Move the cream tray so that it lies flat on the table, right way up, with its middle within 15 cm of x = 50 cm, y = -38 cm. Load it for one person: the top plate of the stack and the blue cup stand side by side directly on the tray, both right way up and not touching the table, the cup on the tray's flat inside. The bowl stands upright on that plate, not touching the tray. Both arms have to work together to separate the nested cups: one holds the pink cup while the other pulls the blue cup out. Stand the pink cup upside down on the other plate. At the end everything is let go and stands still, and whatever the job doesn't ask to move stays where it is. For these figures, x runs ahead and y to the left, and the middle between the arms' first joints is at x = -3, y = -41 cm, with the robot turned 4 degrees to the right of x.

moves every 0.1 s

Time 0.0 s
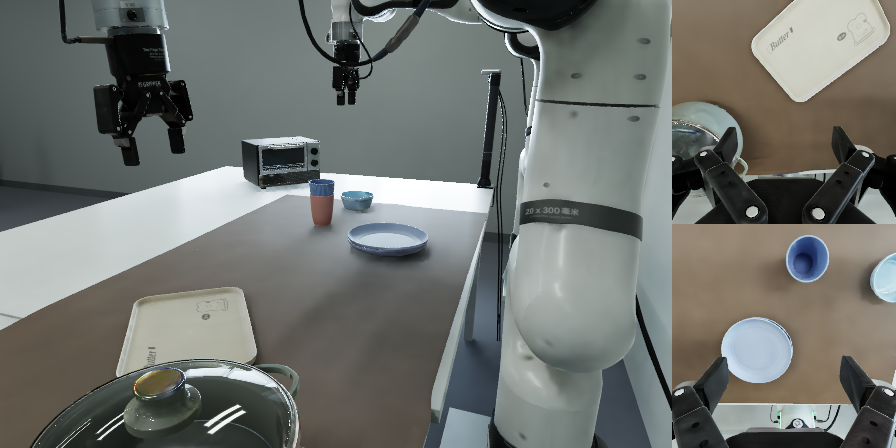C517 R512523602500600498537502593088e624475568 L441532419507600501539496592088e549476380

R502506500498499500460 L502505503500502501460
R505512500497498501460 L504511507499505501460
R510525500493495501460 L509523515499510502460
R515536500490493502460 L514533521498515504460
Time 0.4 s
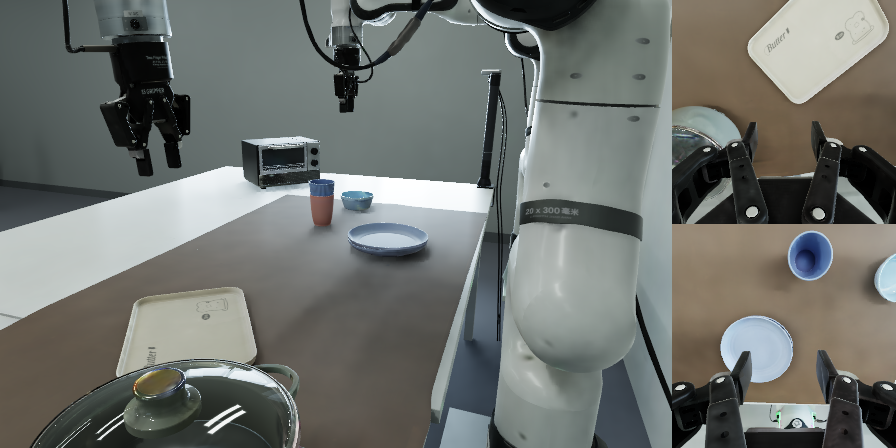C517 R512527602501600495535504594050e624475568 L441536422507600501543496590049e549476380

R523551500485491504471 L522546529497521505473
R531560499482489505481 L529555532496525507482
R538568498480488506495 L534561534495528509500
R541572496479487506500 L537564534495530509500
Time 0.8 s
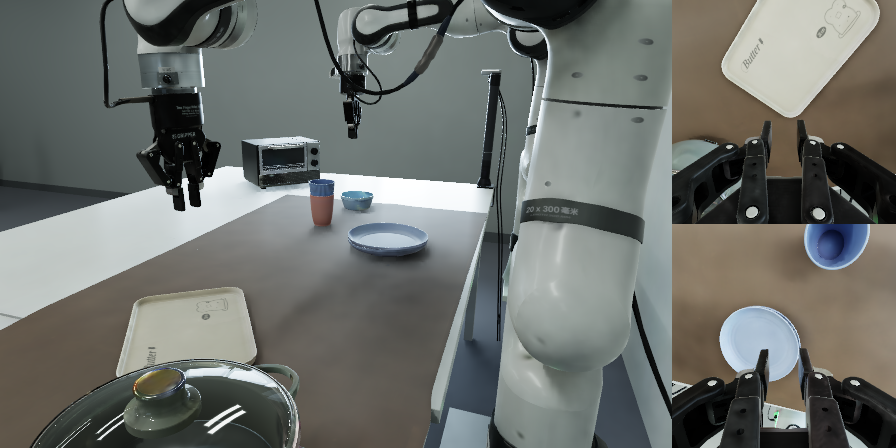C517 R518546603501597478524521595026e626475570 L447553435502600499563500577026e552476381

R542573494479487507500 L538565533495531510500
R540573493479487507500 L537565533495532510500
R539572493479487507500 L536564533495532510500
R536572494478487507500 L534563533495532510500
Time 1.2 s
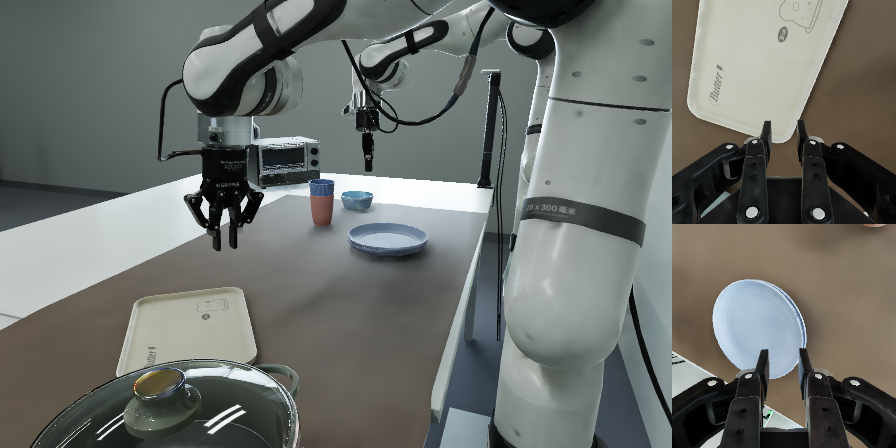C517 R530570601502590457509543590026e627475572 L457575448493600496584508554026e555475383

R529572493480488507500 L529563530495529509500
R523573493483490506500 L523566527496527508500
R514566489488493504500 L511563518497520505500
R507557485492496503500 L502559510497513503500
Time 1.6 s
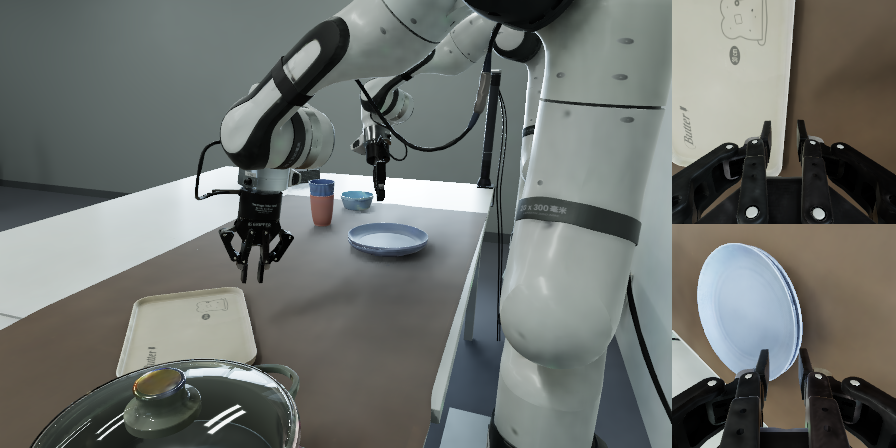C517 R539591599504582443499557582026e621477576 L465594456485599496593515532026e553476386

R501540485495498503500 L495545504498508502500
R498527486498499503500 L492533502499505502500
R497512490499500503500 L493518500499503502500
R496504492499500503500 L494507498
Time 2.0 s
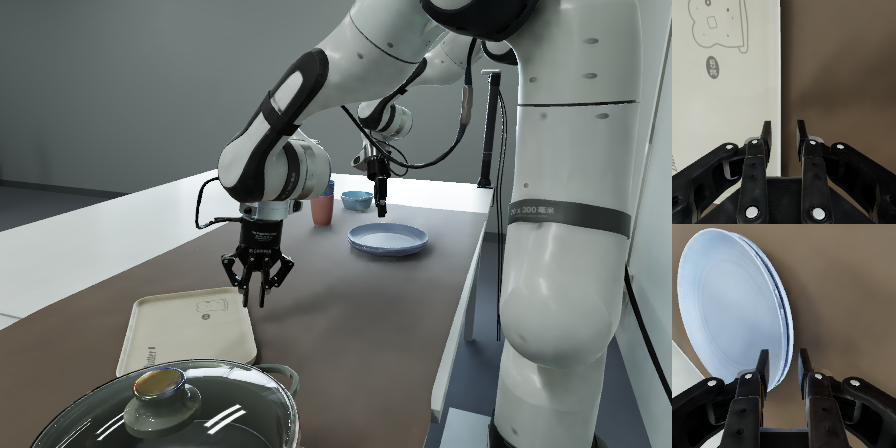C517 R540601596505581441498559581026e616479577 L464605457486599496595515528026e547478390

R496499495499500503500 L495500498
R497499496499500503500 L495497498
R497499497499500503500 L496497498
R497499497499500503500 L497497499
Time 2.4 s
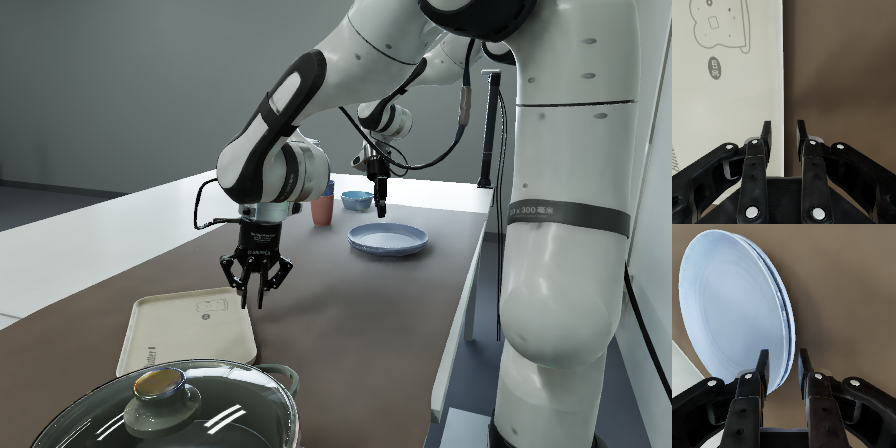C517 R539601596505580441497559580026e616479577 L463606456485599496595516526026e546478390

R498499497 L499497499
R499499498 L500498500
L501498500
L501498500
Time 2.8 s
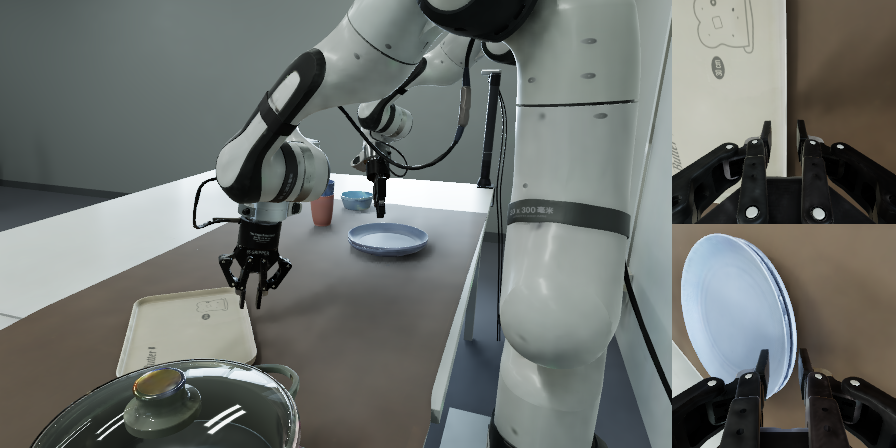C517 R538601595504580440496560580026e616479577 L463605456484599495595517526026e546478390

L501498500
L501498500
hold
hold
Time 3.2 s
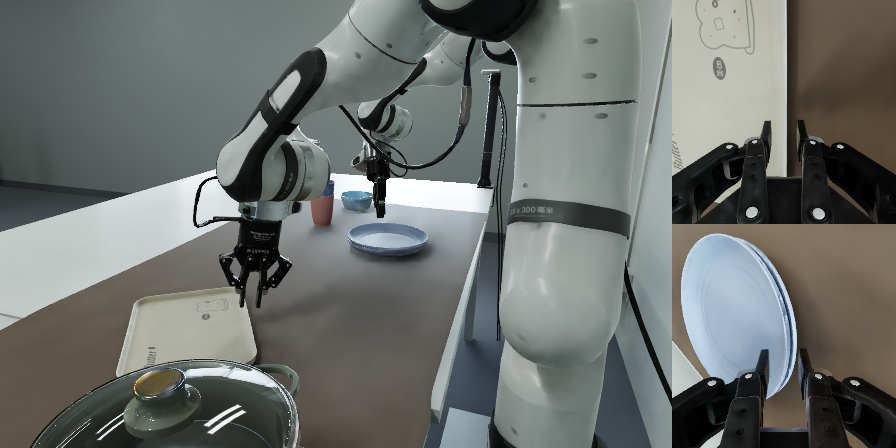C517 R538601595504580440496560580026e616479577 L463605457483598496595517527026e546478390

hold
hold
hold
hold
hold
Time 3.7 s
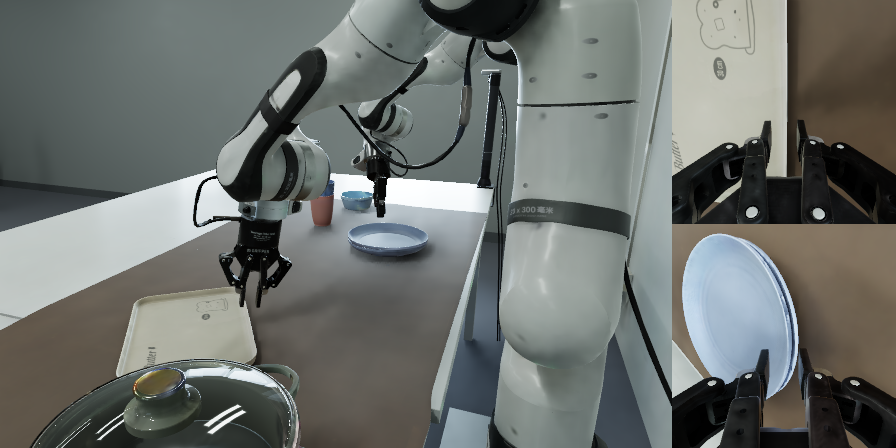C517 R539600595503580440496560580026e617479577 L463605457483598496595517527026e546478390

hold
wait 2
R500507497 L500506499
R500513493 L499510499
R500516490 L497517500
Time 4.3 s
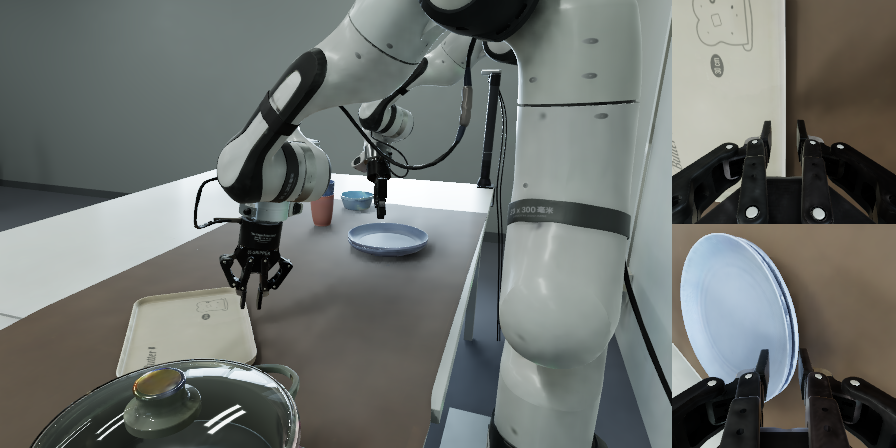C517 R539602594503580441496560580026e617478577 L463606456484599495595517527026e546478390

R500517490 L495522501
R500513494 L494523504
R499509497 L493522505
R497505500 L493517506
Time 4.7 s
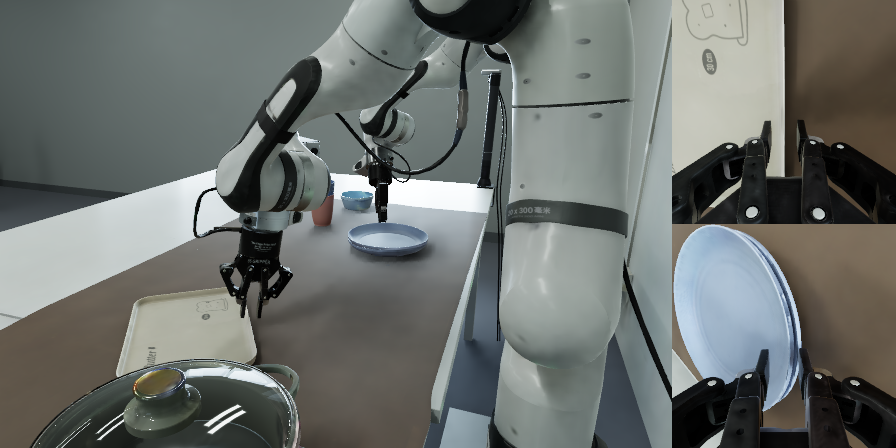C517 R540604592503580441496559580026e617478577 L463610454484598494595517527026e544479391

R497504500 L494512507
R496504500 L494508507
R497504501 L494506507
R497504501 L494506507
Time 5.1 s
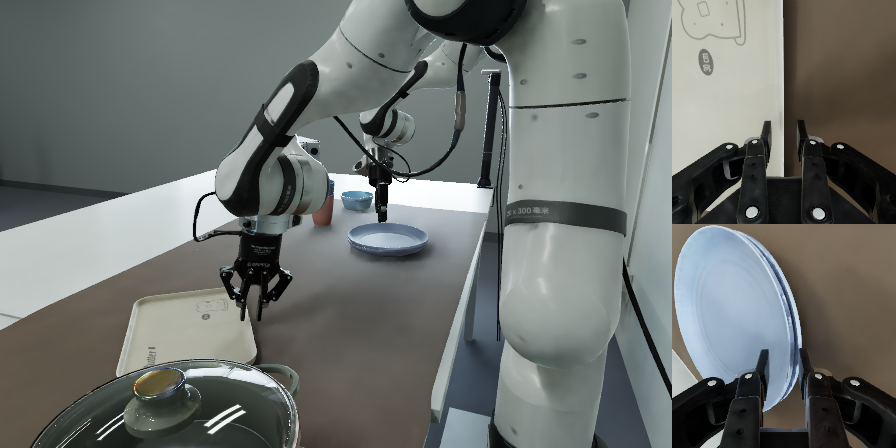C517 R539604592503580440496560580026e616479577 L463611454484599494595517527026e543479391

R497504501 L494506507
R497504501 L495506506
R497502501 L495505505
R497501502 L496503503500499500474
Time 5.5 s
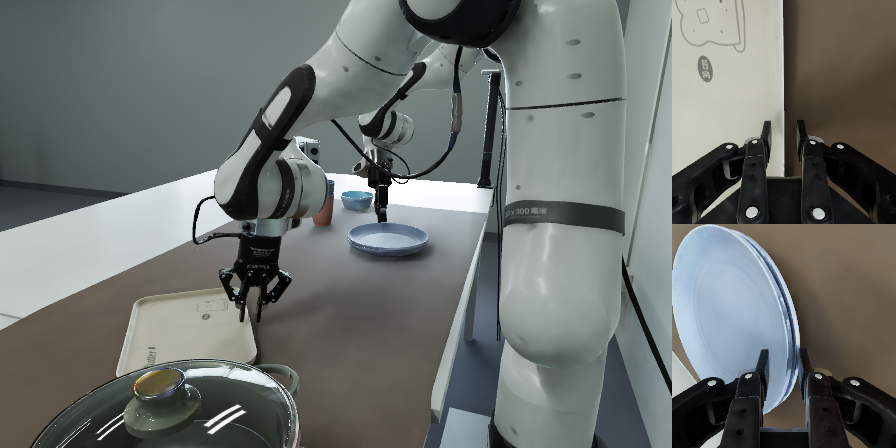C517 R539606592503580440496560580026e615479577 L462612456484599495595517527025e542480392

R498499502 L497501502500499500474
R499499502 L498499501500500500476
R501498501 L499499500500500500492
R502498500
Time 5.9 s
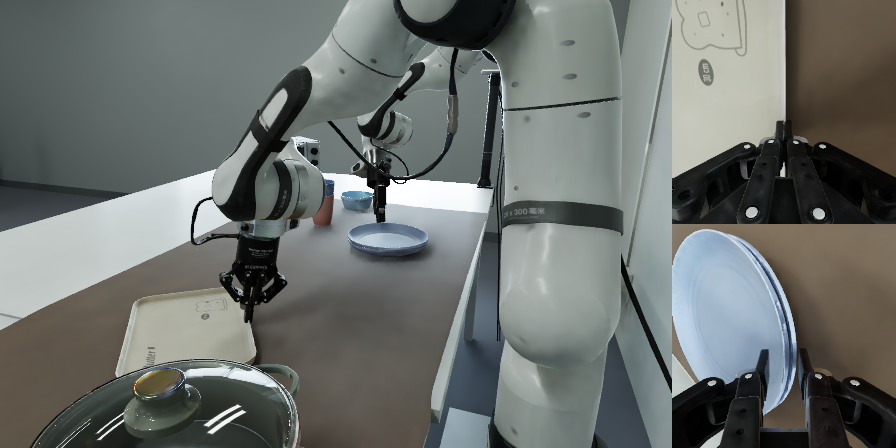C517 R538606592503580441496559580026e615479577 L462613456484599495595517527003e541480392

R502499499
R502499499
R502499498
R502499499
R502499499
R502499499
R501499499500500500474
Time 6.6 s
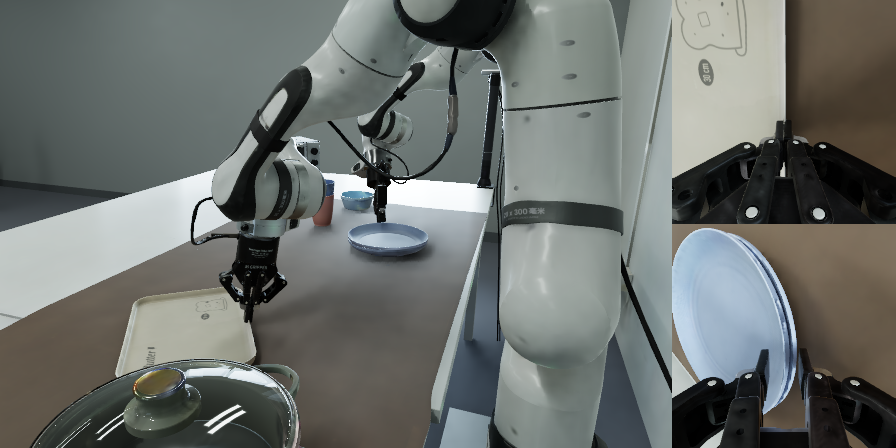C517 R538606592503580440496560580026e615479577 L462613456483599495595517527003e541480392

R501499499500500500474
R501499499500500500475
R501499499500500500491
hold
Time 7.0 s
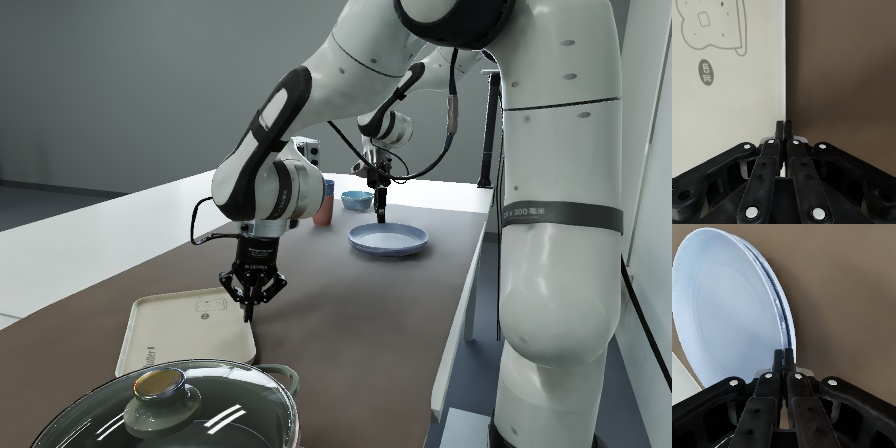C517 R539606592503580440496560580004e615479577 L461613456483599495595517527003e542480392

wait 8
L501492499499500502497
L501486499499500504497
L504472503498503508497
L509460507497505512497
L525464523498515510498
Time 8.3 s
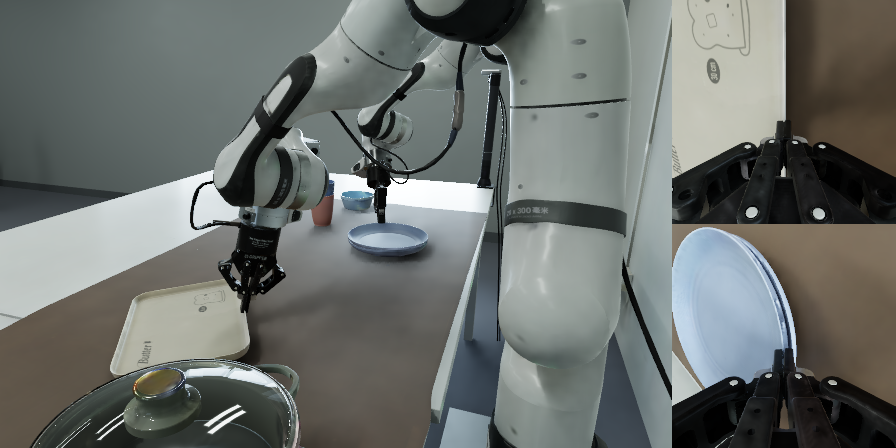C517 R539606592504580440496560580004e615479577 L460606458476597494594524523002e545479391

L541472537499524507498
L553484546500532504498
L556492550500537502498
L555496552501540501498
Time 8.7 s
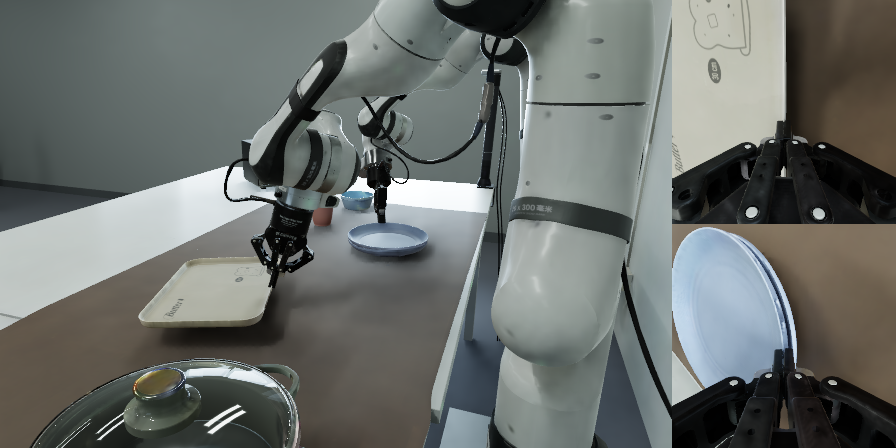C517 R539605592503580440496560580004e615479577 L474601472471596501596529492002e552477390

L554497552501540501498
L554497553502539500498
L555497555502539499498
L552501552502536498498
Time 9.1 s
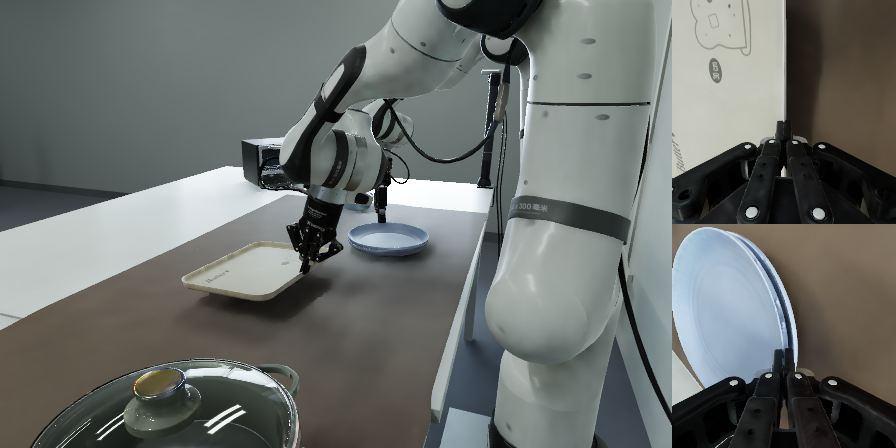C517 R539605592503580440496560580004e615479577 L489600487473596511584529454002e554477392

L548506549502534498498
L535518538502524497498
L524528530502517496498
L513531521502509496498
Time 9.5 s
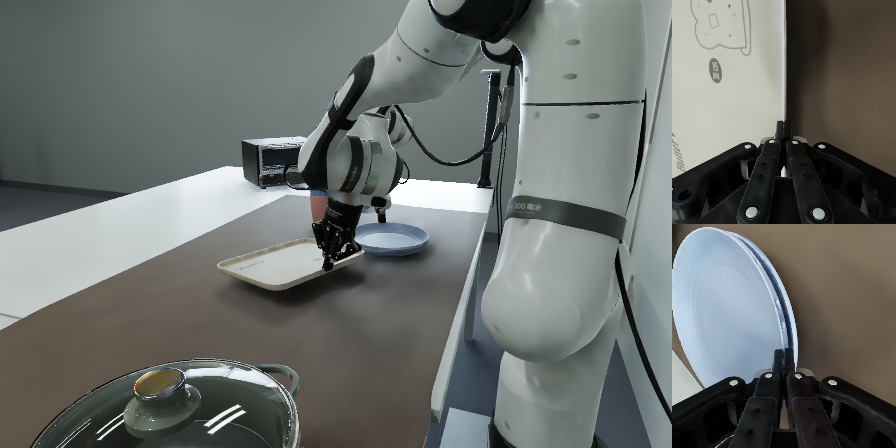C517 R539605592503580440496560580004e615479577 L499603496477596516571528435002e553478395

L506529516502505497498
L502522514502503498498
L500515512502502499498
L500508511503502500498
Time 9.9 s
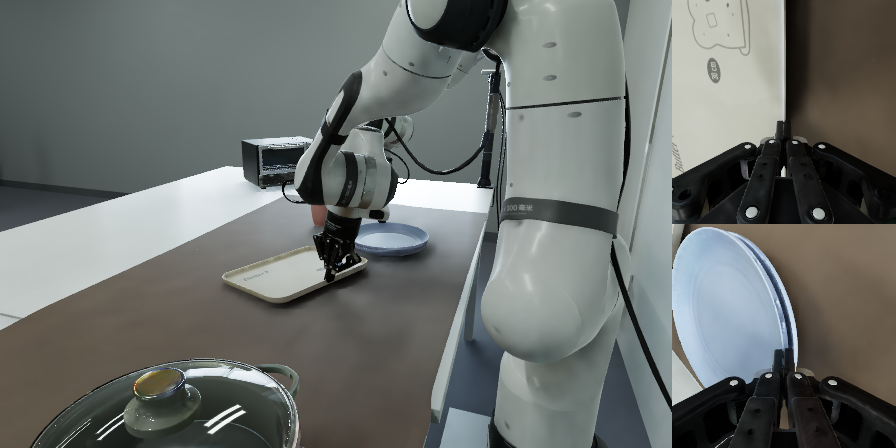C517 R539605592503580440496560580004e615479577 L500610497480597517570526433002e549480399

L502505510
L503504509
L503503509
L503503509
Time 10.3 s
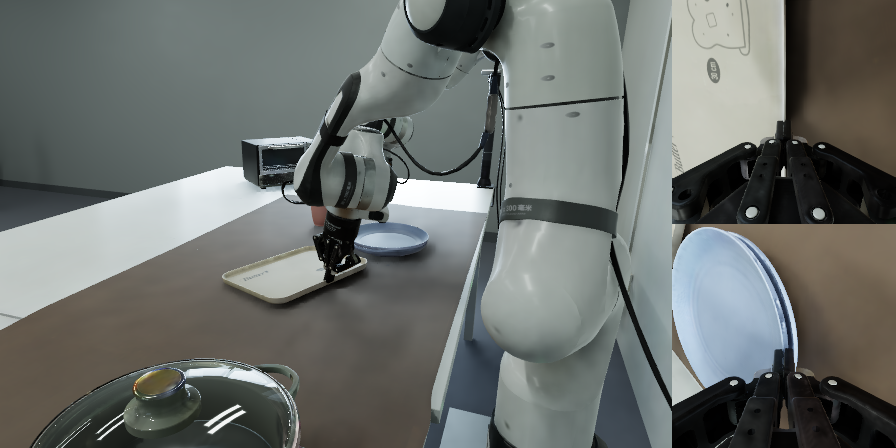C517 R539605592503580440496560580004e615479577 L500610497480596517569527433002e548480399

L503503508
L502503507
L502503505
L501502503
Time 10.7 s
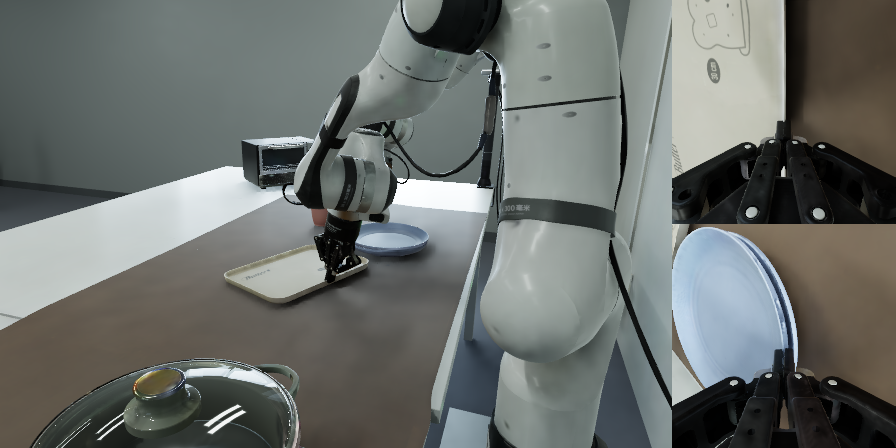C517 R539605592503580440496560580004e615479577 L500611499480596519568528433002e548481400

L501501502
hold
hold
hold
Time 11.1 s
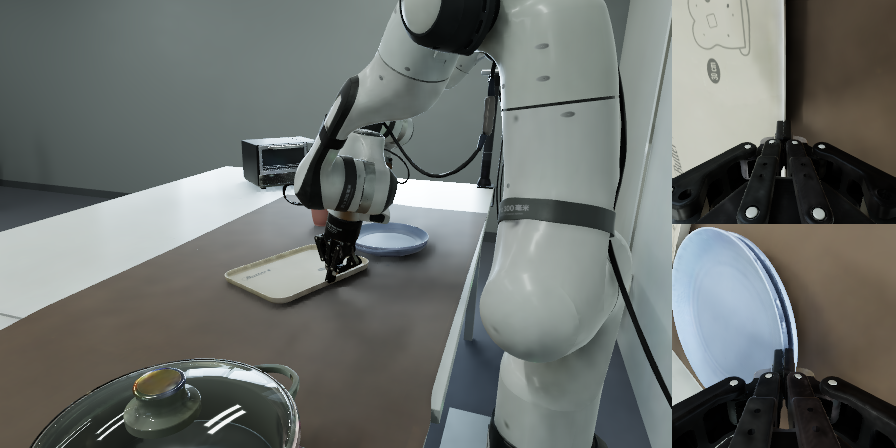C517 R539605592503580440496560580004e615479577 L501611499480596520569528433002e548481400

hold
hold
R499493501 L499499500499499500514
R499485501 L499499500499499500514
R499468499 L499499499499500500513
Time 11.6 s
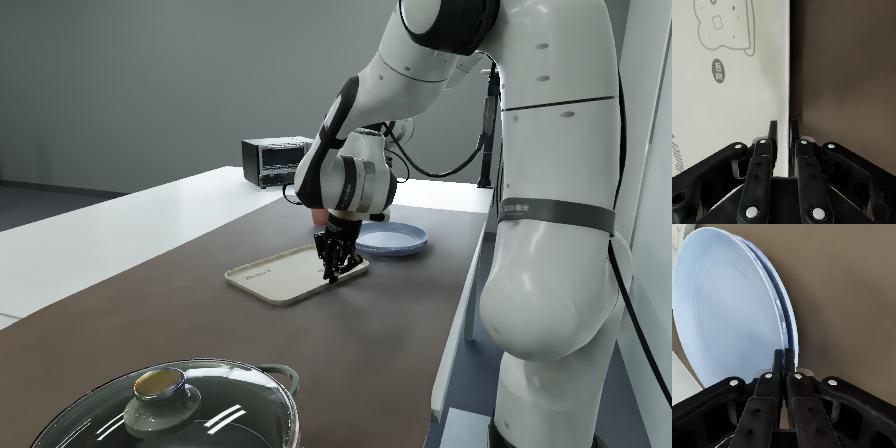C517 R538604592503580440495560580004e616479577 L500611500480596520569528433015e548481400

R499452498500501500497 L500501498
R485452479500508499497 L502495495
R471458462500514498497 L503488494
R457476442500519498497 L505472489
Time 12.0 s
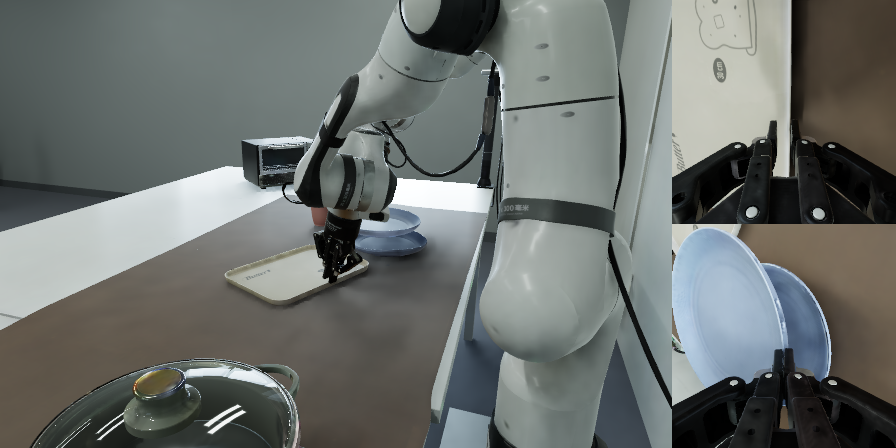C517 R532591586497581441502559581004e622476573 L500610500480596519569528433015e549480399

R448493430499522499497 L507456484
R446507426499524499497 L499444466498500497523
R447513427499525499497 L490437448496500496523
R450516435499525498497 L478440430495501496521
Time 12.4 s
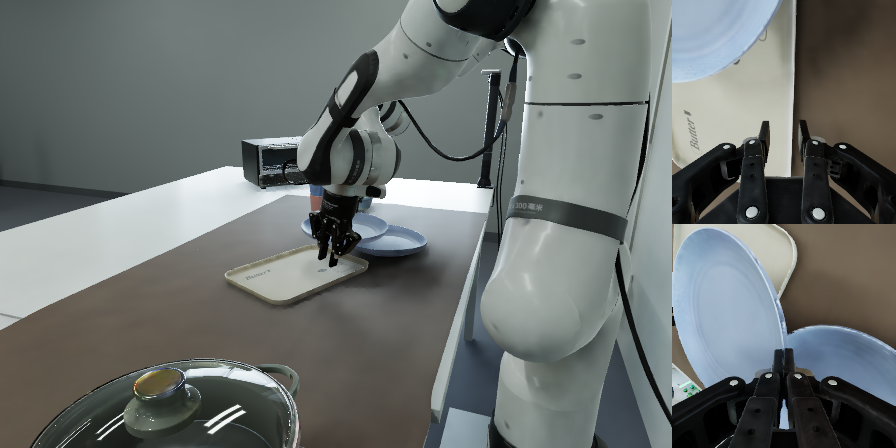C517 R514591564483581444521559578004e623476568 L498596494483597516570524433034e556477392

R452517441498524498497 L470447420495501495508
R463527458498518498497 L468455416495501494500
R472537474498512498497 L469460418495501492500
R482540490498507498497 L471462422496501492500
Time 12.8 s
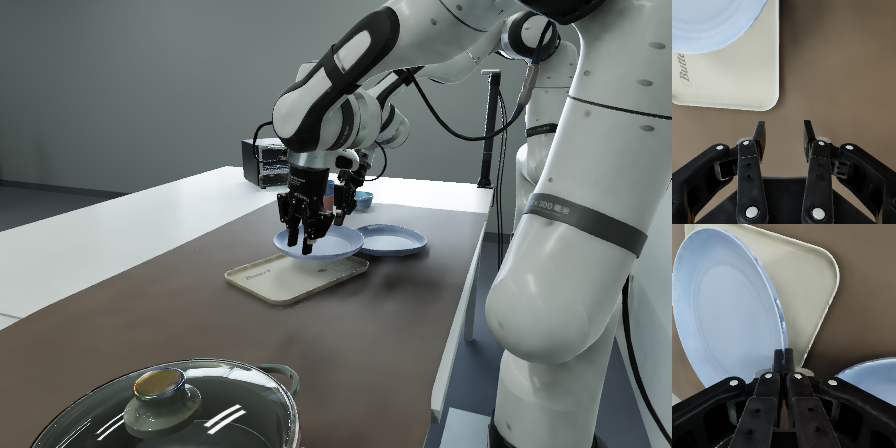C517 R505596549474581448534559574004e619477565 L484582470487599508572515432038e565474380

R488538499498505498497 L473462427497502491500
R490529502498503499497 L473461432497502491500
R490521501 L474461436498502491500
R490513499 L478465446499503492500
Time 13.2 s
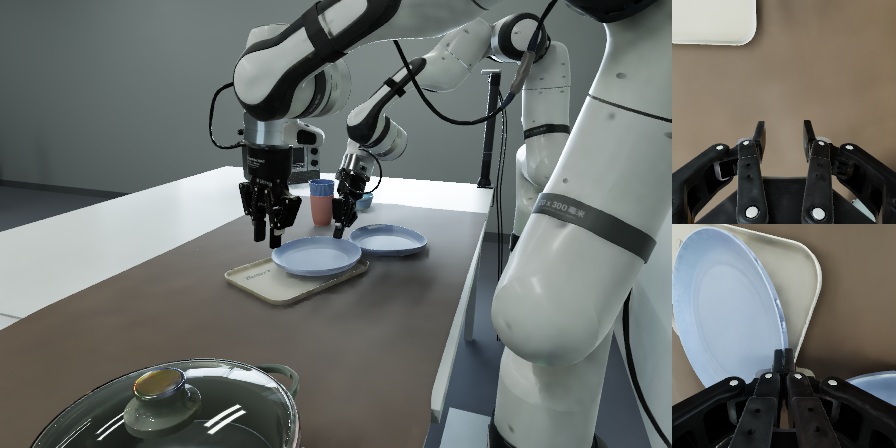C517 R505604550474581448538558572004e613478565 L472570448494600501574506432038e568474375

R489508499 L481469454499503493500
R489506499 L488477467499503494500
R489505499 L493483476500503495500
R490506498 L499490488500504497500
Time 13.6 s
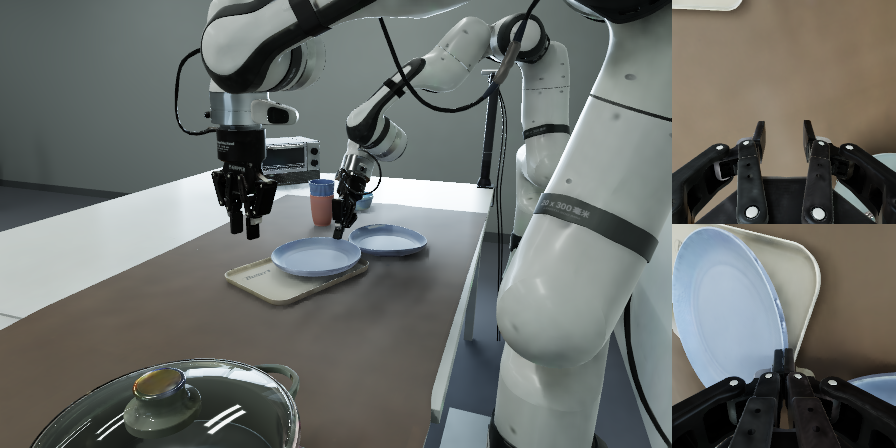C517 R504604550473581448538558572004e613479565 L466563436499600499574501433038e568474374

R490506498 L502496495500504498500
R491506499 L504499499501504498500
R493506500 L504501500501504499500
R495504500 L504501500501504499500
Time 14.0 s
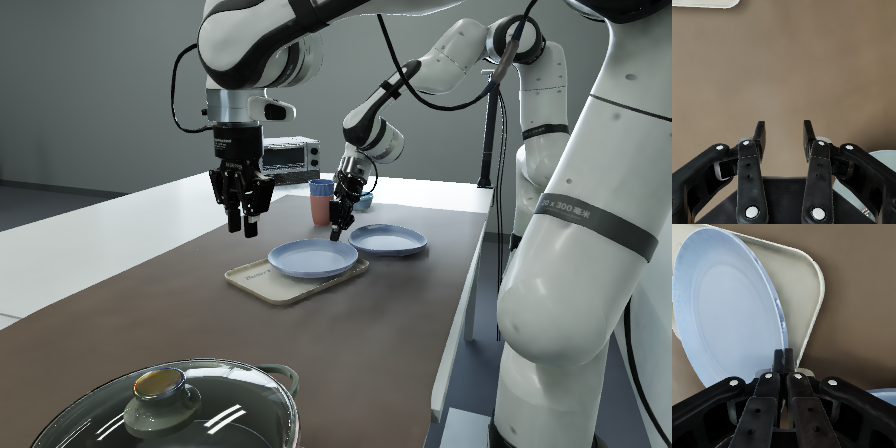C517 R502605550473581447537559572004e610479566 L466562436499600499574500433038e568474373

R498501500 L504501500501504499500
L504501500501503499500
R502497500 L504500500
R502497500 L504500501
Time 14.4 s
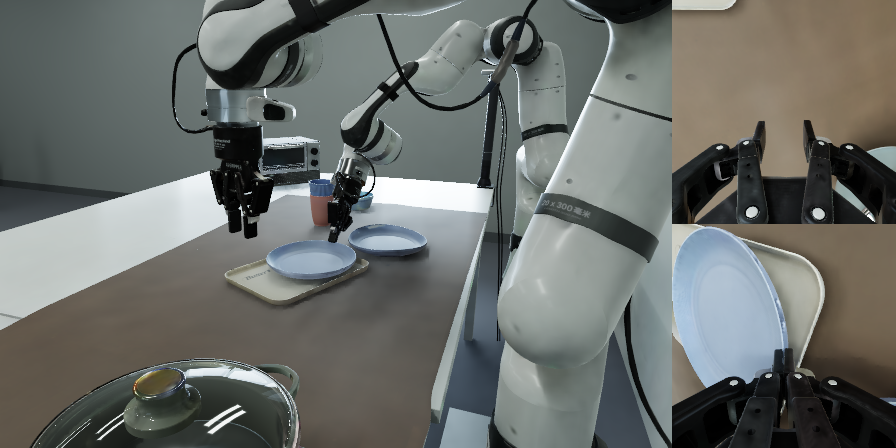C517 R501606550473580447537559571004e609480566 L466563435499600499572500431038e568474374

R503497500 L503500501
R503497500 L503500502
R503497500 L503500502
R503497500 L503500502
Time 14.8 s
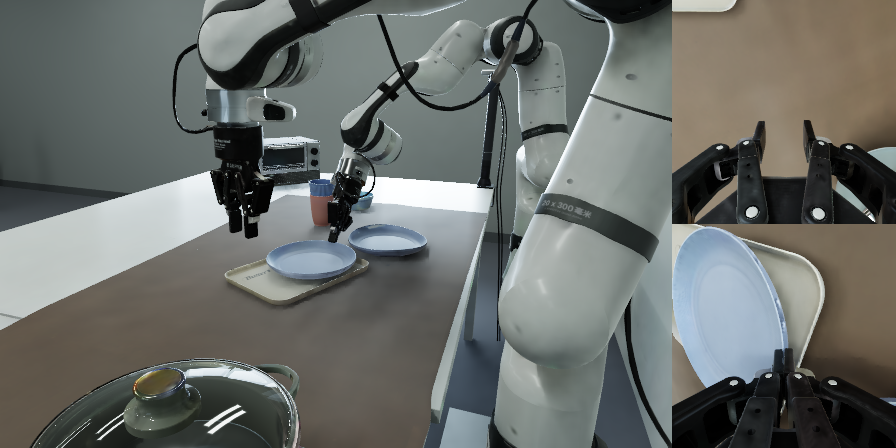C517 R501606550473580447537559571004e609480566 L466563436500600499572500430038e568474374

R503497500 L503500501
R503497500
R503497500
R503498500
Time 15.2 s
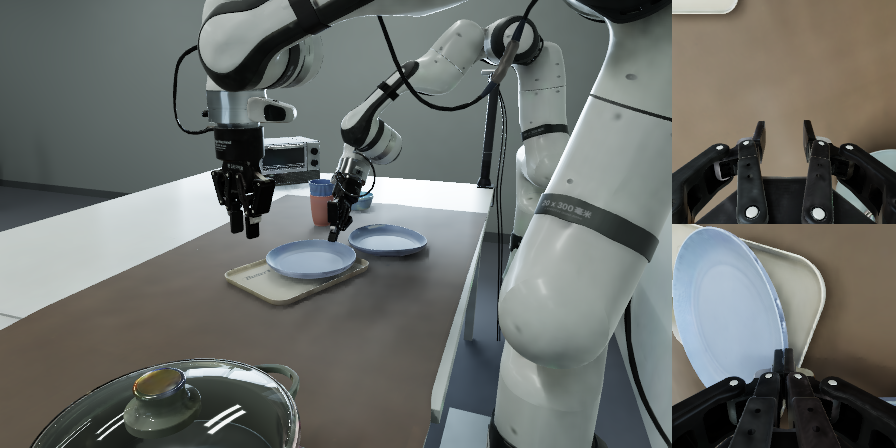C517 R501605550473580447537559572004e609480566 L467563436500600500572500431038e568474374

R503499500
R503500500
R503501500
hold
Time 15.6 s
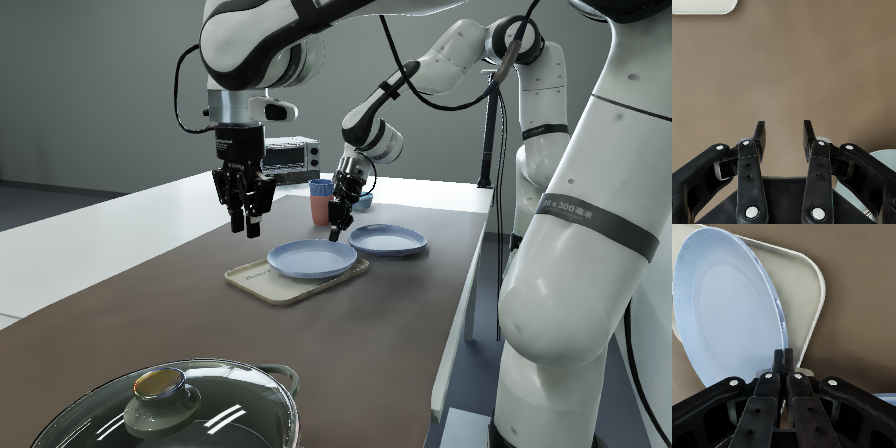C517 R502605550473580447537559572004e610480566 L467563436500600500572500431038e568474373

hold
hold
hold
hold
R499499500500500500514
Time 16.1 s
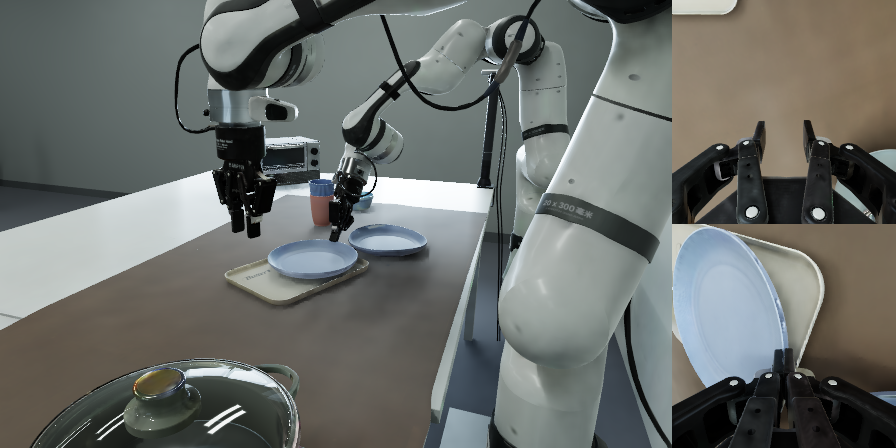C517 R502605550473580447537559572004e610480566 L467562436500600500572500431038e568474373

R499499500500500500514
R499500500500500500514
hold
hold
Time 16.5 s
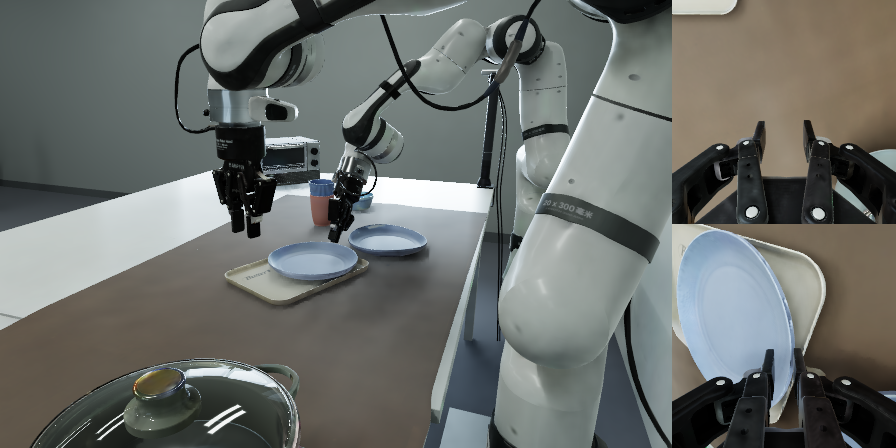C517 R502605550472580447537559572018e611479566 L467562436500600500572500431038e568474373

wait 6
R501495502
R502488503
R504473510501499500500
R507458517
R513456541507494498523
R519460562513491497523
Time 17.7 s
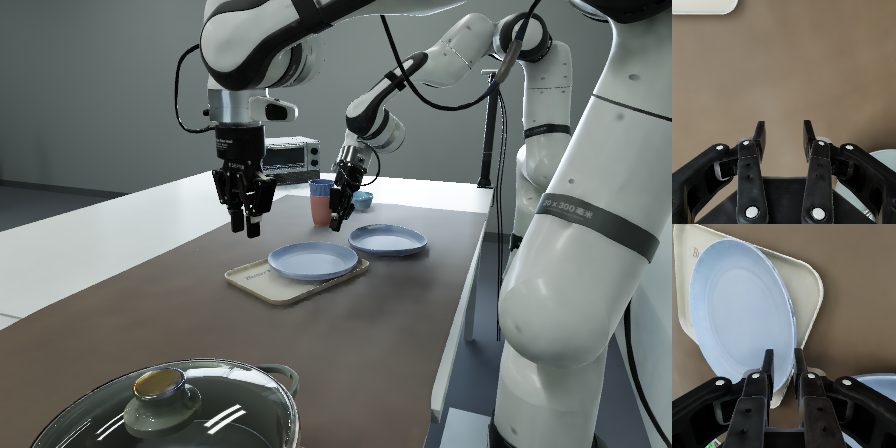C517 R504597556474582449533557575025e616478566 L467562436500600500572500431038e568474373

R522472579519488497522
R523483587521486496509
R523492589523485496500
R521495589523484495500
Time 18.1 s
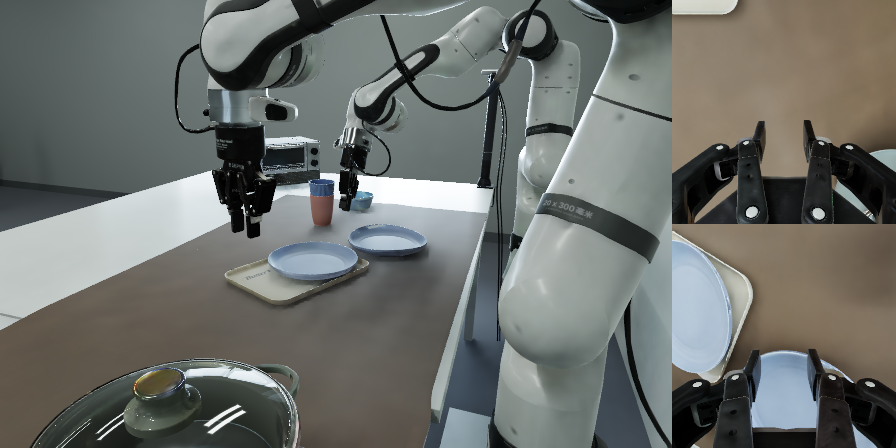C517 R511591582483592465524538589040e622476568 L467562436500600500572500431038e568474373

R520496589523483496500
R519496590523482496500
R519496591524482496500
R519496592524482496500
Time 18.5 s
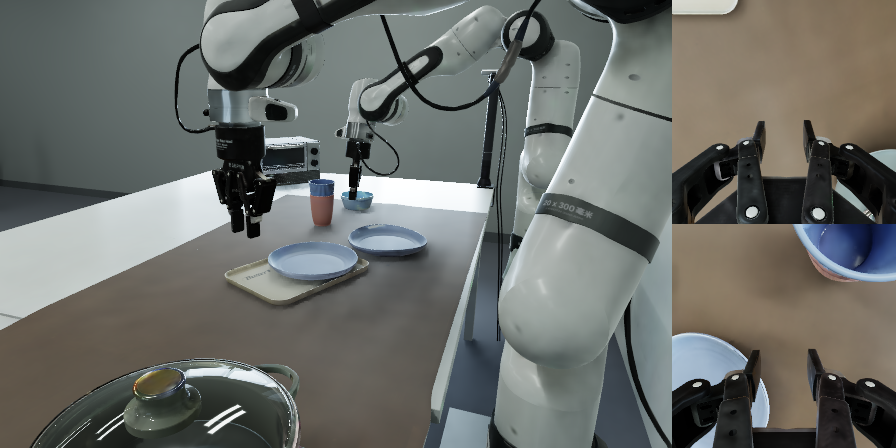C517 R518591608490599486509515599040e623476571 L467562436500600500572500431038e568474373

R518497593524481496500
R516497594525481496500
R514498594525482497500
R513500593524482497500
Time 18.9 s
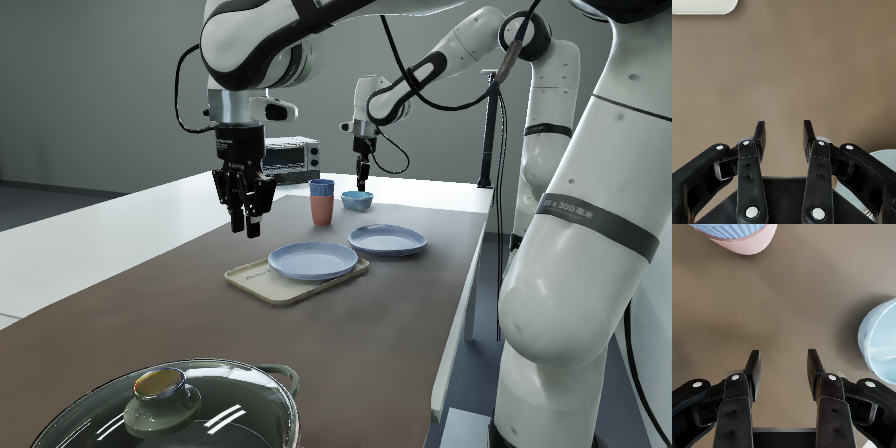C517 R525589635493599509492491599040e623476573 L467562436500600500572500431038e568474373

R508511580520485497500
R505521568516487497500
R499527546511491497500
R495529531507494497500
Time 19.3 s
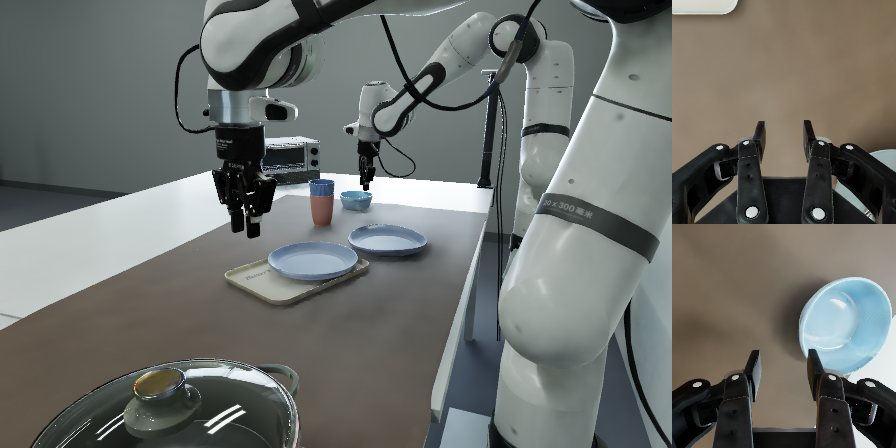C517 R529593652493597521482478596040e620477577 L467563436500600500572500431038e568474373

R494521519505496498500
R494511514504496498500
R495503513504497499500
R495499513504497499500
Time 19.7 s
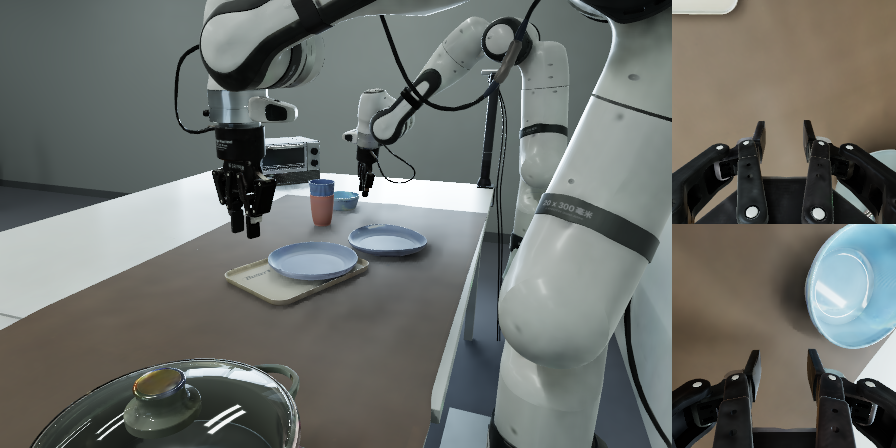C517 R528597653494597522481477596040e617479578 L467563436500600500572500431038e568474373

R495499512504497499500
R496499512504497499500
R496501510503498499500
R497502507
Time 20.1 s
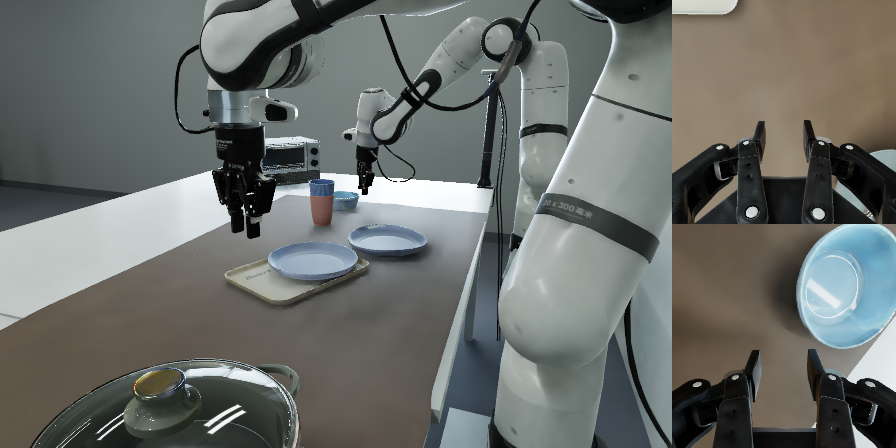C517 R528596655494597525479475594040e617479579 L467563436500600500572500431038e568474373

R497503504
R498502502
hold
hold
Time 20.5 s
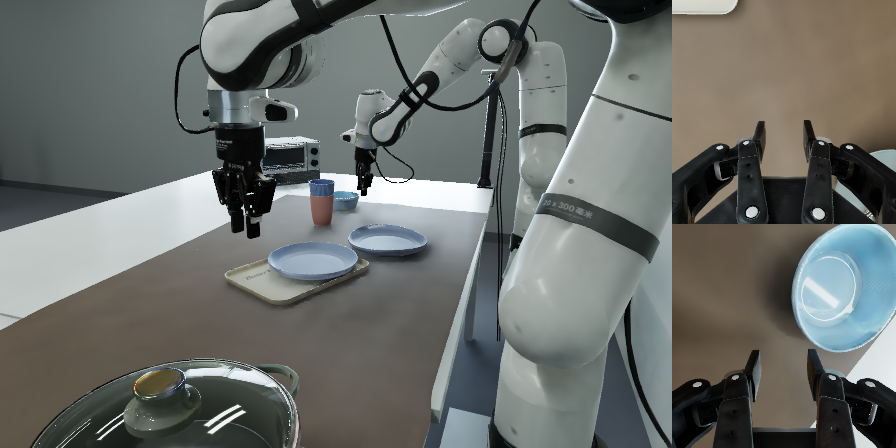C517 R527597656494597525478474594040e615479579 L467563436500600500572500431038e568474373

R500498498
R501498498
R501499498
R501499498
R501499498
R501499498
R501499498
R495498498
R488497497
R474496496
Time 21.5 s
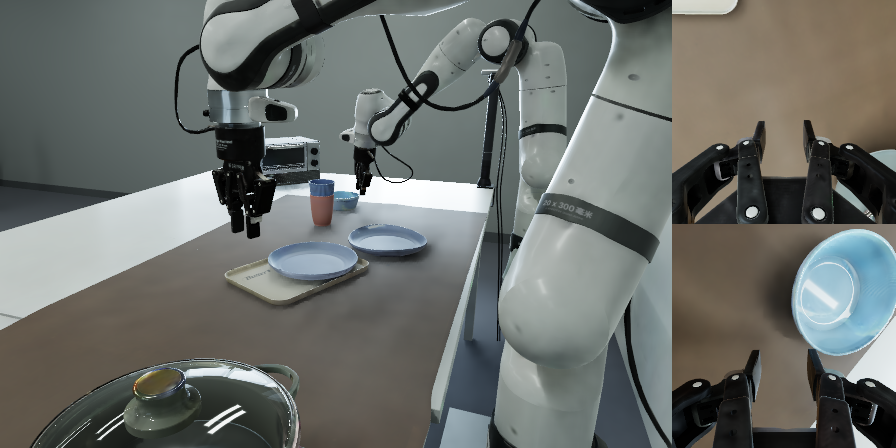C517 R525596656493596526478474594040e615480579 L467563436500600500572500431038e568474373

R461496495
R463510498
R467525502498503499500
R478537506498503499500
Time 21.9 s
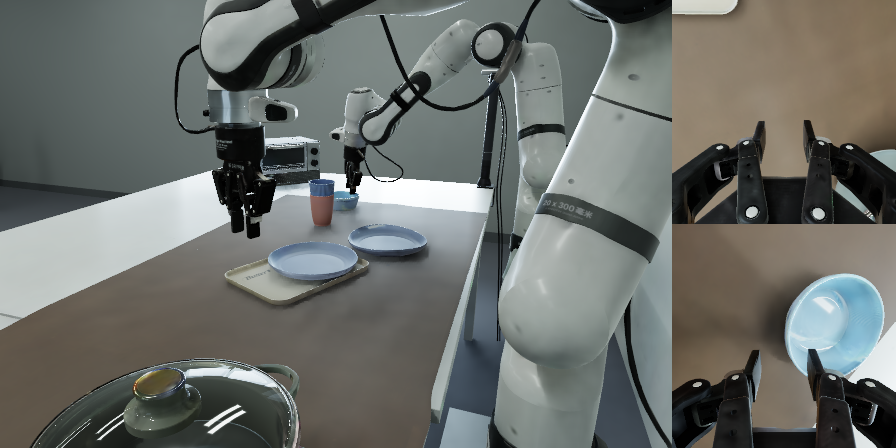C517 R517597655493596527475472593040e610482580 L467563436500600500572500431038e568474373

R486542508498504499500
R489535507498504500500
R492526507498504501500
R493515505498503502500
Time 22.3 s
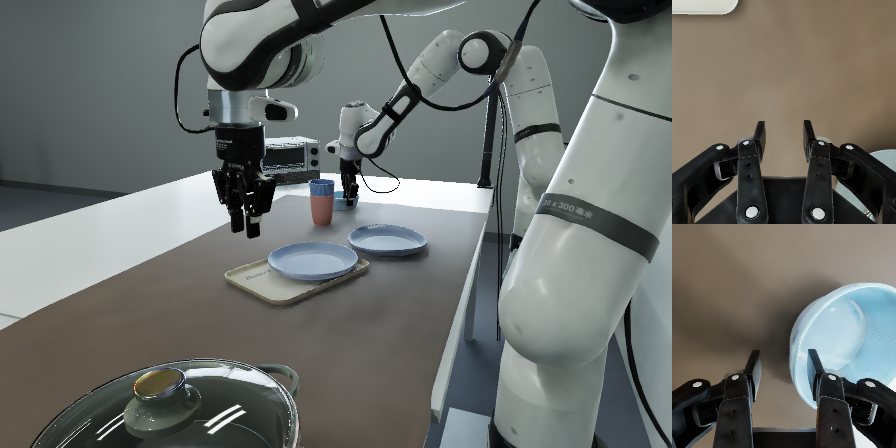C517 R515607657495596527475473593040e603486583 L467563436500600500572500431038e568474373

R494507504498504502500
R495503502498503502460
R495503501498503502460
R496504500498503502461
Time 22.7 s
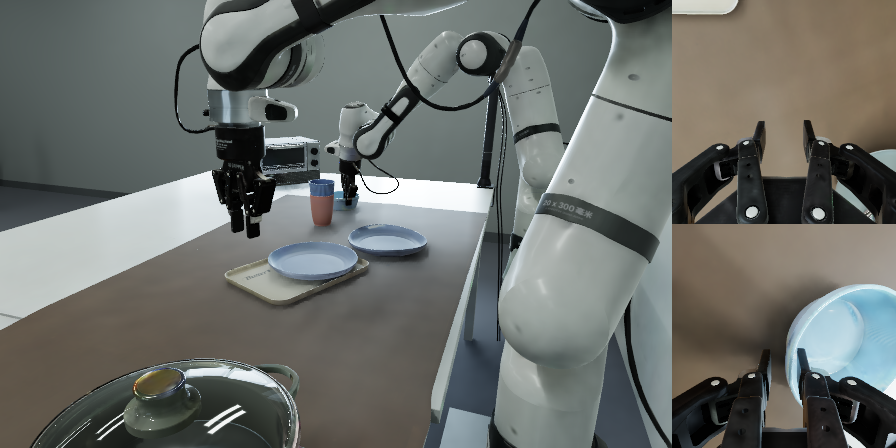C517 R514607658495596527475473593015e603486583 L467563436500600500572500431038e568474373

R497504500498503502477
R496504499498503502493
R496504499498502501495
R496504499499501501495
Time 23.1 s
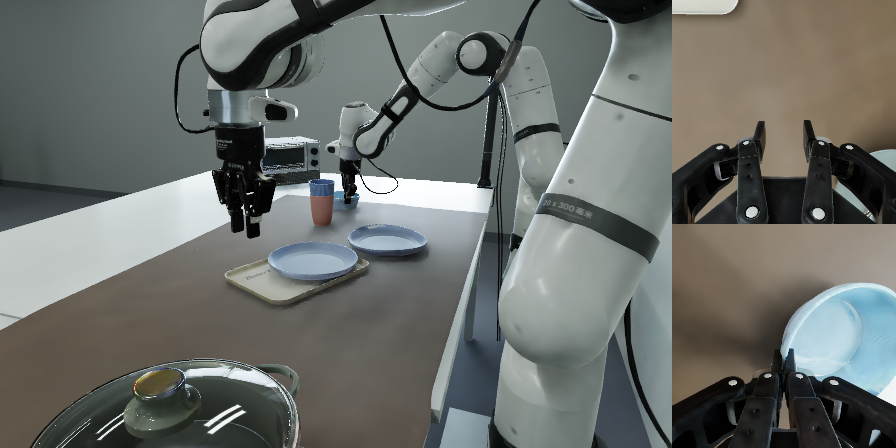C517 R514607658494596526478474594005e603486584 L467563436500600500572500431038e568474373

R497504498499501500495
R498504498
R498504498
R499504498
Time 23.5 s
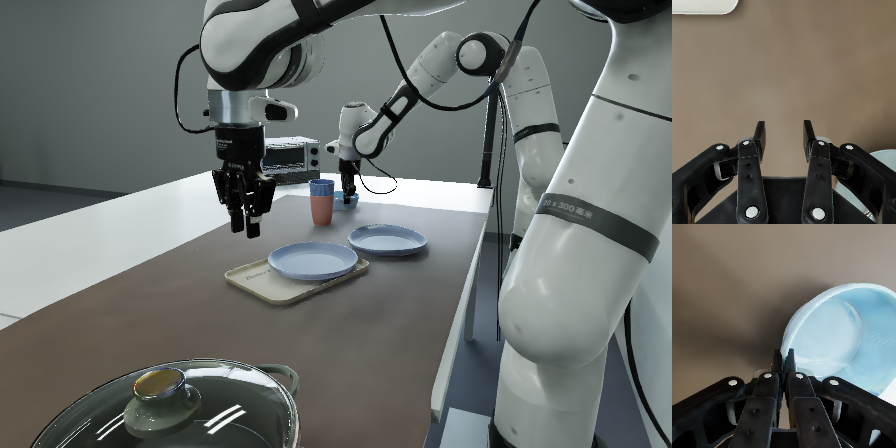C517 R513607658494596526479474594005e602486584 L467563436500600500572500431038e568474373

R499504498
R500497498
R500490498
R501472497
R503455497500499499495
R517444480500492499495
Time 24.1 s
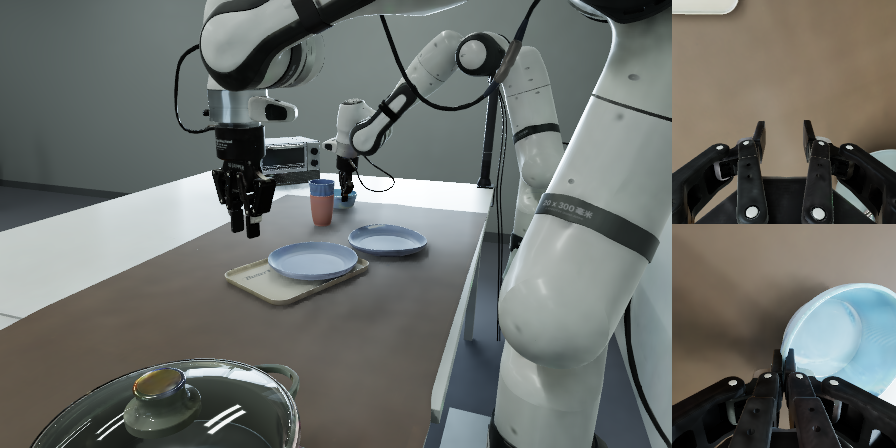C517 R511603658494597525479474594005e604485583 L467563436500600500572500431038e568474373

R531437462500485499495
R549449439500477499495
R563463423500472499495
R573477413500470499495
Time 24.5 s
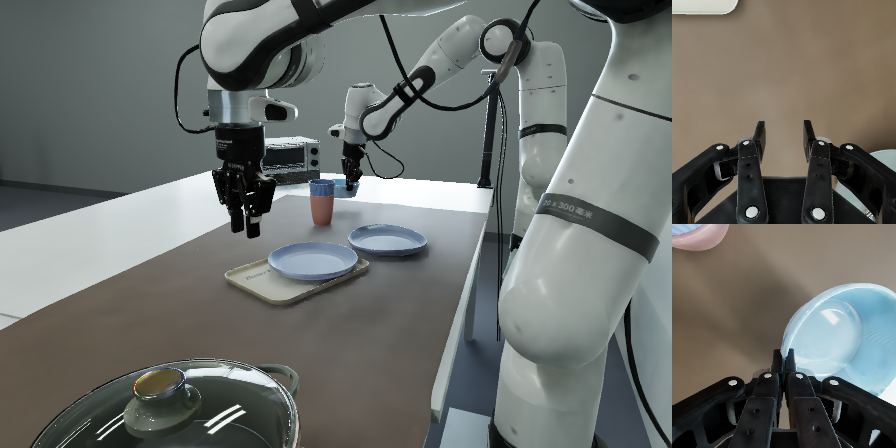C517 R517592644490597523461475589005e617479576 L467563436500600500572500431038e568474373

R575485411501468500495
R573488410501467501495
R570489411502466501495
R561489409502465502495
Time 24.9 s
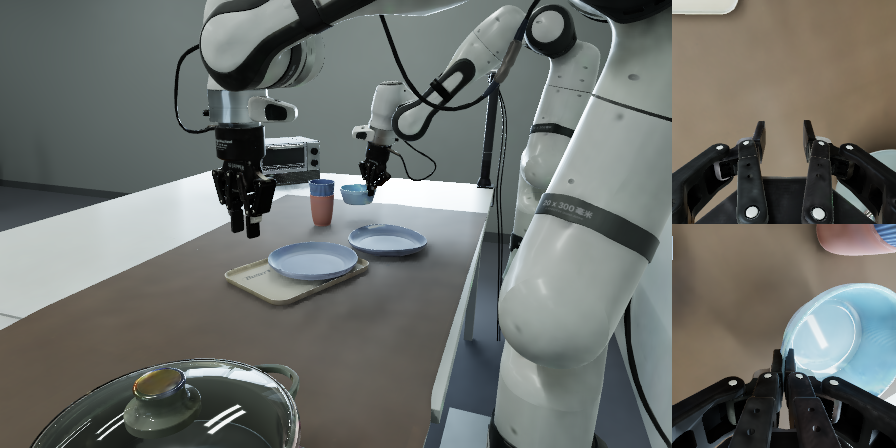C517 R533591619485597518436476573005e639474566 L467563436500600500572500431038e568474373

R552489406501463502495
R536489404501462503495
R523490403500461503495
R506491405500461502495
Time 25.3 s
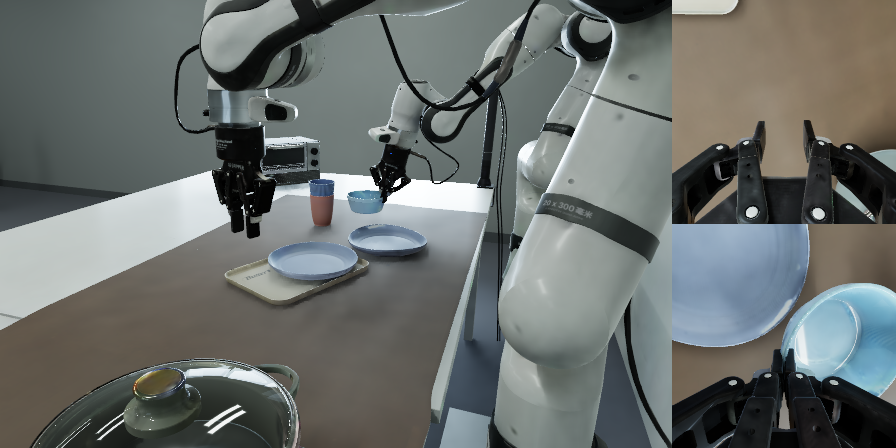C517 R539589591478597512414475545005e656475562 L467563436500600500572500431038e568474373

R493493408500461502495
R478494415500463501495
R466495421500465501495
R454497428500466500495
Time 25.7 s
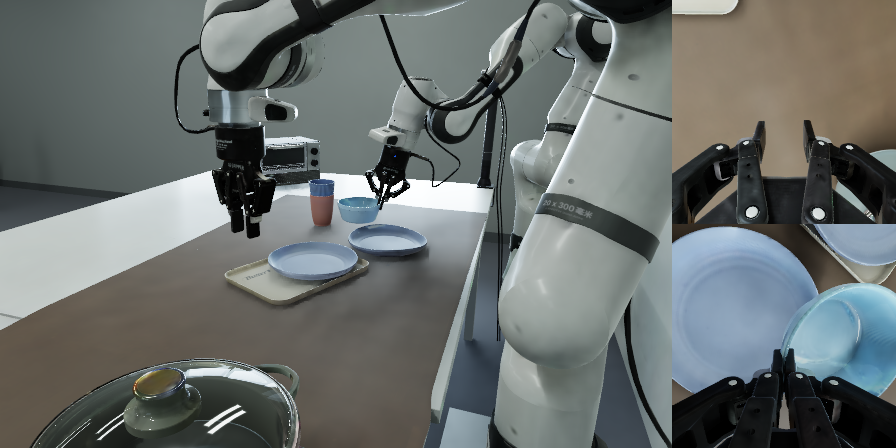C517 R532587564473596503404473513005e655475565 L467563436500600500572500431038e568474373

R444500432500467499495
R439503433500467498495
R436504434501468499495
R440511441501470499495
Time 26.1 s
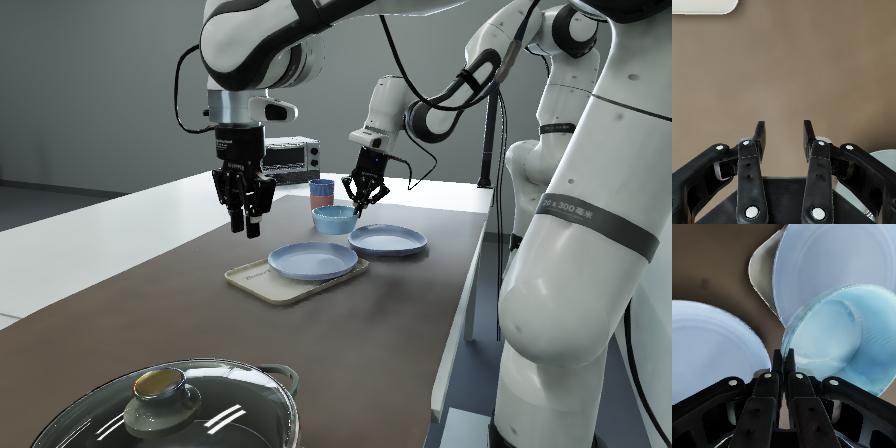C517 R515587542474596494405474483005e636474563 L467563436500600500572500431038e568474373

R445517447501473500495
R461526466501480500495
R475531482502487500495
R488528495502492500495
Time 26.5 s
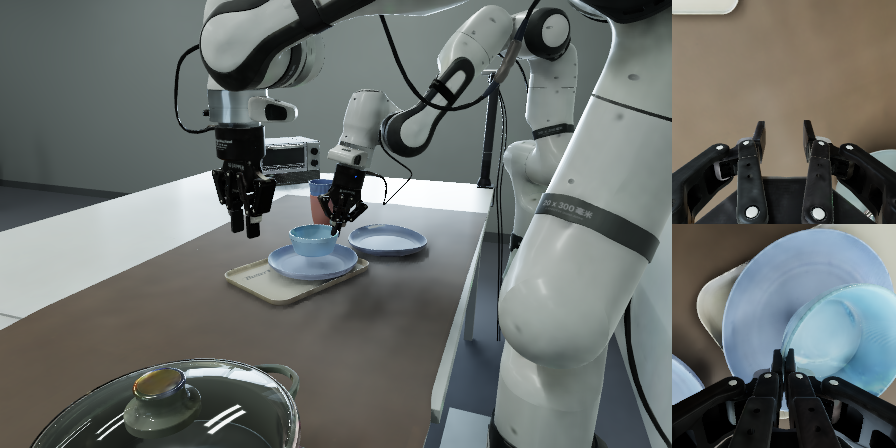C517 R503597530477597490409475467005e619477558 L467563436500600500572500431038e568474373

R496521500501494501495
R500510502500495501495
R502504502500496501495
R503498502500496501495
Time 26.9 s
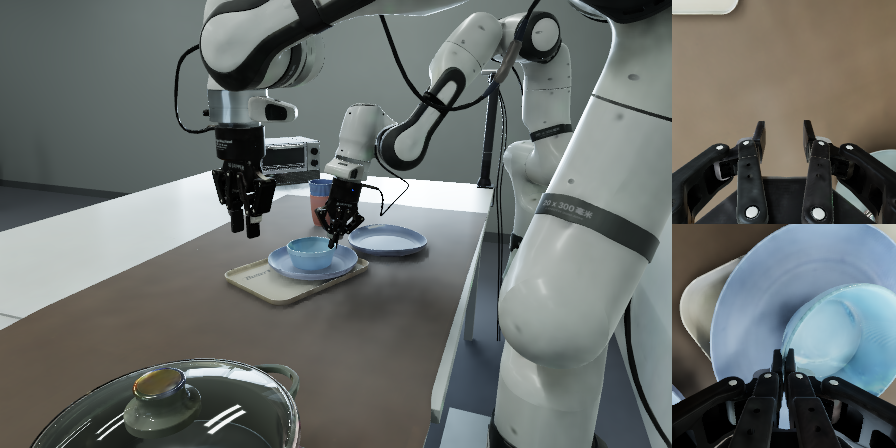C517 R501603530477597490410475465005e613479556 L467563436500600500572500431038e568474373

R503495502501497502495
R503493502501497502495
R503493502501497502495
R504494502501497501495
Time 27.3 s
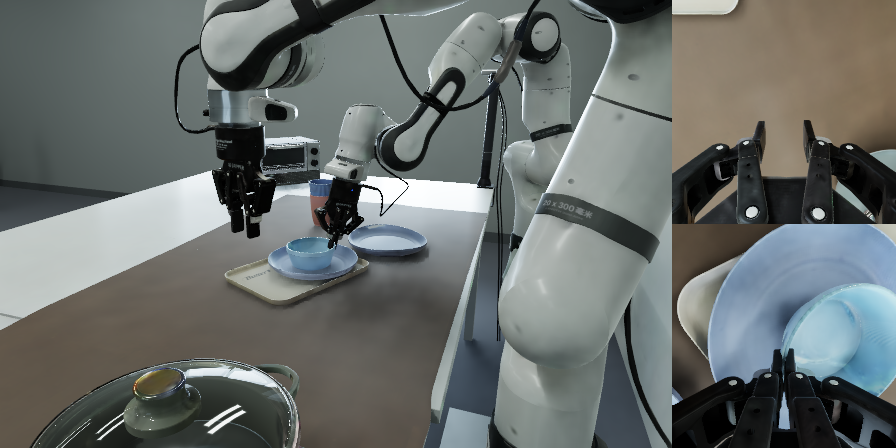C517 R501603530477597490410475465005e613479556 L467563436500600500572500431038e568474373

R504494502501497501495
R504494502501497501495
R504494503
R504494504
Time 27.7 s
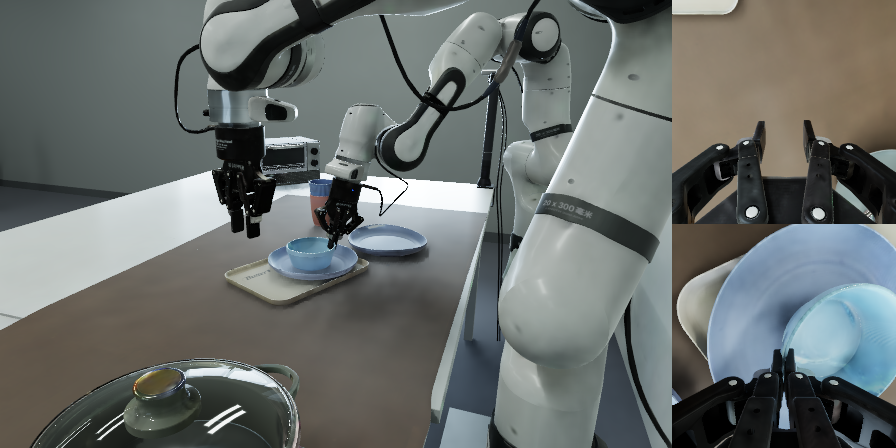C517 R501603530477597490411475463005e613479556 L467563436500600500572500431038e568474373

R505495503
R505496503
R505497502
R504499501
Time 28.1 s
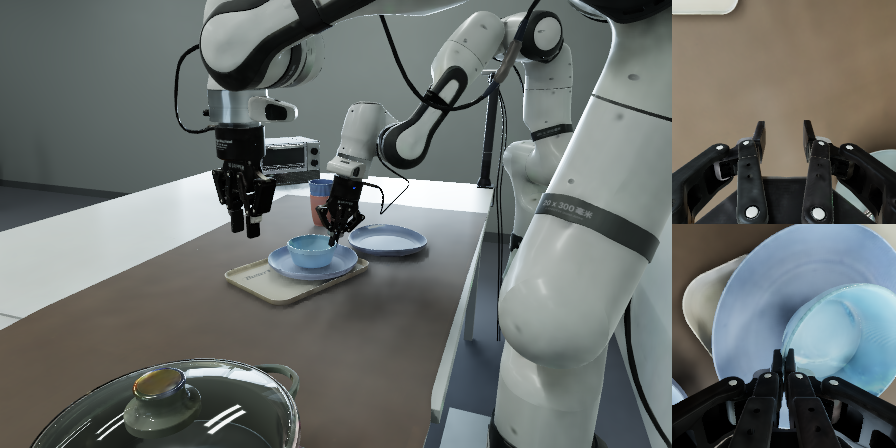C517 R502601530476597490411474463005e615478557 L467563436500600500572500431038e568474373

R502500501
hold
hold
hold
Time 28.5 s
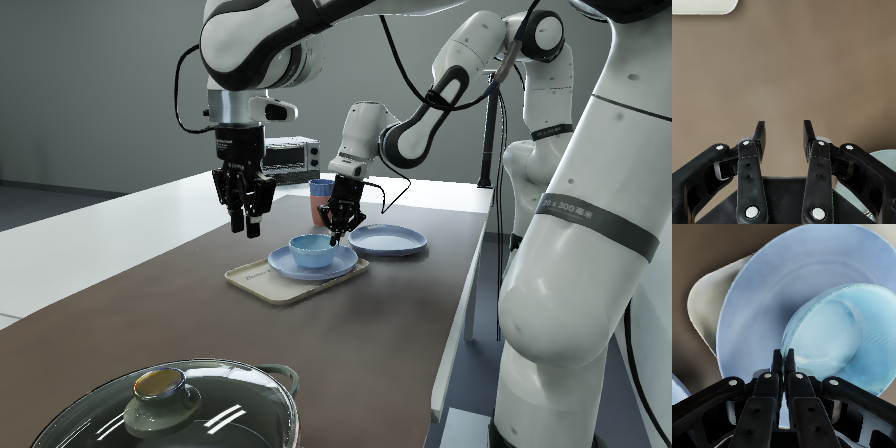C517 R502601530476597490411474462005e615478557 L467563436500600500572500431038e568474373

hold
R499501500500500500525
R499501500500500500525
R499501500500500500525
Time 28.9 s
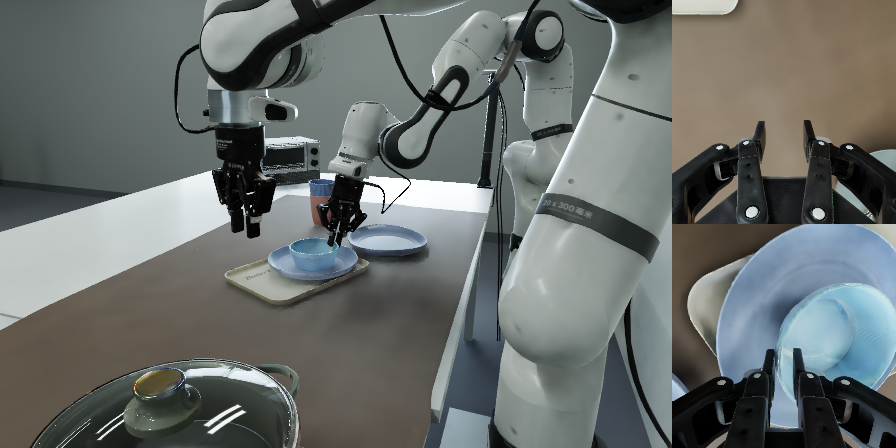C517 R502601531476597490411474462023e615478557 L467563436500600500572500431038e568474373

R499501500500500500513
hold
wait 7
R500493500
R500486501
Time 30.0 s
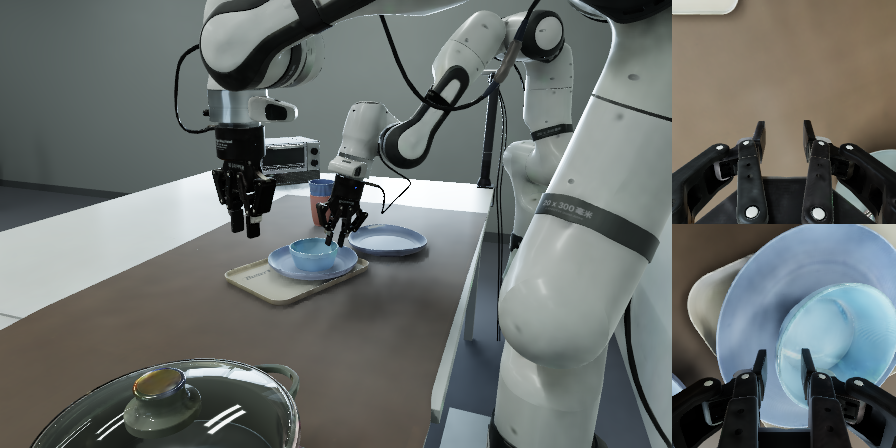C517 R502601531476597490411474462030e616478557 L467563436500600500572500431038e568474373

R502468501
R505451502
R509433516495504499540
R512422529491508499540
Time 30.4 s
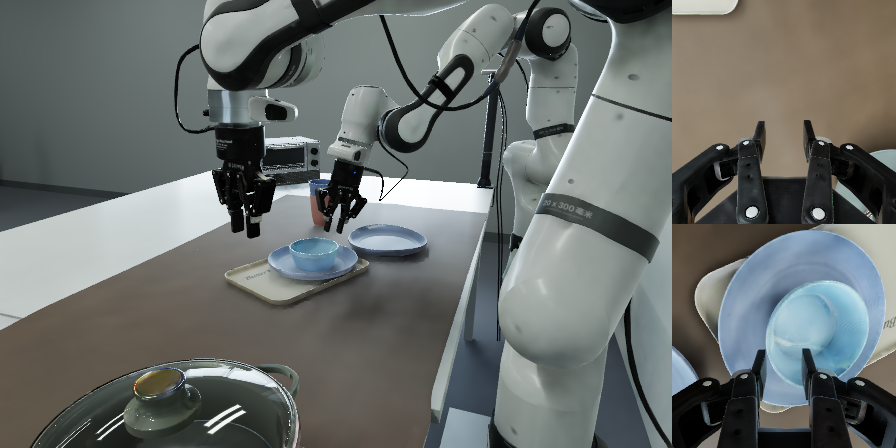C517 R502590532476596489411474463037e622476559 L467563436500600500572500431038e568474373

R512433554481514500540
R513448569472518500540
R512466581467520501532
R512477586466521501519
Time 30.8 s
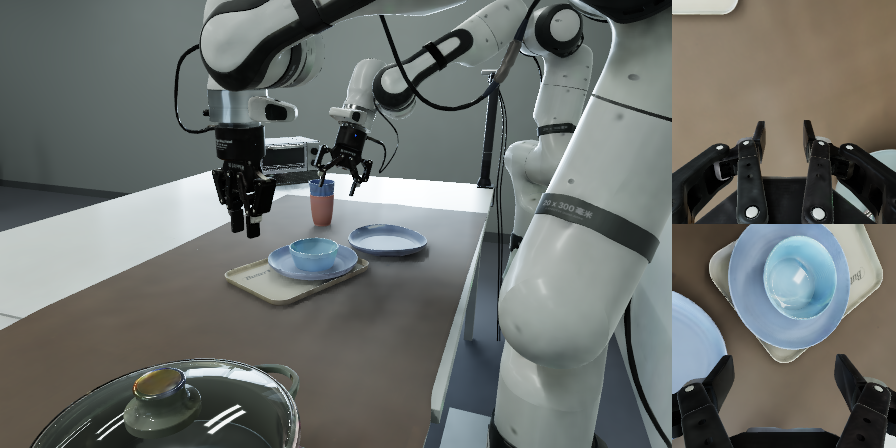C517 R504574555471591470407466488084e633474567 L467563436500600500572500431038e568474373

R511480583466522501506
R508478578465522501500
R505475575464522502500
R500471576464522502500
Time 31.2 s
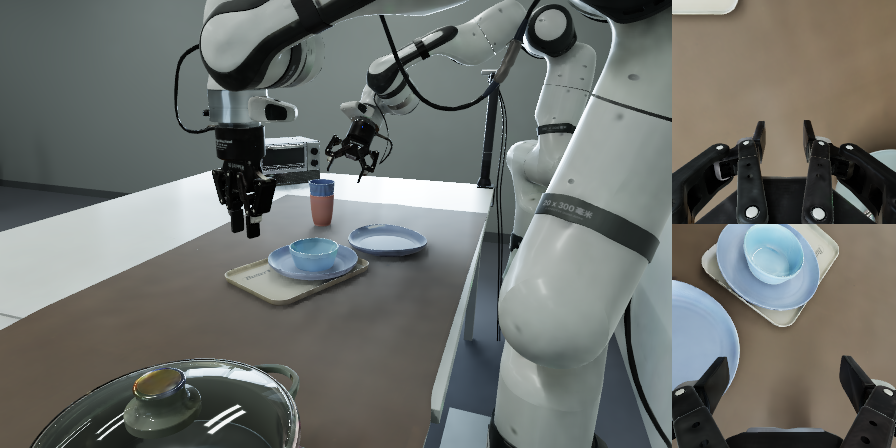C517 R509569582460575448408468523087e636474573 L467563436500600500572500431038e568474373

R495472580465522502500
R491476584466522502500
R487485587467522502500
R485493589467521501500
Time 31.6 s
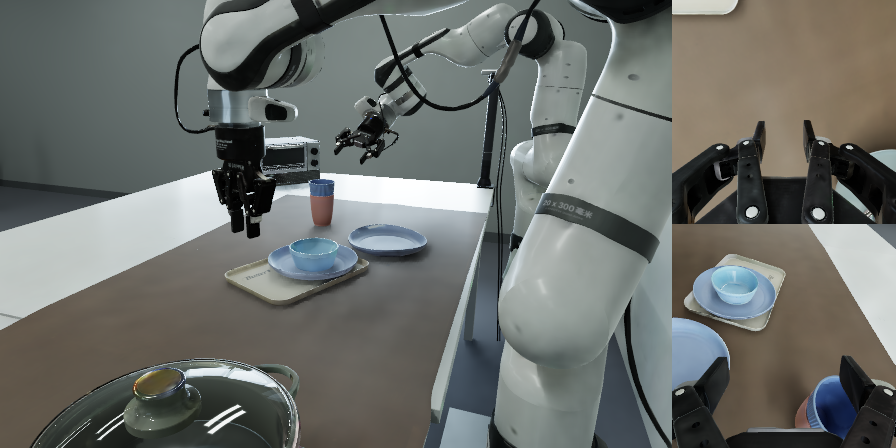C517 R511559607444551435419481555087e629476577 L467563436500600500572500431038e568474373

R483519582469519502500
R481543576471517502500
R480571552478512502500
R480589533485507503500
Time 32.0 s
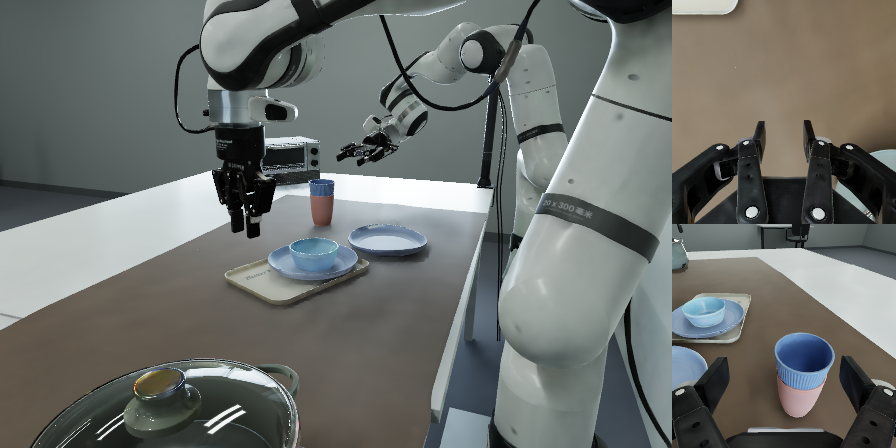C517 R511570628430530435431497573087e607484584 L467563436500600500572500431038e568474373

R480586514491502503500
R480575503494500504500
R482551501496499504500
R484533503498500504500
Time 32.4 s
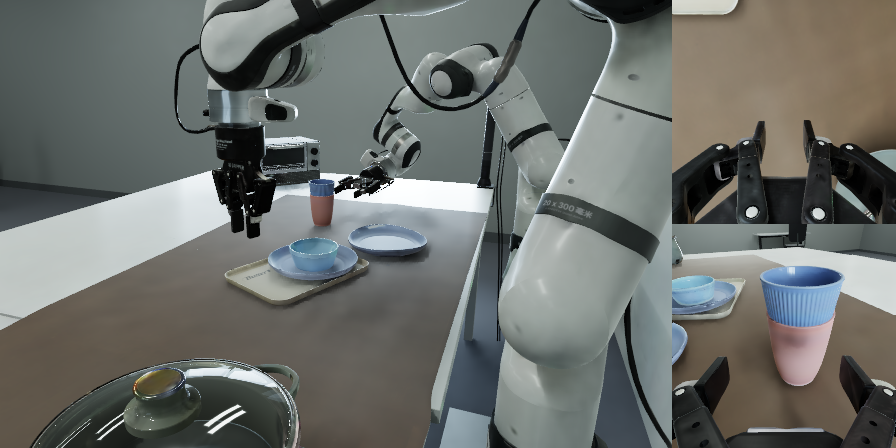C517 R508594628430526433431502573087e591497591 L467563436500600500572500431038e568474373

R487513505499501504500
R489501506499501504500
R490495506499501504500
R491494505498501504500
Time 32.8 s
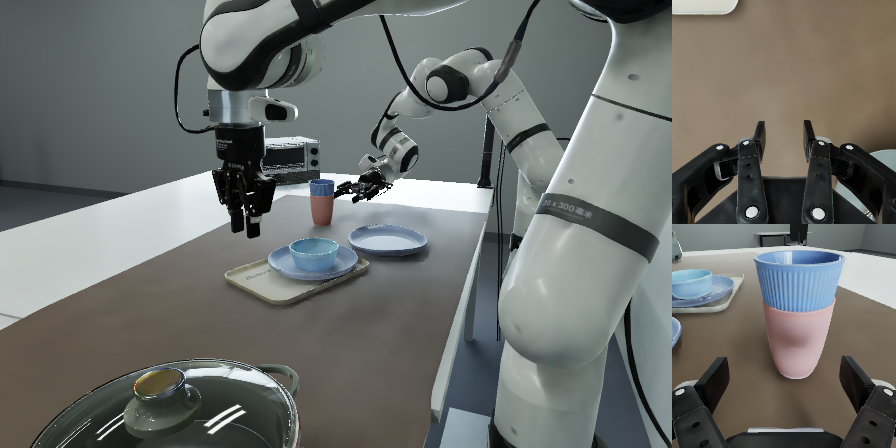C517 R508597629430526433431501572087e589499593 L467563436500600500572500431038e568474373

R492496504498501504500
R492497503498501504500
R493499503499501503500
R495501503
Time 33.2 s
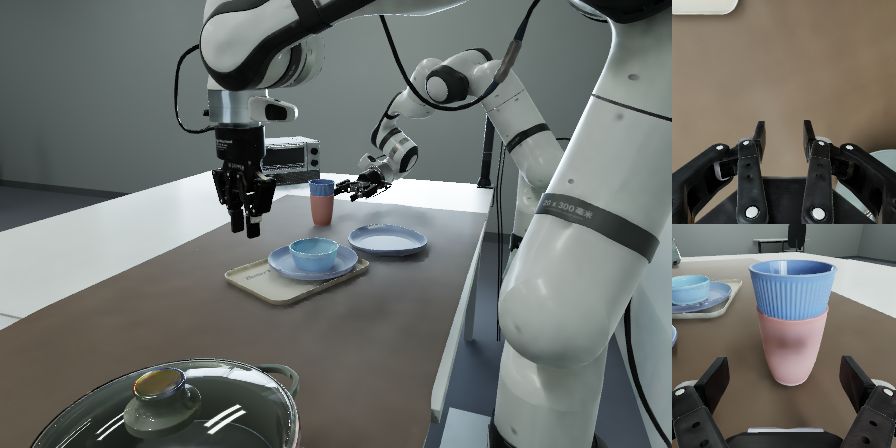C517 R506595630429523434432500573087e589500593 L467563436500600500572500431038e568474373

R497502502
R499502501
hold
hold
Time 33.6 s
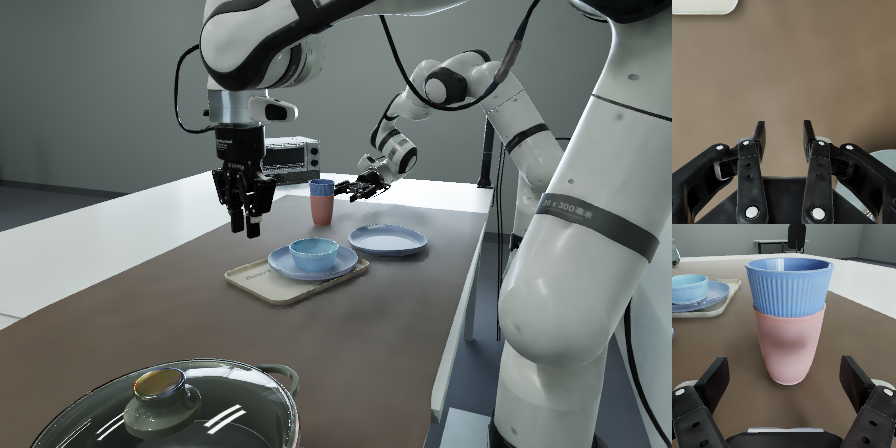C517 R505596630429523434432500573087e589501594 L467563436500600500572500431038e568474373

hold
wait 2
R496504496499500501500
R492509492498500501500
R483519483497500503500
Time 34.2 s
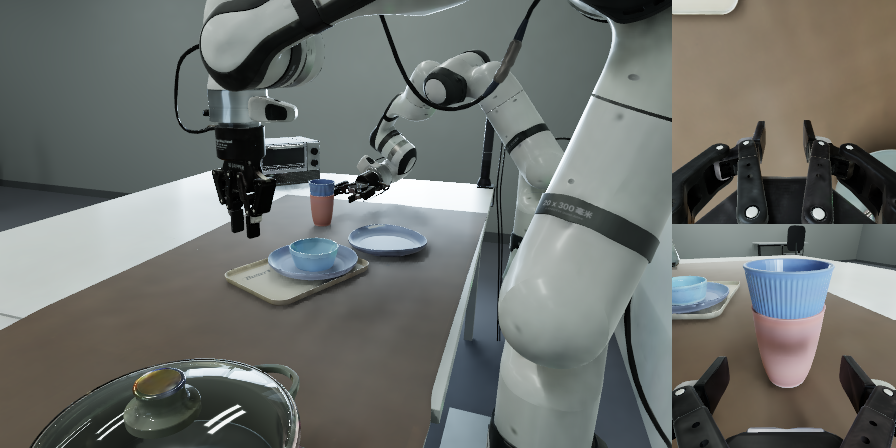C517 R504597629428521434432500573087e588502594 L467563436500600500572500431038e568474373

R475527476496500504500
R471529472497500503500
R470527471498499502500
R471520474
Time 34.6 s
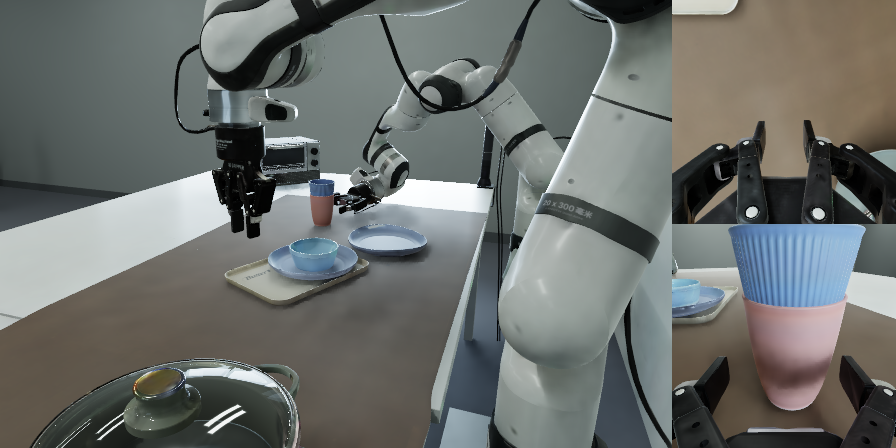C517 R496603620428514433432500573087e583506594 L467563436500600500572500431038e568474373

R471514476
R476509481
R481506485
R489505492502501497460
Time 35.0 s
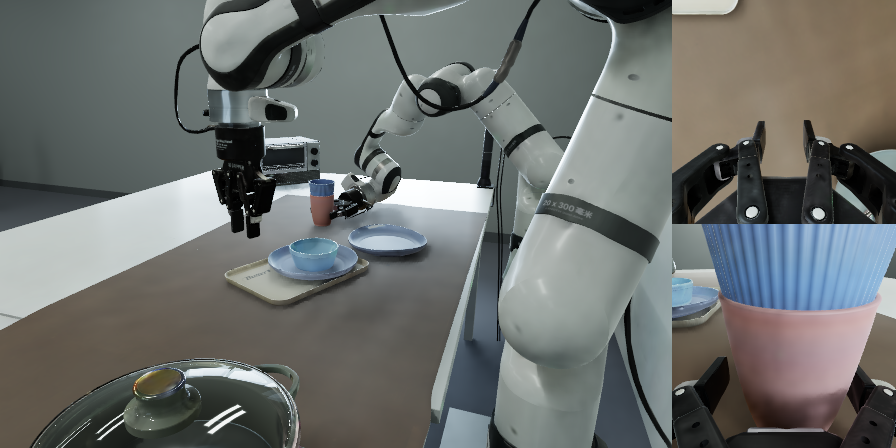C517 R489605614428513432431499572087e581508592 L467563436500600500572500431038e568474373

R494504497501501497460
R497504500501501497460
R498504499501501497460
R498504499501501497460
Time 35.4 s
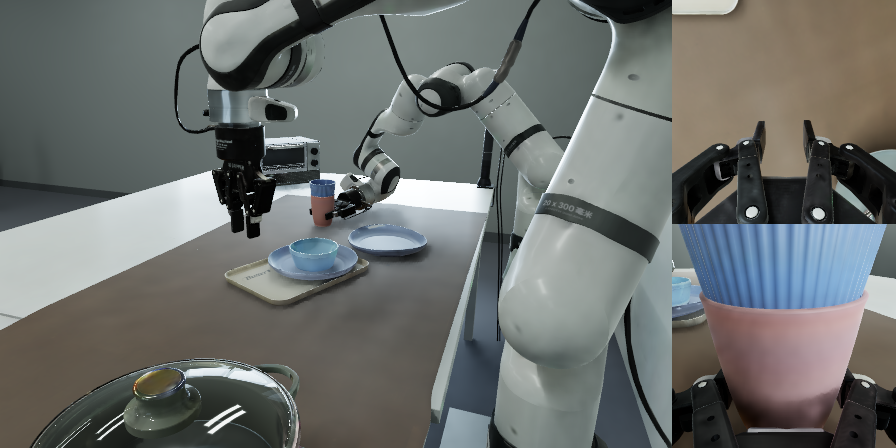C517 R488606614428514432431499573071e581508592 L467563436500600500572500431038e568474373

R498504499501501497460
R498504499
R498504499
R498504499
R499504499
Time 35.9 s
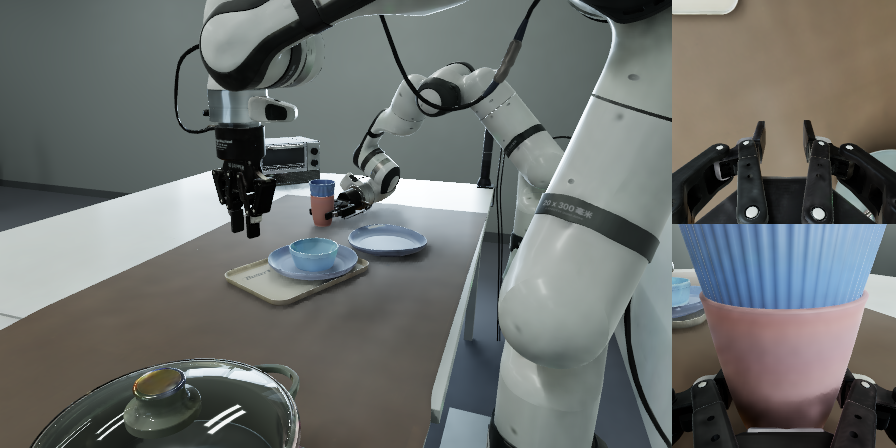C517 R488606614428514432431500573071e581508592 L467563436500600500572500431038e568474373

R499496499
R499489499
R501472495
R504454490500499499490
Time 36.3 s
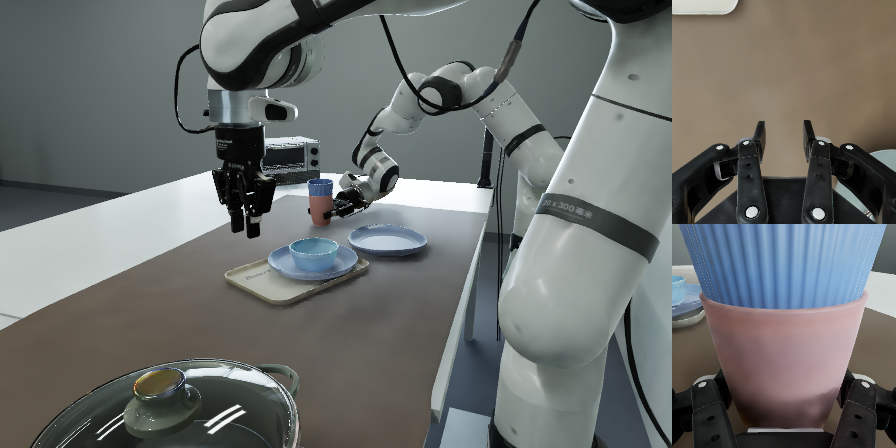C517 R487604614427516433432499573071e582506591 L467563436500600500572500431038e568474373

R515448466499494500490 L504499504500502500500
R528449443499489500490 L508497509500504500500
R539463421499486499490 L517494521501508500500
R544475409499484499490 L526490529501512500500
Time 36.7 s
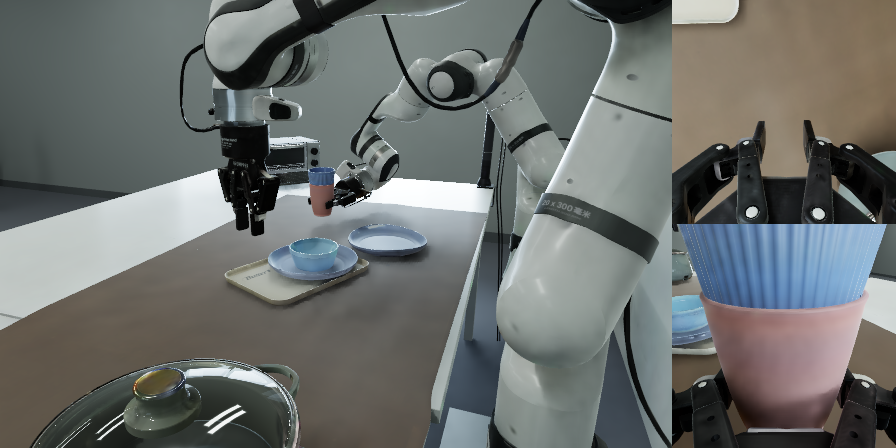C517 R490594600435516426425500566071e587498585 L469562439500600500569500428038e568474373

R547484404499483499490 L538486542502518501500
R548488403500483501490 L547482551503522501500
R548489405500483502490 L555479557504525501500
R548488407501482502490 L560477560505527500500
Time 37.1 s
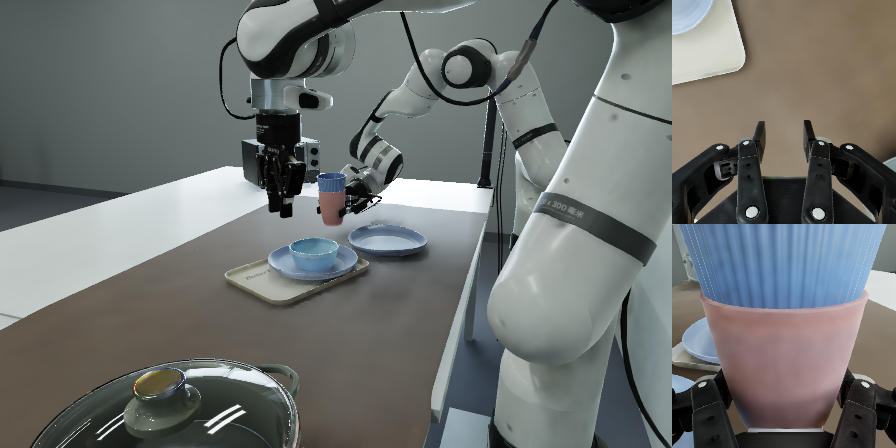C517 R499593572448516416415502553071e592491577 L482558455498600500554501416038e570474374

R548487408501482502490 L561477560506527500500
R548486409501482503490 L560477560506527499500
R548486409500482503490 L559478560506528499500
R549487410500482503490 L559479560505528499500
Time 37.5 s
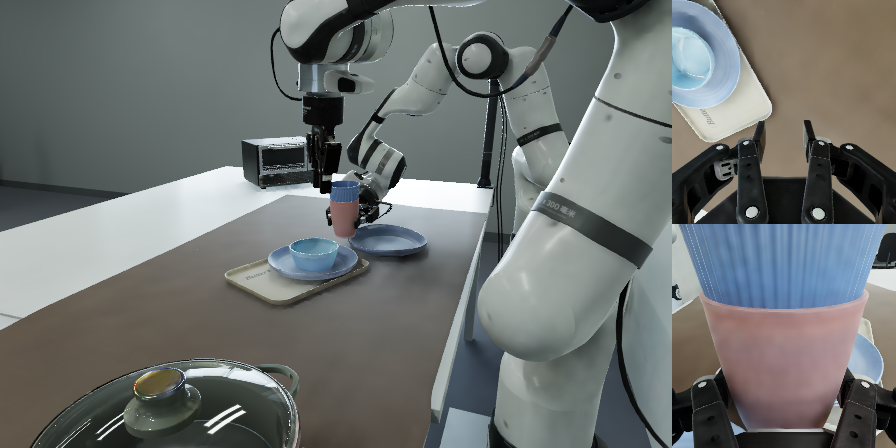C517 R509593544463516408407503538071e597487571 L499552474497600505529505404038e572474374

R549487412500482503490 L558480562505528499500
R548488415500482503490 L557481564505528498500
R543487425500483503490 L554490564504527497500
R539487436500485503490 L552498564503526497500
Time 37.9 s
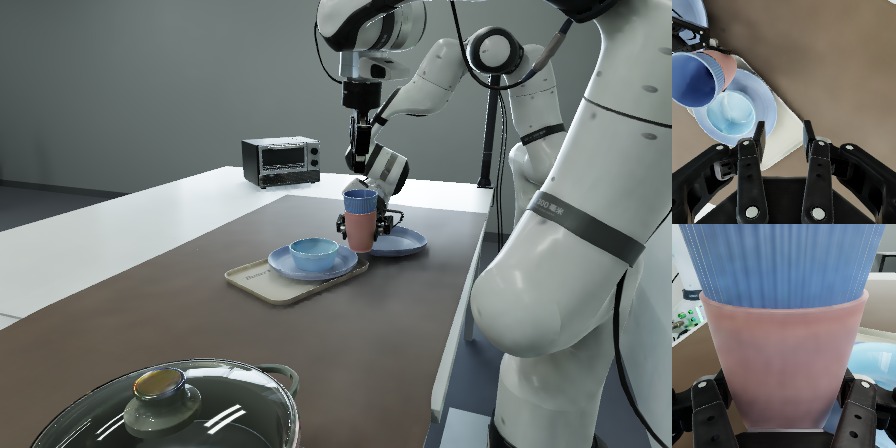C517 R519593517480516403402503521071e599485565 L517546492497600509503509400038e571474377

R531487454500489503490 L538518549503520497500
R525488468500492503490 L525533535502515497500
R518488484499496503490 L511536519502509497500
R514487494499498503490 L503533509502506497500
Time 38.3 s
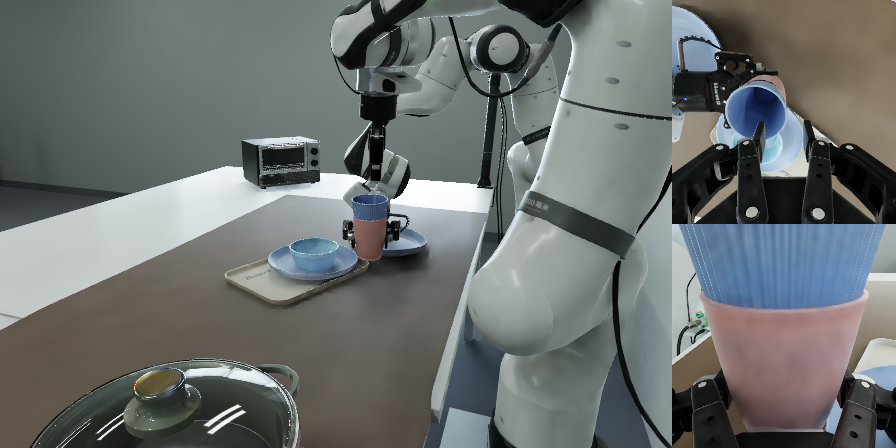C517 R523593507488517402401503513071e600484562 L525554502500600509490509401038e567475384

R512487500499499503490 L501520503503504498500
R511487501499499503490 L502510500503503499500
R511487501499499503490 L503503499503502499500
R511487501499499503490 L503500499503502499500
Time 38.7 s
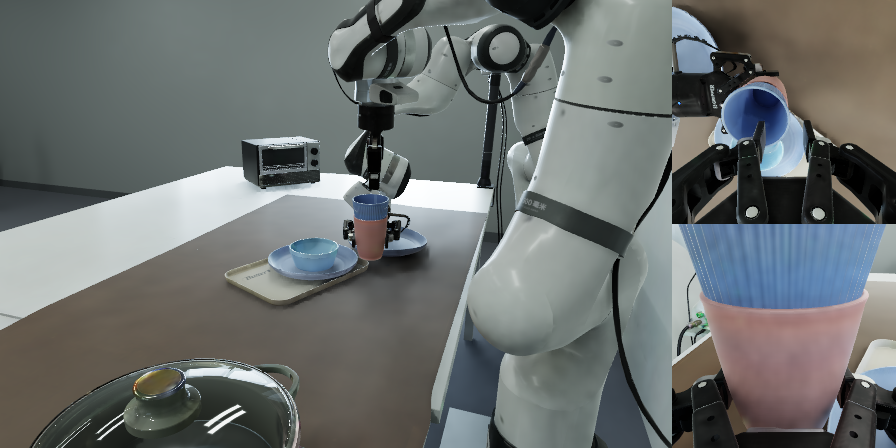C517 R524593506488517402401502513071e601484562 L525557503500600508489508401038e566475385

R510488501499499503490 L503500499503502499500
R508491501 L503500499503502499500
R506494502 L503501498503502499500
R503498502 L502500497
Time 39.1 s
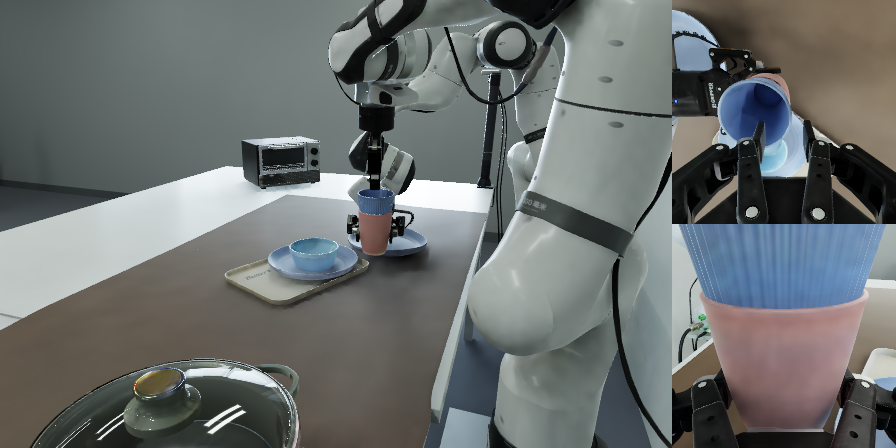C517 R526590506487516402401500513071e604482562 L525558504501599510488511401038e566475385

R501501501 L501499496
R500503500 L500498496
R499503499 L500498498
R499502499
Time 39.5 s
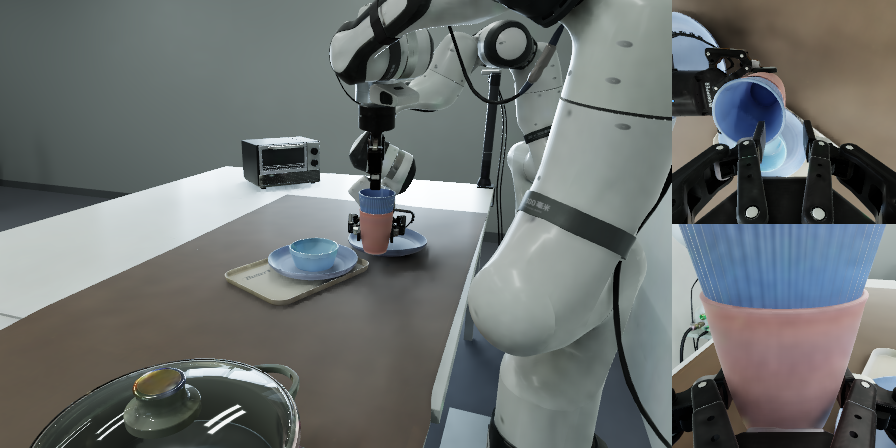C517 R526589507488516402401500513071e605482563 L525557503501599511487512401038e567475383

R499502499
R498502499 L500501502
R498502500 L500501502
R498502500 L500501502
R498502500 L500501501
R498503500 L499501501
R498503500 L499501501
R498502500 L499501501
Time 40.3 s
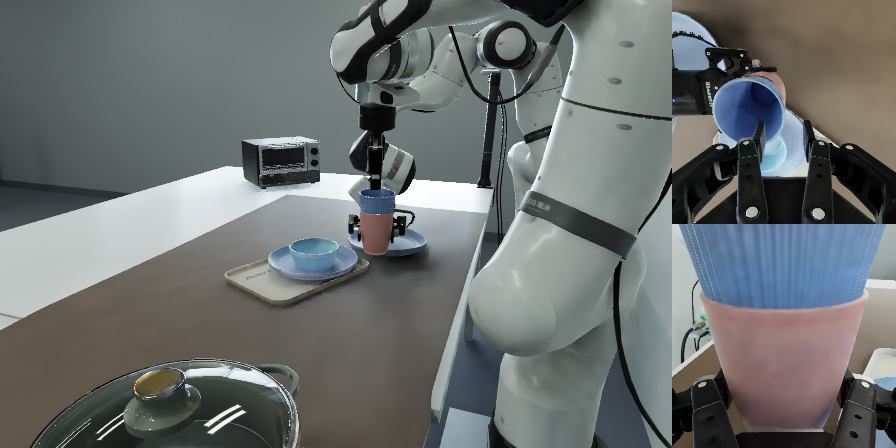C517 R526590507488516402401500512071e604482563 L525557502501599512487512401038e567475383

R498501500 L500501502
R498501500 L500501502
L500501502
L500501502
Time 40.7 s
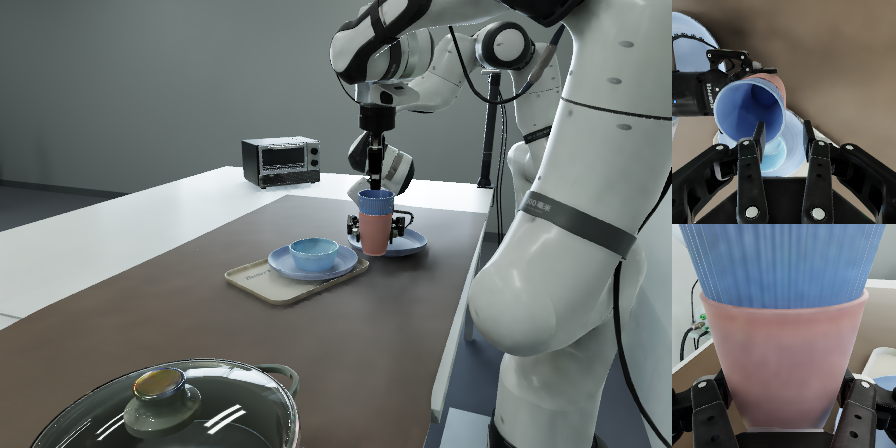C517 R526590507488516402401500512071e603483563 L525557502501599511488512401038e567475383

hold
hold
hold
hold
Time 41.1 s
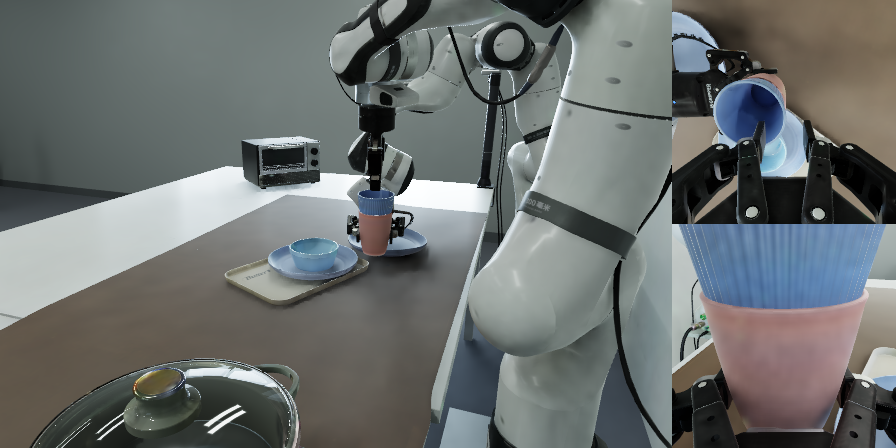C517 R526590507488516402401500512071e603483563 L525558503501599511488512401038e567475384

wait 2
L500507502
L500515503
L500528504
L500538503
L500535501
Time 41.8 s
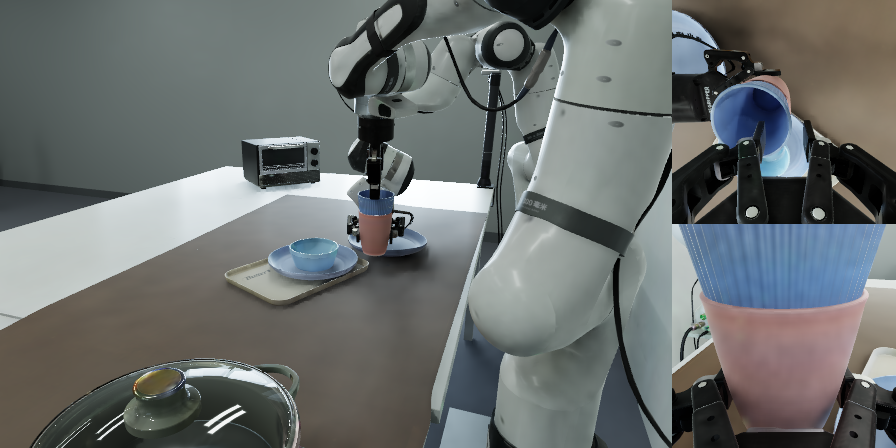C517 R526590507488516402401500512071e603483563 L525564505502599512487512402038e565475386

L500529500
L500516498500500501462
L500507497500500501462
L500502496500500502464
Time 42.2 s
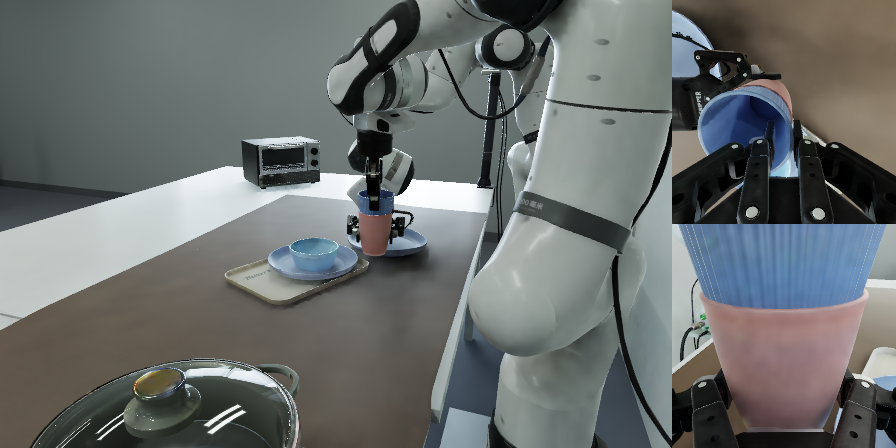C517 R526590507488516402401500512071e603483563 L525570506503599512487512402013e564475388

L500500495500500502481
R501499498 L500500495500500502493
R501499497 L499500495499499502494
R501499497 L499500495499499502494
R501499497 L499500495
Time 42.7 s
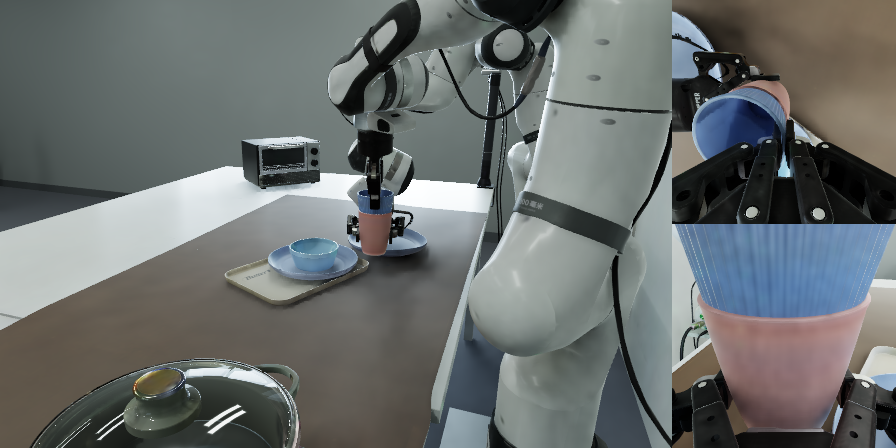C517 R526590507488516402401500512071e603483563 L525570506503599512487512402006e564475388

R501499497 L499500495
R501499498 L499500496
L498500497
L498493498
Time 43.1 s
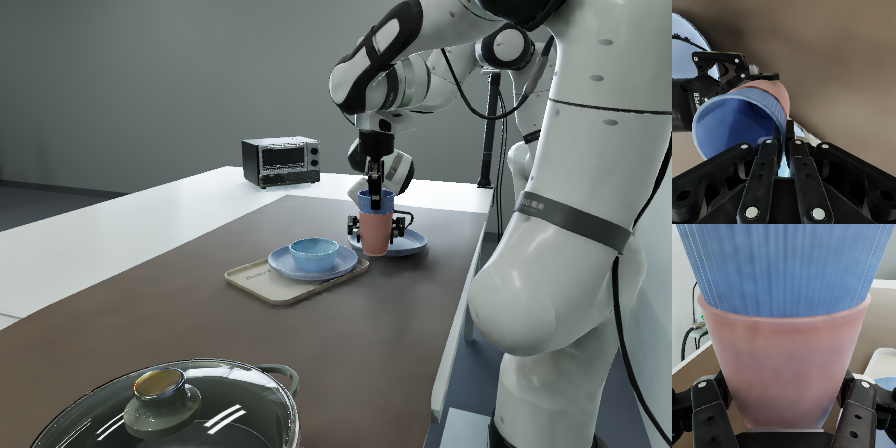C517 R526590506489516402401500511071e603483563 L526570505502599512487512401006e564475387

L498486499
L498470499
L498454499
L498439499
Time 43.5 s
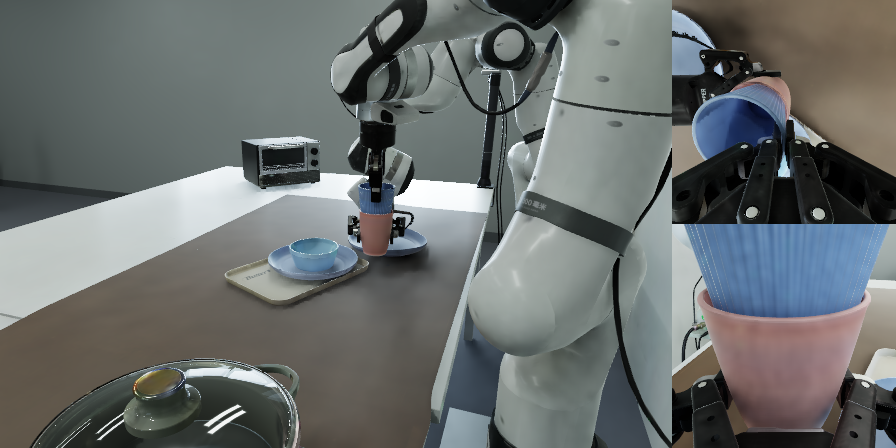C517 R526590506489516402401500511071e603483563 L526564505501599512488512401006e566475385

R499499502 L498431500
R499499502 L488436495499497499494
R499499502 L478444491499494499494
R499499503500501497490 L457476482499488498494
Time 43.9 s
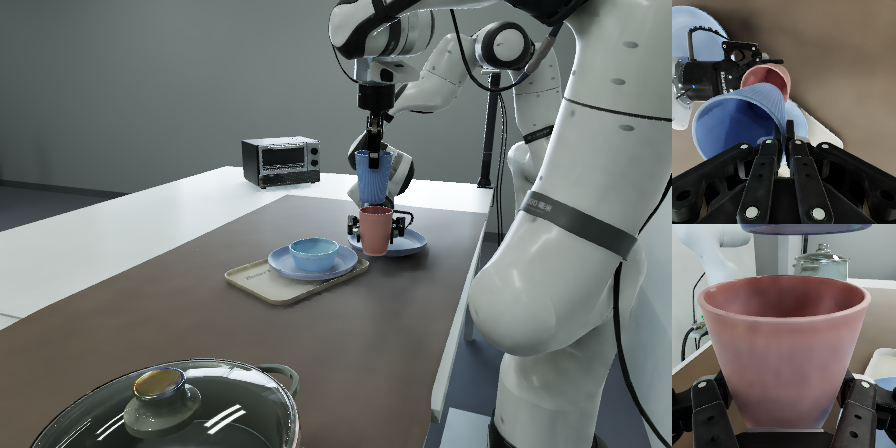C517 R526590507489516402401500512071e603483563 L522546503499599513492513401006e567474382

R500498504500501494490 L442504475499483498494
R502497508500501486490 L433527470499480498494
R504495511500500479490 L430539468499479498494
R507493516500500471490 L430543469499478499494
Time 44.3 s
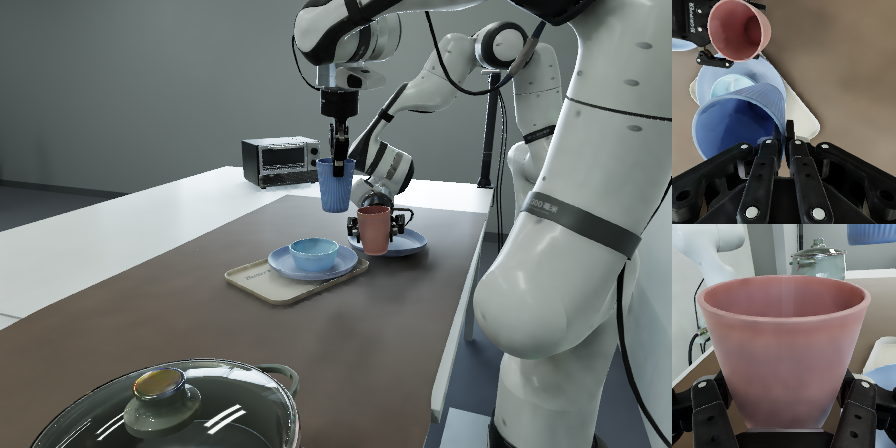C517 R526590508489517402402512513071e604482563 L502551492498599512513512402006e565474382

R508490520500499466490 L430544471499478499494
R508489523501499462490 L436551475499480499494
R507488525501499460490 L441558479500481499494
R507488526501499458490 L459565487500487499494
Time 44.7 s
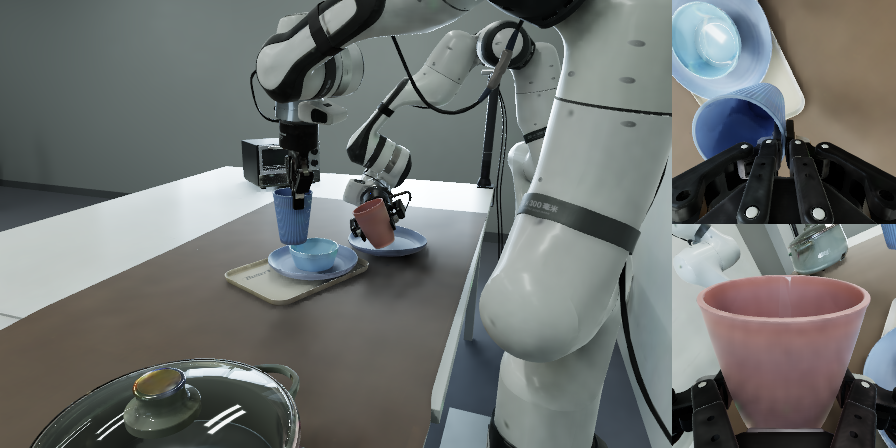C517 R529588514496519402413547513071e605482565 L483567483495599511533512406006e560475384

R507489526500499458490 L473568494500492499494
R508491526501499458490 L487560500499496499494
R508492527501499458490 L493549503
R507494527502499457490 L495535504
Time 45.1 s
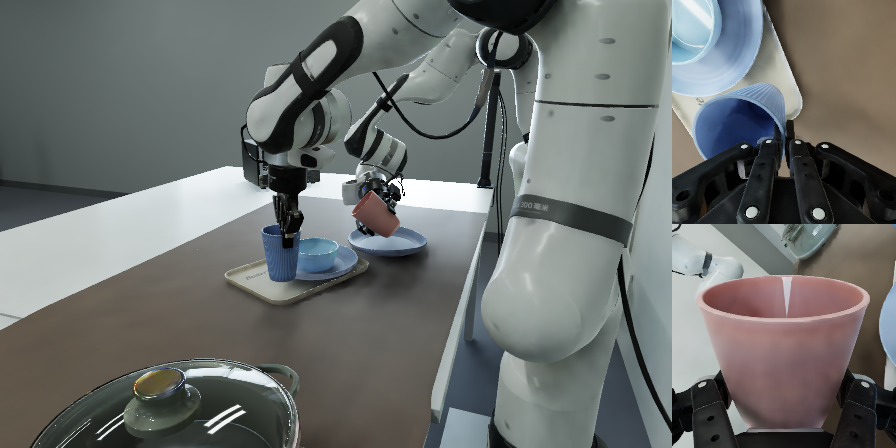C517 R532584521503519402440579513071e605482567 L479585481495599510538511408006e554476389

R506496527503498457490 L496525505
R506498527504498457490 L496517505
R505501527504498457490 L497512505
R504503527505498457490 L497508505
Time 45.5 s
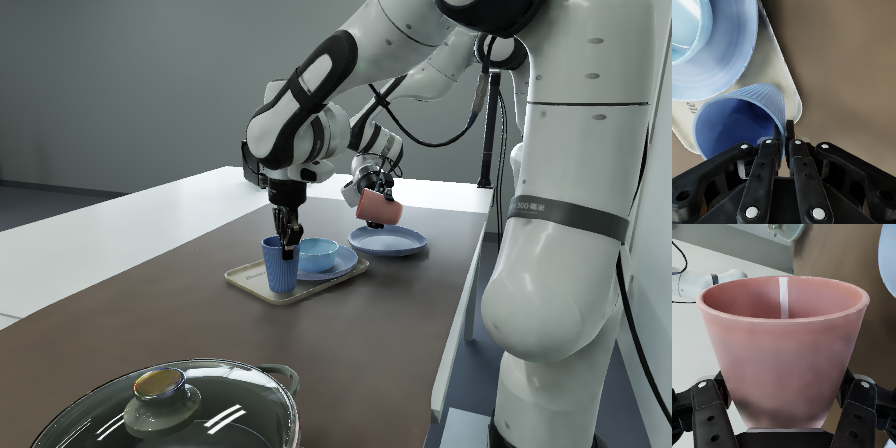C517 R534580528511518402477596515071e605482569 L479590481495599510538511408006e552477390

R504504528506498457490 L497505505
R504504528507498457490 L496503505
R504504528507498457490 L496503505
R505504529508498457490 L496503505
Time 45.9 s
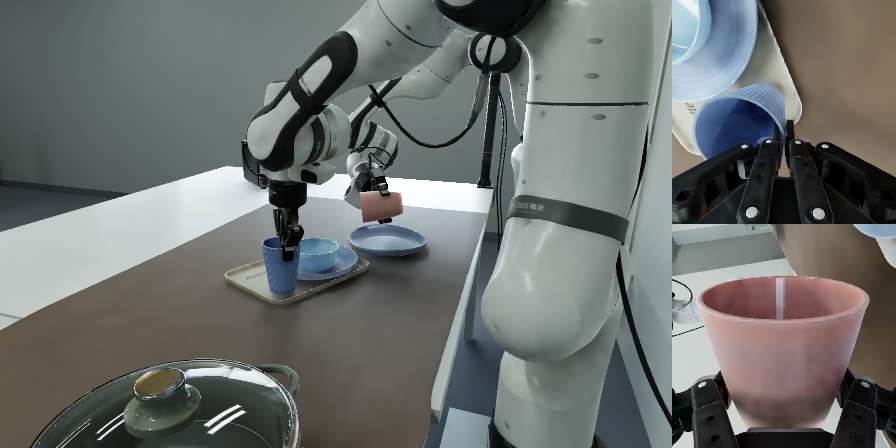C517 R537579535518517403518596520071e602484570 L479591481495599510538511408006e552477391

R505505529509498457490 L496503505
R505505529510498458490 L496502505
R505505529511497458490 L496500504
R505505529512497458490 L497499503
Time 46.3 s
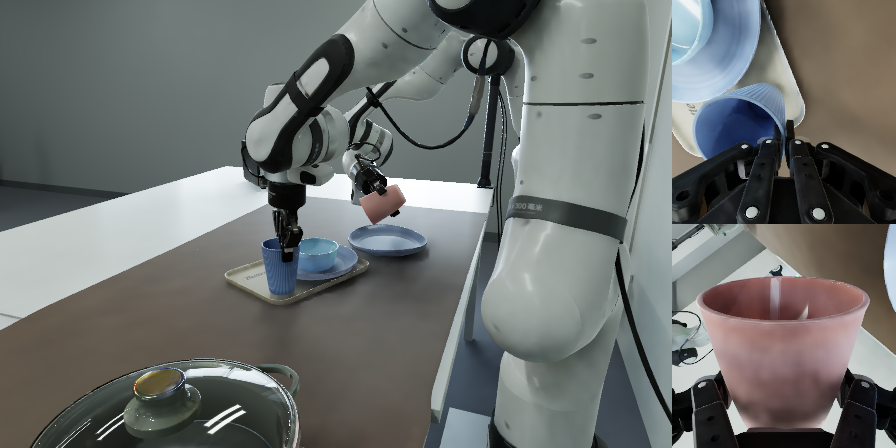C517 R539577542525516405555579528071e599485572 L478592482495599510538511408006e551478392

R505505529512497458490 L498499501
R504506529512496458490
R505506530512496458490 L501499498
R504506530512496458490 L501499497
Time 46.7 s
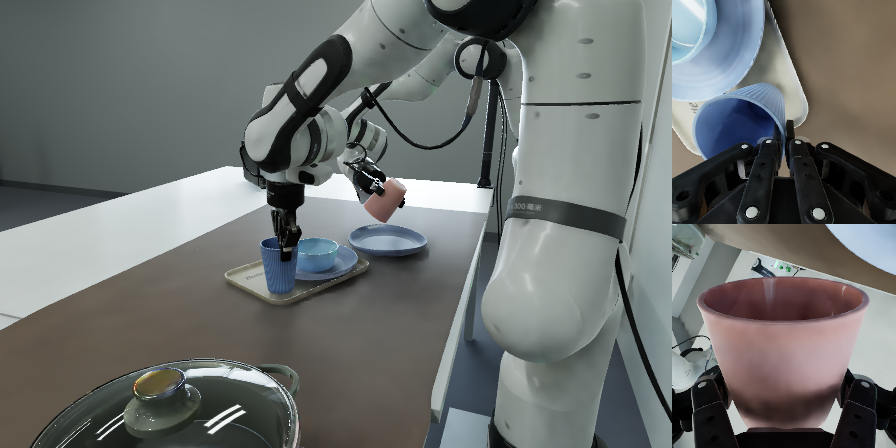C517 R541576548533515407581547536071e596488573 L477592483495599510538511408006e550478392

R504507530512496458490 L501499498
R504519528511496461490 L502499498
R504531526510496465490 L502499498
R502542520507497475490 L502499498
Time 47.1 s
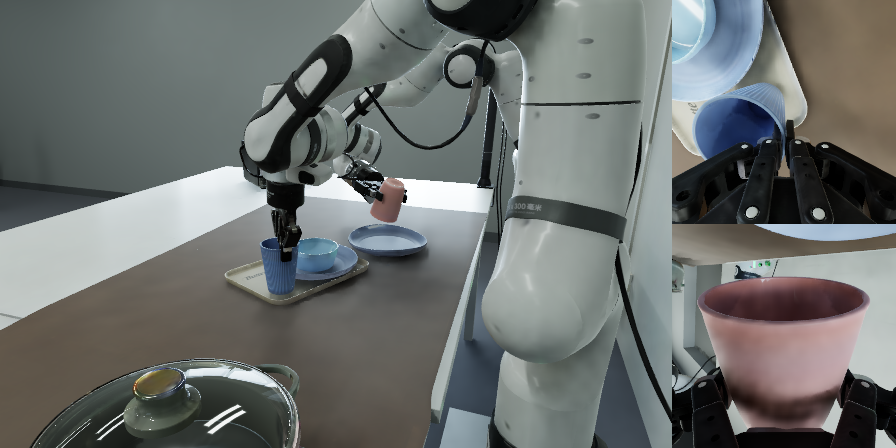C517 R543579555538511408591512539071e590493574 L478592483495599510538511408006e550478392

R501548515504497483490 L501499498
R500543511502497489490 L501499499
R499536508501497493490
R498527507501497496490
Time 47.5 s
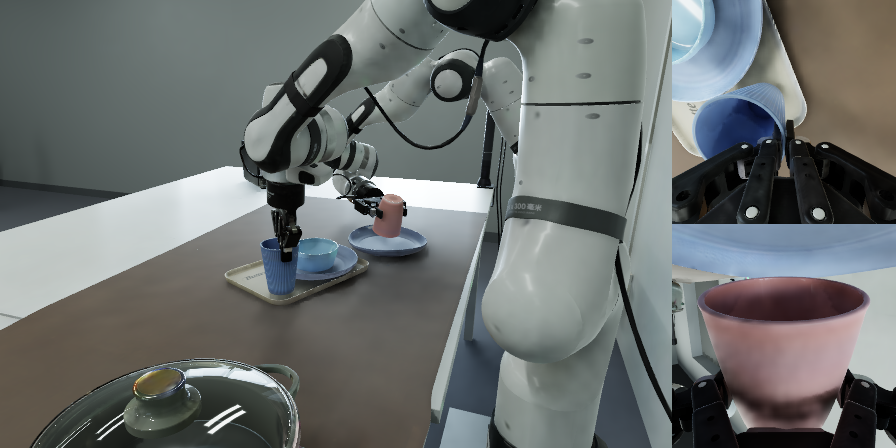C517 R544590556540509409592502540071e583499575 L478592483496599510538511408006e550478392

R498520506501497498490
R498514505
R499511505
R499510505
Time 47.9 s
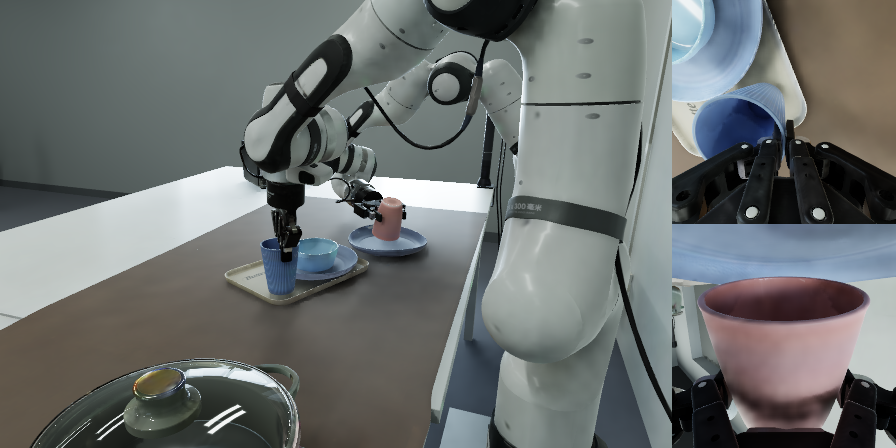C517 R543591557540509409592501540071e581501575 L478592483496599510538511408006e550478392

R499511505
R500511505
R500511505
R500510504
R500508503
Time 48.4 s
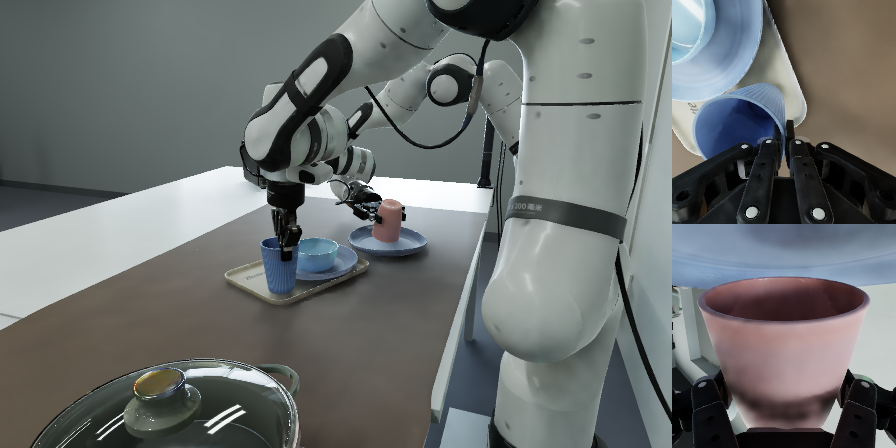C517 R543593557541509409591500541071e580502576 L478591483495599510538511408006e550478392

R500505502
R500502501
hold
R500497500
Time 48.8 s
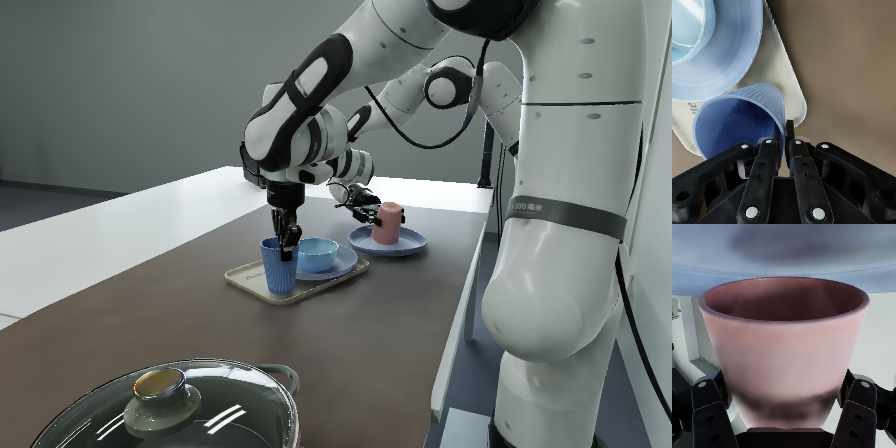C517 R543595558542509410591500542071e579503577 L478591483495599510538511408006e550478392

R501497499
R501497499
R501497499
R501497499
R501497499
R501497499
R501497499
R501497499499500500517 L500499500501500500524
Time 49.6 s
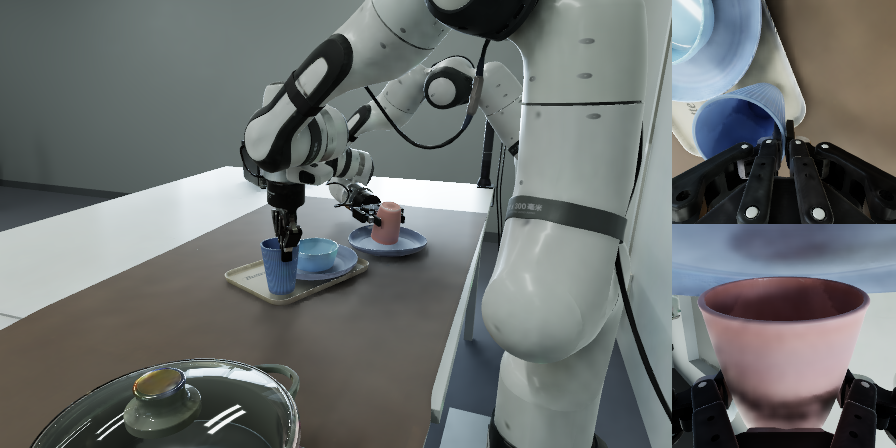C517 R543594558542509410591500542071e579503577 L478592482496599510538511408006e551478392

R501497499499500500517 L500499500501500500524
R501498499500500500517 L500499500501500500524
R501499499500501500512 L500500500501500500511
hold
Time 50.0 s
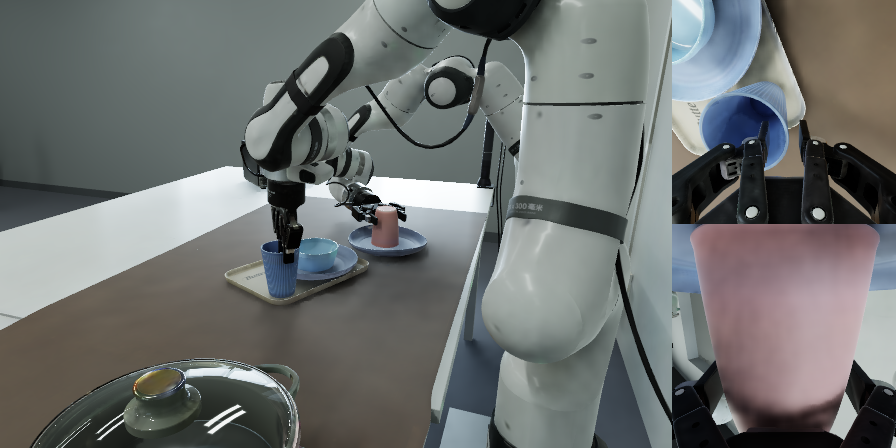C517 R543594558542509410591500542088e579503577 L478591482495599510538511408030e551478391

hold
hold
hold
hold
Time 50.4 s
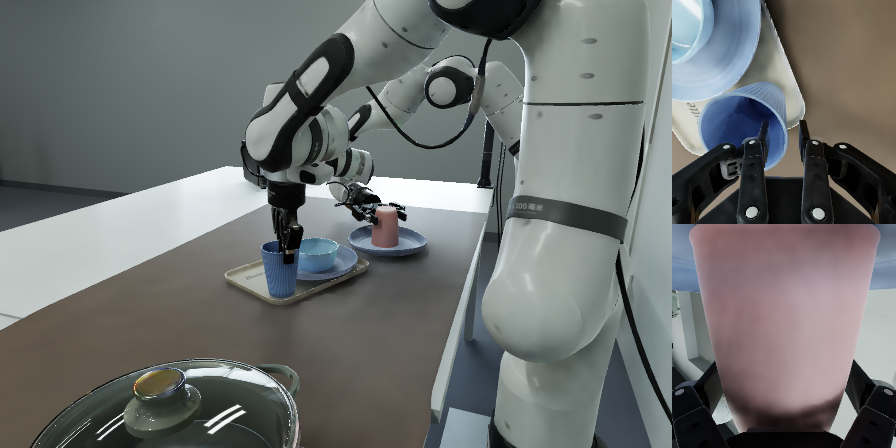C517 R543594558542509410591500542088e579503577 L478591482495599510538511408030e551477391

hold
hold
R497497504 L500494501
R495492508 L501488500
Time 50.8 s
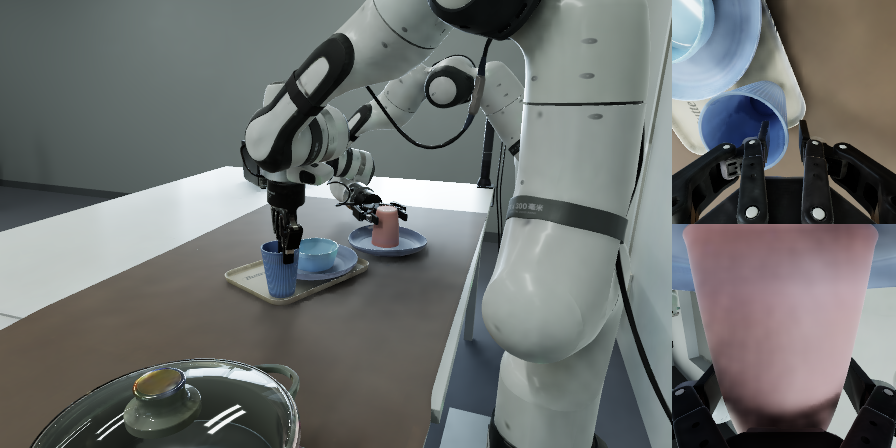C517 R544593558542508410591500542088e580503577 L478591482495599510539512408030e551477391

R491481517 L501474498
R487471524 L503462496
R483456532 L505448489
R481446537 L506438482
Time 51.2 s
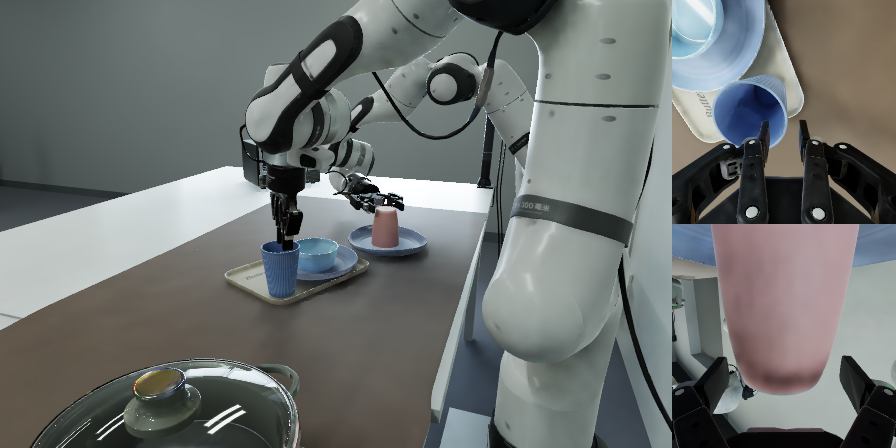C517 R541585563540508409591503540088e582501579 L478581480494599511539512409030e555476387

R482446535502498498500 L507440478
R484449531502498497500 L507445477
R488462523502497497500 L507460481
R491473516502497497500 L506471487
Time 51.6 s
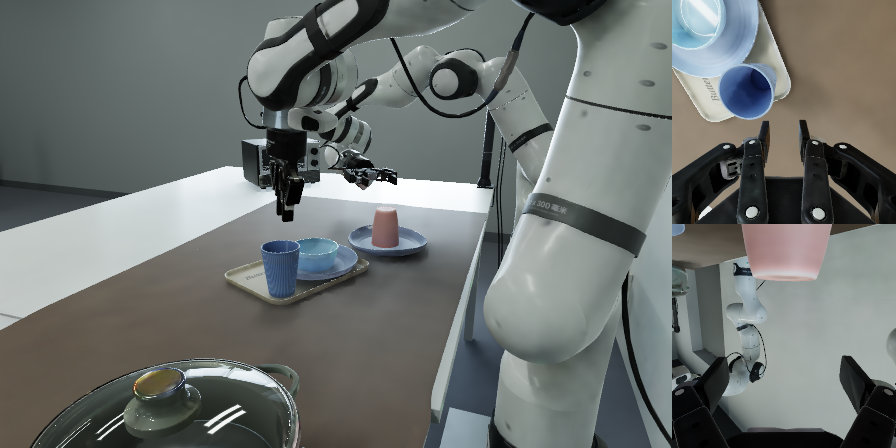C517 R537570572540509409592503540088e585498582 L479565474493599511539513409030e563474380

R494487509501497497500 L504485494
R496495505501498496500 L503494498499501497500
R497499503501498496500 L502498501499501497500
R497500503501498496500 L501499501499501497500
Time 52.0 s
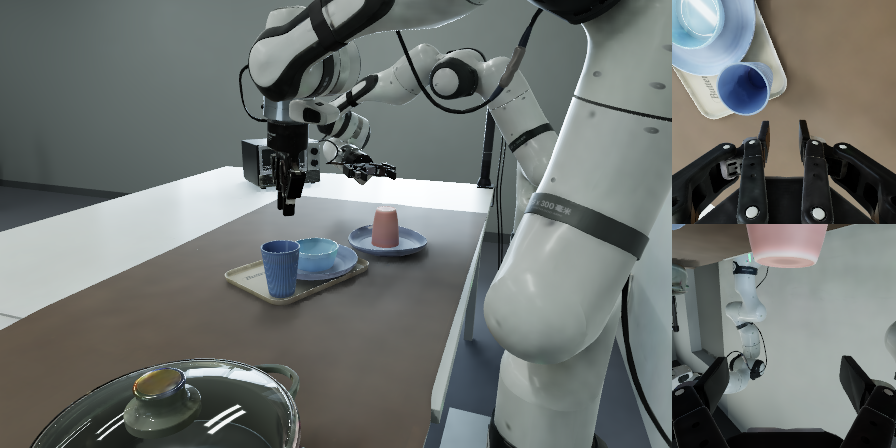C517 R537567573540509409591503540088e586498583 L480563472493599511539512409030e565474379

R497500503501498496500 L501499502
R497500503501498497500 L501499502
R497501503501498497500 L500498503
R497503503 L498499503
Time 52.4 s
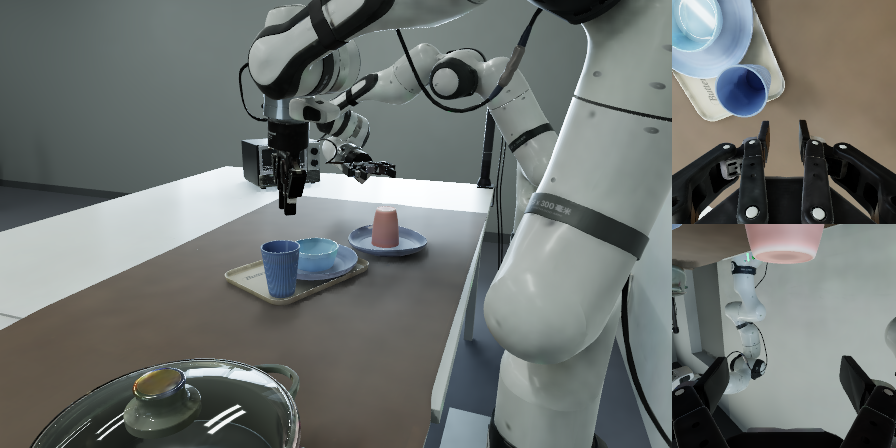C517 R536566573541509409591501541088e586498583 L480562472495599510539511408030e565474379

R498504502 L498500503
R499505502 L498502503
R500504501 L499503502
L499502501
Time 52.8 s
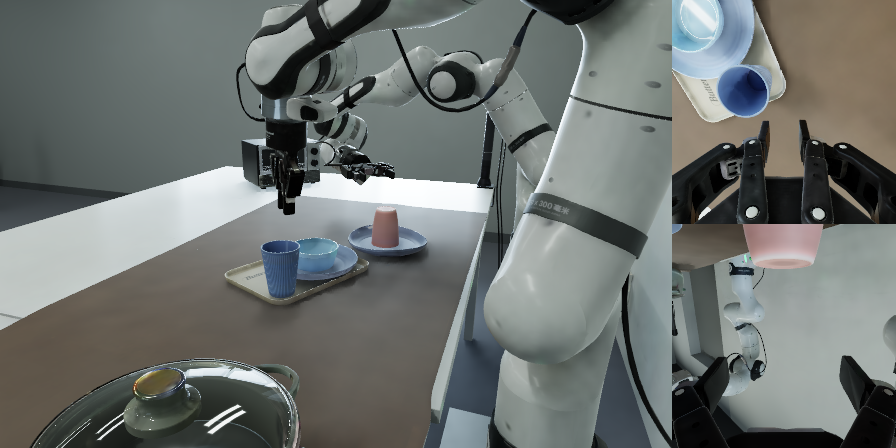C517 R536568574542509410591499542088e584500583 L480563472496599510539511408030e564474380

hold
hold
R501498500
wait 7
R501498499
R501498499
hold
hold
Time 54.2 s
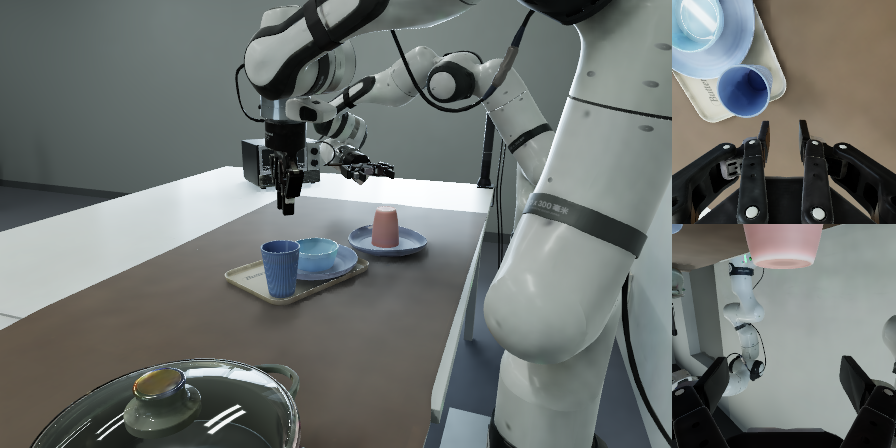C517 R536567574542509410591499542088e584500583 L480563473496599510539511408030e564474380

hold
hold
hold
hold
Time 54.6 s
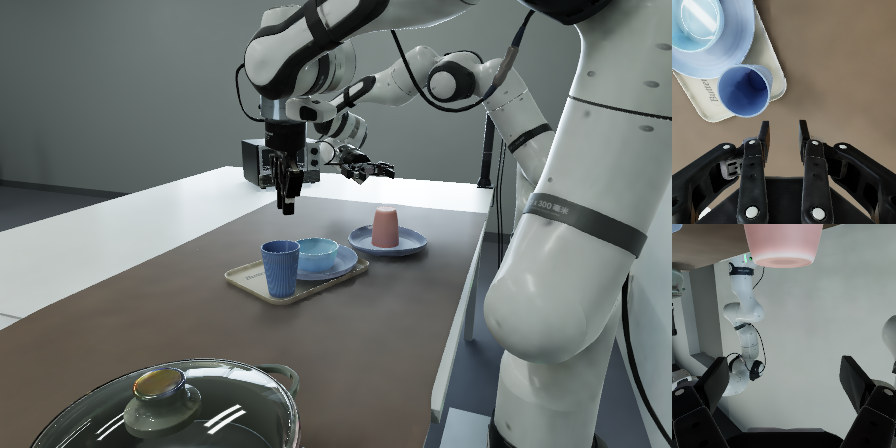C517 R536567574542509410591500542088e584500583 L480563473496599510539511408030e564474380

hold
hold
hold
hold
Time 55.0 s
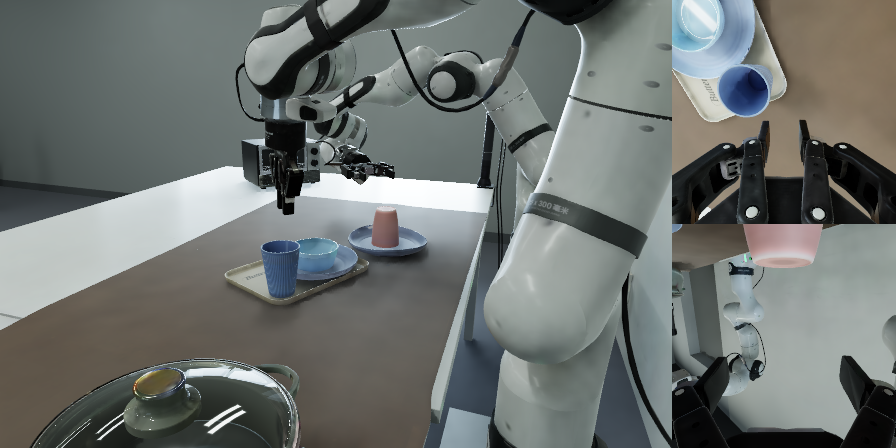C517 R536567574542509410591500542088e584500583 L480563473496599510539511408030e564474380

done
